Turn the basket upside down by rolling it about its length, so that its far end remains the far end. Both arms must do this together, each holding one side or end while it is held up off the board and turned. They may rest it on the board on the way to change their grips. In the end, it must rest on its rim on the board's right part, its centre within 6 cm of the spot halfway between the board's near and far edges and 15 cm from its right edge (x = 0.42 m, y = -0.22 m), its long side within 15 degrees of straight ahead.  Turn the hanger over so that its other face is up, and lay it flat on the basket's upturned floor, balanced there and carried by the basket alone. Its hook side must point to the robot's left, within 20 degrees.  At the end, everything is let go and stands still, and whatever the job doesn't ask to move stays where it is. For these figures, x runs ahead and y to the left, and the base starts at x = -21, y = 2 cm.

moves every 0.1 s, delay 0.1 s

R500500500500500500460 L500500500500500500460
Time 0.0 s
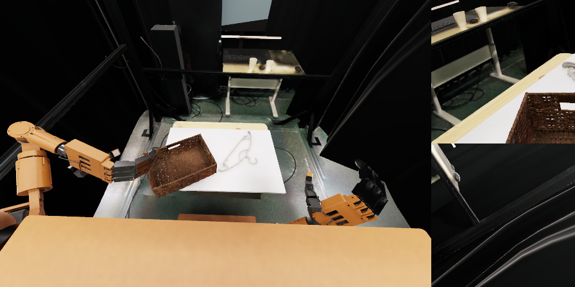C554 R613642310505539592400500506114e606638219 L399637339505535593594468507121e362622267 E500554

R499499501500499499460 L498501499500500501460
R499499501500500499496 L498501499500500501491
R500499501500500500491 L499501499500500501484
R500499501500499500505
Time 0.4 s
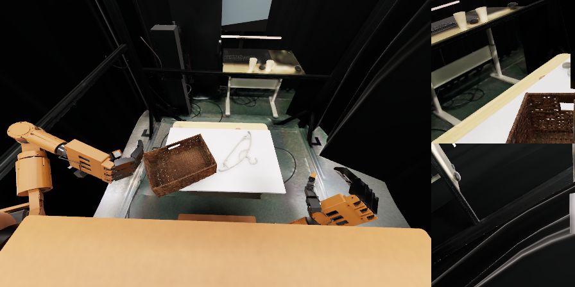C554 R613643310505540592400500506065e606638219 L399637339505535594594468507066e362623267 E500554

hold
hold
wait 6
L496501501501499501500e497499498
L484505503503497505500e488497490
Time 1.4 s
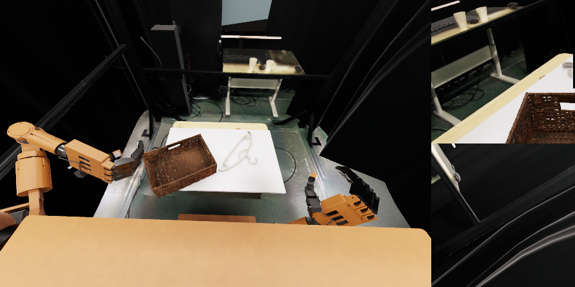C554 R613642310505539592400500506067e606638219 L399637339505535594594468507067e361622266 E500554

L469508506507494510500e476492479
L456510507511493515500e466487468
L447509507515495520500e459479462
L445505508518500525500e456470461
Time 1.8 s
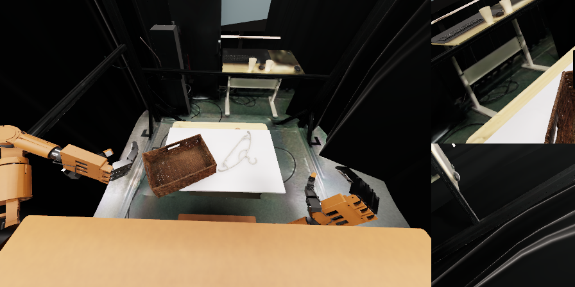C554 R613642310505539592400500506067e606638219 L385640342493520598598482511067e350618257 E500554

L451499509520506528500e455461465
L465493510521513530500e457453472
L485491510520521530500e461448482
L507493508519528529500e467446493
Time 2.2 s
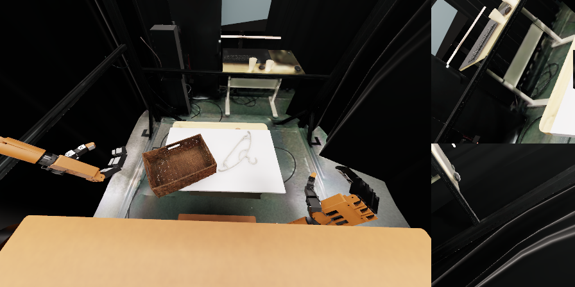C554 R613642310505539592400500505067e606638220 L367638347505485599598521498067e331601244 E500554

L527497504517533525500e474449503
L543503497514535520500e481454513
L551508491511534515500e488462518
L552511485508531511500e493472520
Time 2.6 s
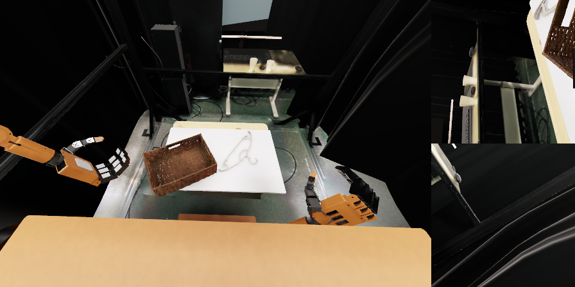C554 R613642310505539592400500505067e606638219 L380637348557471577575556465067e321582246 E500554

L541510485505523507500e497482516
L525507489503514504500e499489511
L508502497501505501500e500496504
hold
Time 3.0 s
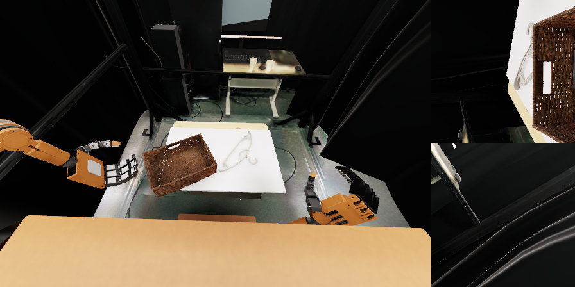C554 R613642310505539592400500505067e606638219 L395640342579472554557565450067e319574252 E500554

hold
hold
hold
L500500502501501502500e500498502
L497502507503503505500e500494508
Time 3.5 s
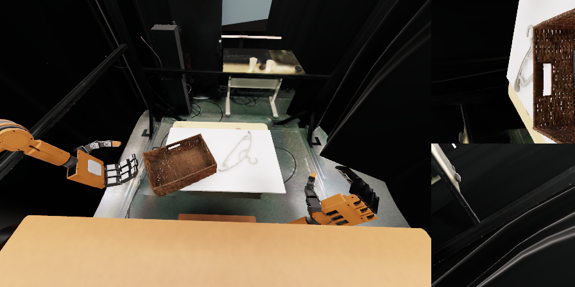C554 R613642310505539592400500505067e606638219 L395640342580473554556566450067e319573253 E500554

L494504515506507510500e500487515
L493504523510511515500e501481524
L495504529512516518500e504477532
L500503536514520521500e508473539
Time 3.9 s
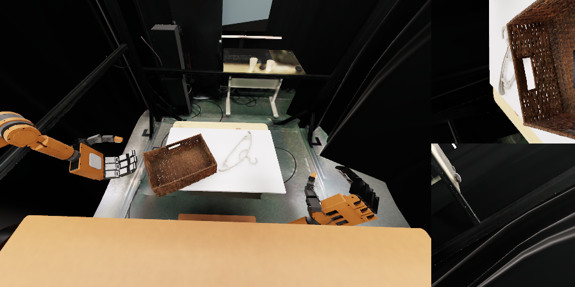C554 R613642310505539592400500505067e606638219 L393641350590481540538579452067e320567261 E500554

L509502539516524524500e513472546
L520502540518530525500e519473550
L533502539518535525500e526474553
L547503535518539525500e534476555
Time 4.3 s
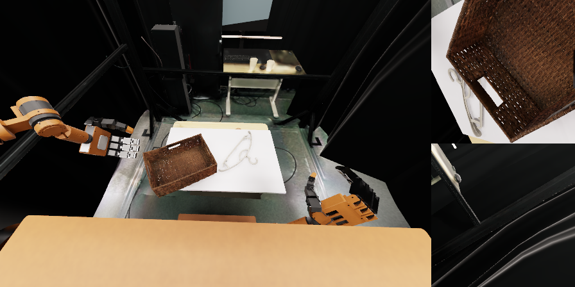C554 R613642310505539592400500506067e606638219 L399642366600509500491595470067e328556280 E500554

L560507528518542524500e541481556
L570511519517544523500e547487553
L581516507516547522500e554492551
L586520495515547520500e558496545
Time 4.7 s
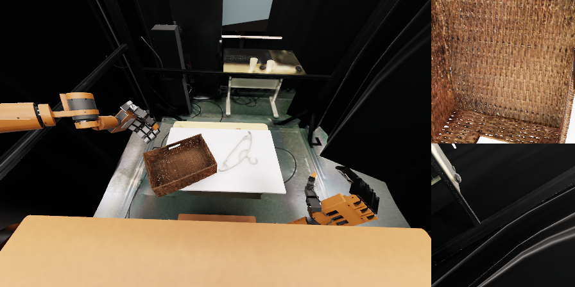C554 R613642310505539592400500506067e606638219 L425645377573548451453587515067e346549301 E500554

L586525482513546518500e560501539
L583526473512545516500e559505532
L575526467511541514500e556508525
L566526464510537512500e552509519
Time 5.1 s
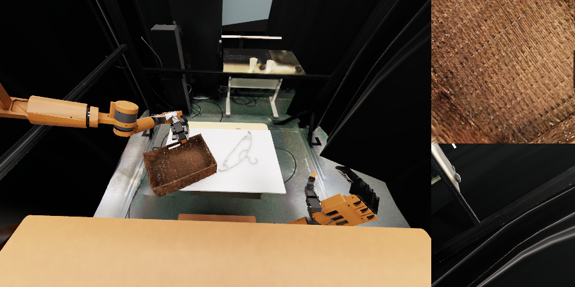C554 R613642310505539592400500506067e606638219 L460655367516572433460567563067e370549316 E500554

L556524464508533510500e546509514
L544519467506526507500e538508509
L532514474504519505500e527507505
L518509485503511503500e516505503
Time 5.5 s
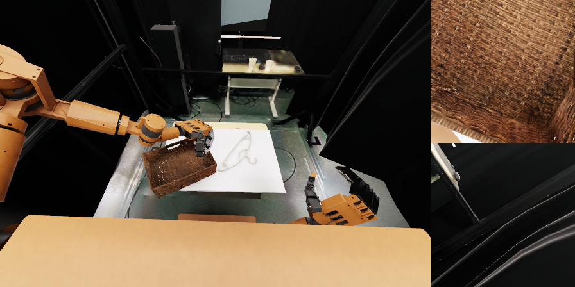C554 R613642310505539592400500506067e606638219 L482664352478579443485555582067e388552321 E500554

L507503494501504501500e506502501
hold
hold
hold
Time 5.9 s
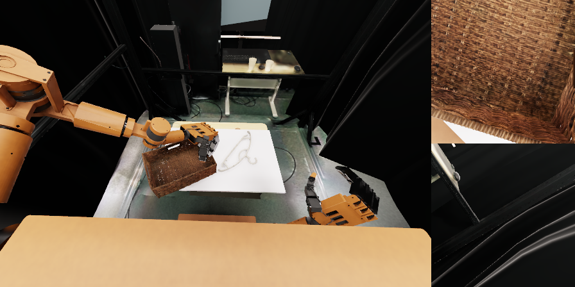C554 R613642310505539592400500506067e606638220 L484666350472580447490552585067e392553322 E500554

hold
B503498506
B507496512
B510495517
B512493520
B513493522
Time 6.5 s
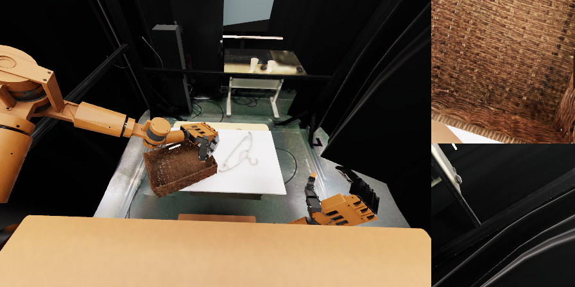C554 R612642311505539592400500505067e606638220 L484666350472580447489552585067e392553322 E500554

B513493522
B514493523
B514493523
B514493523
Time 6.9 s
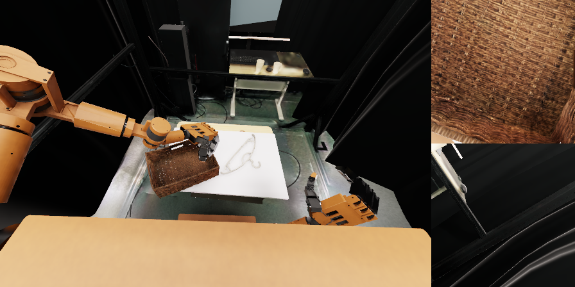C554 R612644313504539592400500505067e606639222 L483667352472580447489552584067e391555324 E500554

B513493523
B513492523
B513492523
B513492523
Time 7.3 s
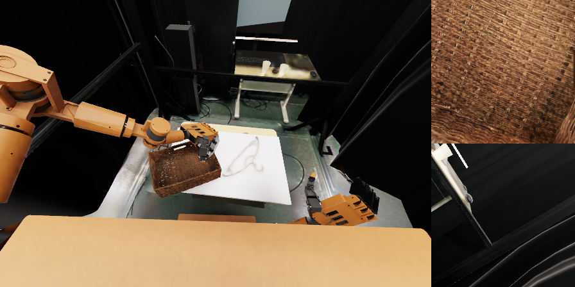C553 R610639310504539592400500505067e604635219 L481663349472580447489552584067e389550320 E500554

B514493523
B514493523
B514493523
B514493523
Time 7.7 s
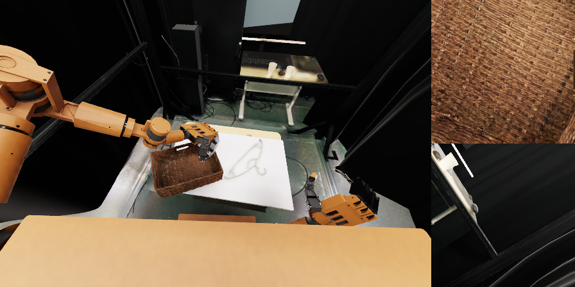C554 R609644311505539592400500505067e603639220 L481667351472580447490552585067e389555322 E500554

B513492523
B513492523
B513492523
B513493523
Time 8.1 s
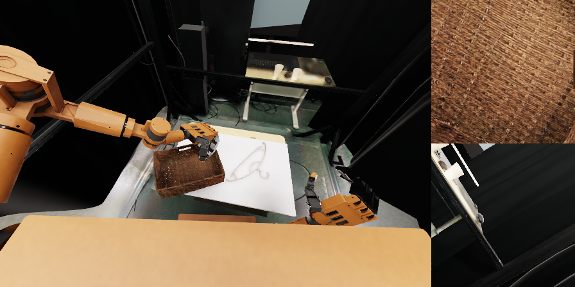C553 R611642314504539592400500505067e604638223 L482666352472580447489552584067e390553324 E500554

B513493523
B513493523
B513493523
B514492523
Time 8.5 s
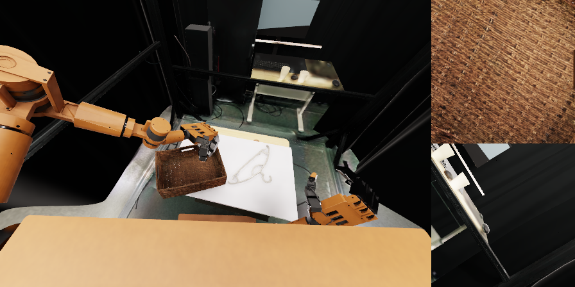C553 R613642314504539592400500505067e607638223 L484666353472580447489552584067e392553324 E500554

B514492523
B514492522
B513492522
B513493523
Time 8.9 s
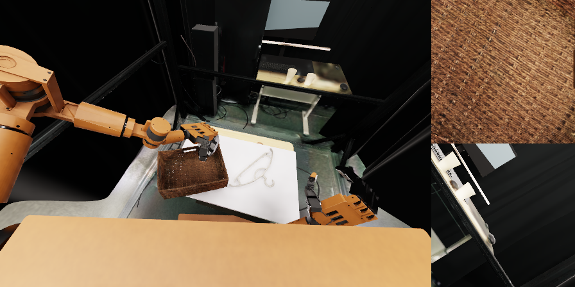C554 R612641313504539592400500504067e606637222 L483665351473580447489552584067e391552322 E500554

B513493523
B513493523
B513492523
B513492523
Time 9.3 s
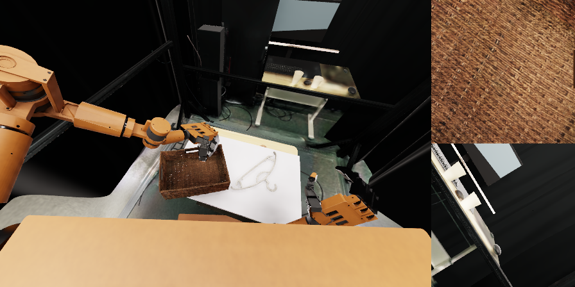C554 R610642310505539592400500505067e604637220 L481665349472580447489552584067e389552321 E500554

B513492523
B513493523
B513493523
B513493523
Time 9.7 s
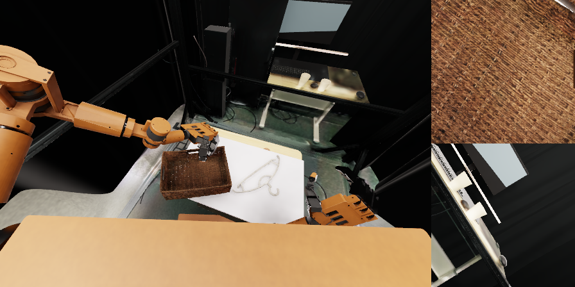C554 R611643312504539592400500505067e605638221 L482666350472580447489552584067e390554322 E500554

B513492523
B513492523
B513492523
B513492523
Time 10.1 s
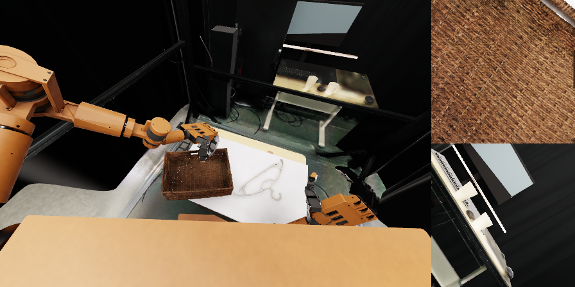C553 R613644315504539592400500505067e606640224 L484667354472580447489552584067e392555325 E500554

B513492523
B513492523
B513493523
B513493523
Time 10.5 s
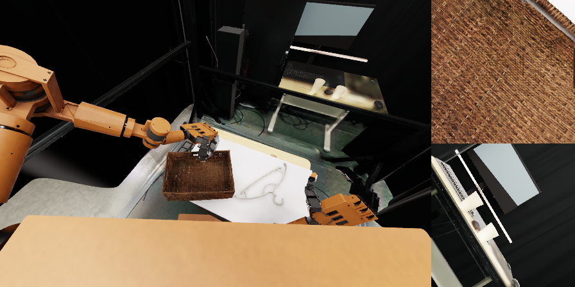C553 R608641315504539592400500504067e603637224 L479665353473580447489552584067e387552324 E500554

B513493523
B513492523
B513492523
B513492523
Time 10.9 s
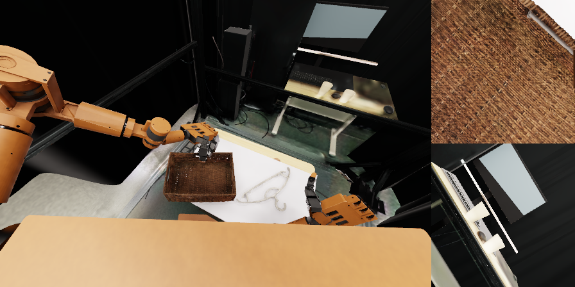C554 R610642313503539592400500503067e606637222 L481665349473580446488552584067e389553319 E500554

B513492522
B513492523
B513493523
B513493523
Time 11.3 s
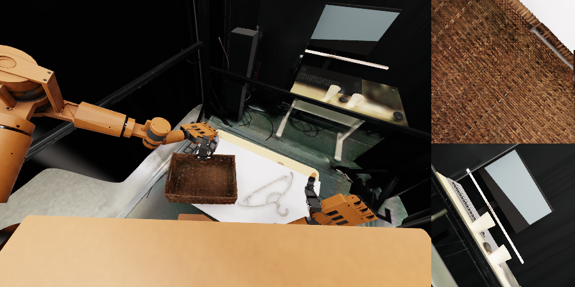C554 R613645313503539592400500504067e608640222 L484668350473580446488552584067e392555320 E500554

B513493523
B513493523
B513493523
B514493523
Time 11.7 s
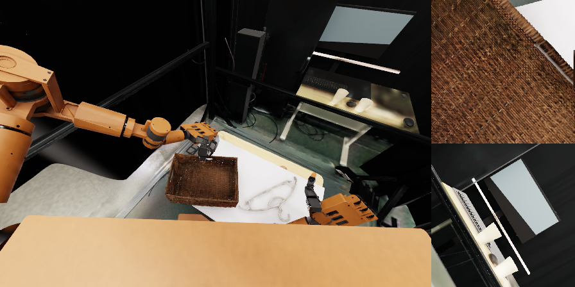C553 R612644314504539592400500505067e606640224 L484668353472580447489552584067e391555324 E500554

B514493523
B514493523
B514493523
B514494523
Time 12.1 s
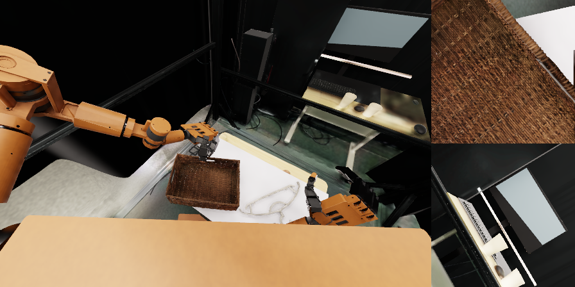C554 R612642313504539592400500505067e606638222 L484665352472580447489552584067e392553323 E500554

B514494523
B514494523
B514494523
B513494522
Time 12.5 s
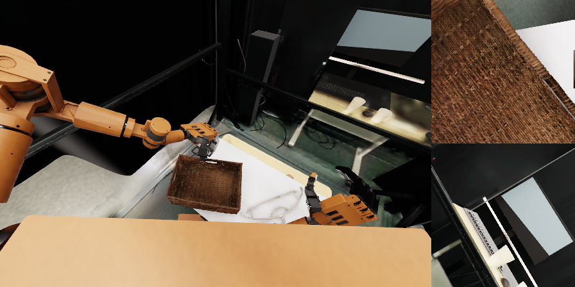C554 R613643309504539592400500505067e606639219 L484667348472580447489552584067e392554319 E500554

B513494523
B513494523
B514494523
B514494523
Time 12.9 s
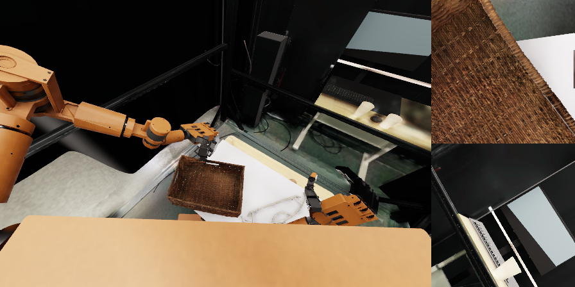C553 R612641311505539592400500505067e606636221 L484664350472580447490552584067e391552322 E500554

B514494523
B514493523
B514493523
B514493523
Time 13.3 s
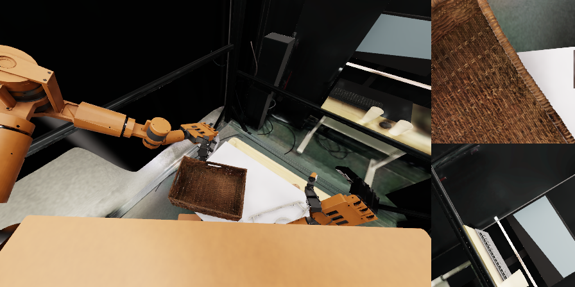C554 R613643315504539592400500505067e607638225 L484666354472580447489552584067e392554325 E500554

B514494523
B514494523
B514494523
B514494523
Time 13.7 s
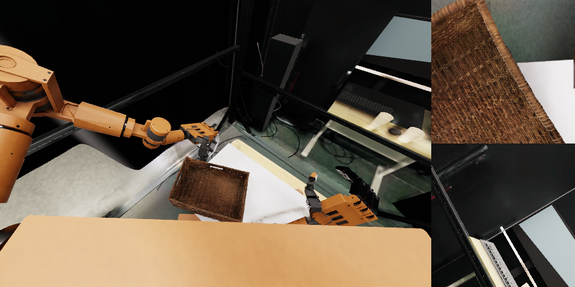C554 R610642313504539592400500504067e605638222 L481666351473580447489552584067e390553321 E500554

B511495517
B507497511
B504499507
hold
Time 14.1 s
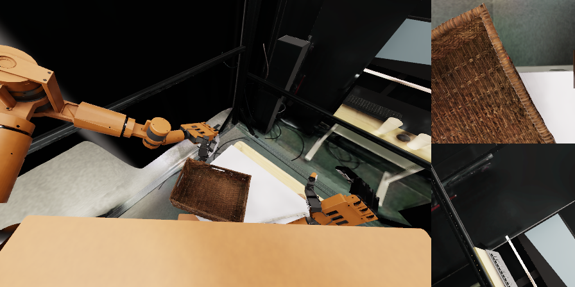C554 R610643312504539592400500505067e603639221 L481667351472580447489552584067e389554322 E500554

hold
hold
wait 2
R509505501498502501500e502500499
R532517502491506502500e511498492
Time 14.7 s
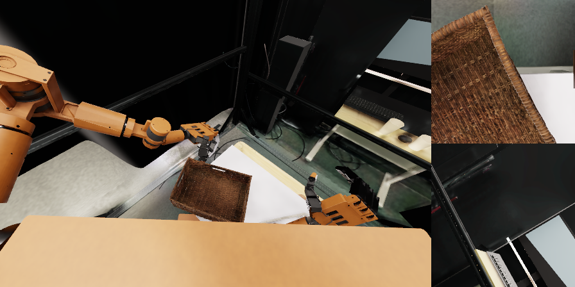C554 R610644312505540592400499505067e604639220 L481667351472580447489552584067e389554322 E500554

R562533500482511504500e524494484
R585543495477514507500e534490477
R601546489475514509500e541485473
R605543482474513510500e545480471
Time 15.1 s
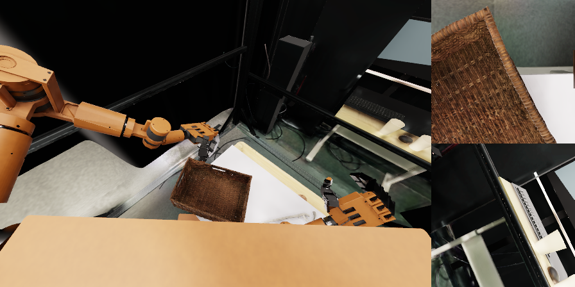C554 R638658310514564576403494522067e614636213 L481667351472580447489552584067e389554322 E500554

R602535480476511511500e547475472
R587523483480507512500e545472475
R572511488484503511500e541470479
R553501495489500509500e535472484
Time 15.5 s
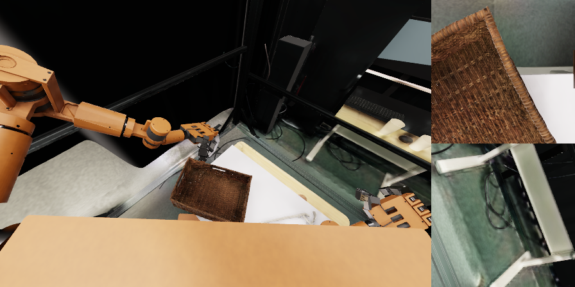C554 R678671302509587549409487539067e632626202 L481667351472580447489552584067e389554322 E500554

R534497500492499507500e526478490
R518497501495499504500e515486494
R507498501e506494498
hold
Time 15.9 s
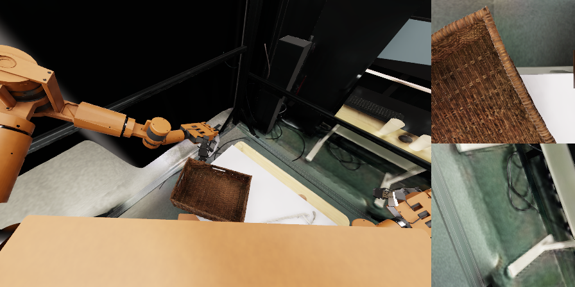C554 R691670301501591541409484539067e642618197 L481667351472580447489552584067e389554322 E500554

hold
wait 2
R503499500499499501500e504496498
R510495503497498503500e511489496
R518489508495496505500e520479494
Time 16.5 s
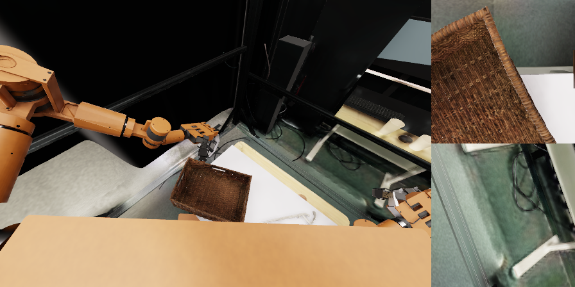C554 R692670301499592539409482538067e644616197 L481667351472580447489552584067e389554322 E500554

R518481516494492507500e529469493
R508472525493486508500e533460494
R492462535493481508500e536453497
R472456542493476507500e535450503
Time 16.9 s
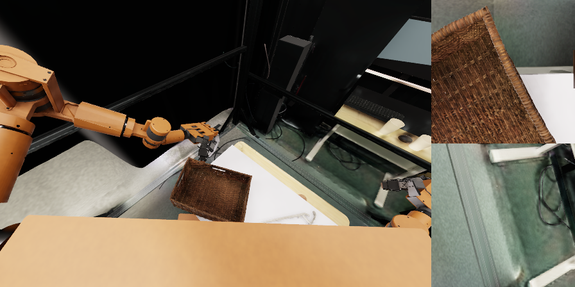C554 R697661309483594529407475526067e655602194 L481667351472580447490552584067e389554322 E500554

R453454543493473506500e532451508
R438456539494472504500e527454512
R433464529495473503500e521461513
R441474519496478502500e515470511
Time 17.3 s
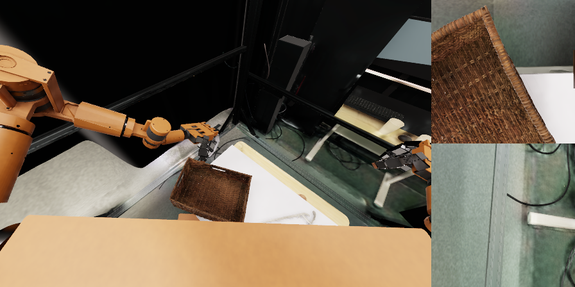C554 R676642328468594511405469491067e668584197 L481667351472580447489552584067e389554322 E500554

R462484510498486502500e508482508
R486494503499495501500e503493503
R498499500
hold
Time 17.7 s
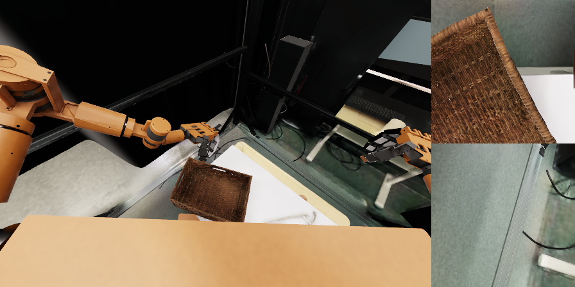C554 R663636332465594502409467475067e671576200 L481667351472580447489552584067e389554322 E500554

hold
hold
R501501500499499499500e501497501
R502503499495496495500e505487505
R503506497491491490500e510473512
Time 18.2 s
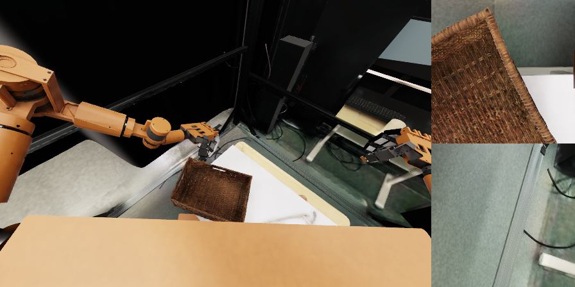C554 R663636332466594500409468475067e672574200 L481667351472580447489552584067e389554322 E500554

R502508497487486487500e514460521
R497511499483481484500e514452532
R486514502482477483500e513451545
R470518504481472483500e509452559
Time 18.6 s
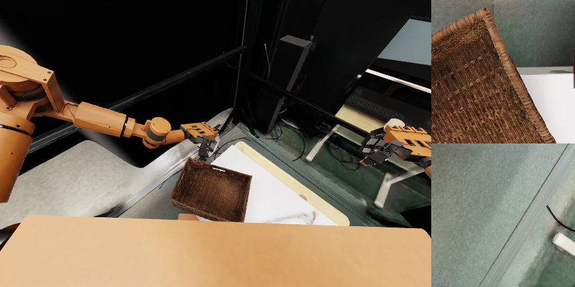C554 R663640331489596475411480460067e677558211 L481667351472580447490552584067e389554322 E500554

R451526504480466484500e503459571
R430529504481462488500e495469582
R410536498482459493500e486484588
R390539488483457499500e477500591
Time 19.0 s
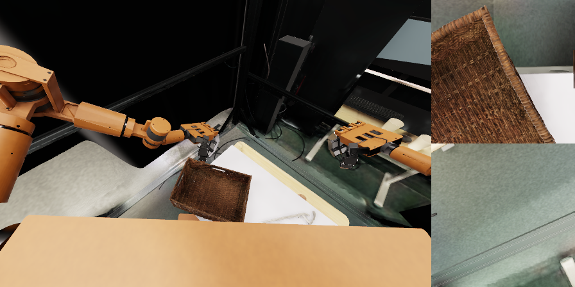C554 R640651334529584454437480425067e678544241 L481667351472580447489552584067e389554322 E500554

R376540473485457504500e469516587
R368536458486460510500e463531578
R368527447488463514500e460541566
R375516441491466516500e458546554
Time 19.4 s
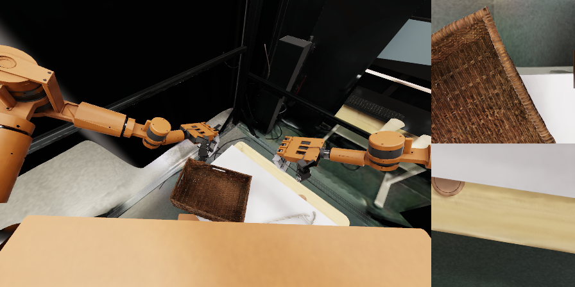C554 R587666323548579461493460409067e666550275 L481667351472580447489552584067e389554322 E500554

R387504439491473518500e458543542
R402494442490481519500e463539530
R429492455494487515500e472531519
R459493472496493509500e483518509
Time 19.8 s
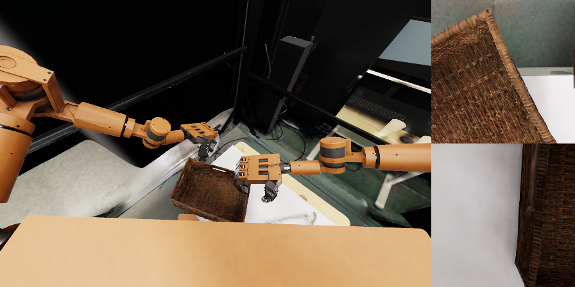C554 R546668303542586470534455417067e653566292 L481667351472580447489552584067e389554322 E500554

R484496488497497503500e493507503
R497500498
hold
hold
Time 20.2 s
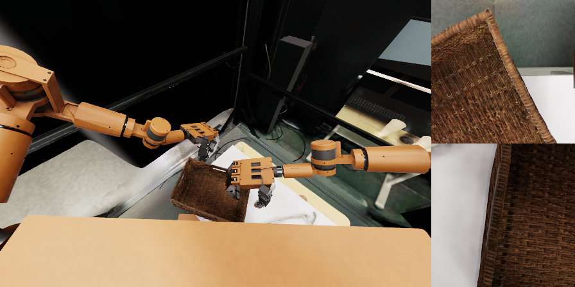C554 R536666297537588469542455421067e649571294 L481667351472580447489552584067e389555322 E500554

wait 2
R499505500 L497506501
R500510500 L495511502
R500509499 L496510501500499499500
R500510499500500501500 L497511501
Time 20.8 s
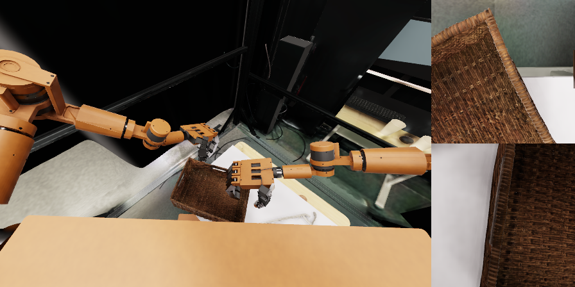C554 R537669297537588469541455421067e648573294 L480670351473580446489553584067e388557322 E500554

R499512500 L497513501
R500514500 L497513501
R500514499 L497514501
R499510499 L498510501
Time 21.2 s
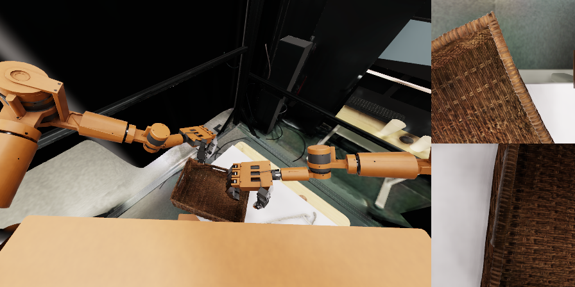C554 R537674298537588470542455421067e648577293 L478675352474580446489553584067e386563322 E500554

R499510499 L499510500
R500512500 L500513500
R500514500 L500515499
R499514499 L500514499
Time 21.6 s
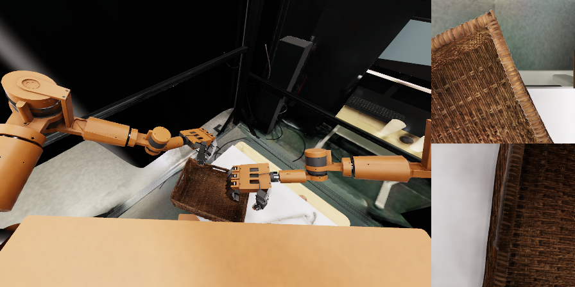C554 R537679298537588470542455421067e647581292 L478680352473580446489553584067e386568321 E500554

R499511499 L500511500
R500511499 L500511500
R500513500 L500513499
R499514499 L500515499
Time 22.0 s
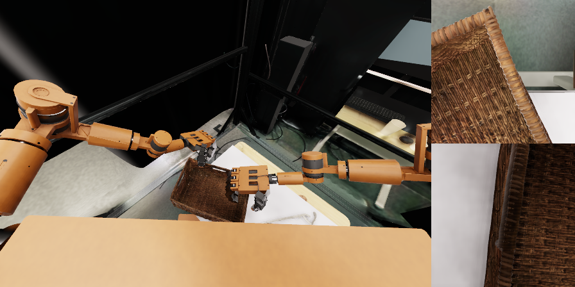C554 R537684298537588470542455421067e645585291 L478685353474580446489553584067e386573320 E500554

R499513499 L501515500
R500511499 L500511500
R500511500 L500511499
R499513500 L500513499
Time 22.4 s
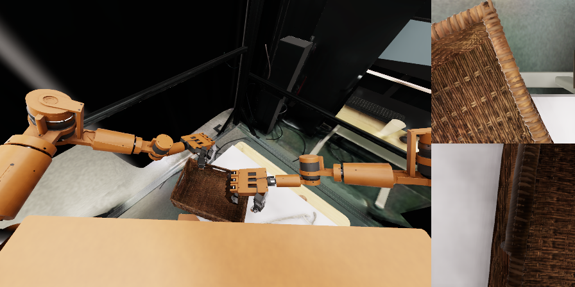C554 R537690297537588470542455421067e644589290 L477691353474580446488553584067e386579319 E500554

R499514499 L500514499
R499514499 L500514500
R500511499 L500512500
R500510499 L500512499
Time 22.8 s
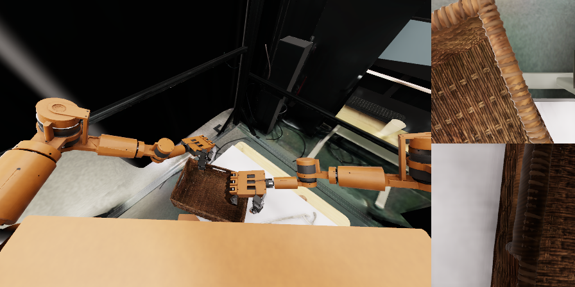C554 R537696297537588470541455421067e642593289 L477696353474580446488553584067e386584317 E500554

R500512499 L500513499
R499511499 L500511499e505507498
R498508500501500500480 L501508502500500500481e507503500
R498506501501500500480 L501506505500500500481
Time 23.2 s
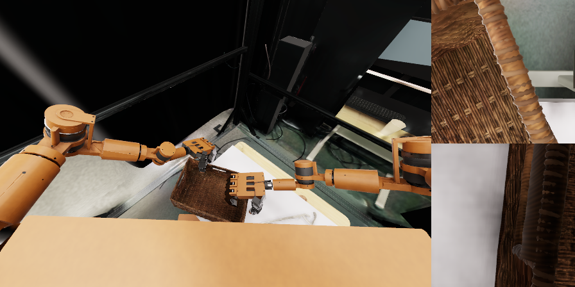C554 R537700297537588470542455421056e640596288 L478701353474580446489553584056e388588316 E500554

R498503500500500500480 L502503506500500500480
R496500500500500500476 L502501506500500500477
R497500501500500500479 L502501506500501500479
R497500501500500500477 L502500507500501500476
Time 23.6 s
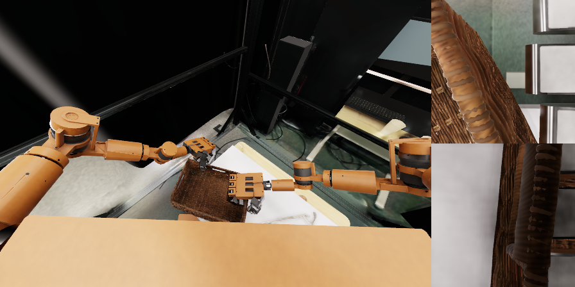C554 R535701297537588470542456421012e639597288 L479702355474580446489553584013e390589315 E500554

L502500503
hold
R500496499 L500496500
R500493500 L500493500
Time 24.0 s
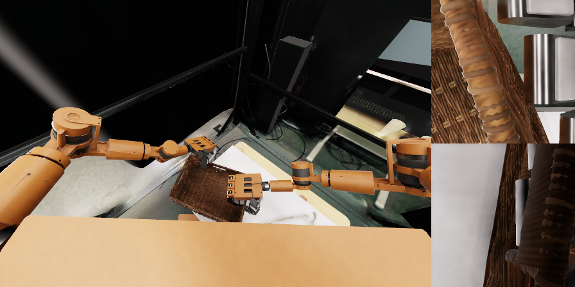C554 R534701296537588471543456421000e638598289 L479702357474580446489553584000e391589315 E500554

R500488501 L499488501
R500484500 L500483501
R500479500 L500479501
R500475500 L500475501
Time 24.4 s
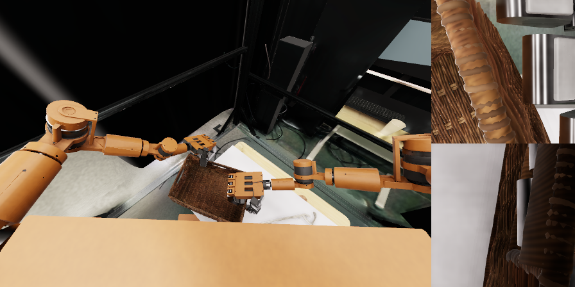C554 R534695297537588471543456421000e640594290 L479697357473580447489553584000e390584318 E500554

R500476500 L500476501
R500478501 L500477501
R500487500 L500487500
R500496500 L501496500
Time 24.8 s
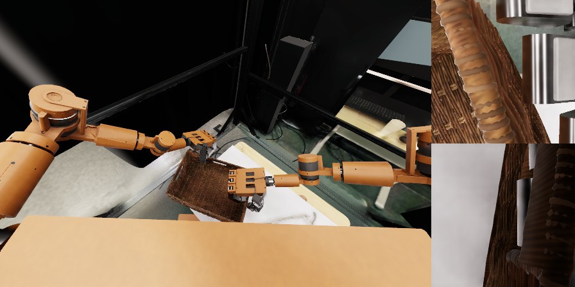C554 R534686297537588471543457421000e643588292 L479687357473580447490552585000e390575320 E500554

hold
hold
hold
R501498501501500499500 L499494500502499499500
R502496503504499499500 L499488500505498499500
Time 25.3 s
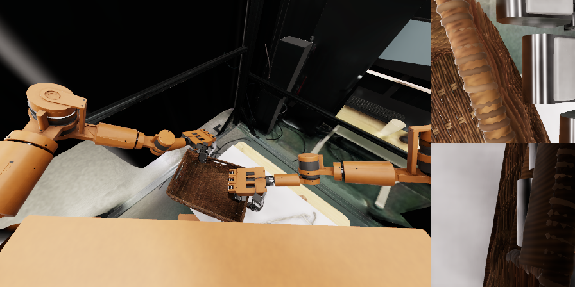C554 R534686297537588472543457421000e644587292 L479687357473581447489552585000e389573320 E500554

R502495503505499499500 L499488501505498499500
R502495503505499498500 L499488501505498498500
R502495504505499498500 L499487500506498498500
R503495505506499498500 L499486500507498499500
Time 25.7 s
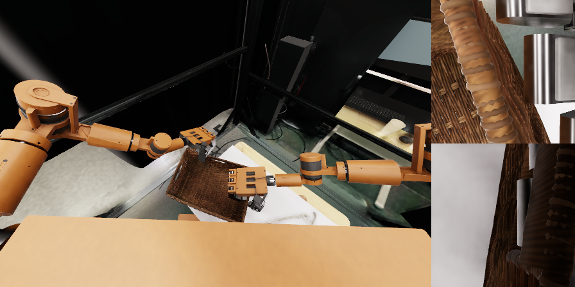C554 R535684298540589479543461419000e645585292 L479682357477585453488546588000e385572320 E500554

R503495504506499498500 L498485501507498499500
R502496504505499498500 L499487500505498498500
R502496504505499499500 L499488500505498498500
R503496505506499499500 L499487499506498498500e498495500
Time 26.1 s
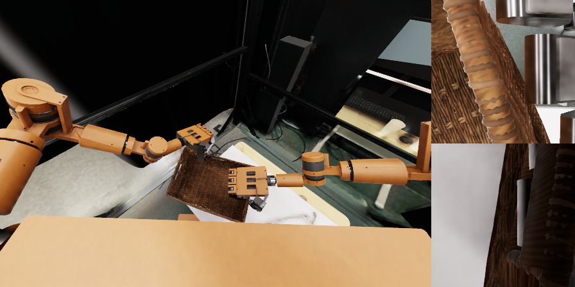C554 R536682299542590487544467416000e646583292 L478676357480589460486538591000e382572320 E500554

R503496505506498498500 L498486499507498498500e499494501
R502495505507498498500 L498485499507499499500
R502496504505499499500 L499489499505499499500
R503497504505499499500 L499490499506499499500
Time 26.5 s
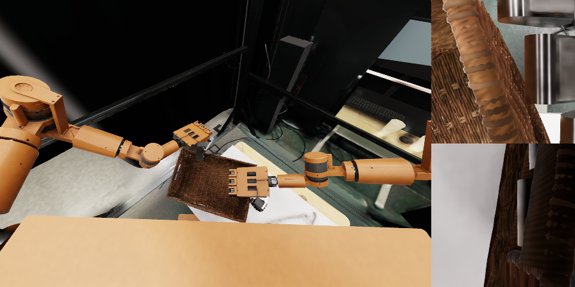C554 R537680301545589497546474415000e647581292 L477670356483593468485530594000e380570320 E500554

R502496505507499498500 L499487498507498499500
R503496505507499498500 L499486498507498498500
R503496505507498498500 L498487497507498498500
R502498503504499499500 L499492498505499499500e505495502
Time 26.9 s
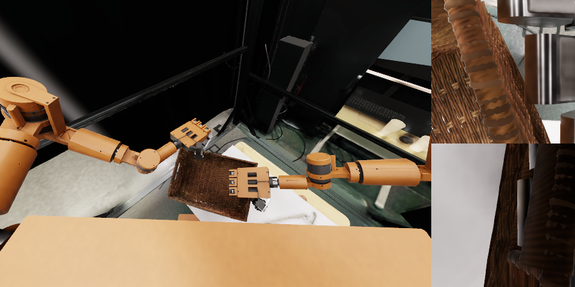C554 R538678303547588507547481414000e648580291 L477665355486596477483521596000e379571319 E500554

R502498503504499499500 L499492498505499499500e507495503
R502497505507499499500 L499488498507498499500
R503497506508498499500 L499486497508498499500
R503497505507498499500 L499488497508498499500
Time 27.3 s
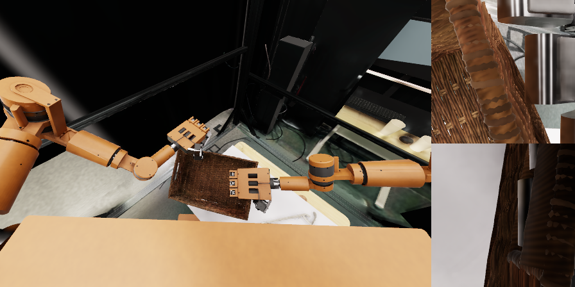C554 R539677305548586514548487413000e649580290 L476661355488598484481513597000e380571320 E500554

R503497505507499499500 L499489495508498498500
R503497506508498498500 L499487495508498498500
R503497506509498498500 L499487495508498499500e507504501
R502498506507499499500 L499490497507498499500e508501502
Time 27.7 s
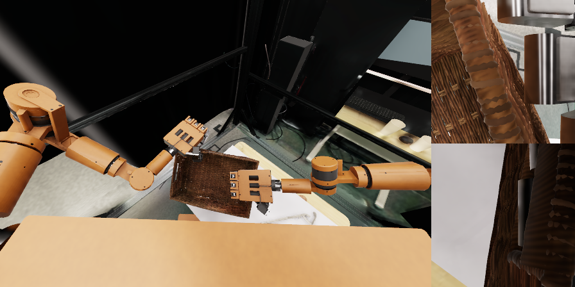C554 R540675307550582527551497414000e651581289 L475655353491600497478501597000e381575319 E500554

R502499506507498499500 L499490496507498499500
R503498507509498499500 L499489493509498499500
R504498507510498499500 L499487493510498499500
R502499504506499499500 L500492495506499499500
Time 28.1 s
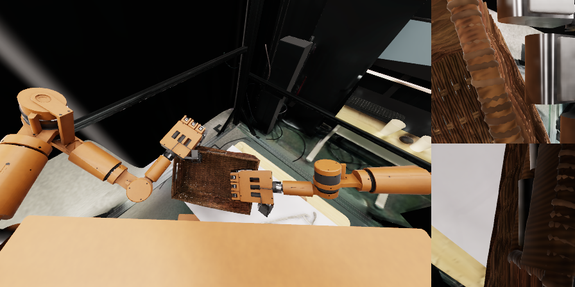C554 R541674310551577539554507416000e652582287 L475650351493599509474489596000e383578318 E500554

R502500505506498499500 L500493494507498499500
R503500508509497499500 L499490492510497499500
R504500508510498499500 L500490492510498499500
R503500508511498500500 L500492491510498499500
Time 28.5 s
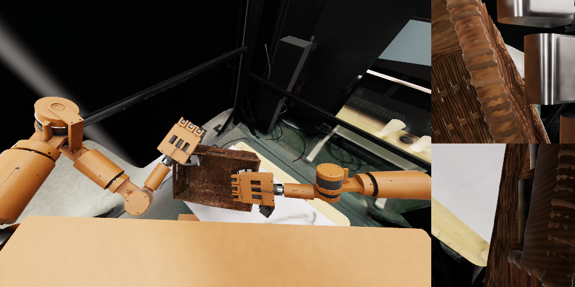C554 R542674313550572548556515419000e653584285 L474647349493598520471479594000e386583317 E500554

R504501509512497500500 L500491489511497499500
R503501507509498499500 L501493491509498499500
R503502508509498499500 L501494490510498499500
R503502510512497500500 L501494488513497500500
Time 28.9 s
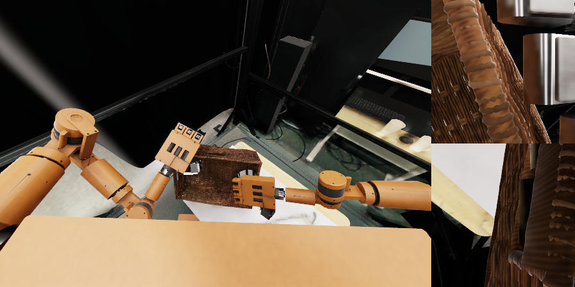C554 R544675316549562561560527425000e656590278 L474643344493593536468464588000e391591315 E500554

R503502507509498500500 L501495490509498499500
R503504507509498500500 L502497490509498499500
R503504511513497500500 L502496488513497500500
R503504506509498499500 L502498490509498500500
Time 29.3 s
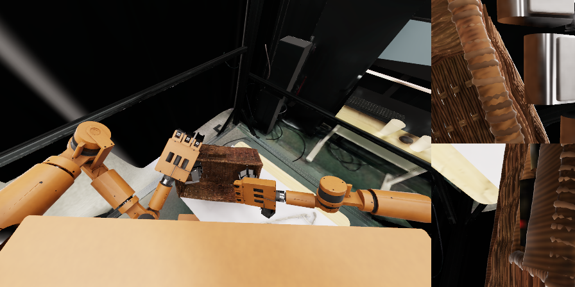C554 R545676320547551572563539432000e657597269 L474641340492586551464450579000e396598311 E500554

R503505506508498500500 L502500489508498500500
R502506512512497501500 L502501487512497500500e507525482
R503506508509498500500 L503501489509499499500e501522484
R503507505508498500500e497513483 L502503489509498500500
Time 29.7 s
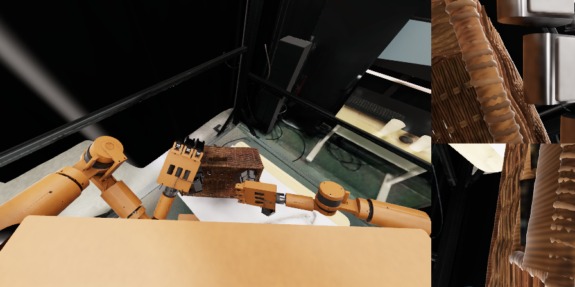C554 R547678324544539581565548441000e657605258 L474641336490577563461439569000e401607305 E500554

R502506510512497501500e494517479 L503504488511497501500
R502507507508498501500 L503504489509498501500
R501507505506499501500 L503504491508498500500e499519482
R501506507508498501500 L502503491508498500500e497520480
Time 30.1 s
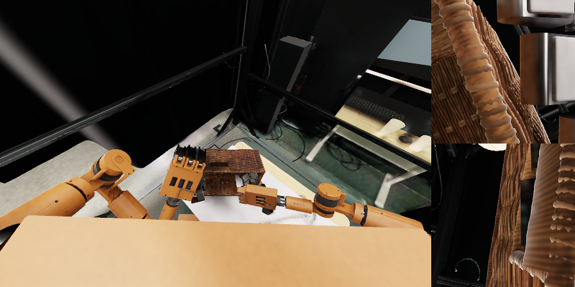C554 R548681327541526587567555451000e655611251 L476643331488568572460430559000e404614298 E500554

R501510503504499500500 L501508493504499500500
R500513500 L500512498
R499511500 L500511500
R499511500 L500512500e495511487
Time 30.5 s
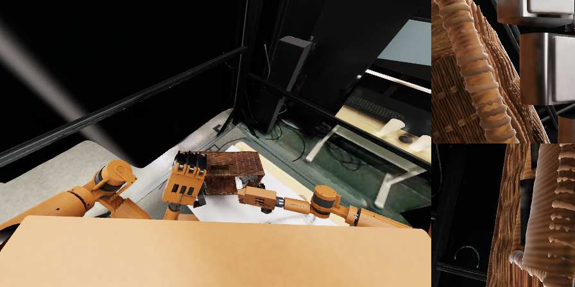C554 R548685328540522589568558455000e651615247 L476647329487564575459427555000e403620292 E500554

R499513500 L499513500e493513485
R500511500 L499512499
R500510500 L500511499
R499511500 L500511500
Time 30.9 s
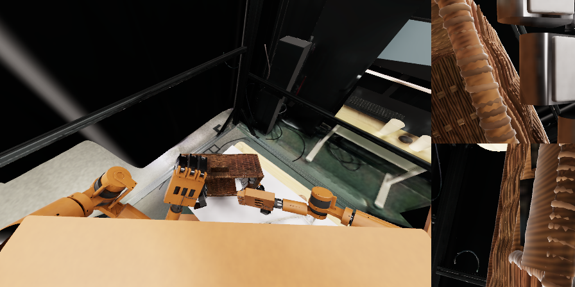C554 R549690328541522589568558455000e649618246 L476652329487565575459427555000e402624287 E500554

R499509500 L499509500
R499506500 L499507500e495507489
R499503500 L499503500e494505492
hold
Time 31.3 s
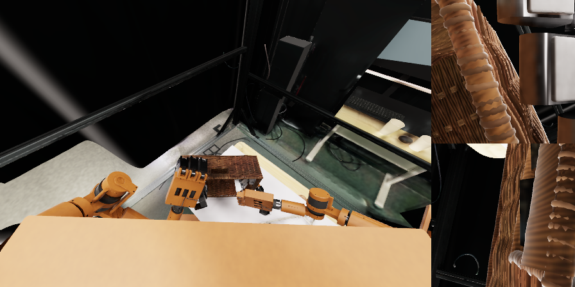C554 R549694328541522589568558455000e647620245 L476656329487564575459427555000e402626283 E500554

R501499500500500500522 L500502499501500500522
R502499500500500500522 L500505499501500500522
R503500501500500500530 L500506500500500500530
R502499500501499500520 L500507500500500501520
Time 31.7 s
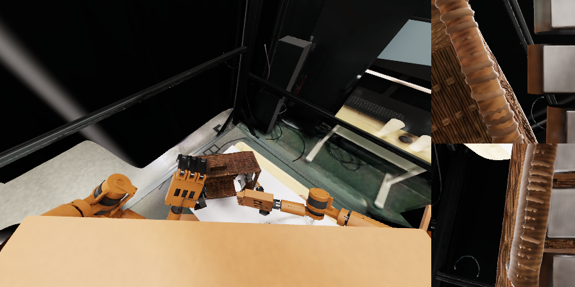C554 R549694329541523588568558454032e646620245 L476656329487564576458427554033e402628282 E500554

R502499500501499500527 L500507500500500501527
R503499500500500500521 L500507499500500500521e497507489
R502499494500500500506 L500503493500500500505e495507488
R501499489 L501500487
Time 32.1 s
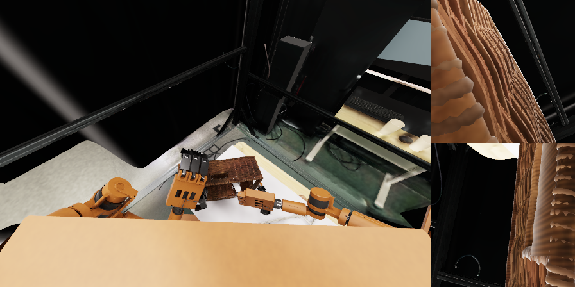C554 R550693329541522589568558454067e647619245 L476659328487564576459427554067e402629279 E500554

R500499488 L501500488
R501499488 L501499488
R501499487 L501499488
R501499486 L501499487
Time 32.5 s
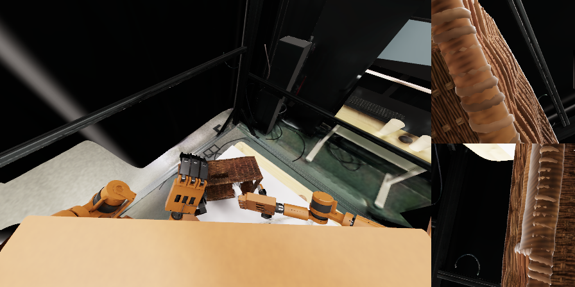C554 R550693324541522589568558455067e649619242 L476659324486564576459426554066e401631276 E500554

R501499486 L501499486e496505489
R501499486 L501499486e496506488
R501499488 L501500489
R501499488 L501500489
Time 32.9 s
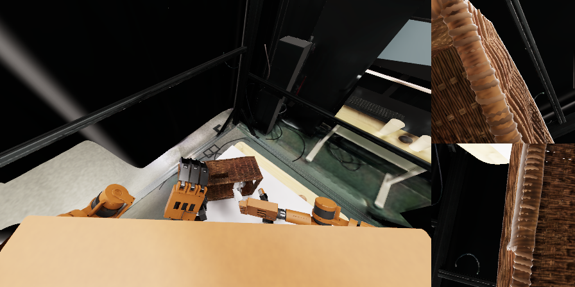C554 R550693318540522589568558455067e650618238 L476659318487563576459426554066e400632273 E500554

R501498487 L501499487
R501499486 L501499487
R501499486 L501499487
R501499486 L501499487
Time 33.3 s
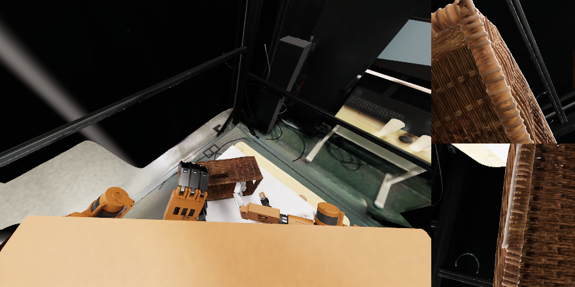C554 R551692312540522589568558455067e651617234 L476659313486563576460426554066e400633271 E500554

R501499489 L501500489e497505489
R501497491501497500500 L501496490e494504491
R502495491501494501500 L502491490
R503495492500493501500 L501490490
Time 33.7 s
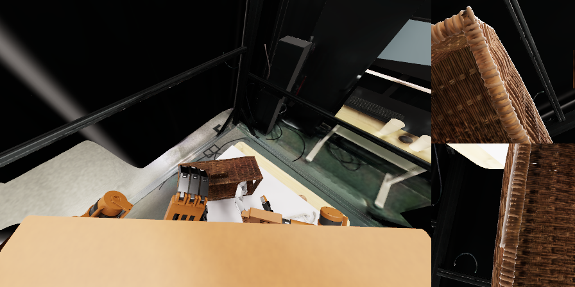C554 R551692308540522589568558455067e652616232 L477658308487564576459427554066e399635268 E500554

R502495492500493500500 L501490490
R502496496501496500500 L501494494
R503492499501492500495 L499490496
R505487500500486501495 L496483496
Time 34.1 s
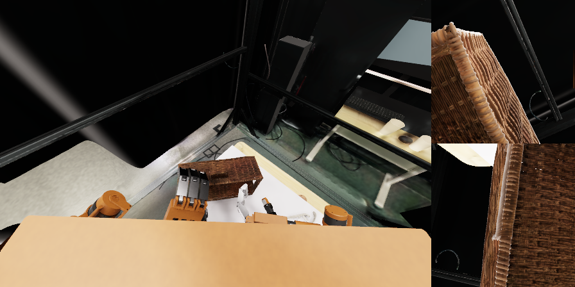C554 R552690304530523593572558462064e656612235 L477654304487564576459427555066e397634268 E500554

R507484505501484501494 L494480499500500500509
R506483508501484501493 L493482501500500500509
R507482509502484501494 L493482502500500500505
R507482509502484501492 L492482502500500500505
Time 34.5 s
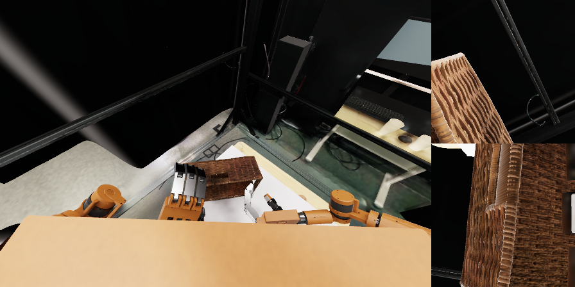C554 R554685306511524596577560477055e661607243 L475647304487564576459427555074e394633272 E500554

R506486507501487500500 L494485502
R503489505501490500500 L496489502
R502494503501495500500 L498494501
R500498500
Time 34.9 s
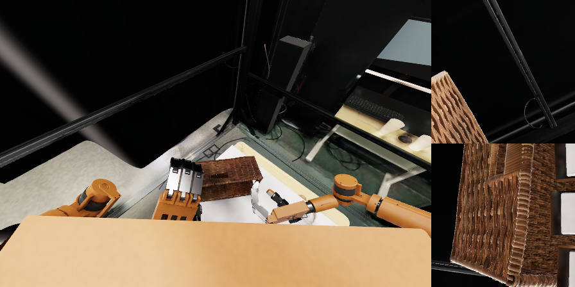C554 R557679309492523597580560493047e662603250 L473641304487564576459427555078e390631276 E500554

hold
hold
L499502498e501500500
L499507494501501503500e502500500
L498512489503502506500e502500501
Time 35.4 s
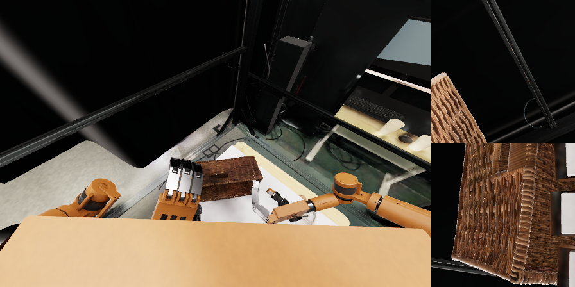C554 R557678310491522597580560493047e662603251 L472641304487564576459427555078e389631276 E500554

L495518484504502508500e504499501
L493521481505503510500e506499502
L491522478506504511500e506498503
L488523477508505512500e508498503
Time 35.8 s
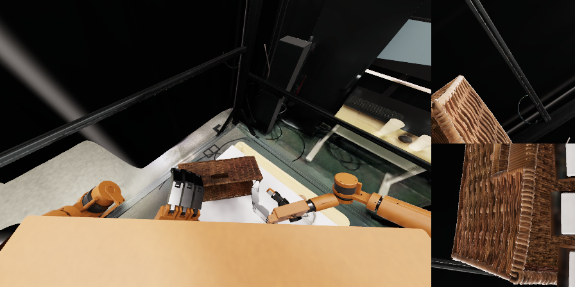C554 R557678310491522597580560494047e662603251 L470648298482557580470419551078e391630276 E500554

L486521477510506513500e509497504
L484519478512507513500e510497504
L484515480514508511500e512497504
L484510483515509510500e513496504
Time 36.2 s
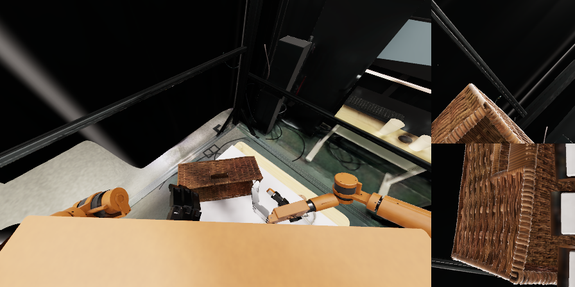C554 R557678310491522597580560494047e662603251 L463657287481537591493407537078e395629278 E500554

L484506485515509509500e514495505
L485502488516509507500e515496504
L487499491516510506500e515495504
L490497494515511504500e515495504
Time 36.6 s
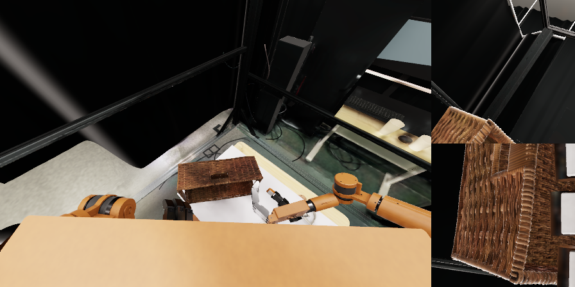C554 R557678310491522597580560494047e662603251 L456659282491512599508401513078e401627279 E500554

L491495495514510503500e514496503
L493493496513509502500e513496503
L496493497511508500500e512496502
L498493499508507500500e510497501
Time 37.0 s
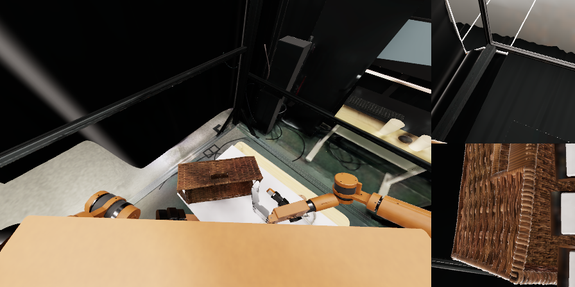C554 R557678310491522597580560494047e662603251 L452657280505491600511401491078e407626281 E500554

L499494499506505500500e508497501
L499497500504503500500e504499500
Le501500500
hold
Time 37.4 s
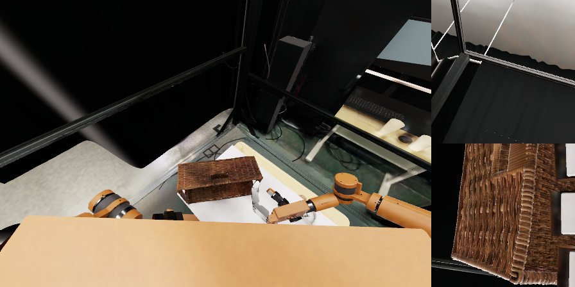C554 R557678310491522597580560494047e662603251 L452655279511484598510402482078e410625281 E500554

hold
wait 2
L499502501e499500499
L495508504501500504500e498500500
L489516508503499510500e496499502
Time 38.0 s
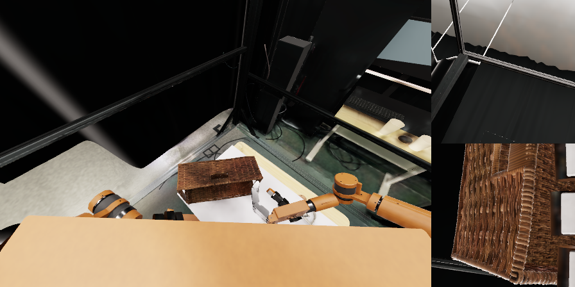C554 R557678310491522597580560494047e662603251 L452656280512483598511402482078e410625281 E500554

L483523512504499515500e494499502
L477528516506499519500e493499502
L471532521507499521500e491499502
L465533526508500523500e489499502
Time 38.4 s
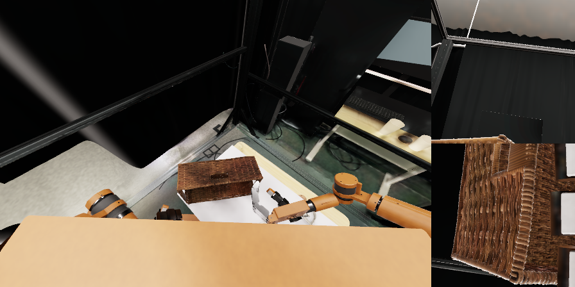C554 R557678310491522597580560494047e662603251 L444666286515479597533409475078e407624281 E500554

L458532531510499525500e489499502
L454530535512499527500e489499501
L451525538512499526500e489499501
L451518541513500525500e488500500
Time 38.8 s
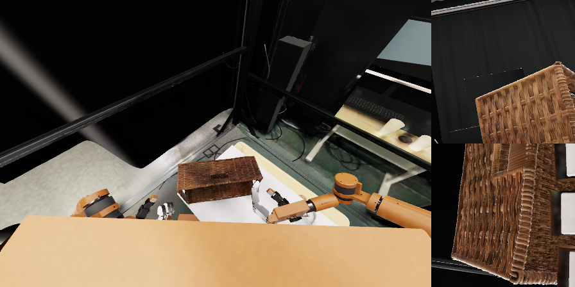C554 R557678310491522597580560494047e662603251 L429678298522472593560429464078e403624282 E500554

L452512542513500524500e489500499
L457506542513500522500e490501498
L462501542513501520500e490501498
L467496539513502517500e489501497
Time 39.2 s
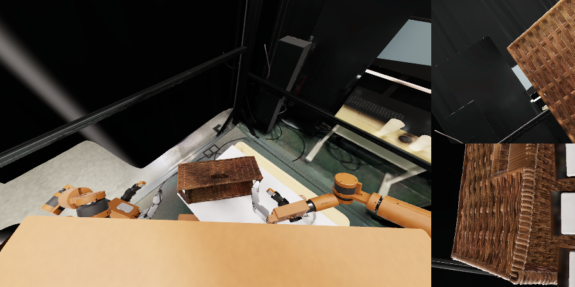C554 R557678310491522597580560494047e662603251 L408684319535464586581466452078e398624282 E500554

L474493536512503515500e490501497
L481492531510502512500e492501497
L487491525509502509500e494502497
L491493519507502507500e495501497
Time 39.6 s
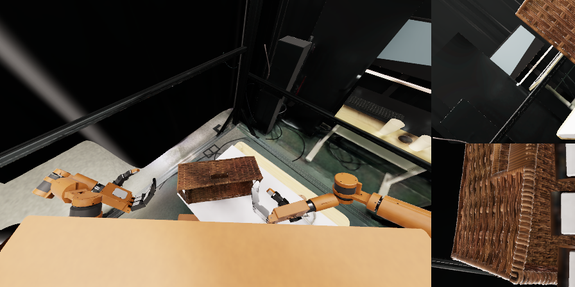C554 R557678310491522597580560494047e662603251 L398681333546458578584491446078e395625281 E500554

L494494514505502505500e496501498
L497496508503501503500e497501499
L499499503e500500499
hold
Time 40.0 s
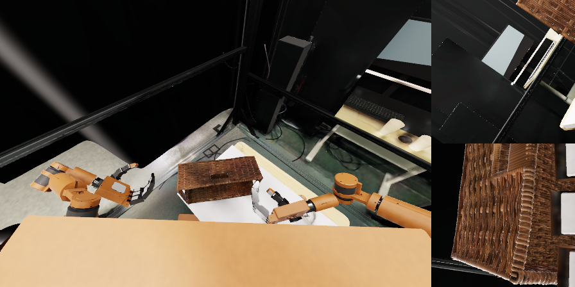C554 R557678310491522597580560494047e662603251 L396679338550456574583500444078e393625280 E500554

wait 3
L500499501e500500500
L499497505501501502500e499500499
L498495511504502504500e497501498
L498492516506502505500e496502497
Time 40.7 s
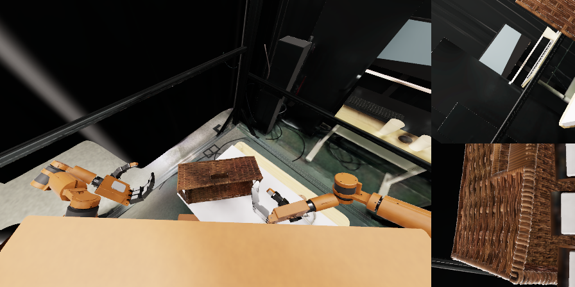C554 R557678310491522597580560494047e662603251 L396679340552456573582503443078e392625279 E500554

L499490519507503506500e494502496
L502489520508504507500e492502495
L506487521508506506500e491503494
L511487519508507505500e489503493
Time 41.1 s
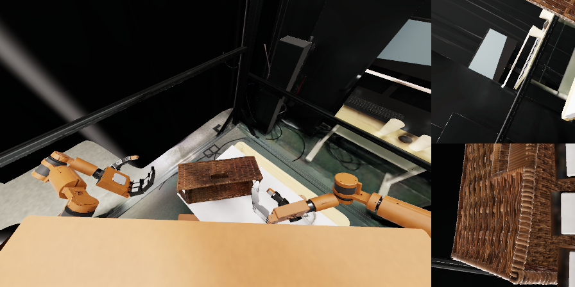C554 R557678310491522597580560494047e662603251 L396675348559453566579516440079e390626277 E500554

L516487516508506504500e490504491
L522490511507507504500e489505489
L526493506506508502500e487504489
L529497500504509500500e486504489
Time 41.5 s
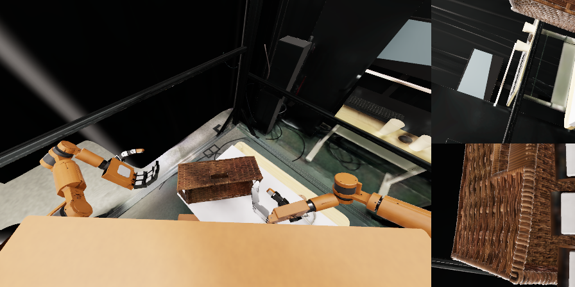C554 R557678310491522597580560494047e662603251 L404670354568451554571528435079e385628274 E500554

L529500494502508499500e486503489
L528503489500507499500e486504488
L528506485498507498500e486503488
L525508482497506497500e486502488
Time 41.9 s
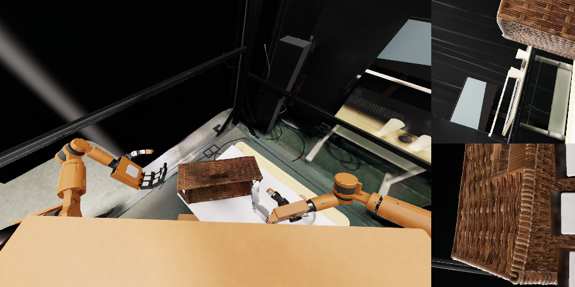C554 R557678310491522597580560494047e662603251 L416671351574449545563528428079e379629269 E500554

L521508481497504497500e488502488
L517508481496504497500e490502490
L513508483496503498500e491501493
L509506488497502499500e493500494
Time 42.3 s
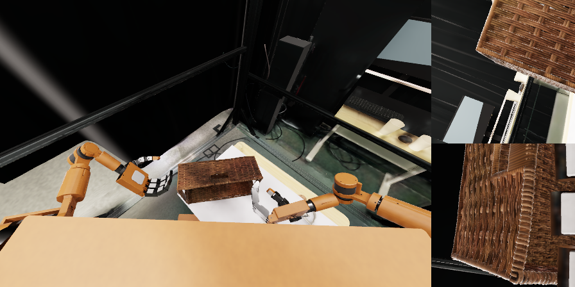C554 R557678310491522597580560494047e662603251 L425675342575449543559521422079e374630265 E500554

L505503493e496500496
L502501497e499500498
hold
hold
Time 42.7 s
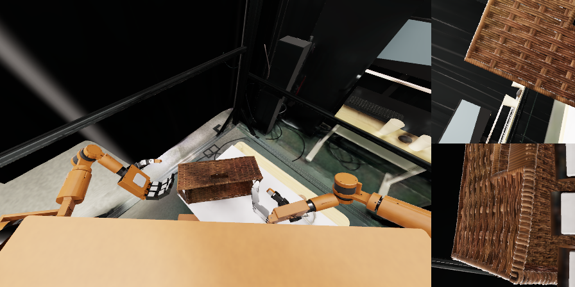C554 R557678310491522597580560494047e663601251 L427676339575449543558519421079e373630264 E500554

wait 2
R518507499497502495500e508489499
R558521495492508483500e525463494
R589525490490514475500e535443488
R577515492493513479500e527450487
R537505496497506491500e512476494
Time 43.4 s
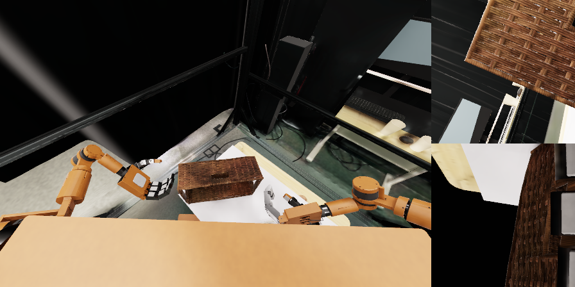C554 R582686305511534593590537476047e671589248 L427676340575449543558519421079e373630264 E500554

R508500500
hold
hold
hold
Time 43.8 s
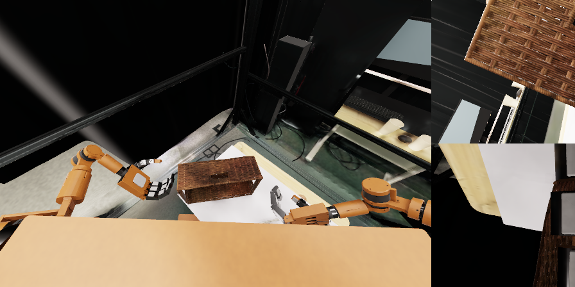C554 R588687304515535593590533473047e673583246 L427676339575449543558519421079e373630264 E500554

hold
R501500503499502500500e500500500
R502500511498507500500e500500501
R505501522495513500500e499501503
R509502531492520501500e498501505
R511501537490526503500e498502507
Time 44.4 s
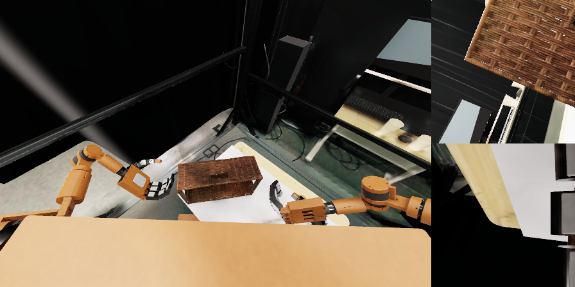C554 R589687309525539589587531462047e673583247 L427676339575449543558519421079e373630264 E500554

R515502539487530504500e497502508
R517502540484533505500e497502509
R518503538482537508500e496502510
R518503534480539510500e496502511
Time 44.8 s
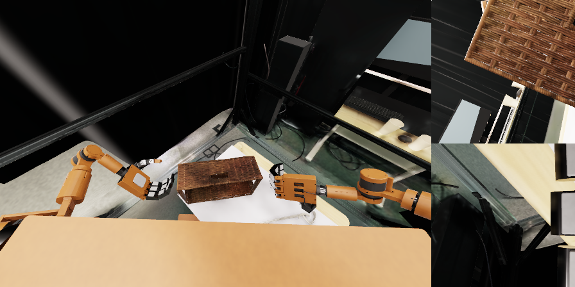C554 R597689327559560554553522418047e672584251 L427676339575449543558519421079e373630264 E500554

R516503527477541512500e496501512
R512501521477541514500e495501512
R508500516476541516500e495500512
R501498511476540518500e495500513
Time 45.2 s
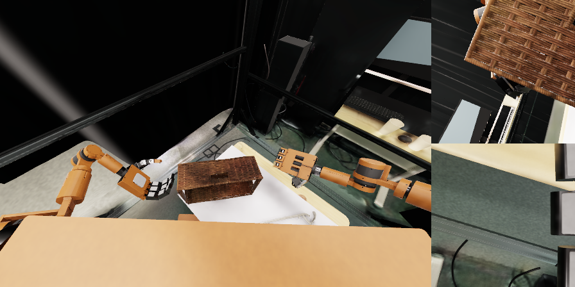C554 R603690337558581491492495400047e670585256 L427676339575449543558519421079e373630264 E500554

R496496508476539518500e495500513
R492495504476537518500e495498513
R488491504478535517500e495498512
R487490502481531516500e496498511
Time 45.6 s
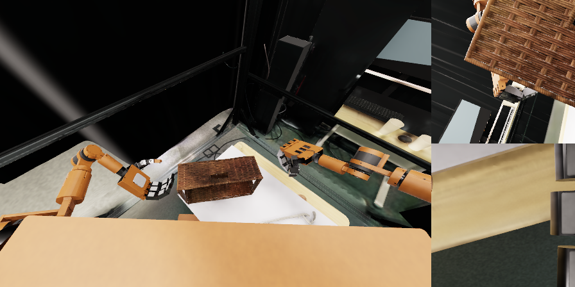C554 R602688339520580444451459423047e668585261 L427676339575449543558519421079e373630264 E500554

R487490502483527514500e496498509
R489491501485523511500e496499508
R489491501488519510500e497498507
R492494501491513507500e498498505
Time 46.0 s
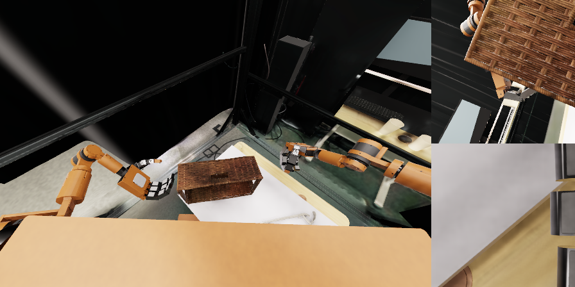C554 R596684340472561426439429465046e667584265 L427676339575449543558519421079e373630264 E500554

R496496501495507504500e499499503
R498498500498503501500e500500501
hold
hold
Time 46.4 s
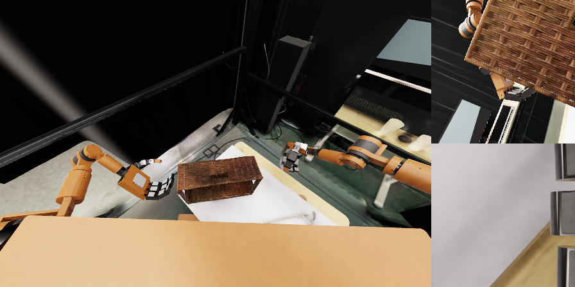C554 R594683341461554425440424477046e666584266 L427676339575449543558519421079e373630264 E500554

hold
hold
R500501502499501500500e499501501
R501504508497506501500e495504505
R503507516494512501500e491507511
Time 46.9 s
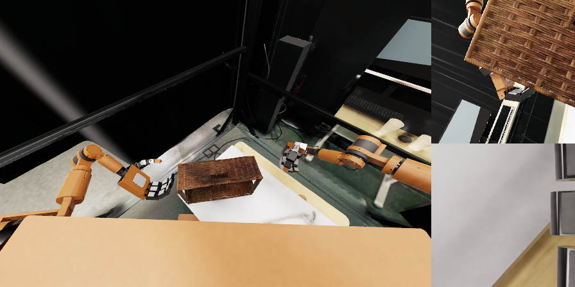C554 R594683341459553426440423479047e665584267 L427676339575449543558519421079e373630264 E500554

R503509522491517501500e485509517
R501510526488522502500e480511522
R497510526486525503500e475512525
R493510523483527503500e471512527
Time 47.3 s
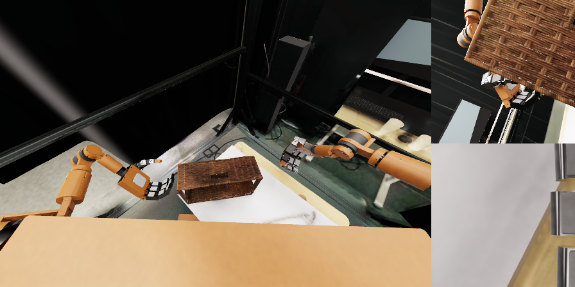C554 R596687351438541433440421508047e659588275 L427676339575449543558519421079e373630264 E500554

R486508519481528504500e466511529
R481506513479529504500e463509529
R472502506477529505500e460506529
R467499499476528505500e459504527
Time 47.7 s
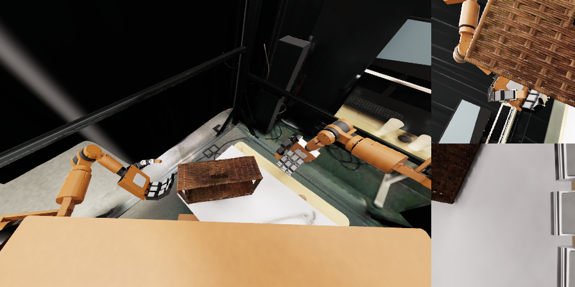C554 R590690358411520458459426553047e645593287 L427676339575449543558519421079e373630264 E500554

R463495493476525505500e459502524
R461491489477522504500e461500520
R460488486478520504500e463498518
R463487484481515503500e469497514
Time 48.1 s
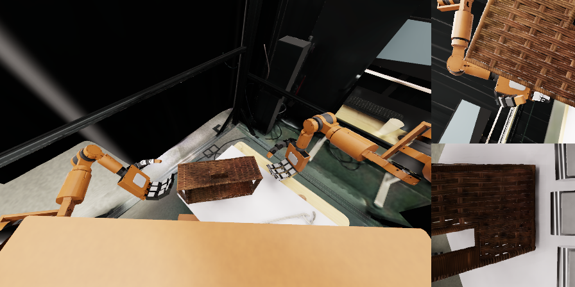C554 R575688356401503490490449585047e629594297 L426676339575449543558519421079e373630264 E500554

R469487485484512502500e473497511
R476489488488508502500e480497507
R486493492492504502500e488498504
R495497497497502501500e495499502
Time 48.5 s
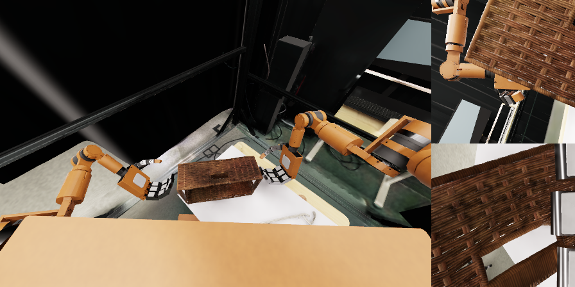C554 R563684351400499506506468595047e619592301 L426676339575449543558519421079e373630264 E500554

hold
hold
hold
hold
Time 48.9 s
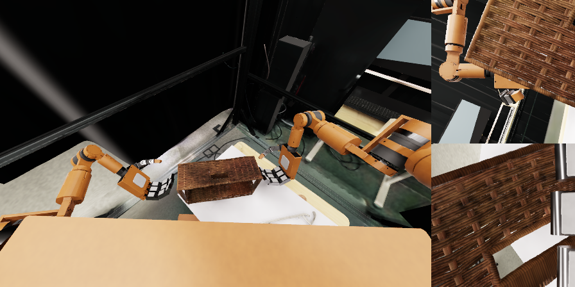C554 R562683350400498507507470595047e618592302 L426676339575449543558519421079e373630263 E500554

R494500499 L504500496500498499500
R488500499 L509500493500496499500
R487500498 L511501491499496500500
R491500498 L507501493
R491500498 L509501498
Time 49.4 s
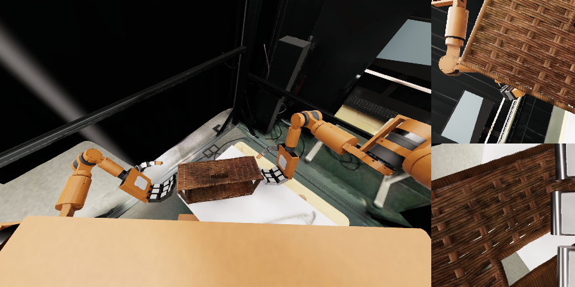C554 R558683350400498508508469595047e616593302 L429677337573450547562518424079e374632259 E500554

R488500498 L512500502
R488500497 L512499502
R488500498 L512500502
R487500498 L513500502
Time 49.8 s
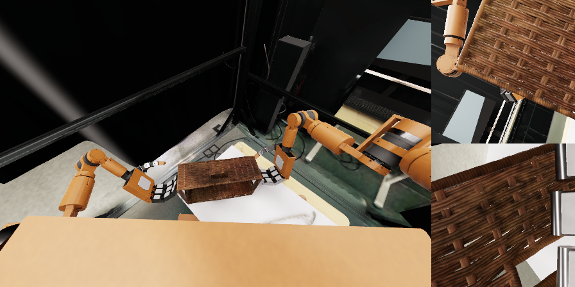C554 R553683350400498508508469595047e614593303 L433676337572449548563518424079e376633258 E500554

R487500497 L512500502
R489500498 L511500502
R490500498 L509500502
R490499498 L508500502
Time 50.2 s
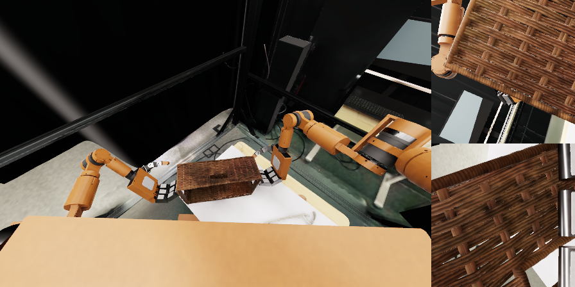C554 R550683349400500508508469595046e611593303 L438677337573450547562518424078e379634258 E500554

R494499499 L505500501
R497499499 L502499501
R498495499 L501496501
R498491500 L501492500
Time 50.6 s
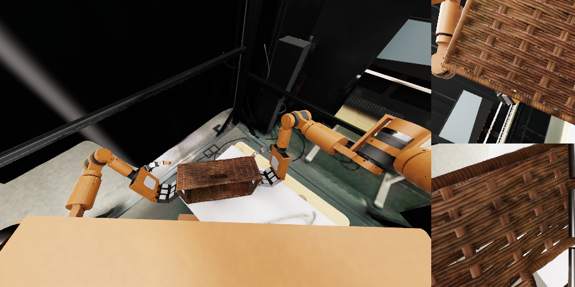C554 R548683349400500508507469595047e611593303 L439677338573450547562518424078e379634259 E500554

R498487500 L501487500
R498483500 L501483500
R498481500 L501481500
R498481499 L500481500
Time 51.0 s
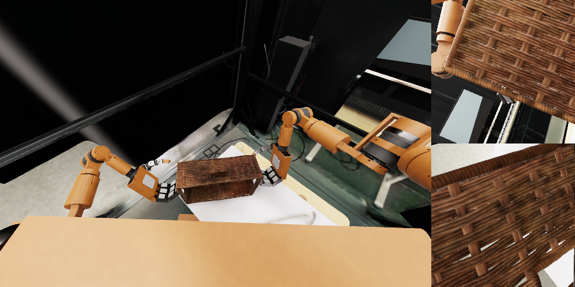C554 R548679348400500508508470595047e613592303 L440673338573451548562519424078e379634259 E500554

R498488499 L500489500
R499496500 L501496500
hold
R498499499
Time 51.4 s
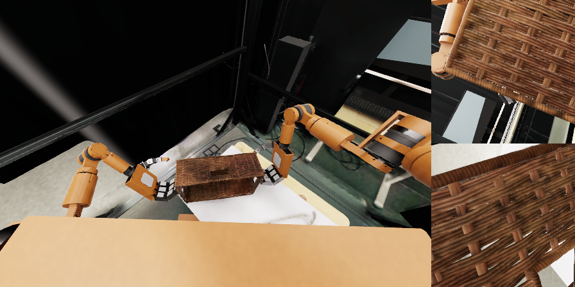C554 R548674349400500508508470595047e615591304 L440668338573450548562518424078e379633259 E500554

R498499499
R498499500
R498498500
R498499499
R498499499
R498499499
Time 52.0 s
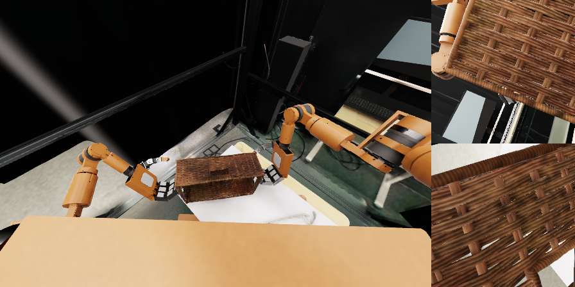C554 R548674349400500508508470595047e615591303 L440668338573450548562518424078e379633259 E500554

R498499500
R498494500504499500500 L501495498504500500500
R497490499507498501500 L502490495508499501500
R497486499511498503500 L502485491512498502500
R497483499514497504500 L503482489515498502500
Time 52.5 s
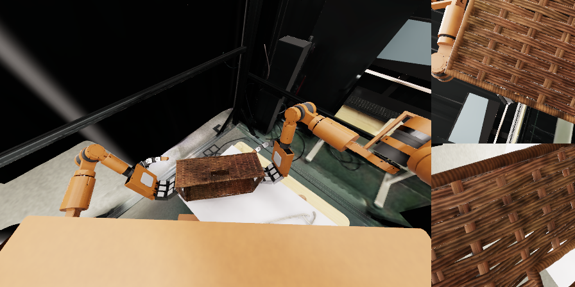C554 R548671349400500506506462592047e620590302 L440665337573447544563526427078e378634254 E500554

R497484498515497504500 L503483487516498502500
R498486499515497504500 L503486485515498503500
R498487498516496504500 L504487484515497503500
R498487498516497504500 L504487484516497503500
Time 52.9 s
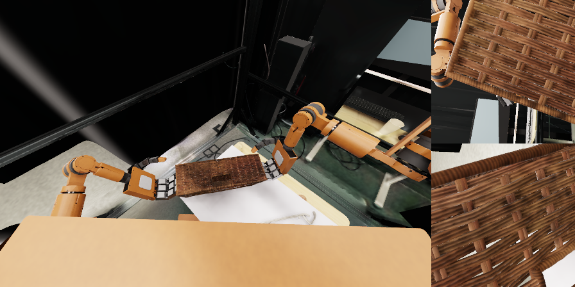C554 R547665350400495502504442581047e633590297 L441658331574441533563545437078e377636239 E500554

R499491498513497504500 L503492484514497503500
R499494498512497504500 L503495485512498503500
R499496498510498503500 L503497488509498502500
R500497498510498503500 L504498488509498502500
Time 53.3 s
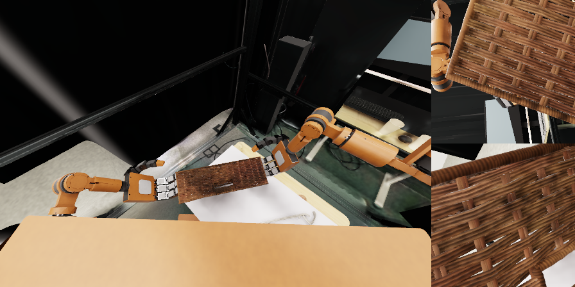C554 R547662349401491496504427568047e642590291 L442655325576439523563559449078e378634222 E500554

R500497497511497503500 L504497486511497503500
R499497497510497503500 L503498488510497503500
R499498498509497503500 L504500487509498503500
R500499498510497504500 L504499487510498503500
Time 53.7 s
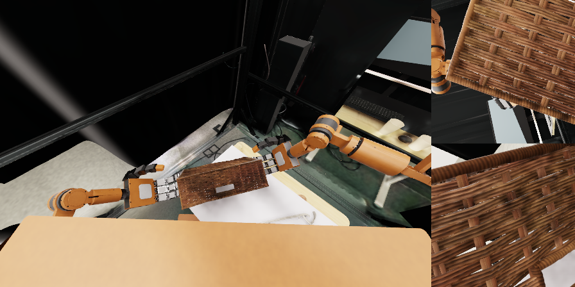C554 R547660349401488490504417556047e647591287 L443654320578439516562569461078e379631209 E500554

R500499498510498504500 L504500487510497502500
R499501497509498503500 L505502487509497502500
R499502497509497503500 L505503487509497503500
R500502498510497504500 L505503487509497503500
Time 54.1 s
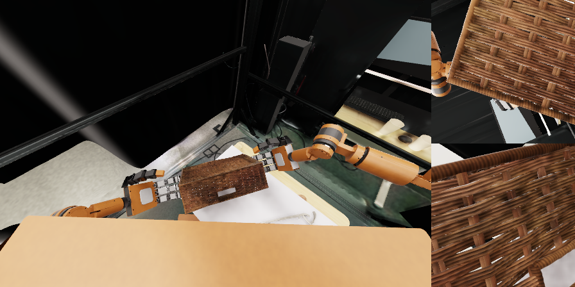C554 R547661348402486485506410543047e651592282 L445655314580441510560576474078e382625196 E500554

R500502498506498503500 L503502491505498502500
R500502498505498502500 L503502492505498502500
R499503498508498503500 L505503490508498502500
R499504498509497504500 L505504488509497502500
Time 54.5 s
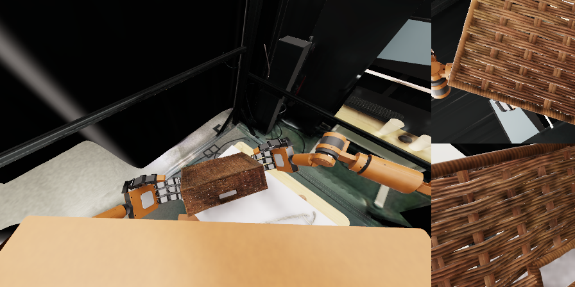C554 R547662348403485480508406533047e654594277 L446656310582443505557581484078e384620188 E500554

R499503497506498503500 L504503491507497502500
R500503498506498503500 L504504491506498502500
R500504498507497503500 L505505490507498503500
R499504497507497504500 L506505489507497503500
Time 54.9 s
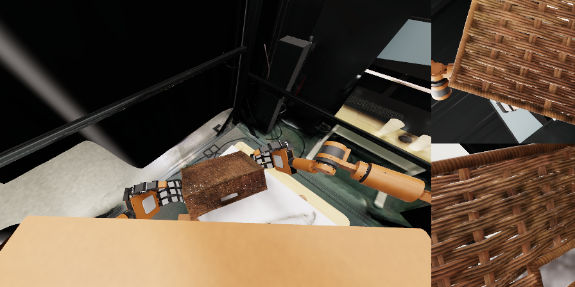C554 R548663348405484475510403523047e655597273 L448658305584446502554584495078e385615182 E500554

R499504498507498504500 L505505491507497502500
R500505498507498503500 L505506491507498502500
R500506497506497503500 L505506490507498503500
R499505498506497504500 L505506490507497503500
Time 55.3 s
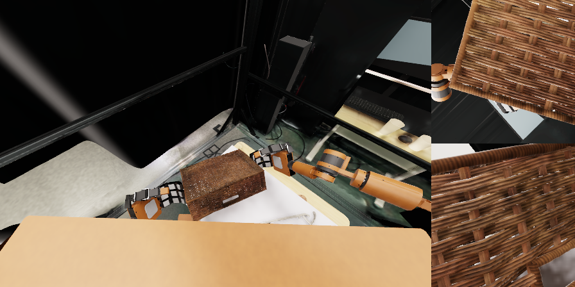C554 R548666347406483470514402513047e656600268 L450661301586449499551586506078e385612179 E500554

R499505498507497504500 L506506490507497503500
R499503498504498502500 L504503494504498502500
R499504499504498502500 L504504495504498502500
R499505499506498503500 L505506493505498502500
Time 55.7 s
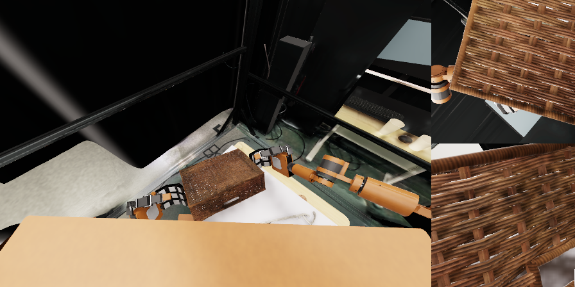C554 R548668347408482465517402505047e655604265 L452664297588453498547587515078e385611177 E500554

R499507498506497504500 L506508491506498503500
R500507499506497504500 L506508491507497503500
R499505498504498503500 L505505494505498502500
R499505499504498503500 L505505494504498502500
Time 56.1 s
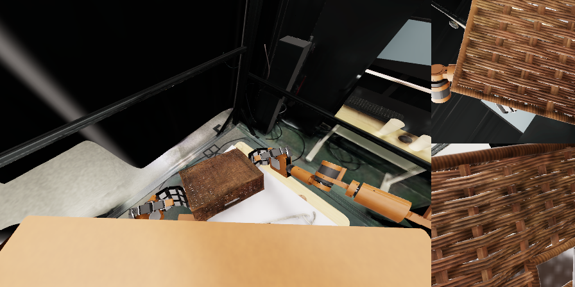C554 R549671347410482460521402497047e652609260 L454667293590457497543587524078e387612177 E500554

R499506499505497503500 L506507493505498503500
R499507498505497503500 L507507492506498503500
R499507499506497504500 L507507492506497503500
R499506498505497504500 L507506493505497502500
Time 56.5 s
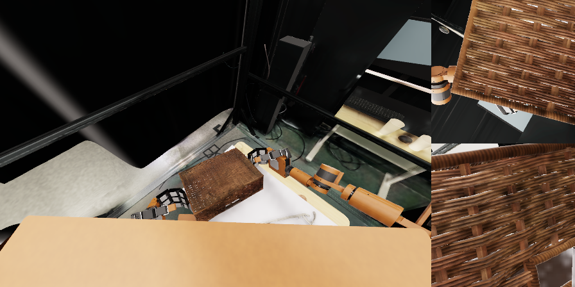C554 R549673347412482456524403491047e649614257 L456670290592460496539587530078e389613177 E500554

R500503499505497504500 L507505493506497503500
R499502500506497504500 L509503492507497504500
R499501500506496504500 L510502491507497504500
R499501499506496505500 L509502491506497503500
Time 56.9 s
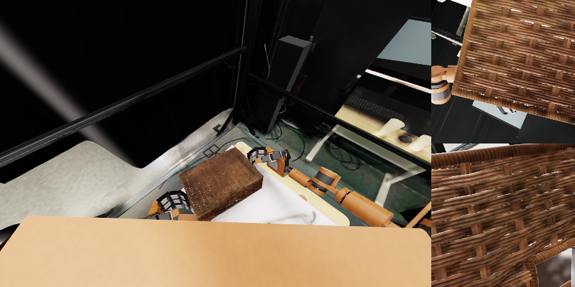C554 R549675348415482451529406484047e644620253 L459673287594465497533586540078e395614178 E500554

R499498500506496505500 L509498491506496503500
R498495500506496505500 L510496491507496504500
R498496500504498503500 L507496495505498502500
R498502499 L502503499
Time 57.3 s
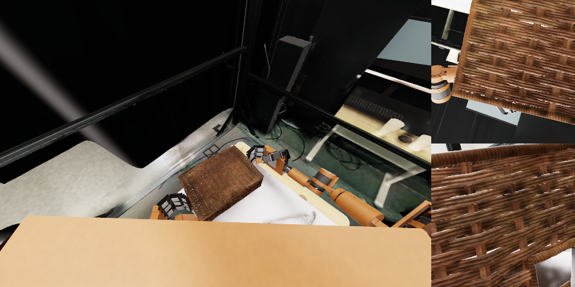C554 R550675348419482444536410477047e637625253 L463673282596471499525583550078e402615179 E500554

R499510499 L501510500
R499512499 L501511501
R498511499 L501511501
R498511498 L500511501
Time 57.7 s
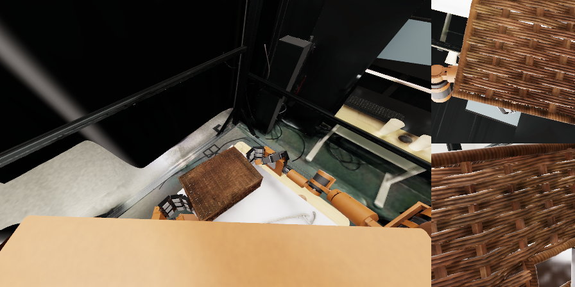C554 R550679348419482444537410477047e634626253 L463677282596472499525583550078e403617181 E500554

R498511499 L501511500
R498509499 L501509500
R499507499 L501507501
R499505499 L501505501
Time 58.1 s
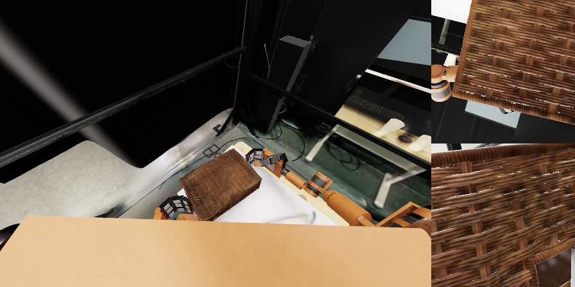C554 R550684348419482444537410477047e629628255 L463682282596472500525583550078e404620185 E500554

R498504499 L501503500
R498502499
hold
R504499502 L495499497
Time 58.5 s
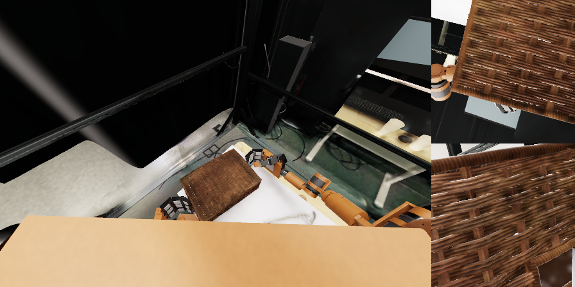C554 R550686348419481445537410477047e628628256 L463684282596472500525583550078e404621186 E500554

R509499506 L491499493
R508499506 L492499494
R508499506 L491500494
R510499507 L489500492
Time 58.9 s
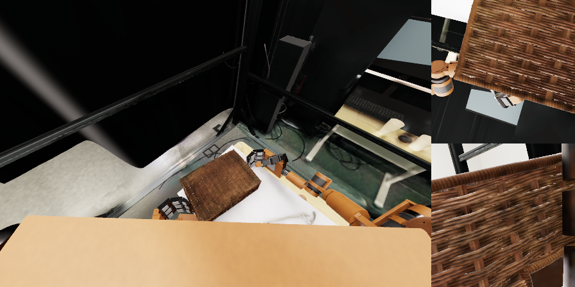C554 R552686349420481444537410477047e628628258 L461683280596470499526582551079e402620185 E500554

R511500508 L489500491
R508500506 L492500494
R508497506 L492499494
R510496507 L490496493
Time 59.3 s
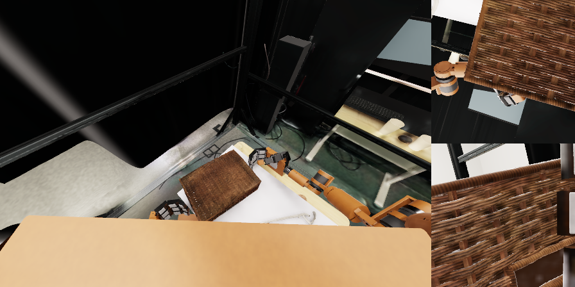C554 R555686352420481444538410477047e628626260 L457683278596471499526582551079e400619184 E500554

R510495508 L489496492
R507497505 L493498495
R507482505 L494486495
R509465506 L491473494
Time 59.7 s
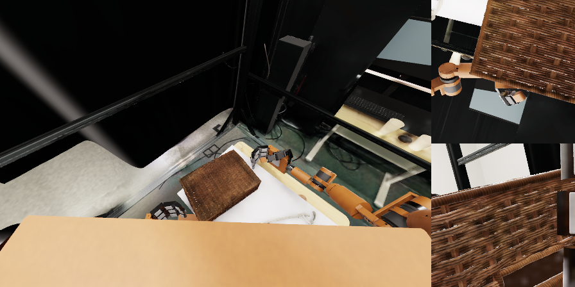C554 R559683354420480444538410477047e630624262 L453680275596470498526582551079e396617181 E500554

R507471504 L494481495
R503484501 L499491498
R502487500 L500495499
R501486500 L499494499
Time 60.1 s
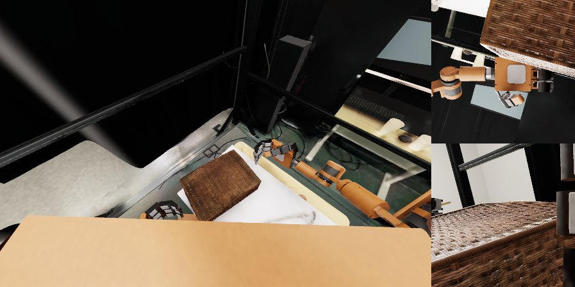C554 R561671356420481443538410477047e640620260 L451673273596470498526582551079e393612176 E500554

R501486500 L499495499
R501487501 L500495500
R500492500 L500497500
R501491500 L500497500499500500493
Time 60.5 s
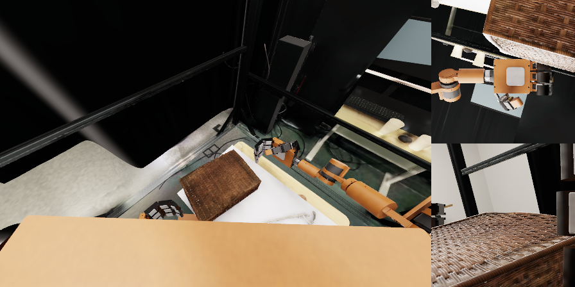C554 R561666356420480443538410477047e645617259 L451670273595470498526582552079e393610175 E500554

R501489500 L500496500499500500493
R500489500 L499496499
R501489500 L499496499
R501490500 L500496499
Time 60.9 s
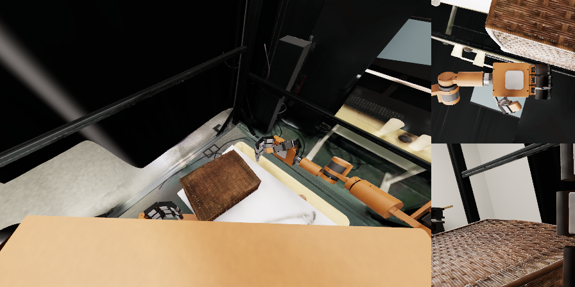C554 R561662356420480443538410477047e648615259 L451669273595470499526582551071e392609173 E500554

R501492501 L500497500
R500493500 L500498500
R500493500 L500497500
R500493500e505492505 L500497500
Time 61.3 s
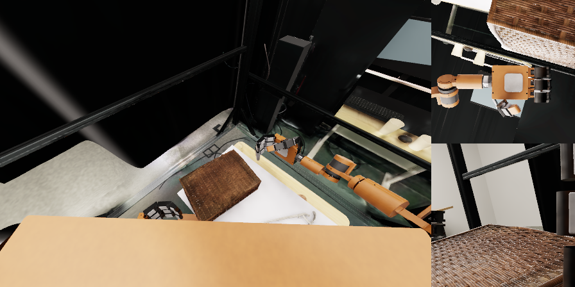C554 R561658356420481443538410477047e650612259 L451667273595470499526582551071e392608173 E500554

R501495500e505493505 L500498499
R501494501 L500499499
R500495501 L499499500
R500496500 L500498500
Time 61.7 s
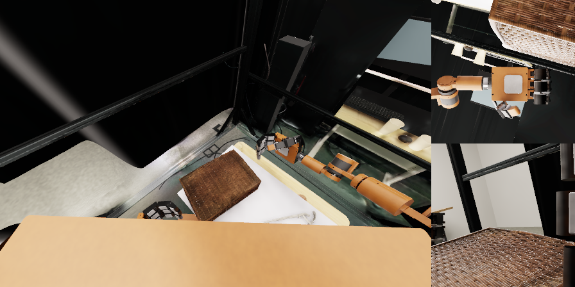C554 R561656356420481443538410477047e652610260 L451666273595470499526582551071e392607172 E500554

R500496500
R500497500 L500499500
R500497500
R500497500
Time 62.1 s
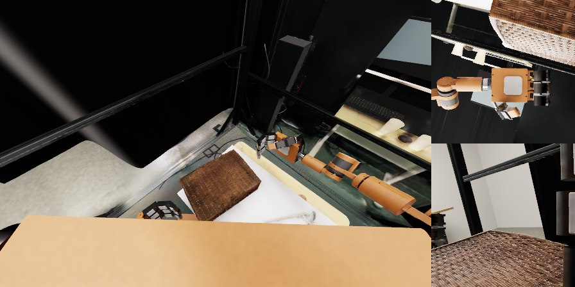C554 R561655356420481443538410477047e653609260 L451666273595470499526582551071e392607172 E500554

R500497500 L500499500
R501498500
R501498500
R500498500 L500499500
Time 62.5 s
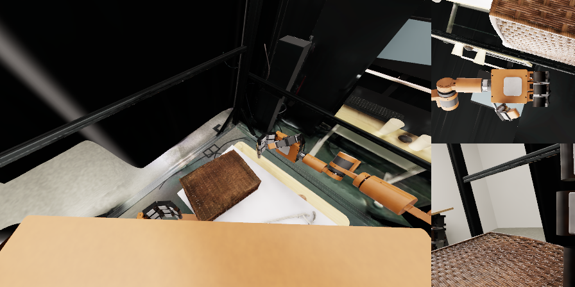C554 R562653356420481443538410477047e654608261 L451666273595470499526582551071e392606172 E500554

R500497500 L500498500
R500497500
R500497500
R500498500 L500499500
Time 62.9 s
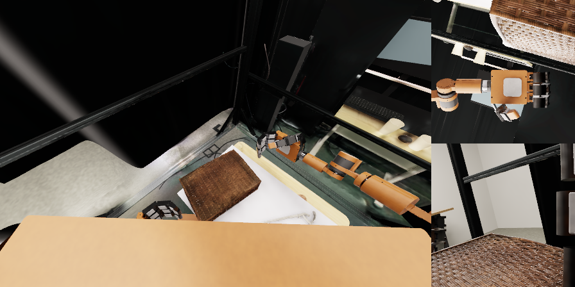C554 R562652356420481443538410477047e654608261 L451665273595470499526582551071e392606172 E500554

R500498500 L500499500
R500498500 L499499500
L500499500
hold
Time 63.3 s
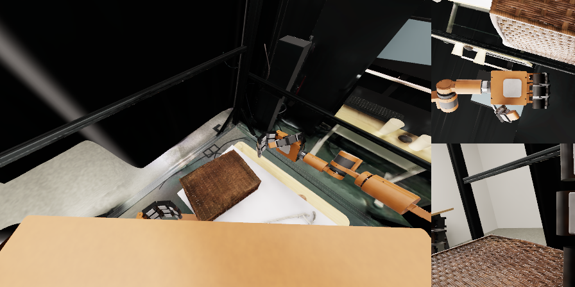C554 R561652356420481443538410477047e655607261 L451665273595470499526582551071e391606171 E500554

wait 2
L498505502500500502500e500503502
L493519511500502505500e500512509
L486538523500503509500e501523520
L476556537498503513500e502532530
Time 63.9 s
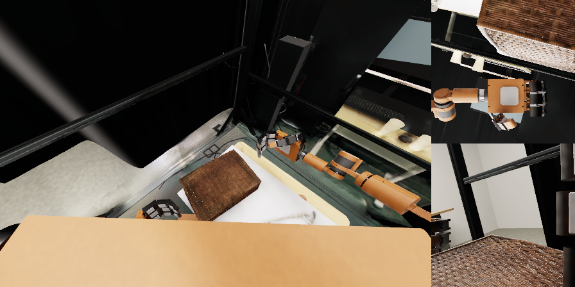C554 R561651356420481443538410477047e655607261 L450668275596473498524583551071e392608173 E500554

L464567550496501515500e502537540
L452574562495499516500e501541552
L442575571493497515500e501541562
L435571579490495514500e501537571
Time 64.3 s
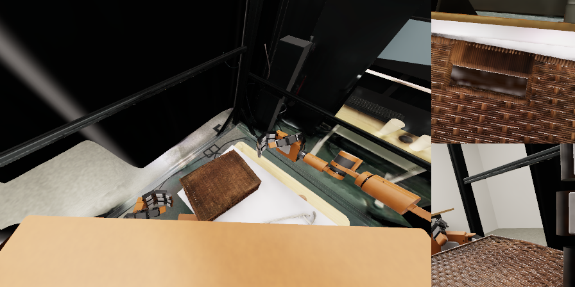C554 R562651356420481443538410477047e655607261 L431700299600497498503589545071e393625193 E500554

L433564582489493510500e500531578
L438554581488490505500e499523583
L452542579487490501500e499514584
L470529576488491496500e499504584
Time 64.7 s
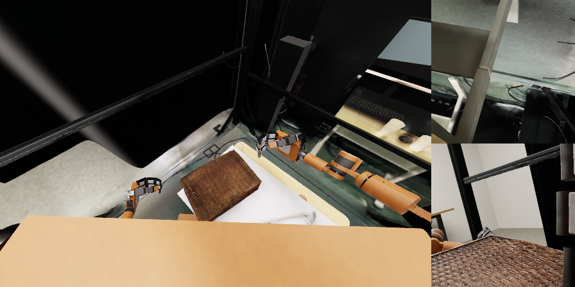C554 R562651356420481443538410477047e655607261 L405727333599510509488595527071e393636226 E500554

L489518572489492492500e498496581
L507503572491494489500e498489575
L522493565492497488500e498484567
L531486554494500488500e499482554
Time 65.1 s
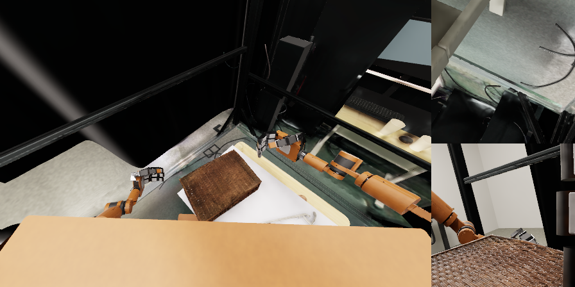C554 R562651356420481443538410477047e655607261 L403734362598501519498599510071e393635258 E500554

L533480547497501490500e498482544
L528481535498501492500e500486531
L518487520499500495500e501492517
L506495508e500497506
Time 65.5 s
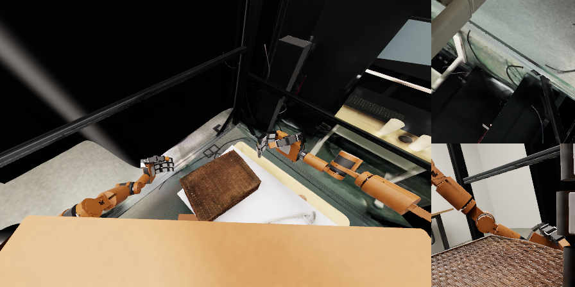C554 R562651356420481443538410477047e655607261 L416727379598488518511599504071e393628275 E500554

L501498502
hold
hold
hold
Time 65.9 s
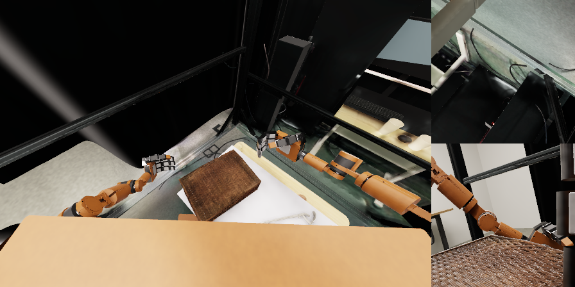C554 R562651356420481443538410477047e655607261 L417726380597487519512599504071e394627277 E500554

hold
L503499502499501499500e497497505
L514496508497501496500e497492513
L528489517494502492500e498486523
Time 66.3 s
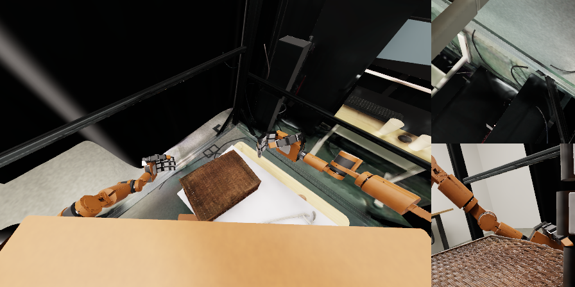C554 R561651356420481443538410477047e655607261 L418726381597486518513599502071e393626279 E500554

L541480524491503489500e498478532
L553471526489506487500e498471539
L562457528487507486500e498462544
L570443524486508486500e498452547
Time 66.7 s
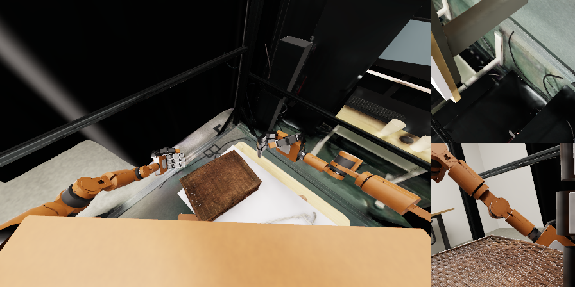C554 R562651356420481443538410477047e655607261 L438717389595473516530594485071e391616292 E500554

L575433512486514491500e496445544
L574423501486517494500e495440540
L567414492487516497500e495433536
L557411480489517502500e495428530
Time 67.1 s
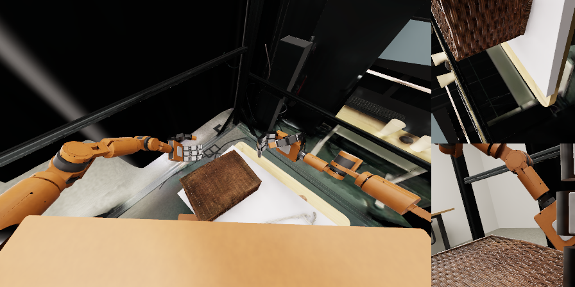C554 R562651356420481443538410477047e655607260 L470688391592462506537583458071e391592310 E500554

L543414469491518506500e495428522
L529418464494517510500e495429514
L515428463497514513500e495434507
L504437465500513514500e496439502
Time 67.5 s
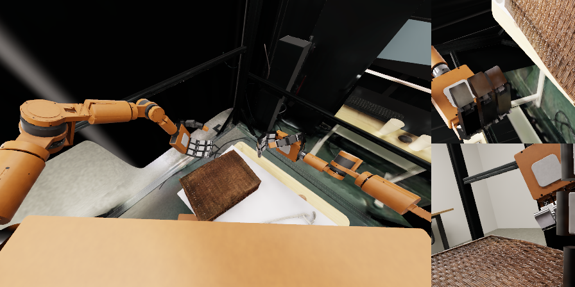C554 R562651356420481443538410477047e655607261 L486657378595470490519579442071e389566319 E500554

L495448469502511513500e496447497
L492458476503508512500e496457495
L492469484504506510500e498469495
L495480492503503505500e498482496
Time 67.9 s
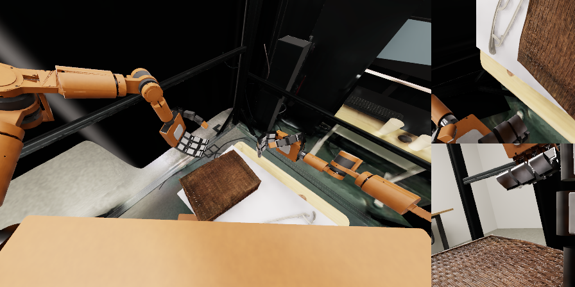C554 R562651356420481443538410477047e655607261 L483635364596491475492581442071e388543318 E500554

L499491498e499493498
L501496501
L502498500
L502498500
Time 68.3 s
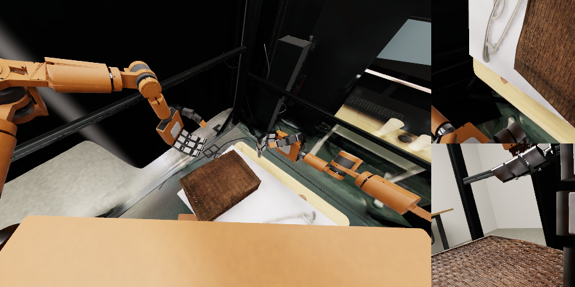C554 R562651356420481443538410477047e655607261 L482632362596494473489581443071e387539318 E500554

L502498500
L502498500
L501498500
L501499500
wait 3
R500501498e500500500
R501505493501498499500e501499499
R502510486502495497500e502499498
R503514479504494496500e503498497
R506518474505493495500e504498496
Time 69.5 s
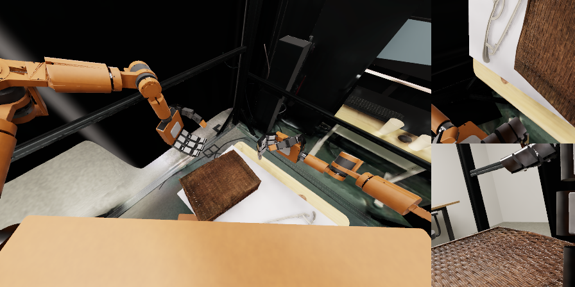C554 R562653354421483440537410477047e655607260 L482632362596494473489582443071e387539318 E500554

R509519471506492495500e505497495
R510521468508492494500e505497494
R513520467509492494500e506496494
R516520466510492494500e506496493
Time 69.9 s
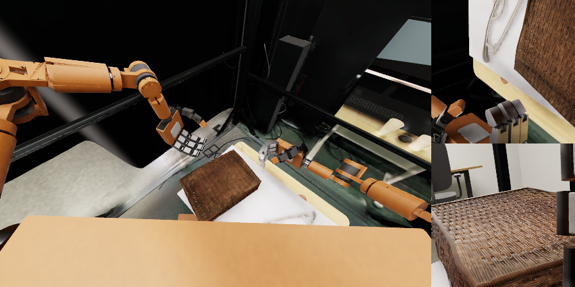C554 R565663339429499429531410470047e657605258 L482632362596494473489582443071e387539318 E500554

R518519467512493494500e506496493
R521518469513494494500e506495493
R523516472515495494500e506495494
R524516475515496494500e506495494
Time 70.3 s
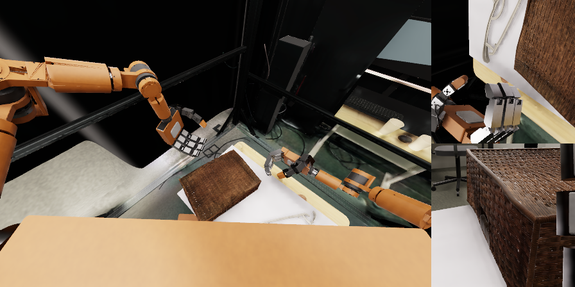C554 R573671325438521424524414456047e660603255 L482632362596494473489582443071e387539318 E500554

R524513480515497494500e506496494
R524512483515498494500e505495494
R524510487514499494500e505495495
R522508490513500495500e505496495
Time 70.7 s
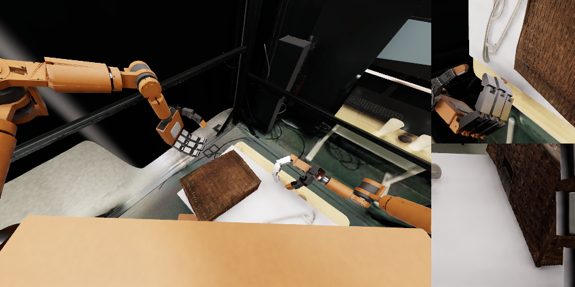C554 R583677317445544429518423438047e662601253 L482632362596494473489582443071e387539318 E500554

R519506492512500495500e504497496
R516504495510501496500e503497496
R512503497507501497500e502498498
R507501498504500498500e501499499
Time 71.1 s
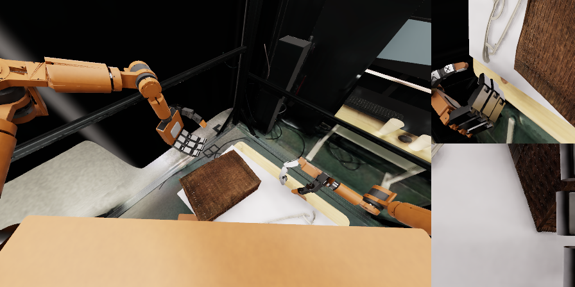C554 R591680314449559438512433426047e664600251 L482632362596494473489582443071e387539318 E500554

R503500499e500500500
hold
hold
hold
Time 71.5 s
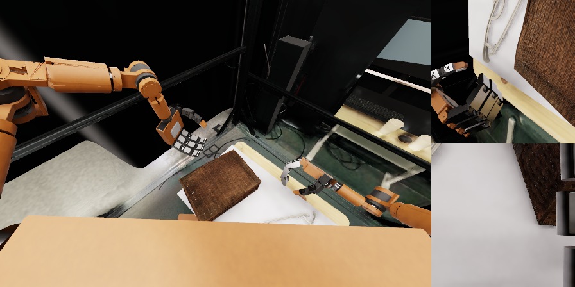C554 R592680313449561439511435425047e664600250 L482632362596494473489582443071e387539318 E500554

hold
R499501499e499501500
R496504497501500500500e498502500
R492507493503499499500e497504501
R488510488505499498500e497504501
R485511485506499498500e496505501
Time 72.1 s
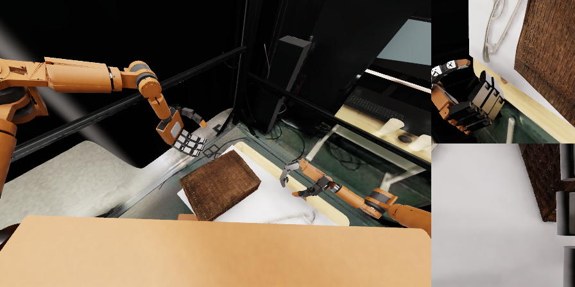C554 R591683311451565441510437423047e663600251 L482632362596494473489582443071e387539318 E500554

R483513482506498498500e495507501
R482515481507498497500e494507501
R481516480508499496500e493508501
R480515479509499496500e493508502
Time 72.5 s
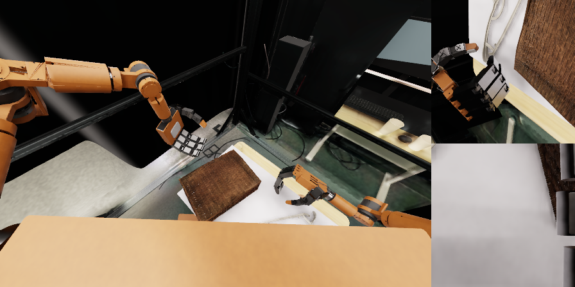C554 R583689304457574448508446416047e661603251 L482632362596494473489582443071e387539318 E500554

R481516479510499495500e492509502
R481516479510500495500e491509502
R482514481511501495500e491509503
R484513481511501494500e491509503
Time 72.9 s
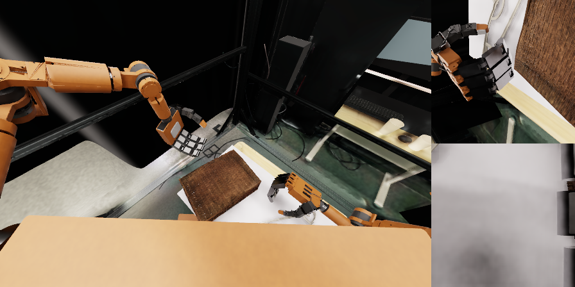C554 R575697295464584460505459409047e658607252 L482632362596494473489582443071e387539318 E500554

R486512483510501493500e491508503
R488512484511501493500e491508504
R491510487511501493500e490509504
R493509488510501493500e491507503
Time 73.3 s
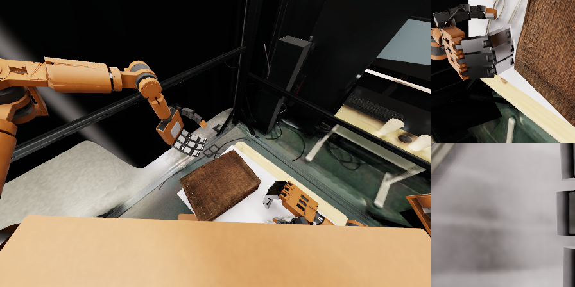C554 R570702288475594476499475403047e654610254 L482632362596494473489582443071e387539318 E500554

R495508490509502493500e491507503
R497507491509502494500e492507503
R498505493508501495500e493506503
R499504495507501495500e494504503
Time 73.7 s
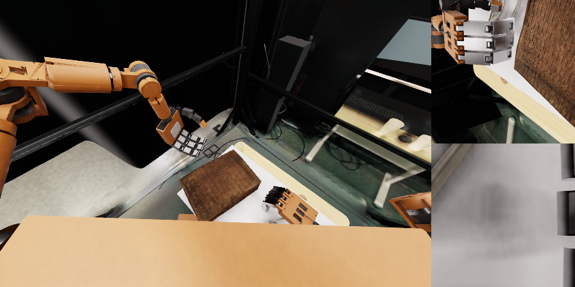C554 R568706285485598490495489401047e651613255 L482632362596494473489582443071e387539318 E500554

R499503496505501495500e496503502
R499502497503501497500e497502502
R500501499502500499500e498502501
Re499501500
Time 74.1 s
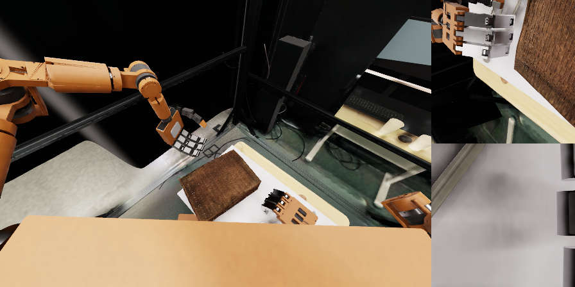C554 R568707283491600497494496400047e649615256 L482632362596494473489582443071e387539318 E500554

hold
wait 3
R500501499
R500502499
R500502500
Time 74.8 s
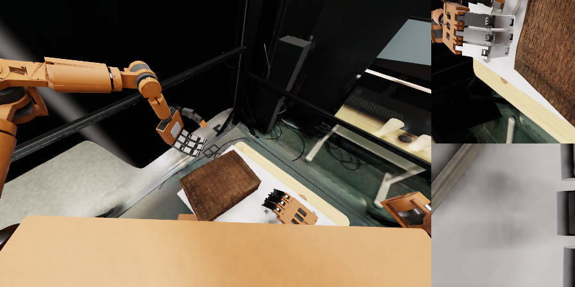C554 R568707283491600498494497400047e648615256 L482632362596494473489582443071e387539318 E500554

R500503499
R500503499
R500502499
R500502499
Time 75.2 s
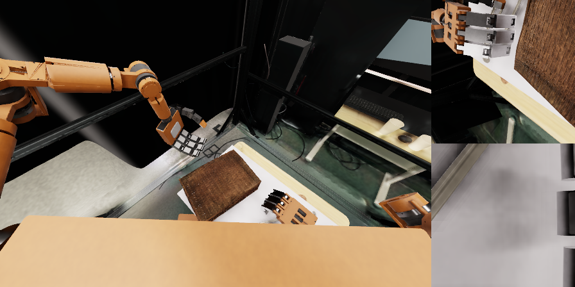C554 R568708283491600498494497400047e648616255 L482632362596494473489582443071e387539318 E500554

R500502499
R501502499
R501503499
R500503499
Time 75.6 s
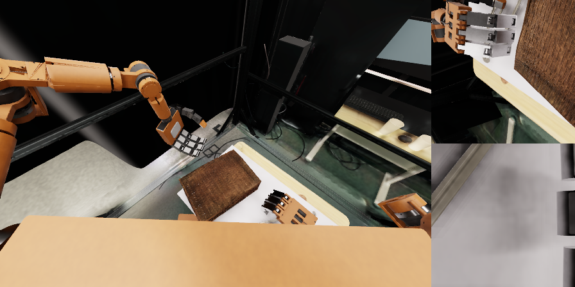C554 R569709282491600498494497400047e647616255 L482632362596494473489582443071e387539318 E500554

R500502499
R500502499
R500502499
R500502499
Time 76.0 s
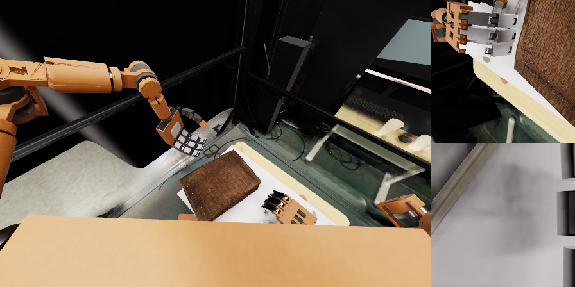C554 R569710282491600498494497400047e646617255 L482632362596494473489582443071e387539318 E500554

R500503499
R500503499500501499500
R500502499
R500502499
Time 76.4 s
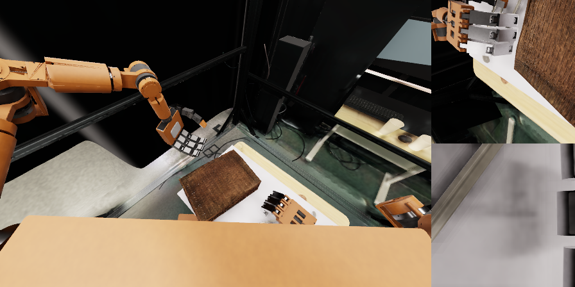C554 R569711282492600498493498400047e646618254 L482632362596494473489582443071e387539318 E500554

R501503499
R501503499
R500502499
R500502500
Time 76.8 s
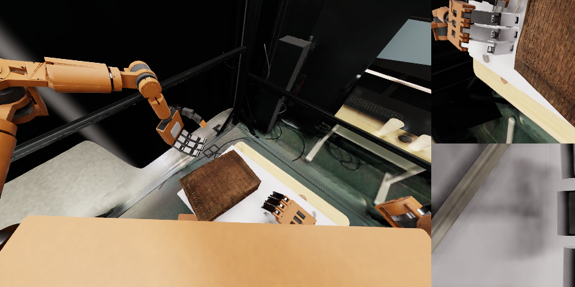C554 R569712281492600498493497400047e645618253 L482632362596494473489582443071e387539318 E500554

R500502500
R500503499
R500503499
hold
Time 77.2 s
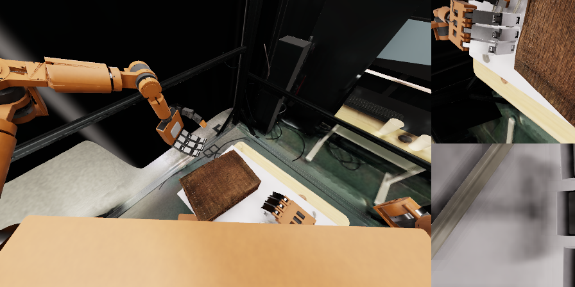C554 R569713281492600498493497400047e644619253 L482632362596494473489582443071e387539318 E500554

R500501499
R500502499
R500503500
R500503500
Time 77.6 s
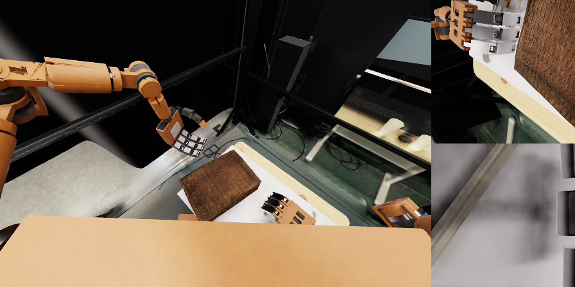C554 R569714281492600498493497400047e644620253 L482632362596494473489582443071e387539318 E500554

R500502500
R500502500
R500502500
R500503499
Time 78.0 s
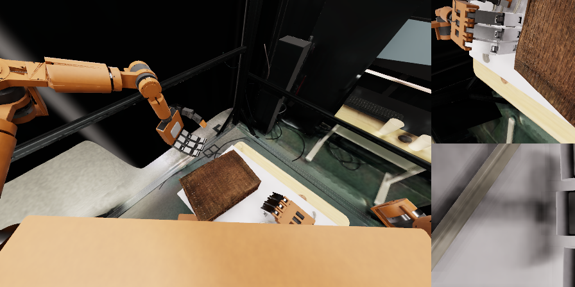C554 R569715281492600498493497400047e643620252 L482632362596494473489582443071e387539318 E500554

R500503499
R500502500
R500502500
R500503500
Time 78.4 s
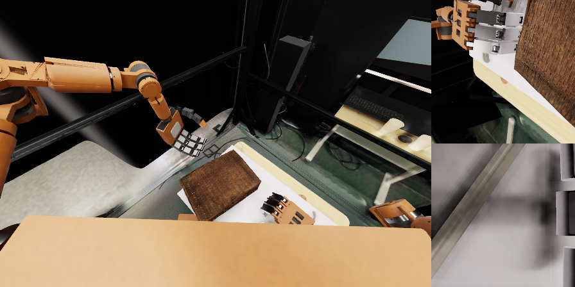C554 R569716281492600498493497400047e642621252 L482632362596494473489582443071e387539318 E500554

R500503499
R500502500
R500502500
R500502500
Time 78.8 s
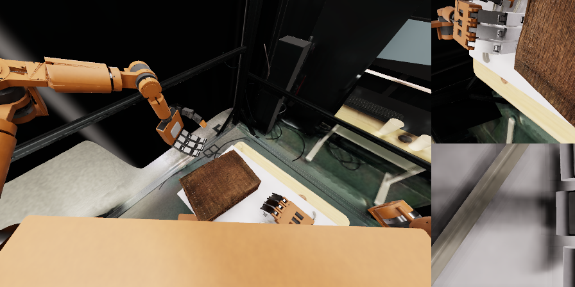C554 R569717281492600498493497400047e641622252 L482632362596494473489582443071e387539318 E500554

R499503499
R500503499
R500502499
R500502500
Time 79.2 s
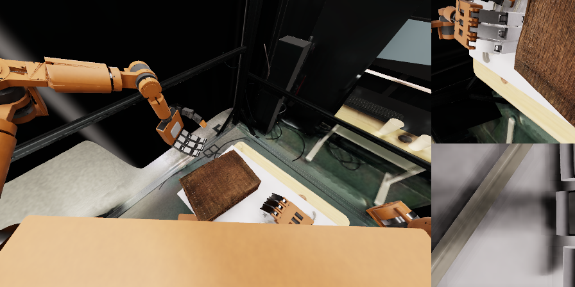C554 R569718281492600498493497400046e640622251 L482632362596494473489582443071e387539318 E500554

R500503500
R500500500
R500500500
hold
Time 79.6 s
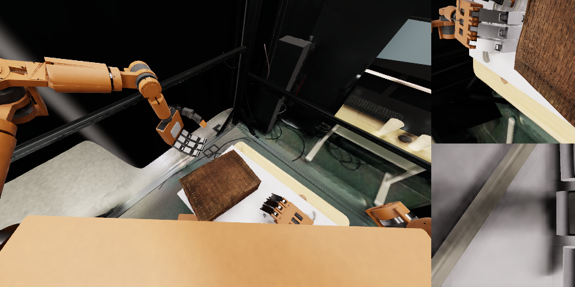C554 R568718281491600498493497400046e639623251 L482632362596494473489582443071e387539318 E500554

hold
hold
R500501501500500500488
R500501502500500501488
R500500502
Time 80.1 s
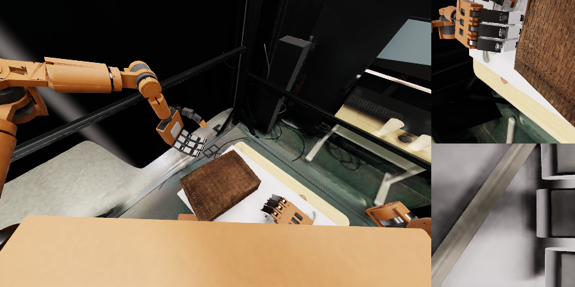C554 R569718281491600498493497400032e639623251 L482632362596494473489582443071e387539318 E500554

R500500502
R500500502500499500489
R500501502500499500489
R500501502
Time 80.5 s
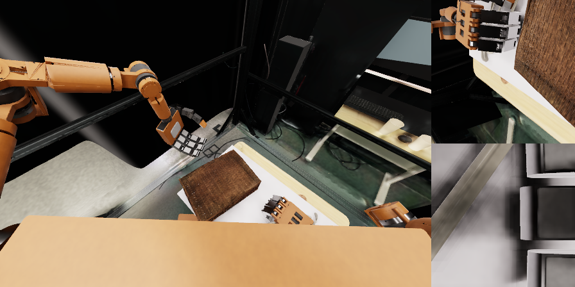C554 R569718281491600498494497400022e639623251 L482632362596494473489582443071e387539318 E500554

R499501501500500500487
R500501501500500500488
R500501501500500500493
R500501500500500500490
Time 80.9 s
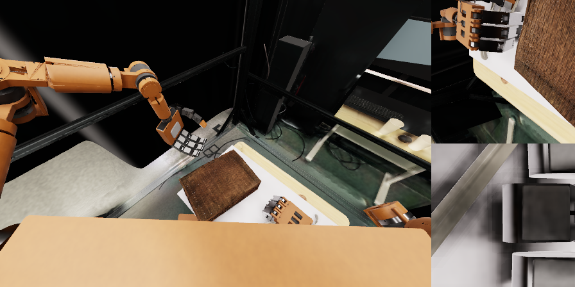C554 R569719282491600498494497400006e638623251 L482632362596494473489582443071e387539318 E500554

R500500500
hold
hold
hold
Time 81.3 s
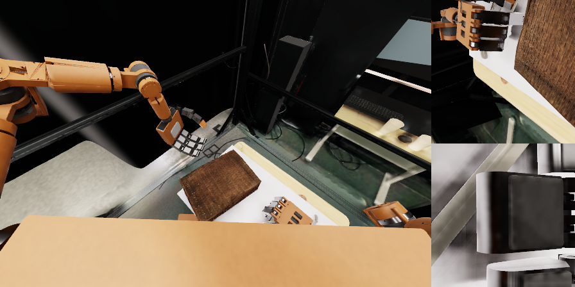C554 R569719282491600498494497400000e639623252 L482632362596494473489582443071e387539318 E500554

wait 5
R500494499
R500488499
R499475500
R500465501
R501456501
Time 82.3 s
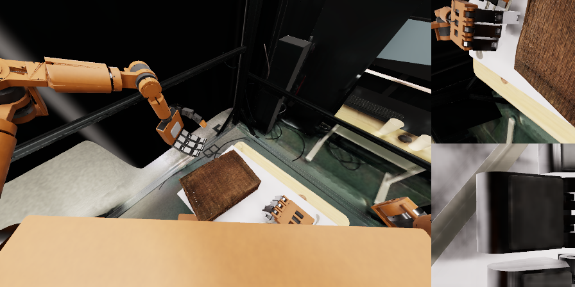C554 R567711282491600498494497400000e645618254 L482632362596494473489582443071e387539318 E500554

R502450500
R502448501
R502448501
R502471501
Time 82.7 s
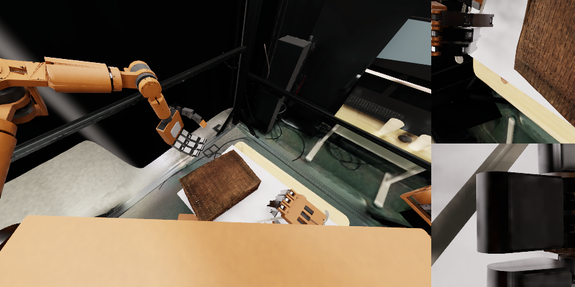C554 R567690282490600498494497400000e658604258 L482632362596494473489582443071e387539318 E500554

R502494501
hold
hold
hold
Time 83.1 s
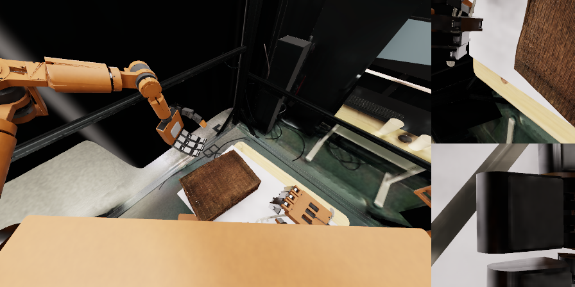C554 R568685283491600498494498400000e661600259 L482632362596494473489582443071e387539318 E500554

R496498505500502501500e498502501
R485493518499506505500e493508502
R472486535499510510500e485516504
R462479550499515514500e477523506
R455472561497520518500e470528506
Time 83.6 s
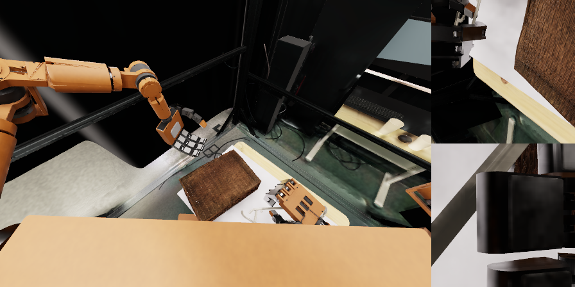C554 R561681294481598499483496402000e656604261 L482632362596494473489582443071e387539318 E500554

R454466567495523522500e463531505
R456463567493525525500e457532505
R461464565490526526500e452531504
R466468559487526527500e449528502
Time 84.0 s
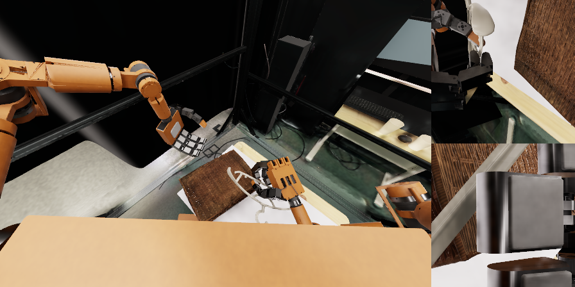C554 R543667323450587505454478414000e641617263 L482632362596494473489582443071e387539318 E500554

R472475551485525527500e447525500
R477482542483523526500e448521498
R480488532482520525500e452516497
R482494522483517522500e457511497
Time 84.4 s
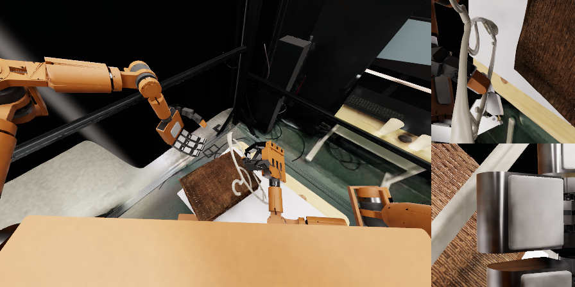C554 R532657343423563512444442442000e620627264 L482632362596494473489582443071e387539318 E500554

R484498514485514517500e463508497
R487500508489510513500e472505497
R492501504493505508500e485502498
R496500501497501503500e495501499
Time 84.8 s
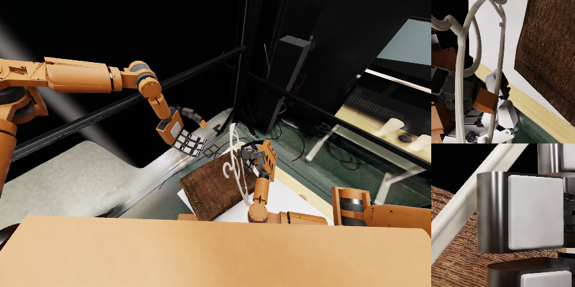C554 R526656349412545517452420464000e606630263 L482632362596494473489582443071e387539318 E500554

hold
hold
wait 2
R497499507498504505500e491500500
R489496523493511518500e471500503
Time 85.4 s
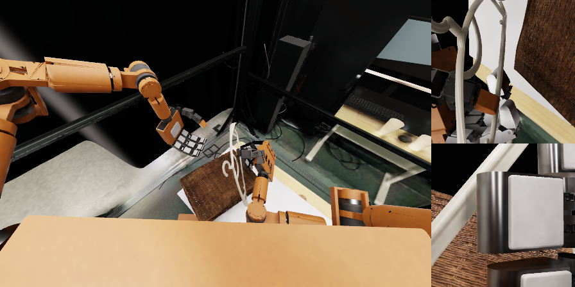C554 R526656350411543518453418467000e602630263 L482632362596494473489582443071e387539318 E500554

R481494537487519532500e452497505
R476496538484523539500e441492505
R477501528484521536500e447489504
R481501514488514524500e463491502
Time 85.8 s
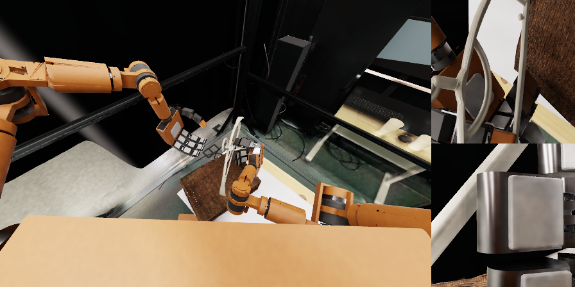C554 R520655363409505540491401491000e586629265 L482632362596494473489582443071e387539317 E500554

R492501504494506509500e485495501
R498500501
R500500500
hold
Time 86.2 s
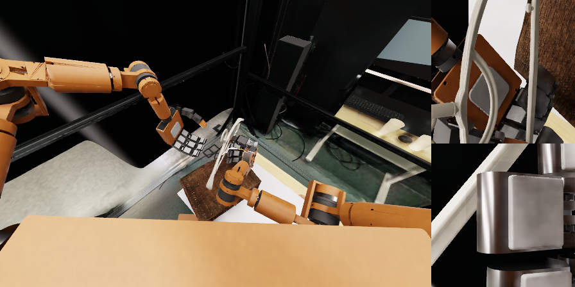C554 R515655366412494548506400498000e577626266 L482632362596494473489582443071e387539318 E500554

hold
B500500494
B499501488
B499502483
B499503481
B498504479
B498504478
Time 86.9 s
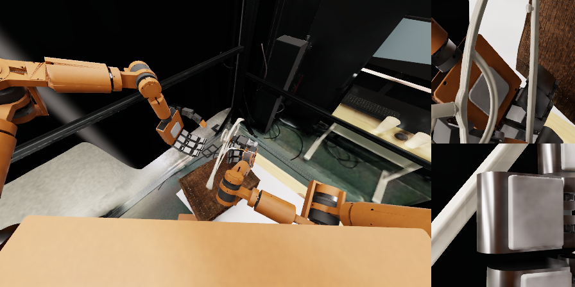C554 R516655366413494548506400498000e577626265 L483632362596494472488582443071e388539318 E500554

B498504478
B499504478
B499505477
B499505477
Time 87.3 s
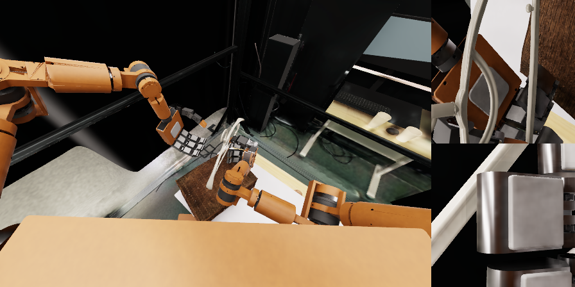C554 R516655366413494548506400498000e577626266 L483632362596494472488582443071e388539318 E500554

B499505477
B499505477
B498505477
B498504477
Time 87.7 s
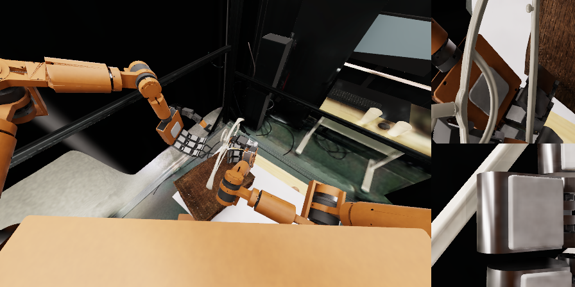C554 R518653366413494549506400498000e579624265 L484629363596494472488582443071e389537319 E500554

B498504477
B499504477
B499505477
B499505477
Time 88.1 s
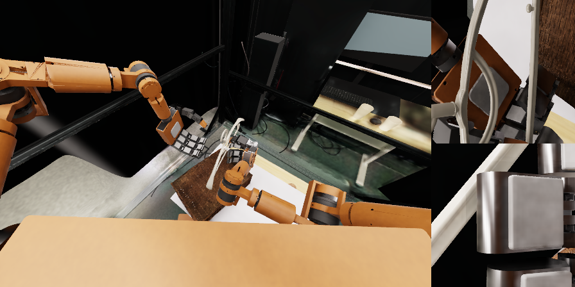C554 R518653365413494549506400498000e579624265 L485629363596494471488582443071e389537319 E500554

B498505477
B498505478
B498505478
B499504477
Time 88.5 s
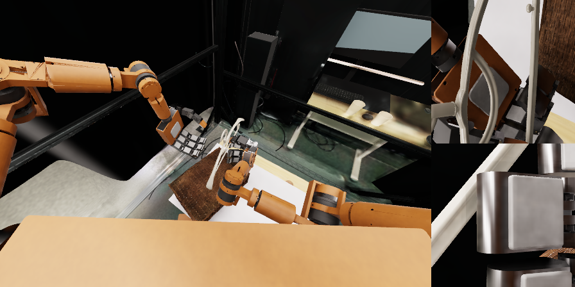C554 R518653365413494549506400498000e579624265 L485629363596494471488582443071e390537319 E500554

B499504477
B499504477
B498505477
B498505477
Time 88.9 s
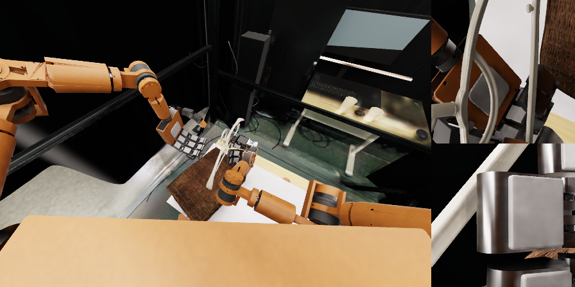C554 R518653365413494549506400498000e579624265 L485629363596494471488582443071e389537319 E500554

B498505477
B498505477
B498504478
B498504477
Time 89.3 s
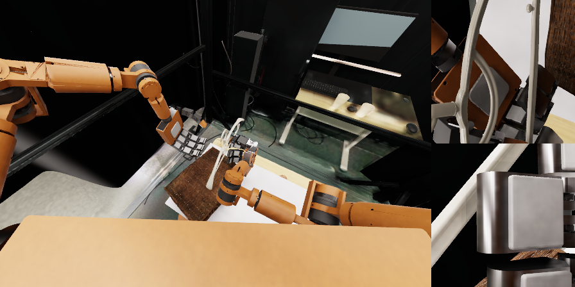C554 R518653365413494549506400498000e579624265 L485629363596494471488582443071e390537319 E500554

B499504478
B499505477
B499505477
B498505477
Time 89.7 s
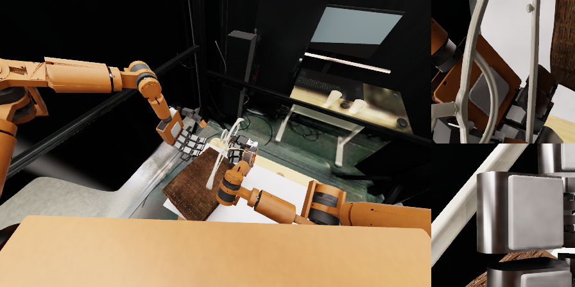C554 R518653365413494549506400498000e579624265 L485629363596494471488582443071e389537319 E500554

B498504477
B498504477
B498504477
B498505477
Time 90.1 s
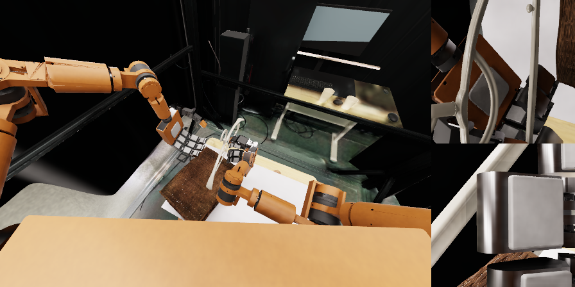C554 R518653365413494549506400498000e579624265 L485629363596494471488582443071e389537319 E500554

B498505477
B498505477
B498505478
B498504478
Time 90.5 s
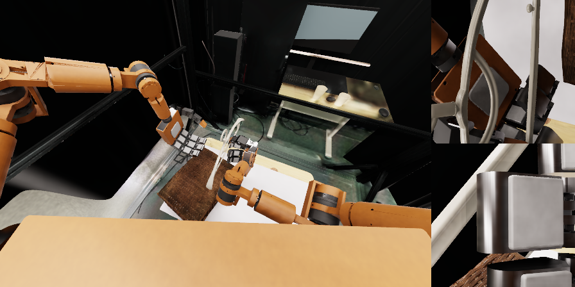C554 R519653365413494549506400498000e579624265 L485629363596494471488582443071e390537319 E500554

B498504477
B499504477
B499505477
B498505477
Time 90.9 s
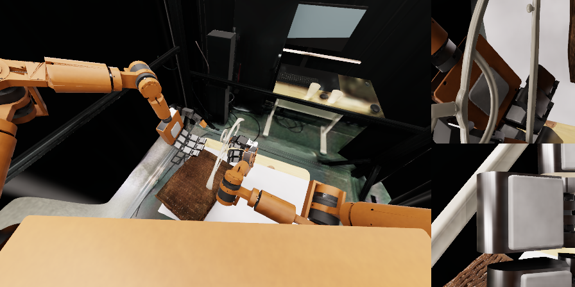C554 R519653365413494549506400498000e579624265 L485629363596494471488582443071e390537319 E500554

B498505477
B498504478
B498504478
B498504477
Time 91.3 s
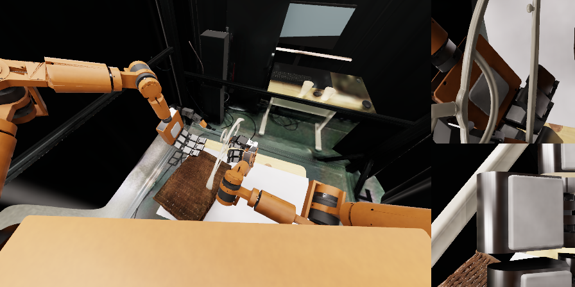C554 R519653365413494549506400498000e579624265 L485629363596494471488582443071e390537319 E500554

B498504477
B498505477
B498505477
B498505477
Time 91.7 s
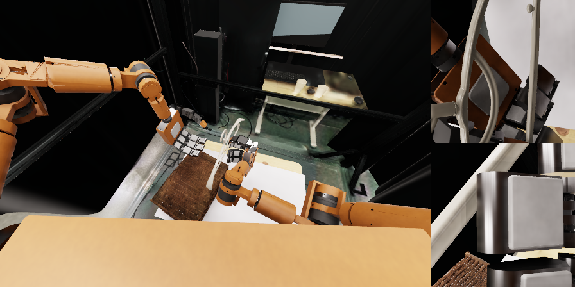C554 R517655364413494548506400498000e579626264 L484631361596494472489582443071e389539316 E500554

B498504477
B498504477
B498504477
B498504477
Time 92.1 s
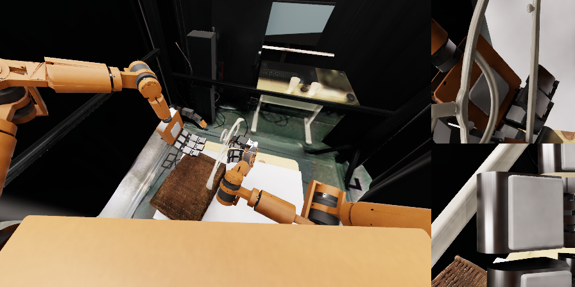C554 R518655364413494549506400498000e579626264 L485631361596494472488582443071e390539317 E500554

B498504477
B498505478
B498505477
B498505477
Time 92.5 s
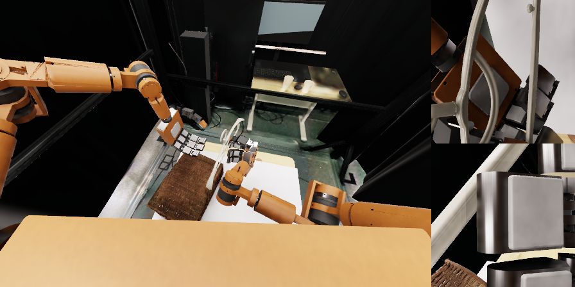C554 R518655364413494549506400498000e579626264 L485631361596494472488582443071e389539317 E500554

B498504477
B498504477
B498504477
B498504478
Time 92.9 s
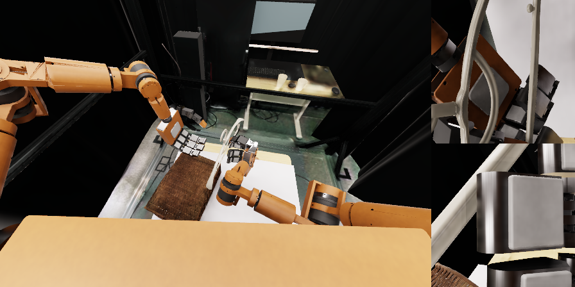C554 R518655364413494549506400498000e579626264 L485631361596494472488582443071e390539317 E500554

B498504477
B498504478
B498504477
B498505477
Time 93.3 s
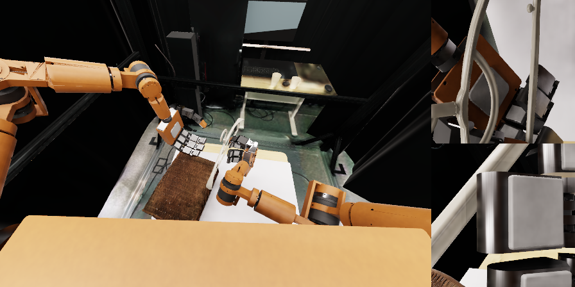C554 R518655364413494549506400498000e579626264 L485631361596494472488582443071e389539317 E500554

B498505477
B498505477
B498504477
B498504477
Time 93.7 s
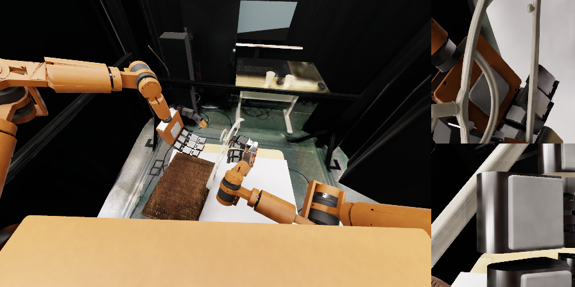C554 R520655368413494548506400498000e581626268 L486631365596494472488582443071e391539321 E500554

B498504477
B498504478
B497504478
B497504477
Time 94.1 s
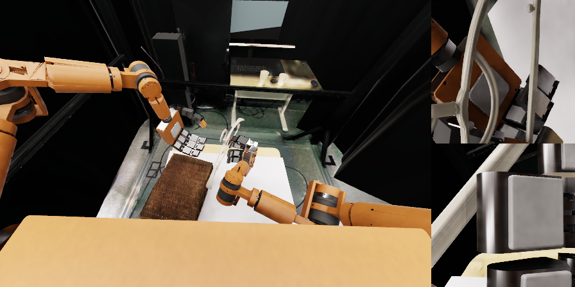C554 R520655368413494548506400498000e581626268 L486631365596494472488582443071e391539321 E500554

B498503483
B499502489
B499502493
hold
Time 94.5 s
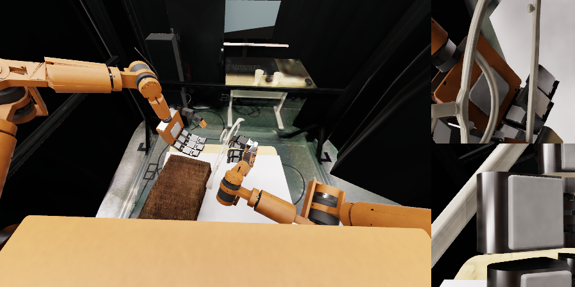C554 R519655368413494548506400498000e581626269 L486631365596494473489582443071e391539320 E500554

hold
hold
hold
L506500498
L511500496
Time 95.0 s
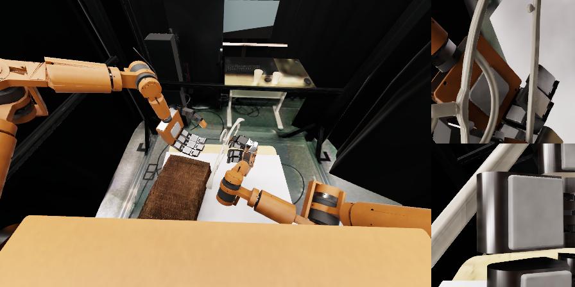C554 R519655368412494548506400498000e581626269 L486631365596494473489582443071e391539320 E500554

L512500495
L512501495
L513501495
L513500495
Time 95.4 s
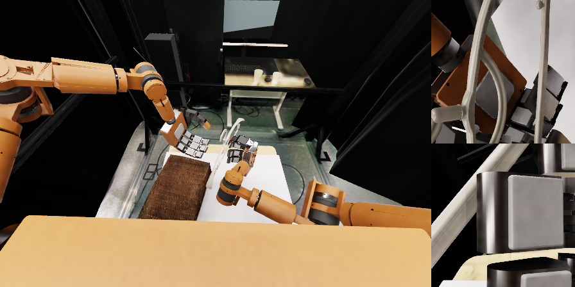C554 R519655368412494548506400498000e581626269 L491631363596495473488582443071e395538321 E500554

L513500495
L513501495
L509500496
L509500496
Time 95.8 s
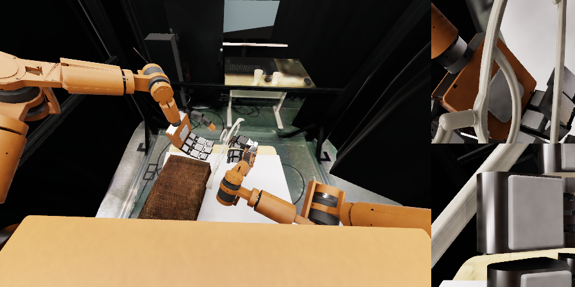C554 R519655368412494548506400498000e581626269 L496631360596494472488582443071e399538321 E500554

L511501496
L513501495
L513500495
L513500494
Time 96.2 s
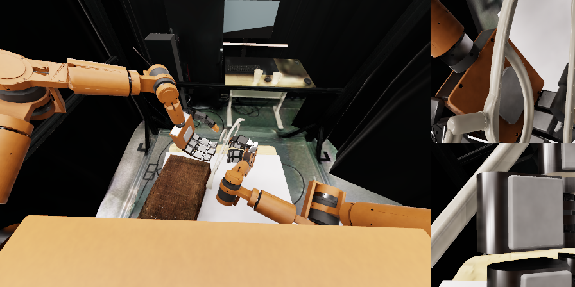C554 R519655368412494548506400498000e581626269 L501631359596494472488582444071e403538321 E500554

L509501496
Re504499504 L508500496
Re504499504 L511500495
L513500495
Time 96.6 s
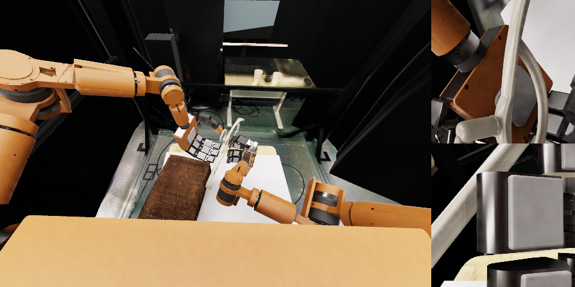C554 R519655368412494548506400498000e581626269 L505632357596494472488582443071e407538321 E500554

L511500496
L510500495
L512501495
L510500496
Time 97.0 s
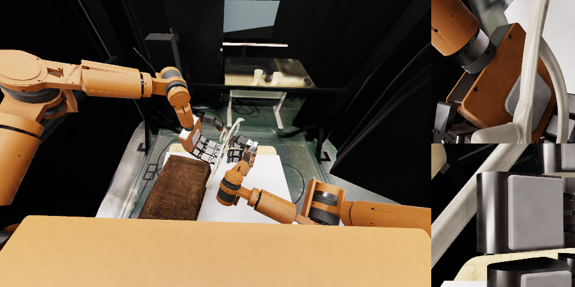C554 R519655368412494548506400498000e581626270 L510631355596495472488582444071e411538320 E500554

L508500497
L509500496
L510501496500501500487
L510502496500501500487
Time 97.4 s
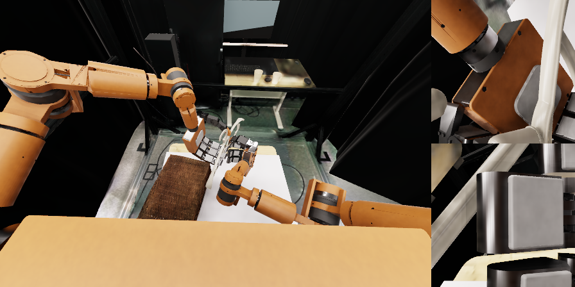C554 R519654368413494548506400498000e582625270 L514632353596495472488582444064e414538320 E500554

L509502496500500500490
L509502496500500500487
L508503496500500500492
L507504498500500500490
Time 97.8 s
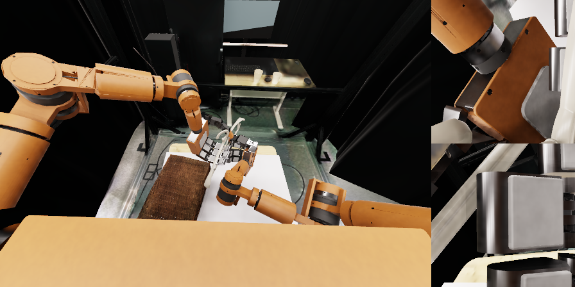C554 R519654369413493548506400498000e582625270 L518632352596495472488582444039e418539319 E500554

L506504498500500500495
L505503498500500500492
L503502498
hold
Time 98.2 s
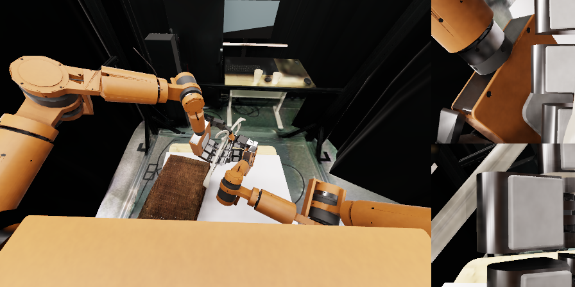C554 R519654369413494548506400498000e582625270 L520634351596495472488582444027e420540319 E500554

R500500500500500500514
R500500500501500500514
R500500500500500500505
hold
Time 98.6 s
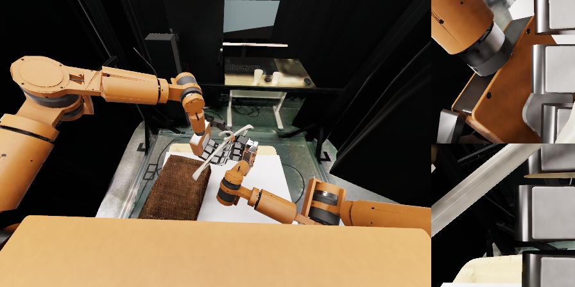C554 R519654369413494548506400498015e582625270 L520634351596495472488582444027e420540319 E500554

hold
hold
hold
R501498499500500500515
R503497499500500500515
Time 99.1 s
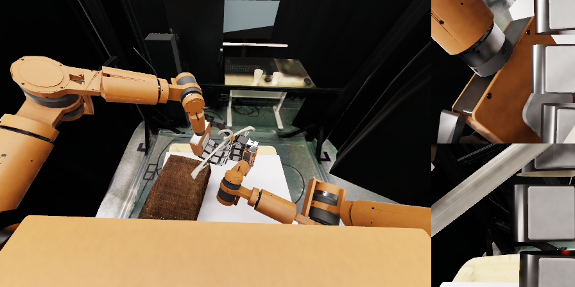C554 R519654369413494548506400498015e582625270 L520634351596495472488582444027e420540319 E500554

R508498497
R512500495
R511501496
R511501496500500500506 L501500500500500501495
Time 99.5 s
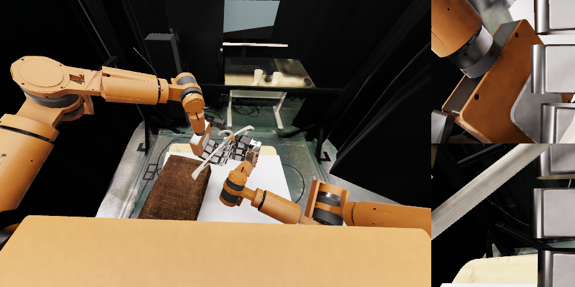C554 R523653367413494548506400497029e585627269 L520634351596495472488582444027e420541319 E500554

R512500495500500500506 L502501500500500500495e500506501
R513501495 L502501500e499507501
R513501495 L502501500
R511501496
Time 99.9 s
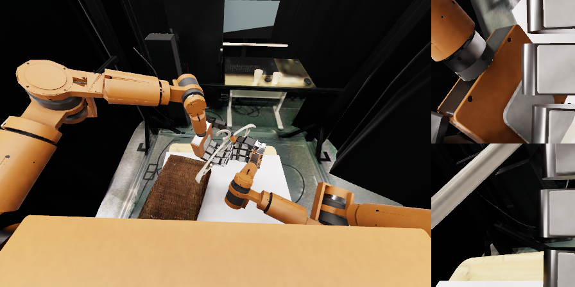C554 R526651367412493547506400497034e589627270 L520633352596494473489581443021e420540320 E500554

R511501496500500500517 L501501499500500501491
R512500495500500500517 L502501499500500501491
R513501494 L502502500
R513501494e511505490 L502502500
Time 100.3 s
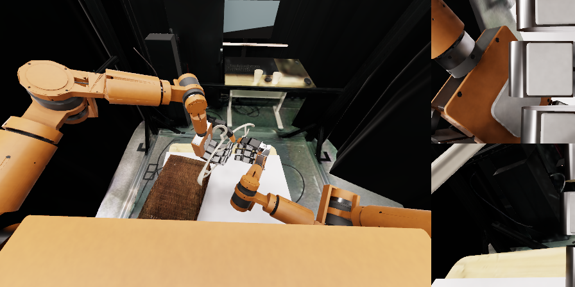C554 R531651365412493547506400497051e594628269 L520633352596495473489582443011e420541320 E500554

R514501495e511505490 L502501500
R513500495 L502501500
R512500495500500500516
R513501495500500500516 Le498505501
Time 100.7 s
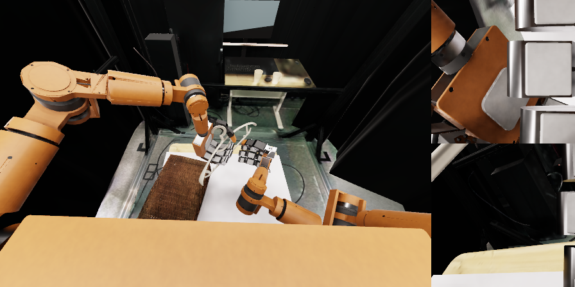C554 R536652363412493547506400498057e599630265 L521633352596495473489582443011e421541320 E500554

R513501495 Le497506501
R513501495
R513501495
R514501495
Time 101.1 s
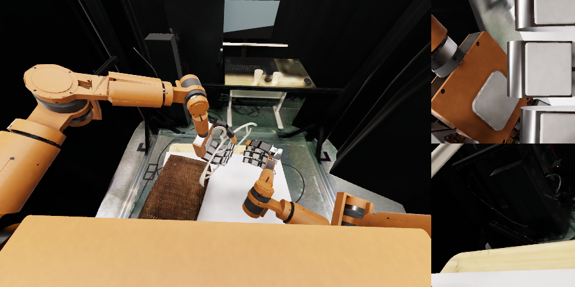C554 R541651361412493547506400497066e604630264 L521634351596495473488582443011e421542320 E500554

R513501495
R510501496
R511501496500500500507
R513501495500500500507e511502490
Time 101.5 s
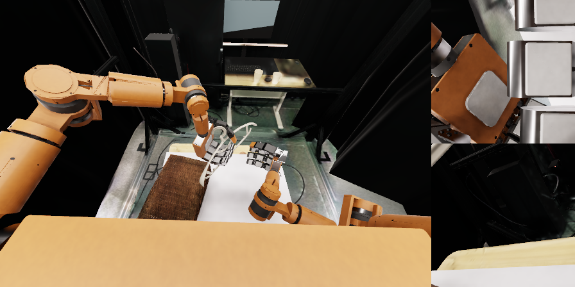C554 R546652359412493547506400497066e609631262 L521634352596495473488581443011e421543320 E500554

R513501495e511502489
R513501494
R514501494
R513501495
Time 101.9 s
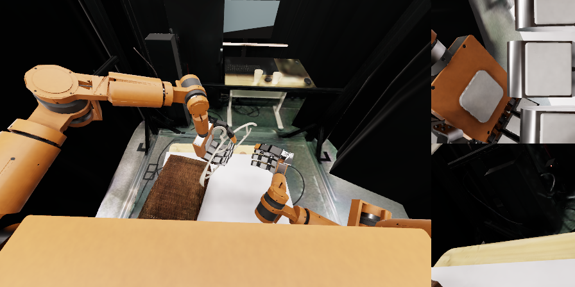C554 R552652356412494547506400498073e614631258 L521634352596495473488582443011e421543320 E500554

R511501496
R510501496
R506501498
R506500498
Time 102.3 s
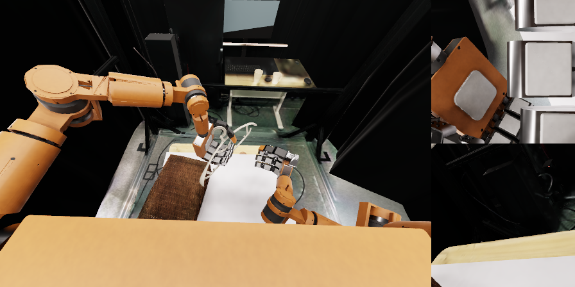C554 R557653354412494547505400497073e619631256 L521634352596495473488582443011e421543320 E500554

R507500497 Le497505501
R507501497 Le497505501
R507501497
R506500498
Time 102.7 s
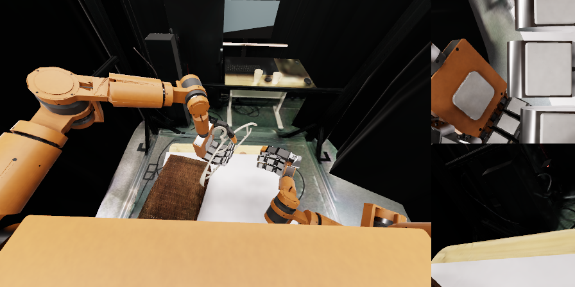C554 R559653353412494547506400497073e622630255 L522634351596495472488582443011e421544320 E500554

R505500498
R505500498
R505501498
R504500499
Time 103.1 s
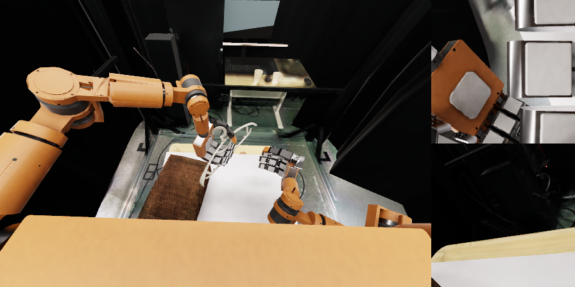C554 R562653352412494547505400497073e624630254 L522634351596495472488582443011e420544320 E500554

R503500499
R503500499
R503500499
R503500499
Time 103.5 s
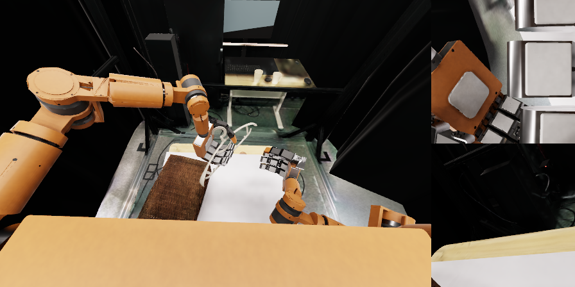C554 R563653352412494547505400497073e625630253 L522634351596495472488582443011e420544320 E500554

R502501499
R502501499
R502500499
R502500499
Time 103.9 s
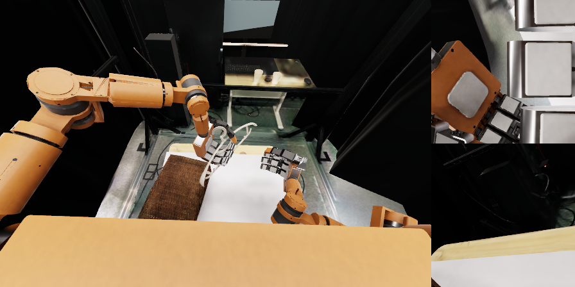C554 R564653351412494547505400497073e626629253 L522634351596495472488582443011e420544320 E500554

R502500499 Le497505501
R503500499 Le497505501
R503500499
R502500499
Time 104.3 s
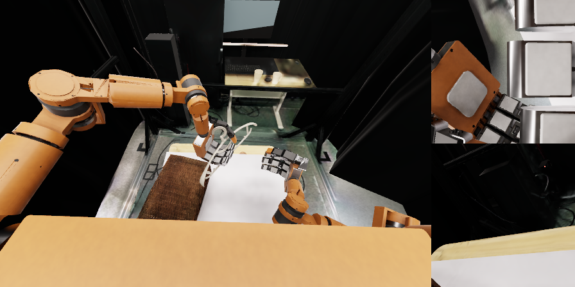C554 R565653351412494547505400497073e627629252 L522634351596495472488582443011e420545321 E500554

R502500499
hold
hold
hold
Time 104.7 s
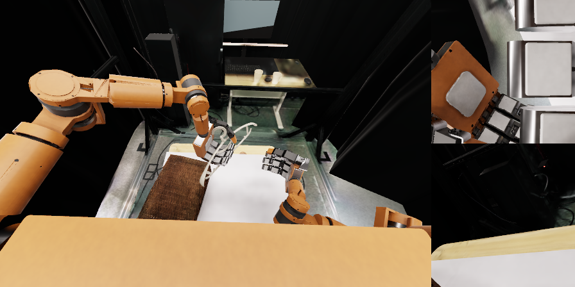C554 R566653350412494547505400497073e628629252 L522634351596495472488582443011e420545321 E500554

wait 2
L498500498500502500500
L496500496500504500500
L494501494500508501500
L493501493501511502500
L491501492501511502500
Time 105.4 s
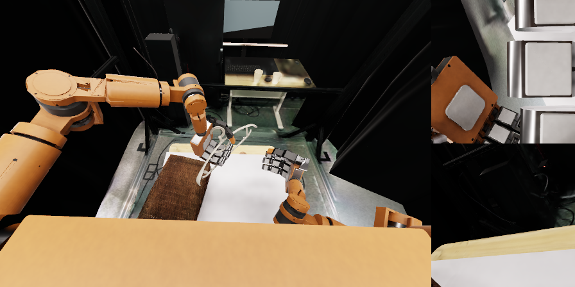C554 R566653350412494547505400497073e628629252 L519634350593496464482581445011e418545321 E500554

L491501491501512501500
L492500493501511501500
L492500493501510501500
L491501491501511502500
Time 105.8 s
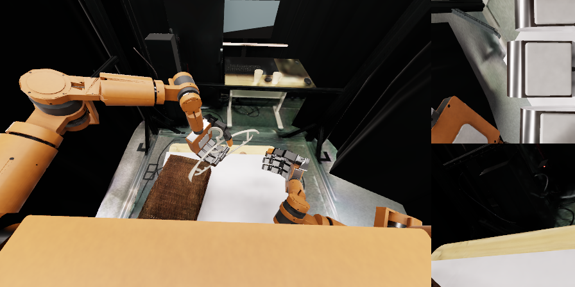C554 R566653350412494547505400497073e628629252 L515634346586499449471582450011e414545322 E500554

L491501492501511502500
L491501492501511501500
L490500492502511501500
L491500493502510502500
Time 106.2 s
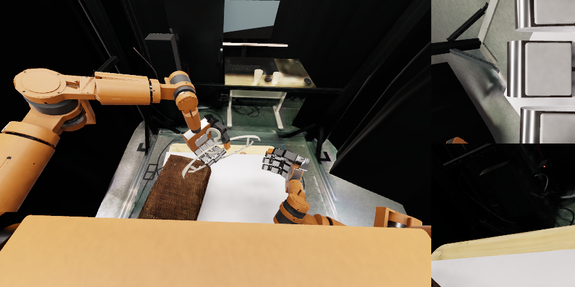C554 R566653350412494547505400497073e628629252 L511635343576502435461582457011e411545322 E500554

L491501493502511502500
L490501492502511501500
L490501493502511501500
L490501493502511501500
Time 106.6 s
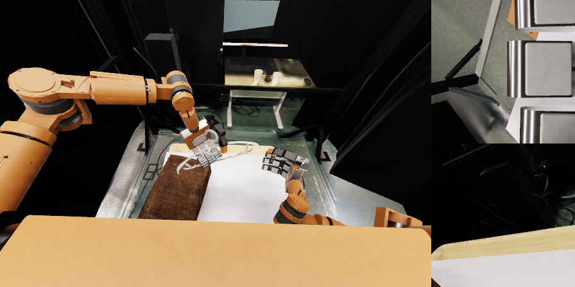C554 R566653350412494547505400497073e628629252 L507635339565505424454582466011e409545322 E500554

L490501492502511501500
L490501492502511502500
L490501493503510501500
L489501493503511501500
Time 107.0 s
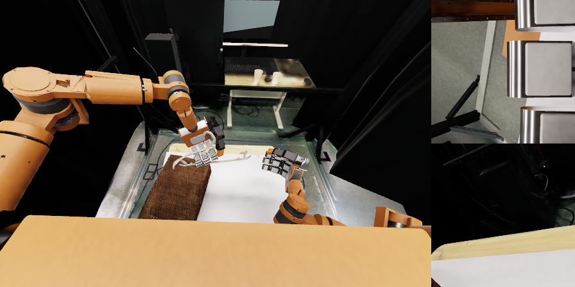C554 R566653350412494547505400497073e628629252 L502636335549509414447582478011e406545323 E500554

L489501493503511501500
L489501493503510501500
L489502493503511501500
L489502493503511501500
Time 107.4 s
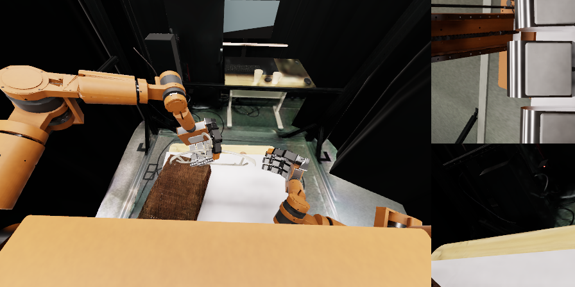C554 R566653350412494547505400497073e628629252 L497637332534514407443582491011e403544323 E500554

L489502493503511501500
L488502494503511500500
L488502494504511500500
L493501496502506500500
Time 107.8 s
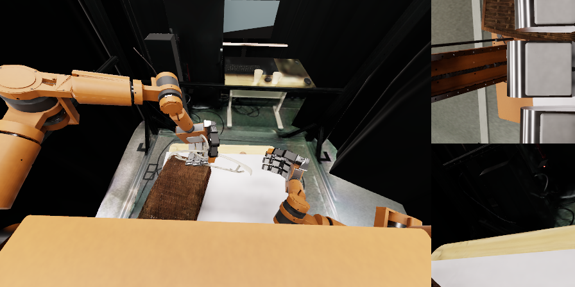C554 R566653350412494547505400497073e628629252 L492638329518519403442581505011e400544323 E500554

L494501497502506500500
L490502494503510500500
L488502493504511500500
L494501497503505500500
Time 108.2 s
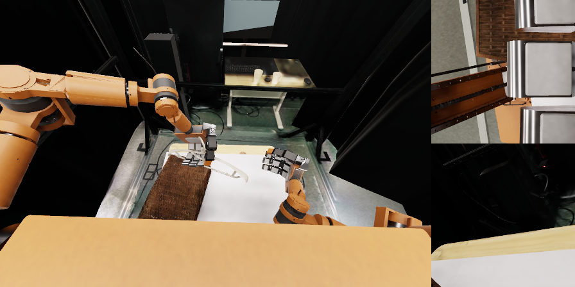C554 R566653350412494547505400497073e628629252 L488638327505523403443581516011e397543322 E500554

L494501497502506500500
L489502495504510500500
L488502494504510499500
L493501497502506499500
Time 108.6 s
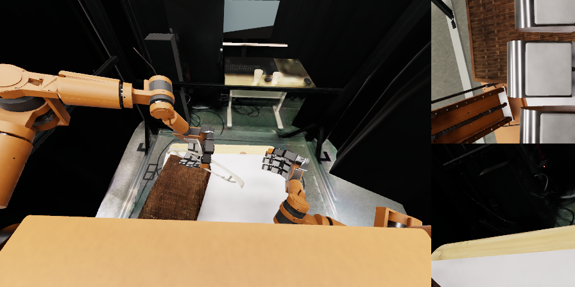C554 R566653350412494547505400497073e628629252 L484639325494527404446580526011e394543322 E500554

L493502497503506499500
L490503495504509499500
L488503495504511499500
L493502497503506500500
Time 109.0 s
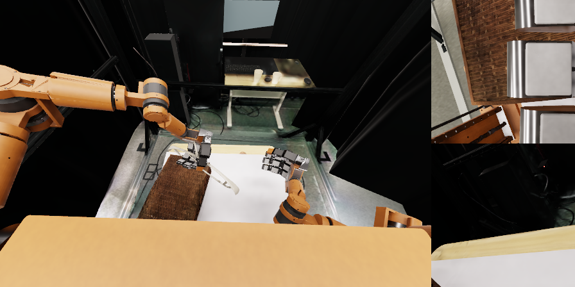C554 R566653350412494547505400497073e628629252 L481640324485532406450579535011e390543322 E500554

L493502498503506499500
L489503496504509498500
L488503495504510498500
L488504495505511498500
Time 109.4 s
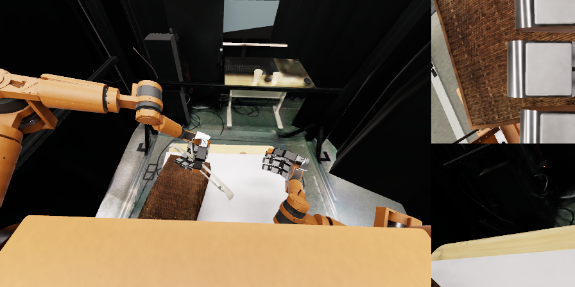C554 R566653350412494547505400497073e628629252 L476641322473538412458578547011e385543321 E500554

L488504496505510498500
L488504497505510498500
L488505497505510497500
L488505496505510496500
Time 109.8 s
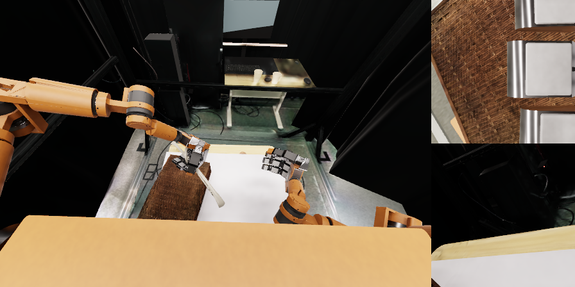C554 R566653350412494547505400497073e628629252 L471643321461545420468575558011e379544319 E500554

L488504496505509496500
L488505497505510496500
L488506497505510496500
L490505497504509496500
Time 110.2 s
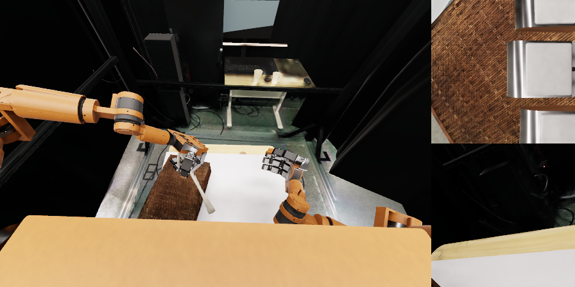C554 R566653350412494547505400497073e628629252 L466645319452554431482572568011e370547317 E500554

L489505497504510496500
L489506497505510494500
L491505498504508494500e480508490
L490506498504508494500
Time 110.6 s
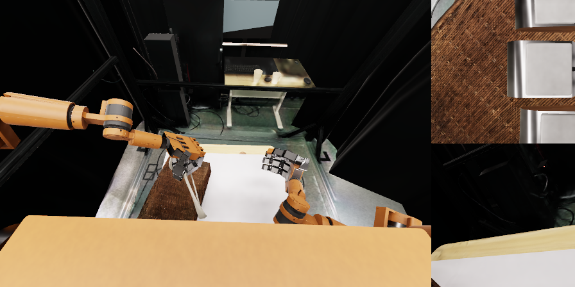C554 R567654348413494548505400497073e628630249 L463649317447561441497568573011e364550313 E500554

L489507497504509494500
L491506497504508494500
L491506498504508493500
L490507498504510492500e501479500
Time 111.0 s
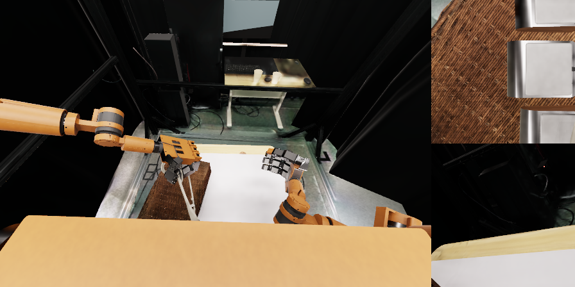C554 R566653350412494547506400497073e628629252 L456651317446570454514562577011e357548310 E500554

L493504499503508493500
L490507501505509494500
L490509499505509491500
L492507498504508493500
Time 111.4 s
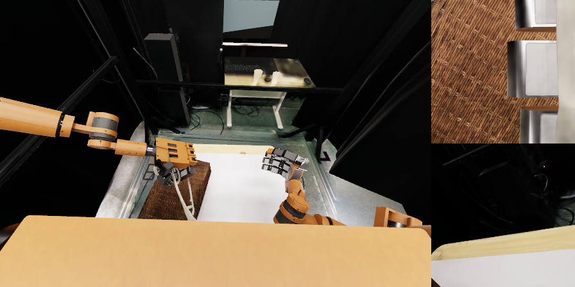C554 R566653350412494547506400497073e628629252 L453653316449578464531555577011e356544309 E500554

L493507499503507492500
L492509498503509490500
L494507499503507492500
L495507498502506492500e491518494
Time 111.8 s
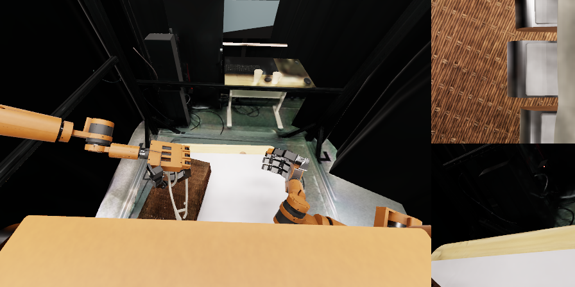C554 R566653350412494547506400497073e628629252 L450657316456586474546547576011e353548308 E500554

L495508498502506491500e491521493
L494508498503507491500
L497505498501504495500
L497504499500503495500
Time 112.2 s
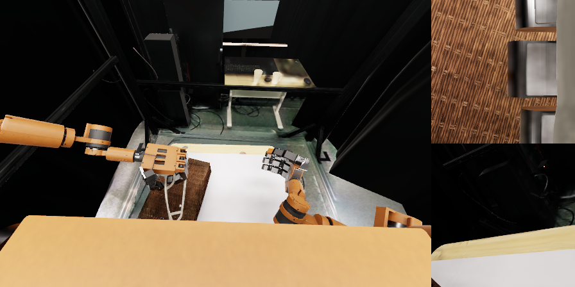C554 R566653350412494547506400497073e628629252 L447660316465591479557538573011e351555306 E500554

L497506499501504493500
L497506499501504493500
L497506498501504494500
L498503498501503496500
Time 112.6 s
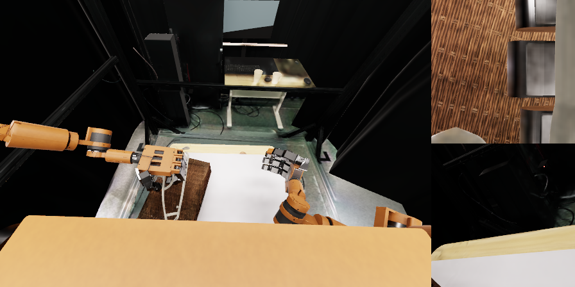C554 R566653350412494547506400497073e628629252 L446662316471594482563533570011e350559306 E500554

L499503498500502496500
L499504499500503495500
L498504499500503495500
L499503499501502495500
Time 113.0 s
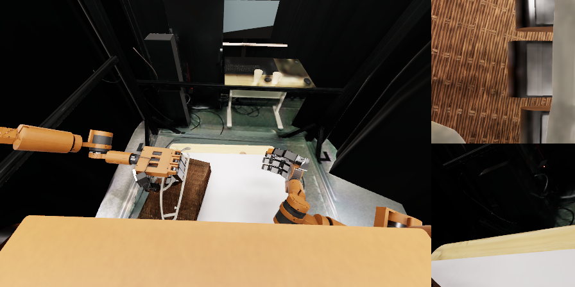C554 R566653350412494547506400497073e628629252 L445664315478596484569527568011e352564306 E500554

L499504499501502495500
L499503498500502496500
L499503499500502497500
hold
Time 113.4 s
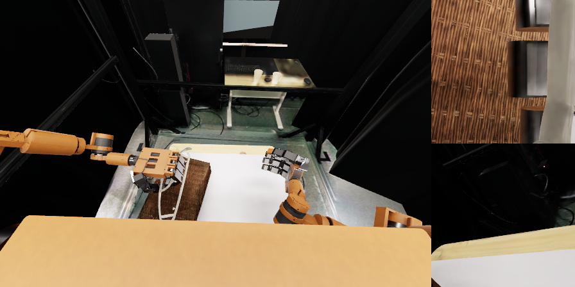C554 R566653350412494547506400497073e628629252 L444665315483597485572523566011e352567306 E500554

L499501499500501498500
L499502499500501497500
L500503499500501497500
L500502499500501497500
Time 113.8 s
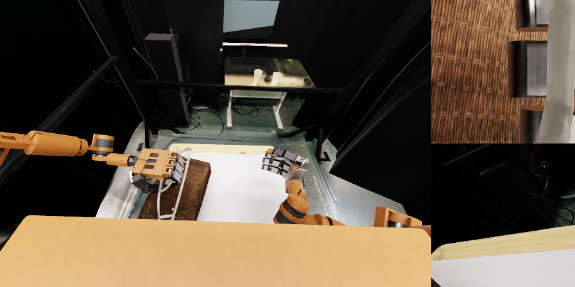C554 R566653350412494547506400497073e628629252 L444666315486598485574520565011e353570306 E500554

L500502499500501497500
L499502500500502497500
L499502500500502497500
hold
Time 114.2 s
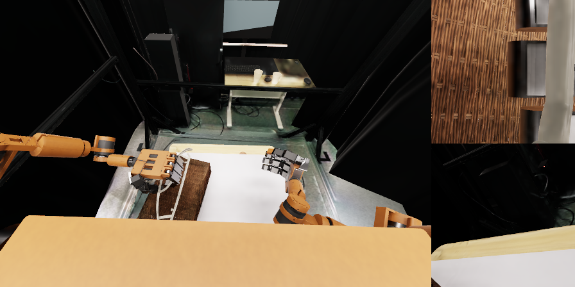C554 R566653350412494547506400497073e628629252 L443667315491599486576516563011e355573306 E500554

L500501499500501498500
L500502499500501497500
L500502499500501497500
L500501499
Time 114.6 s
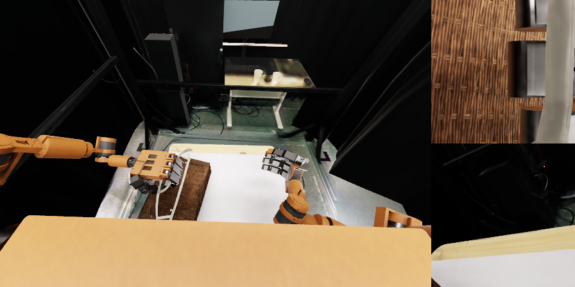C554 R566653350412494547506400497073e628629252 L443668315494599486578514562011e356576306 E500554

hold
hold
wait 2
L501506501
L503512502
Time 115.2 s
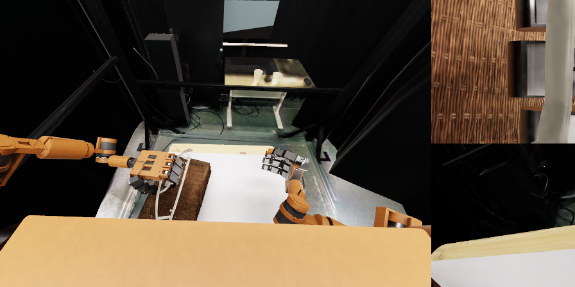C554 R566653350412494547506400497073e628629252 L443668314495599486578513561011e357577306 E500554

L504513502500500499500
L504513502
L502509501
L501510500
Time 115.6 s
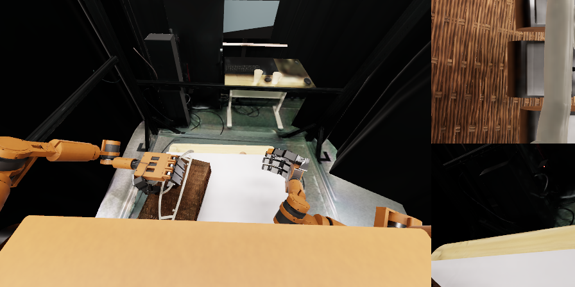C554 R566653350412494547506400497073e628629252 L444674316495599486578512561011e361582307 E500554

L500513500
L500512499
L500512499
L501513499
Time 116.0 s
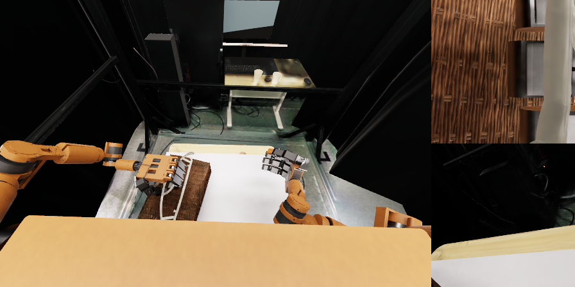C554 R566653350412494547506400497073e628629252 L444679316495599486578512562011e364586307 E500554

L501508499
L500502499500500499514
L500501500500500499514
L500500499500500500517
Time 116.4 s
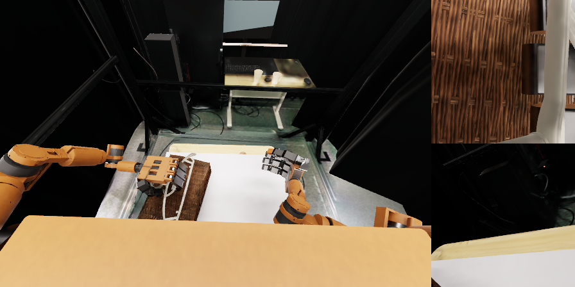C554 R566653350412494547506400497073e628629252 L445681316496599486578512562024e366589306 E500554

L500499499500500500514
L500499500500500500515
L500499500500500500513
L500499500500500500514
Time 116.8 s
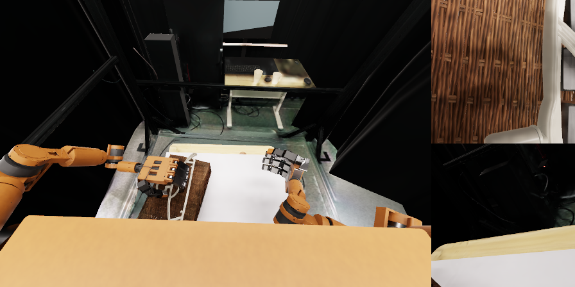C554 R566653350412494547506400497073e628629252 L445681315496599486578512561051e366590306 E500554

L500499500500500500512
L500494500
L500489500
L500481500
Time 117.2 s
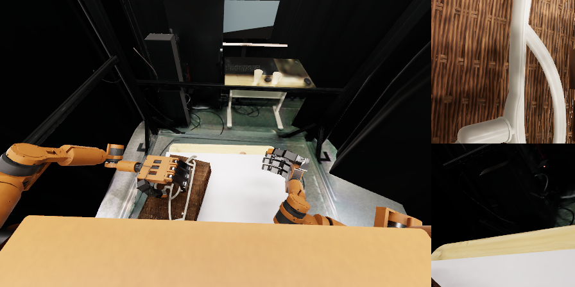C554 R566653350412494547506400497073e628629252 L445679316497599486578511561063e365588306 E500554

L500473500
L499469501500500500506
L499466502500500500506
L500470502501500500505
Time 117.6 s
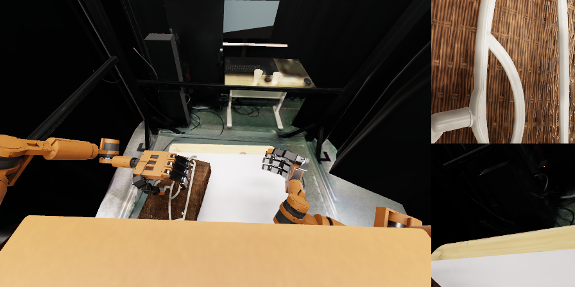C554 R566653350412494547506400497073e628629252 L445668316497599486578511561068e359579307 E500554

L499475501501500501506
L499487500
L500497501
hold
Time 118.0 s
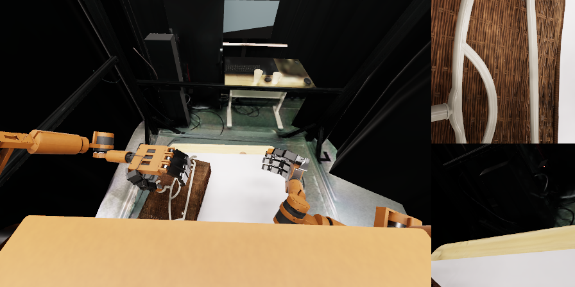C554 R566653350412494547506400497073e628629252 L445659316497599487578511561073e354571306 E500554

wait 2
L495499501496497500500e497501498
L482498506488489500500e488501491
L467496512478479500500e478500482
L453492518471471498500e471499474
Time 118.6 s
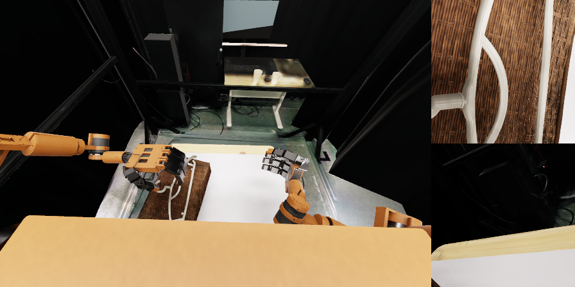C554 R567654348413494548505400497073e628630249 L441660316498596473572520566073e352573303 E500554

L445489523469467495500e468499469
L439488526470465492500e469499466
L439487525474467490500e474499467
L447490520481473490500e480499473
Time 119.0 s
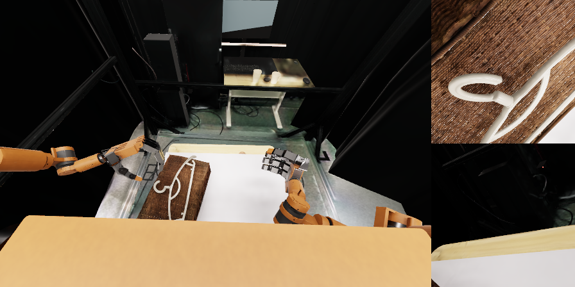C554 R567654348413494548505400497073e628630249 L418655326527573438540551577073e339572291 E500554

L466494513490484494500e488500483
L487498504496494498500e495500493
L498499500
hold
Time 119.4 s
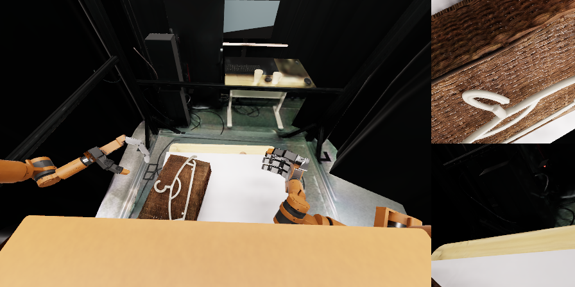C554 R566653350412494547506400497073e628629252 L404652332545562436526560576073e333570285 E500554

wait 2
L500501500499500499500e501501501
L499504498495499498500e502503503
L499508495490499497500e504504505
L497513493486498496500e506508507
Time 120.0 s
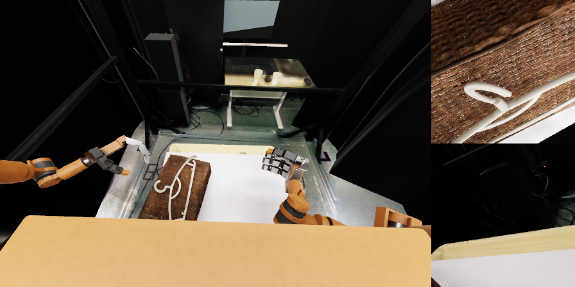C554 R566653350412494547506400497073e628629252 L405652331547557433528563573073e334571286 E500554

L496516491482497495500e508510508
L495518491479496494500e510512509
L494519492477496493500e512515510
L492520493476495493500e513516510
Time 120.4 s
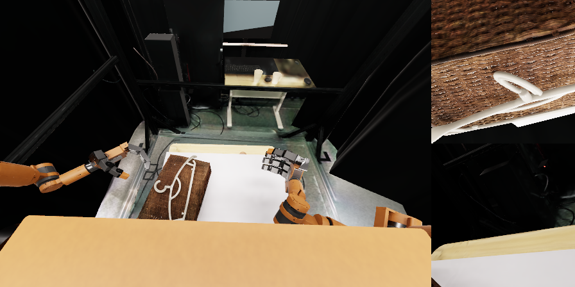C554 R566653350412494547506400497073e628629252 L403659327554531422531579553073e338576289 E500554

L492520495476494493500e514517510
L492520497476493493500e515518509
L492520499477493494500e515518508
L492519501479493494500e515518507
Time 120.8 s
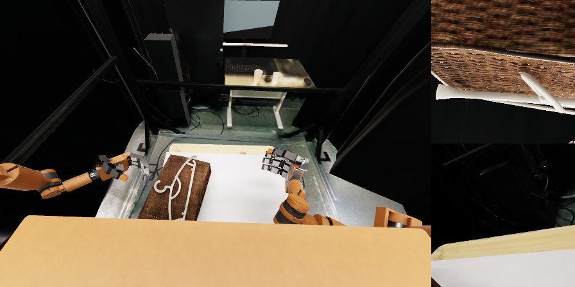C554 R566653350412494547506400497073e628629252 L399667325563495423536590524073e344583293 E500554

L492518503480493494500e515519505
L493517504482493495500e515517504
L495514504485493495500e513515503
L495512505487494496500e512514502
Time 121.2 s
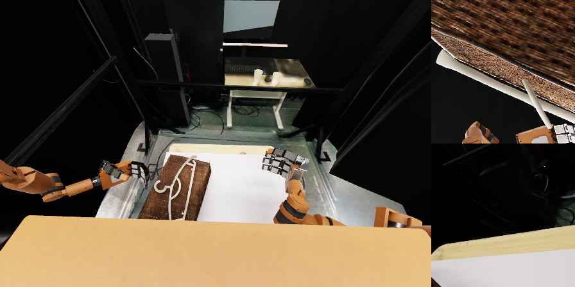C554 R566653350412494547506400497073e628629252 L395674327570469435543590502073e350590295 E500554

L496510505490496497500e510512501
L498508503493497497500e507509500
L499505501496498498500e504506500
Le502502501
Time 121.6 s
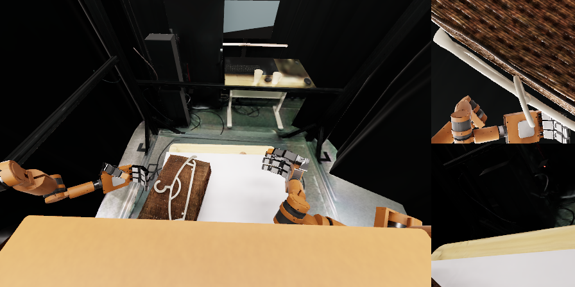C554 R566653350412494547506400497073e628629252 L394678329572457445547588492073e353594295 E500554

hold
hold
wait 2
R497502499e500500500
R488508495501498501500e498500501
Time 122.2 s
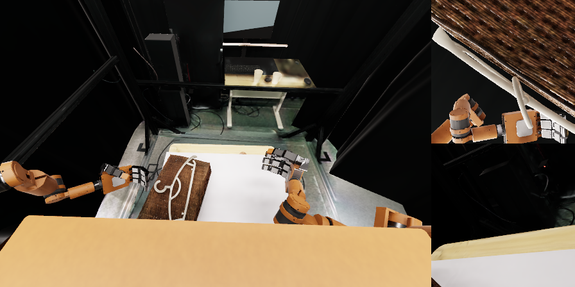C554 R566653350412494547506400497073e628629252 L393679329572457445547588492073e354595295 E500554

R475515489502496502500e495501502
R463520483504495502500e491502504
R454524476505493503500e488502505
R447523469506490504500e487502506
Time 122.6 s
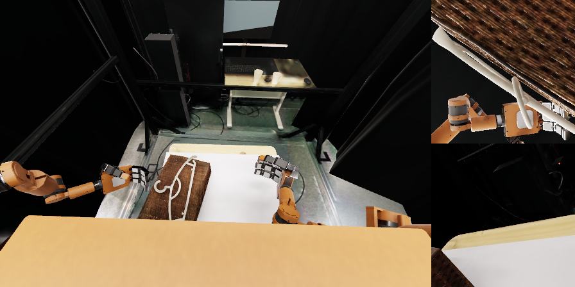C554 R554661344410489542509401494073e626629253 L393679329572457446547588492073e354595295 E500554

R442523460507487505500e486502507
R442522455509485505500e484502509
R444520450509484506500e483501510
R449515449509483507500e483501510
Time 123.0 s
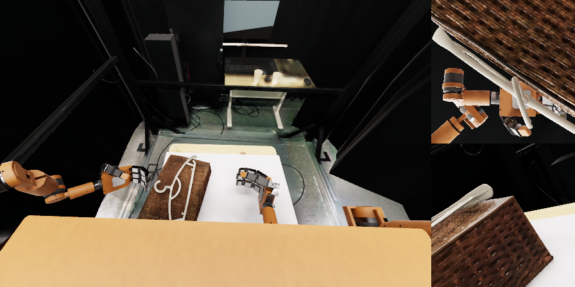C554 R530671328405478523519403485073e620630256 L393679329572457446547588492073e354595295 E500554

R455514449509481508500e485500510
R463511453508482508500e486499511
R471509457507483506500e486499510
R478507466506485505500e489499509
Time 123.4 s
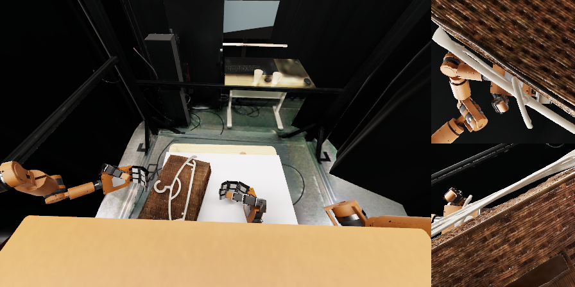C554 R513676308406465495535408480073e614630261 L393679329572457446547588492073e354595295 E500554

R485505476504489504500e491499506
R492503486503494502500e495500503
R497501494e498500501
hold
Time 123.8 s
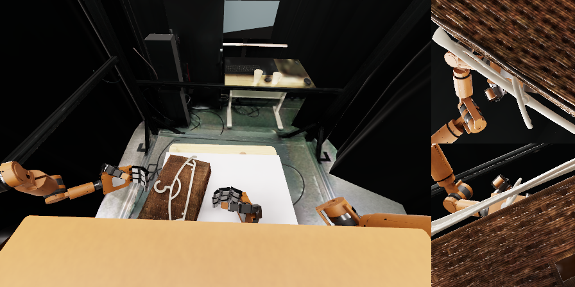C554 R507678299410462481542411480073e611630263 L393679329572457446547588492073e354595295 E500554

hold
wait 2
R496502501 L506501498503498501500
R492505502 L511502495505496502500
R490506502 L512501495505494501500
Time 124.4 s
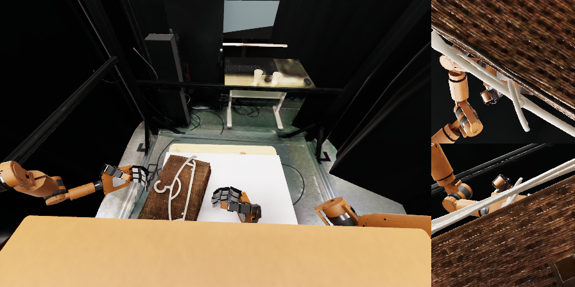C554 R506679300410462481542411479073e610630263 L395679328573460445546589495073e353595295 E500554

R494503501 L507500496503497501500
R493502500499499501500 L506500498502498501500
R490503501 L511501496503497501500
R488504502 L513501495504496500500
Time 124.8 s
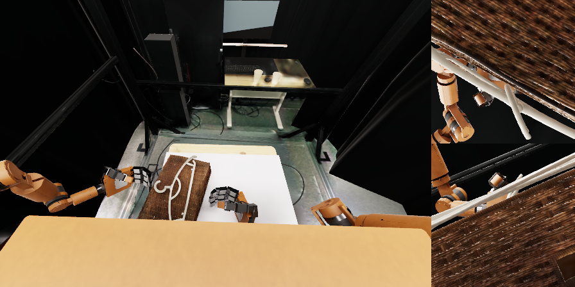C554 R503680300410461480542412480073e606631263 L399680326576464446544590503073e352593295 E500554

R493502502 L508500498502498500500
R493500502 L507500498
R489500502 L511500498
R487500502 L513499498
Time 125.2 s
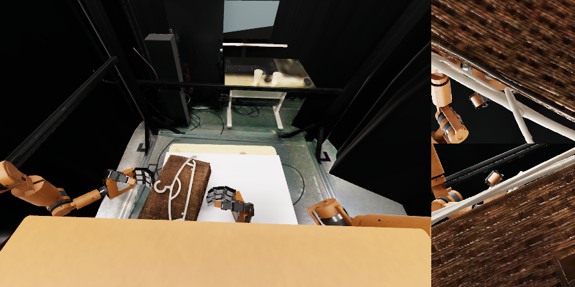C554 R499681301410461480543412480073e603631262 L403680324578465448544590506073e352593294 E500554

R486500503 L513499498
R491500502 L508500499
R493500501 L506500499
R491500501 L509500498
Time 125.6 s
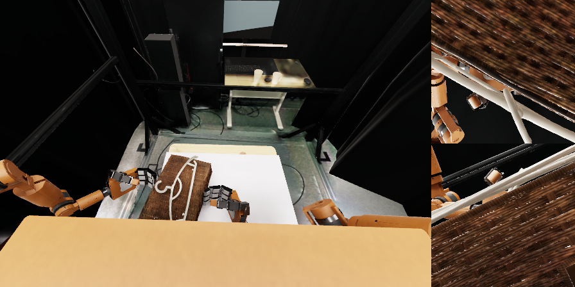C554 R495681303410461481543412480072e599631262 L407680324578465448544590506073e352593295 E500554

R491500501 L509500498
R492500501 L508500497
R495500500 L505500498
R497500500e501501495 L502499499
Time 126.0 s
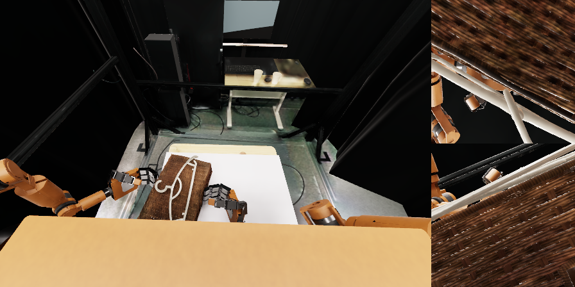C554 R492681304410461481543412480072e596631261 L409680324579466449543590506073e352593296 E500554

R498497499e504501496 L501495499
R499492498 L501492499
R499487500 L501487500
R499484500 L501483500
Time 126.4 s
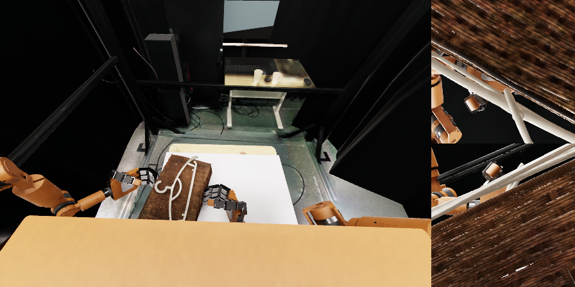C554 R492681303410462481542411481073e597631260 L410679323579466449542590506073e352591296 E500554

R499482500 L501481500
R500480500 L501480500
R500488500 L501488500
R499496500 L501496500
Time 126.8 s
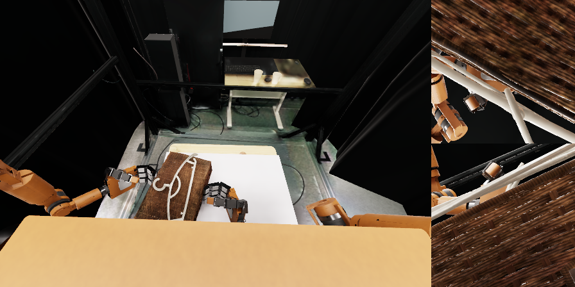C554 R492673303410462481542411481073e601631262 L410671323579466449543590506073e348584297 E500554

hold
hold
R504499500 L506500499
R509499501 L511500499
R512499501 L513499499
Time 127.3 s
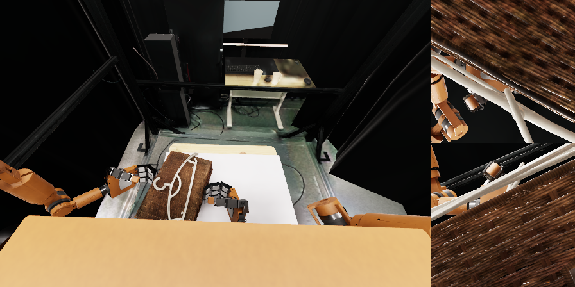C554 R493673303410462481542411481073e602631263 L411671324579466449543590506073e348583298 E500554

R513499501 L514499499
R513500502 L514500500501499499500
R511499501 L512500500
R511499501 L512499499
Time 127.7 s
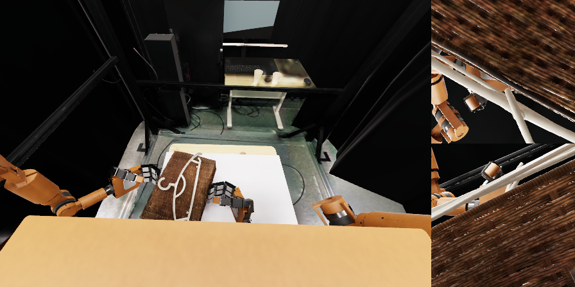C554 R498673304410462481541411481073e606630264 L416671324579467449543590507073e349584298 E500554

R512499501501499500500 L514499499
R513499501 L515499500
R513499502 L514499500
R513499502 L514500500
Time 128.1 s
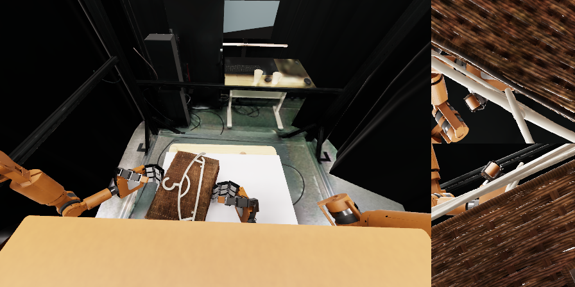C554 R504673304410462480541411480073e612629266 L422671324579466449543590508073e351585299 E500554

R510499501 L511500499
R510499501 L512499499
R512498501500499501500 L514499500
R513499501 L514500500500499500500
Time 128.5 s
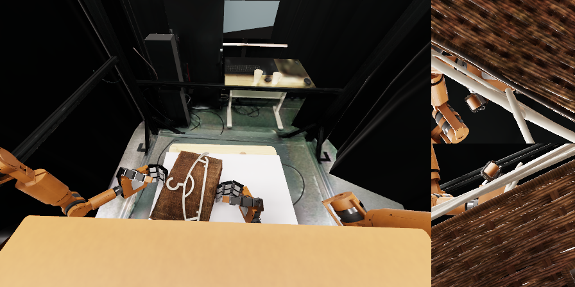C554 R509673305410462480541411481073e616628267 L427671324579466449543590508073e353586300 E500554

R513499502 L514500500
R513499502500499500500 L514500500
R510499501 L511499500
R510499501 L512499499
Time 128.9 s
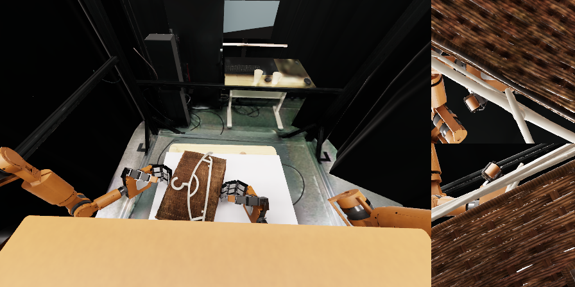C554 R515673305410462479542411481073e621626268 L433672324580467450543590508073e355587301 E500554

R512499501 L514500500
R513499502 L514500500
R513499502500499500500 L515499500500499499500
R513499501 L515499500
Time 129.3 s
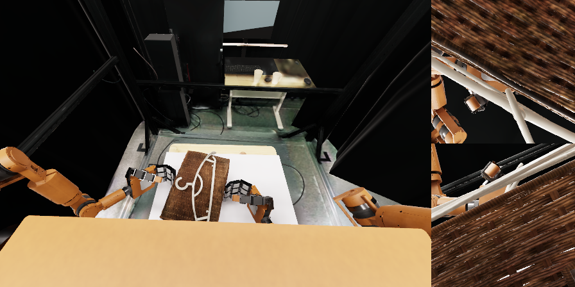C554 R520673306410463479541411481073e625624269 L438672324580467450543590508073e357588302 E500554

R510499501 L511500499
R510499501 L511499500
R512499501500499501500 L514499500
R514499502 L515499500
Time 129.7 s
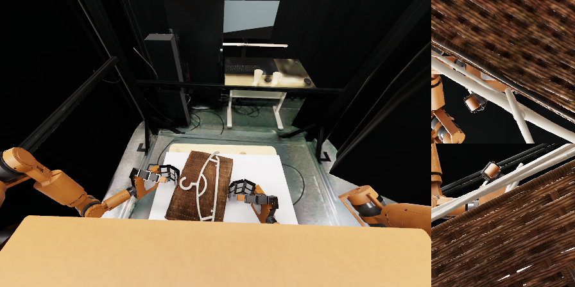C554 R525673306410463478541411481073e629623270 L442672324580466451543590509073e359590303 E500554

R513499502 L514500500499499500500
R513499501500499500500 L514500500
R509499501 L511499499
R509499501 L511499499
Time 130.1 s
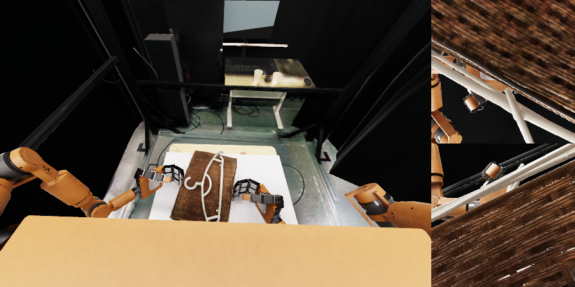C554 R531673307410462478542411482073e634620271 L448672324581466452543590509073e362591304 E500554

R512499501 L513500500
R513499502501499501500 L515500500
R513500502 L515499500
R513500501 L515499500500499500500
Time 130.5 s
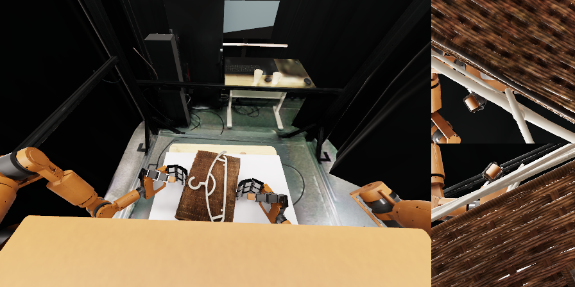C554 R537674308410462477542411482073e637618272 L454672325581466452543590509073e365592305 E500554

R510499501 L511499499
R510499501500499500500 L511500499
R512499501 L513500500
R513499502 L515499500
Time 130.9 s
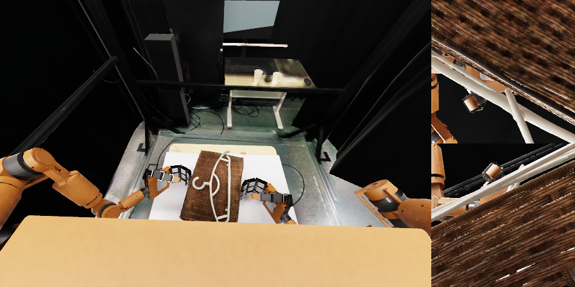C554 R542674308411462476542411482073e641616273 L459672324582466453542590509073e368594306 E500554

R513499502 L515499500
R513499501500499500500 L514500500
R510499501 L511500499500499499500
R510499501 L512499499
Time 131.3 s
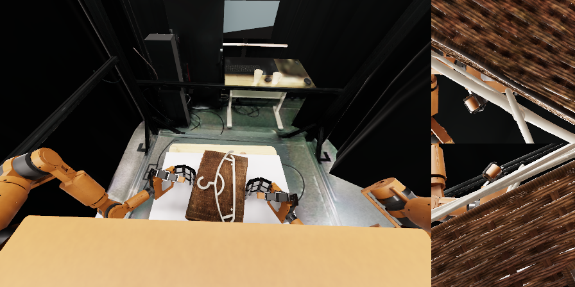C554 R548674309411463476542411482073e644613273 L465673325582466453542590509073e372595306 E500554

R512499501 L514499499
R513499502500499501500 L514499500
R513499502 L514500500
R512500501 L515500500
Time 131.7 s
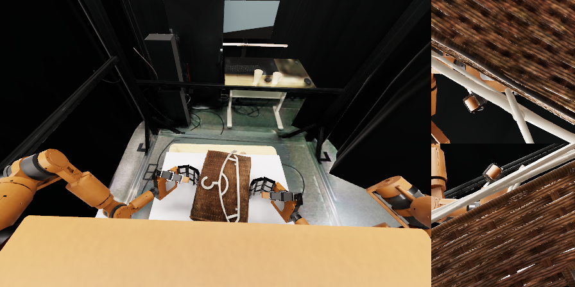C554 R553674309411462475543411482073e647610274 L470673325582466454543590510073e375597307 E500554

R509499501 L512499499
R510499501 L511499499500499500500
R512499502500499500500 L513499500
R513499502 L515499500
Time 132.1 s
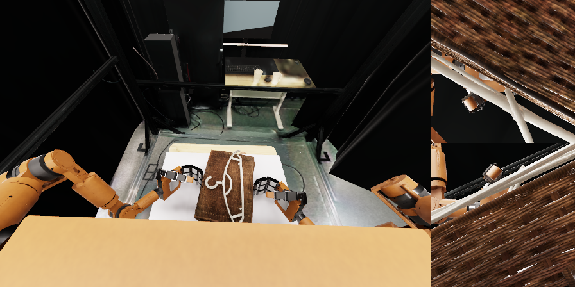C554 R558674310411462475543411483073e650608274 L475673325583467455542590510073e379598307 E500554

R513500502 L515500500
R513500501500499500500 L514500500
R510499501 L511499499
R510499501 L511499499
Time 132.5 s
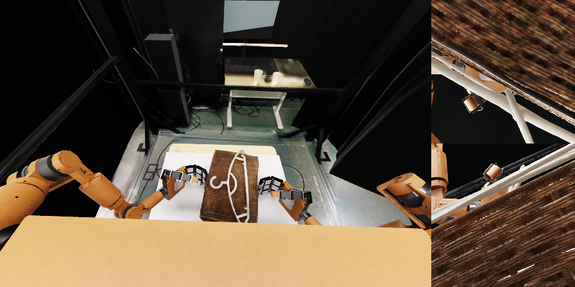C554 R564674311411462474543411483073e653605274 L480673325583466455542590510073e383599307 E500554

R512499501 L514500500
R513499502500499500500 L515500500500499500500
R513500502 L514499500
R513500501 L514499499
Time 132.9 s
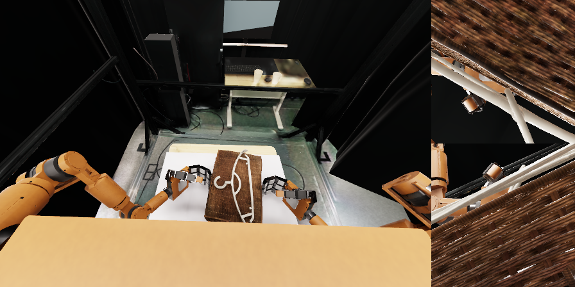C554 R569674311411462473543411484073e655603274 L486673325583467455542590511073e387601307 E500554

R509499501 L511500499
R510499501500499501500 L512500500
R512499501 L514500500
R513500501 L515499499
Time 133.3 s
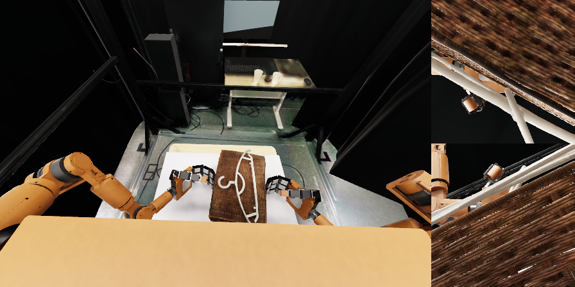C554 R574674312412462473543411484073e657601274 L491673326583467456542590511073e391602307 E500554

R513500502 L514499499500499499500
R513499502500499500500 L515499499
R510499501 L512499499
R509500501 L512499500
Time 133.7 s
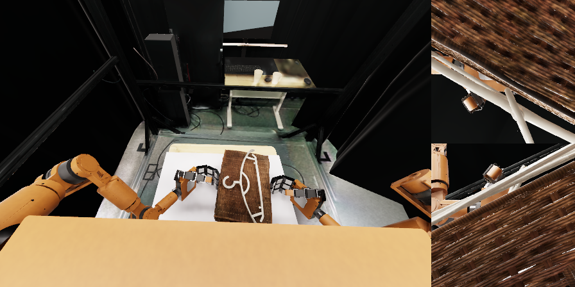C554 R580674312412462473543411485073e659599274 L496673325584466457542590512073e395603306 E500554

R511500501 L514500500
R513499501500499500500 L514500499
R513499501 L514499499
R513500501 L515499500500499500500
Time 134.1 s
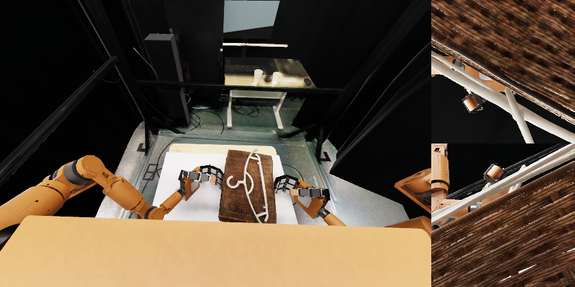C554 R585674313412462472543411485073e660597274 L502674326584466457542590512073e399604306 E500554

R509500501 L512499499
R510499501501499500500 L512499499
R512499501 L513500500
R513499502 L515499499
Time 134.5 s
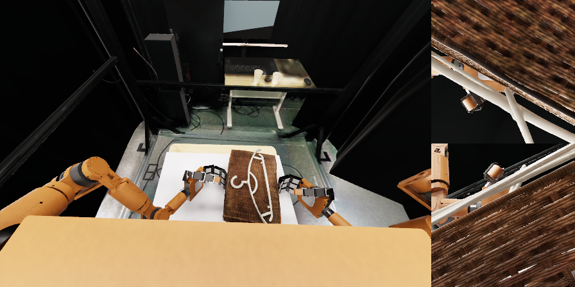C554 R591674313412462471543411485073e661596274 L507674326584467457542590512073e403605305 E500554

R513500502500499500500 L515499499
R513500502 L515500500
R509499501 L512500500
R509499500 L511499499500499500500
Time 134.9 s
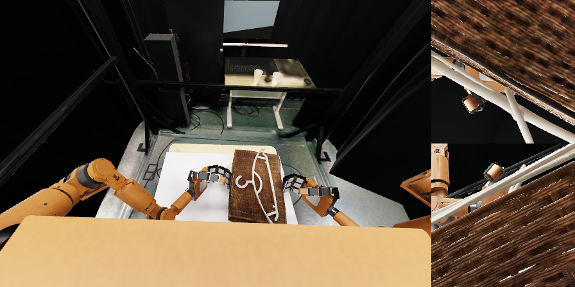C554 R596675314412462471543411485073e662595274 L512674326584467458542590512073e408606304 E500554

R512499501500499501500 L513499499
R514499502 L515499499
R513500502 L515500500
R513500502 L516500499
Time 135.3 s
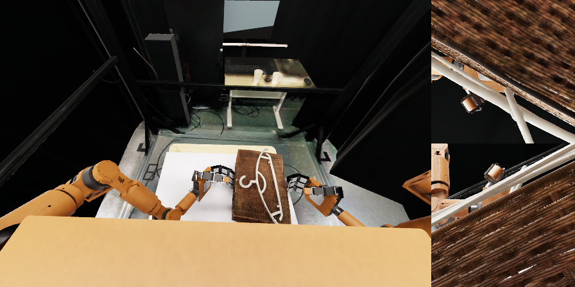C554 R602675315413462470544411485073e663594274 L518674326585467458542590513073e412607303 E500554

R510499501 L512499499
R509499501500499500500 L511499499
R510499501 L512500499500499500500
R510499501 L512500499
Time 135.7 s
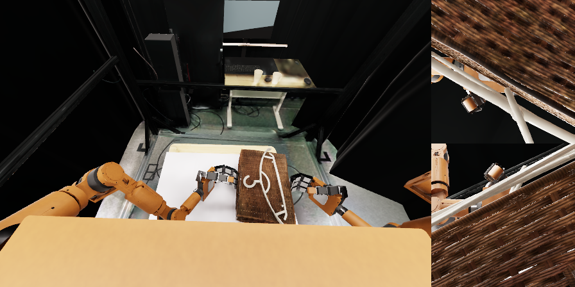C554 R607675315413462470544411486073e663593274 L522674326585467459541590513073e416607302 E500554

R509499501 L511499499
R507499501 L509499499
R506500500 L508499499
R506500500500499500500 L508499499e501505495
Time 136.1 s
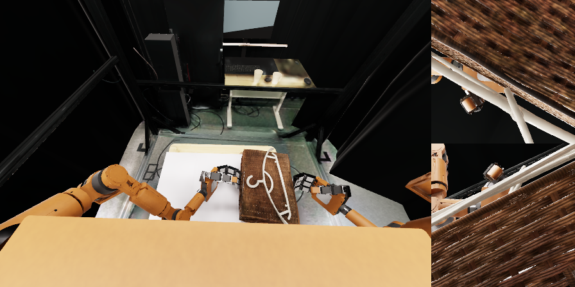C554 R611675316413462469543411486073e664593273 L526674326585467460541590513073e419608300 E500554

R506499500 L508500499e500506494
R503499500 L505500499
R501501500 L502502499
R500503500 L501503499
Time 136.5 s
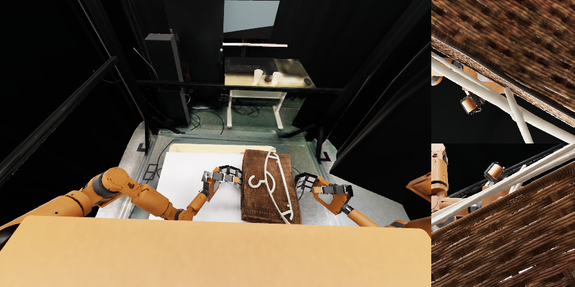C554 R613675316413463469543411486073e664593273 L529675326585467460541590513073e420610298 E500554

R499504500 L501504498
R499504500 L501504499
R499503500 L501503499
R499502500 L501502499e497506494
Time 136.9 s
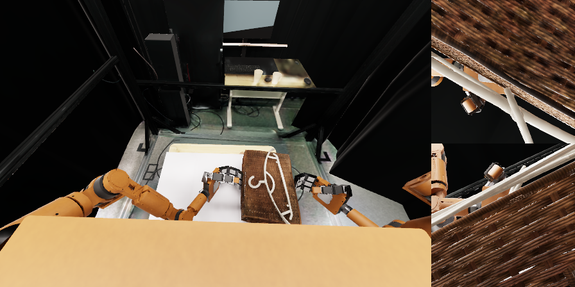C554 R613677316413463468543411486073e663595273 L529676326585467460541590513073e420611297 E500554

R499502500 L501502499e496507494
R499502499 L501502498
R499502499 L501502499
L501502499
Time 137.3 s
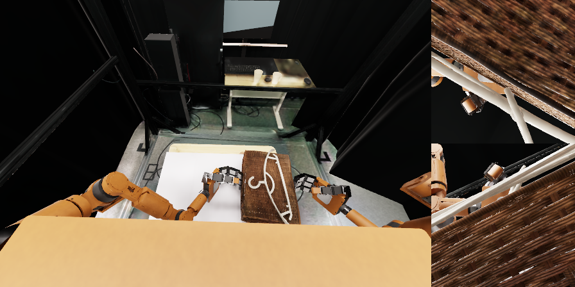C554 R613678316413463469543411486073e662596273 L529678326585467460541590513073e419612296 E500554

R499501500 L501502499
R499502500 L501501498
R499502500 L501502498
R499501500 L501502499
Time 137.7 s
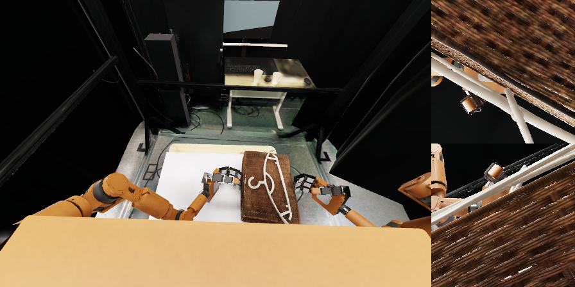C554 R613679316413463469543411486073e662597272 L528679326585467460541590513073e420613295 E500554

R499501500 L501501499e497505495
R499501500 L501501499e496505495
R499501500 L501502499
R500502500 L501502499
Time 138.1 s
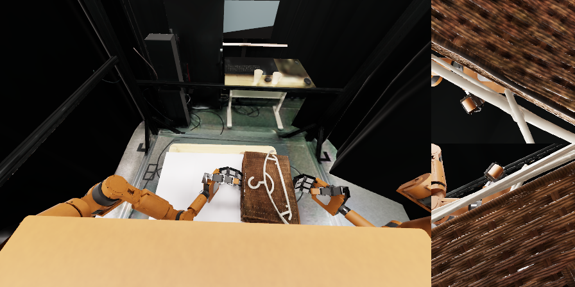C554 R613680316413463469543411486073e661598272 L529679326585467460541590513073e419614294 E500554

R499501499 L501501498
L501500498
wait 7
R505499500 L496499499
R512499500500499501500 L490499500499500499500
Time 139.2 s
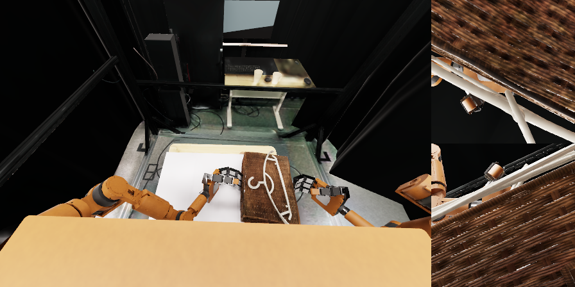C554 R613680316413462469543411486073e661599272 L528680326585466460542590513073e419614293 E500554

R509500500 L492500501
R508501499 L491500501
R512500499 L488500501
R514500498 L486500501
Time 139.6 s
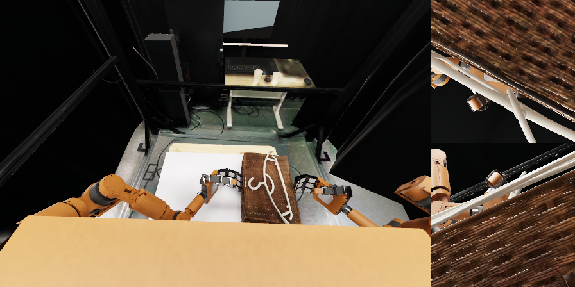C554 R617679317414461468545412486073e660599271 L525680325584465459543590511073e416614294 E500554

R510500499 L490500501
R509498499 L490498501
R512496499 L488495501
R513496499 L487495501
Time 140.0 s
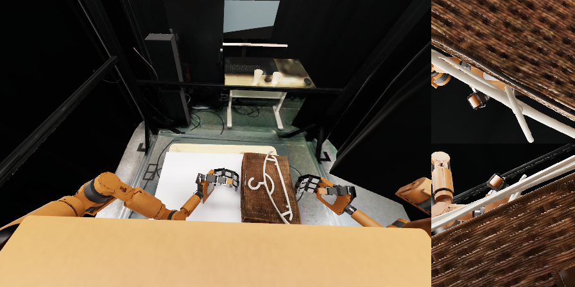C554 R621679316414461468545412486073e661599270 L521679325584465459543590511073e411614296 E500554

R508498499 L491497501
R512486498 L488486502
R519474498 L481474502
R517468499 L483467502
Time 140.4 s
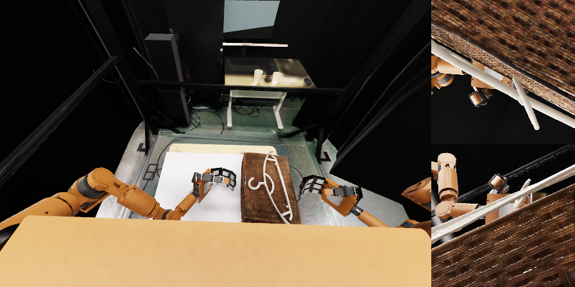C554 R626675314414461467545412487073e664595270 L515675325584465459543590511073e405611300 E500554

R513465501 L488465502
R510464500 L491465502
R507462501 L494464501
R505470500 L495470502
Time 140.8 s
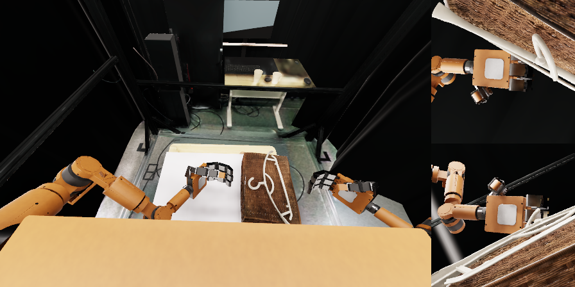C554 R631660314414461467546412486073e671581271 L511660326584465459543590511073e396604306 E500554

R504477501 L495477502
R502488501 L498488501
R501497500 L500497501
hold
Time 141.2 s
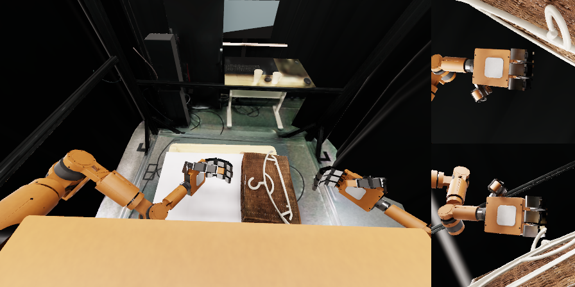C554 R633652315414461467545412486073e674572271 L509651326584464459544589511073e393600308 E500554

hold
hold
hold
hold
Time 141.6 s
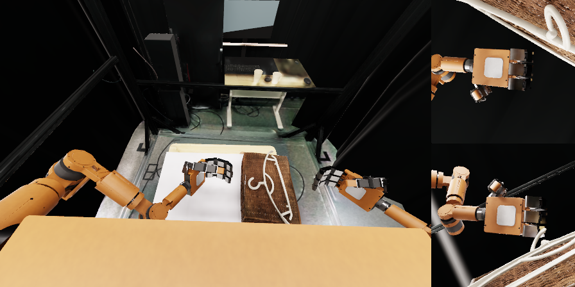C554 R633652315414461467545412485073e674572271 L509651326584464459543589511073e393600308 E500554

hold
hold
hold
hold
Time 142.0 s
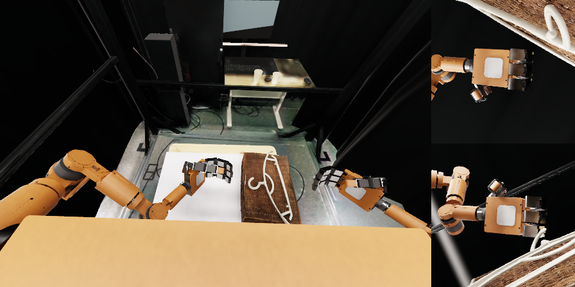C554 R633652315414461467545412485073e674572271 L509651326584464459543589511073e393600308 E500554

hold
hold
hold
hold
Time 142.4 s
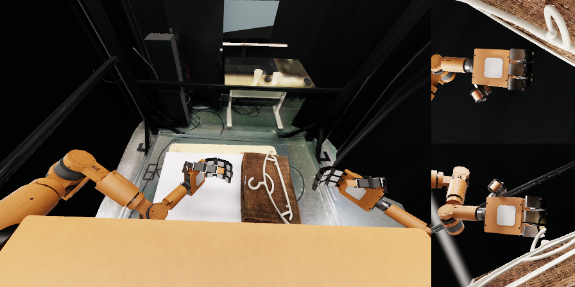C554 R633652315414461467545412485073e674572271 L509651326584464459543589511073e393600308 E500554

done
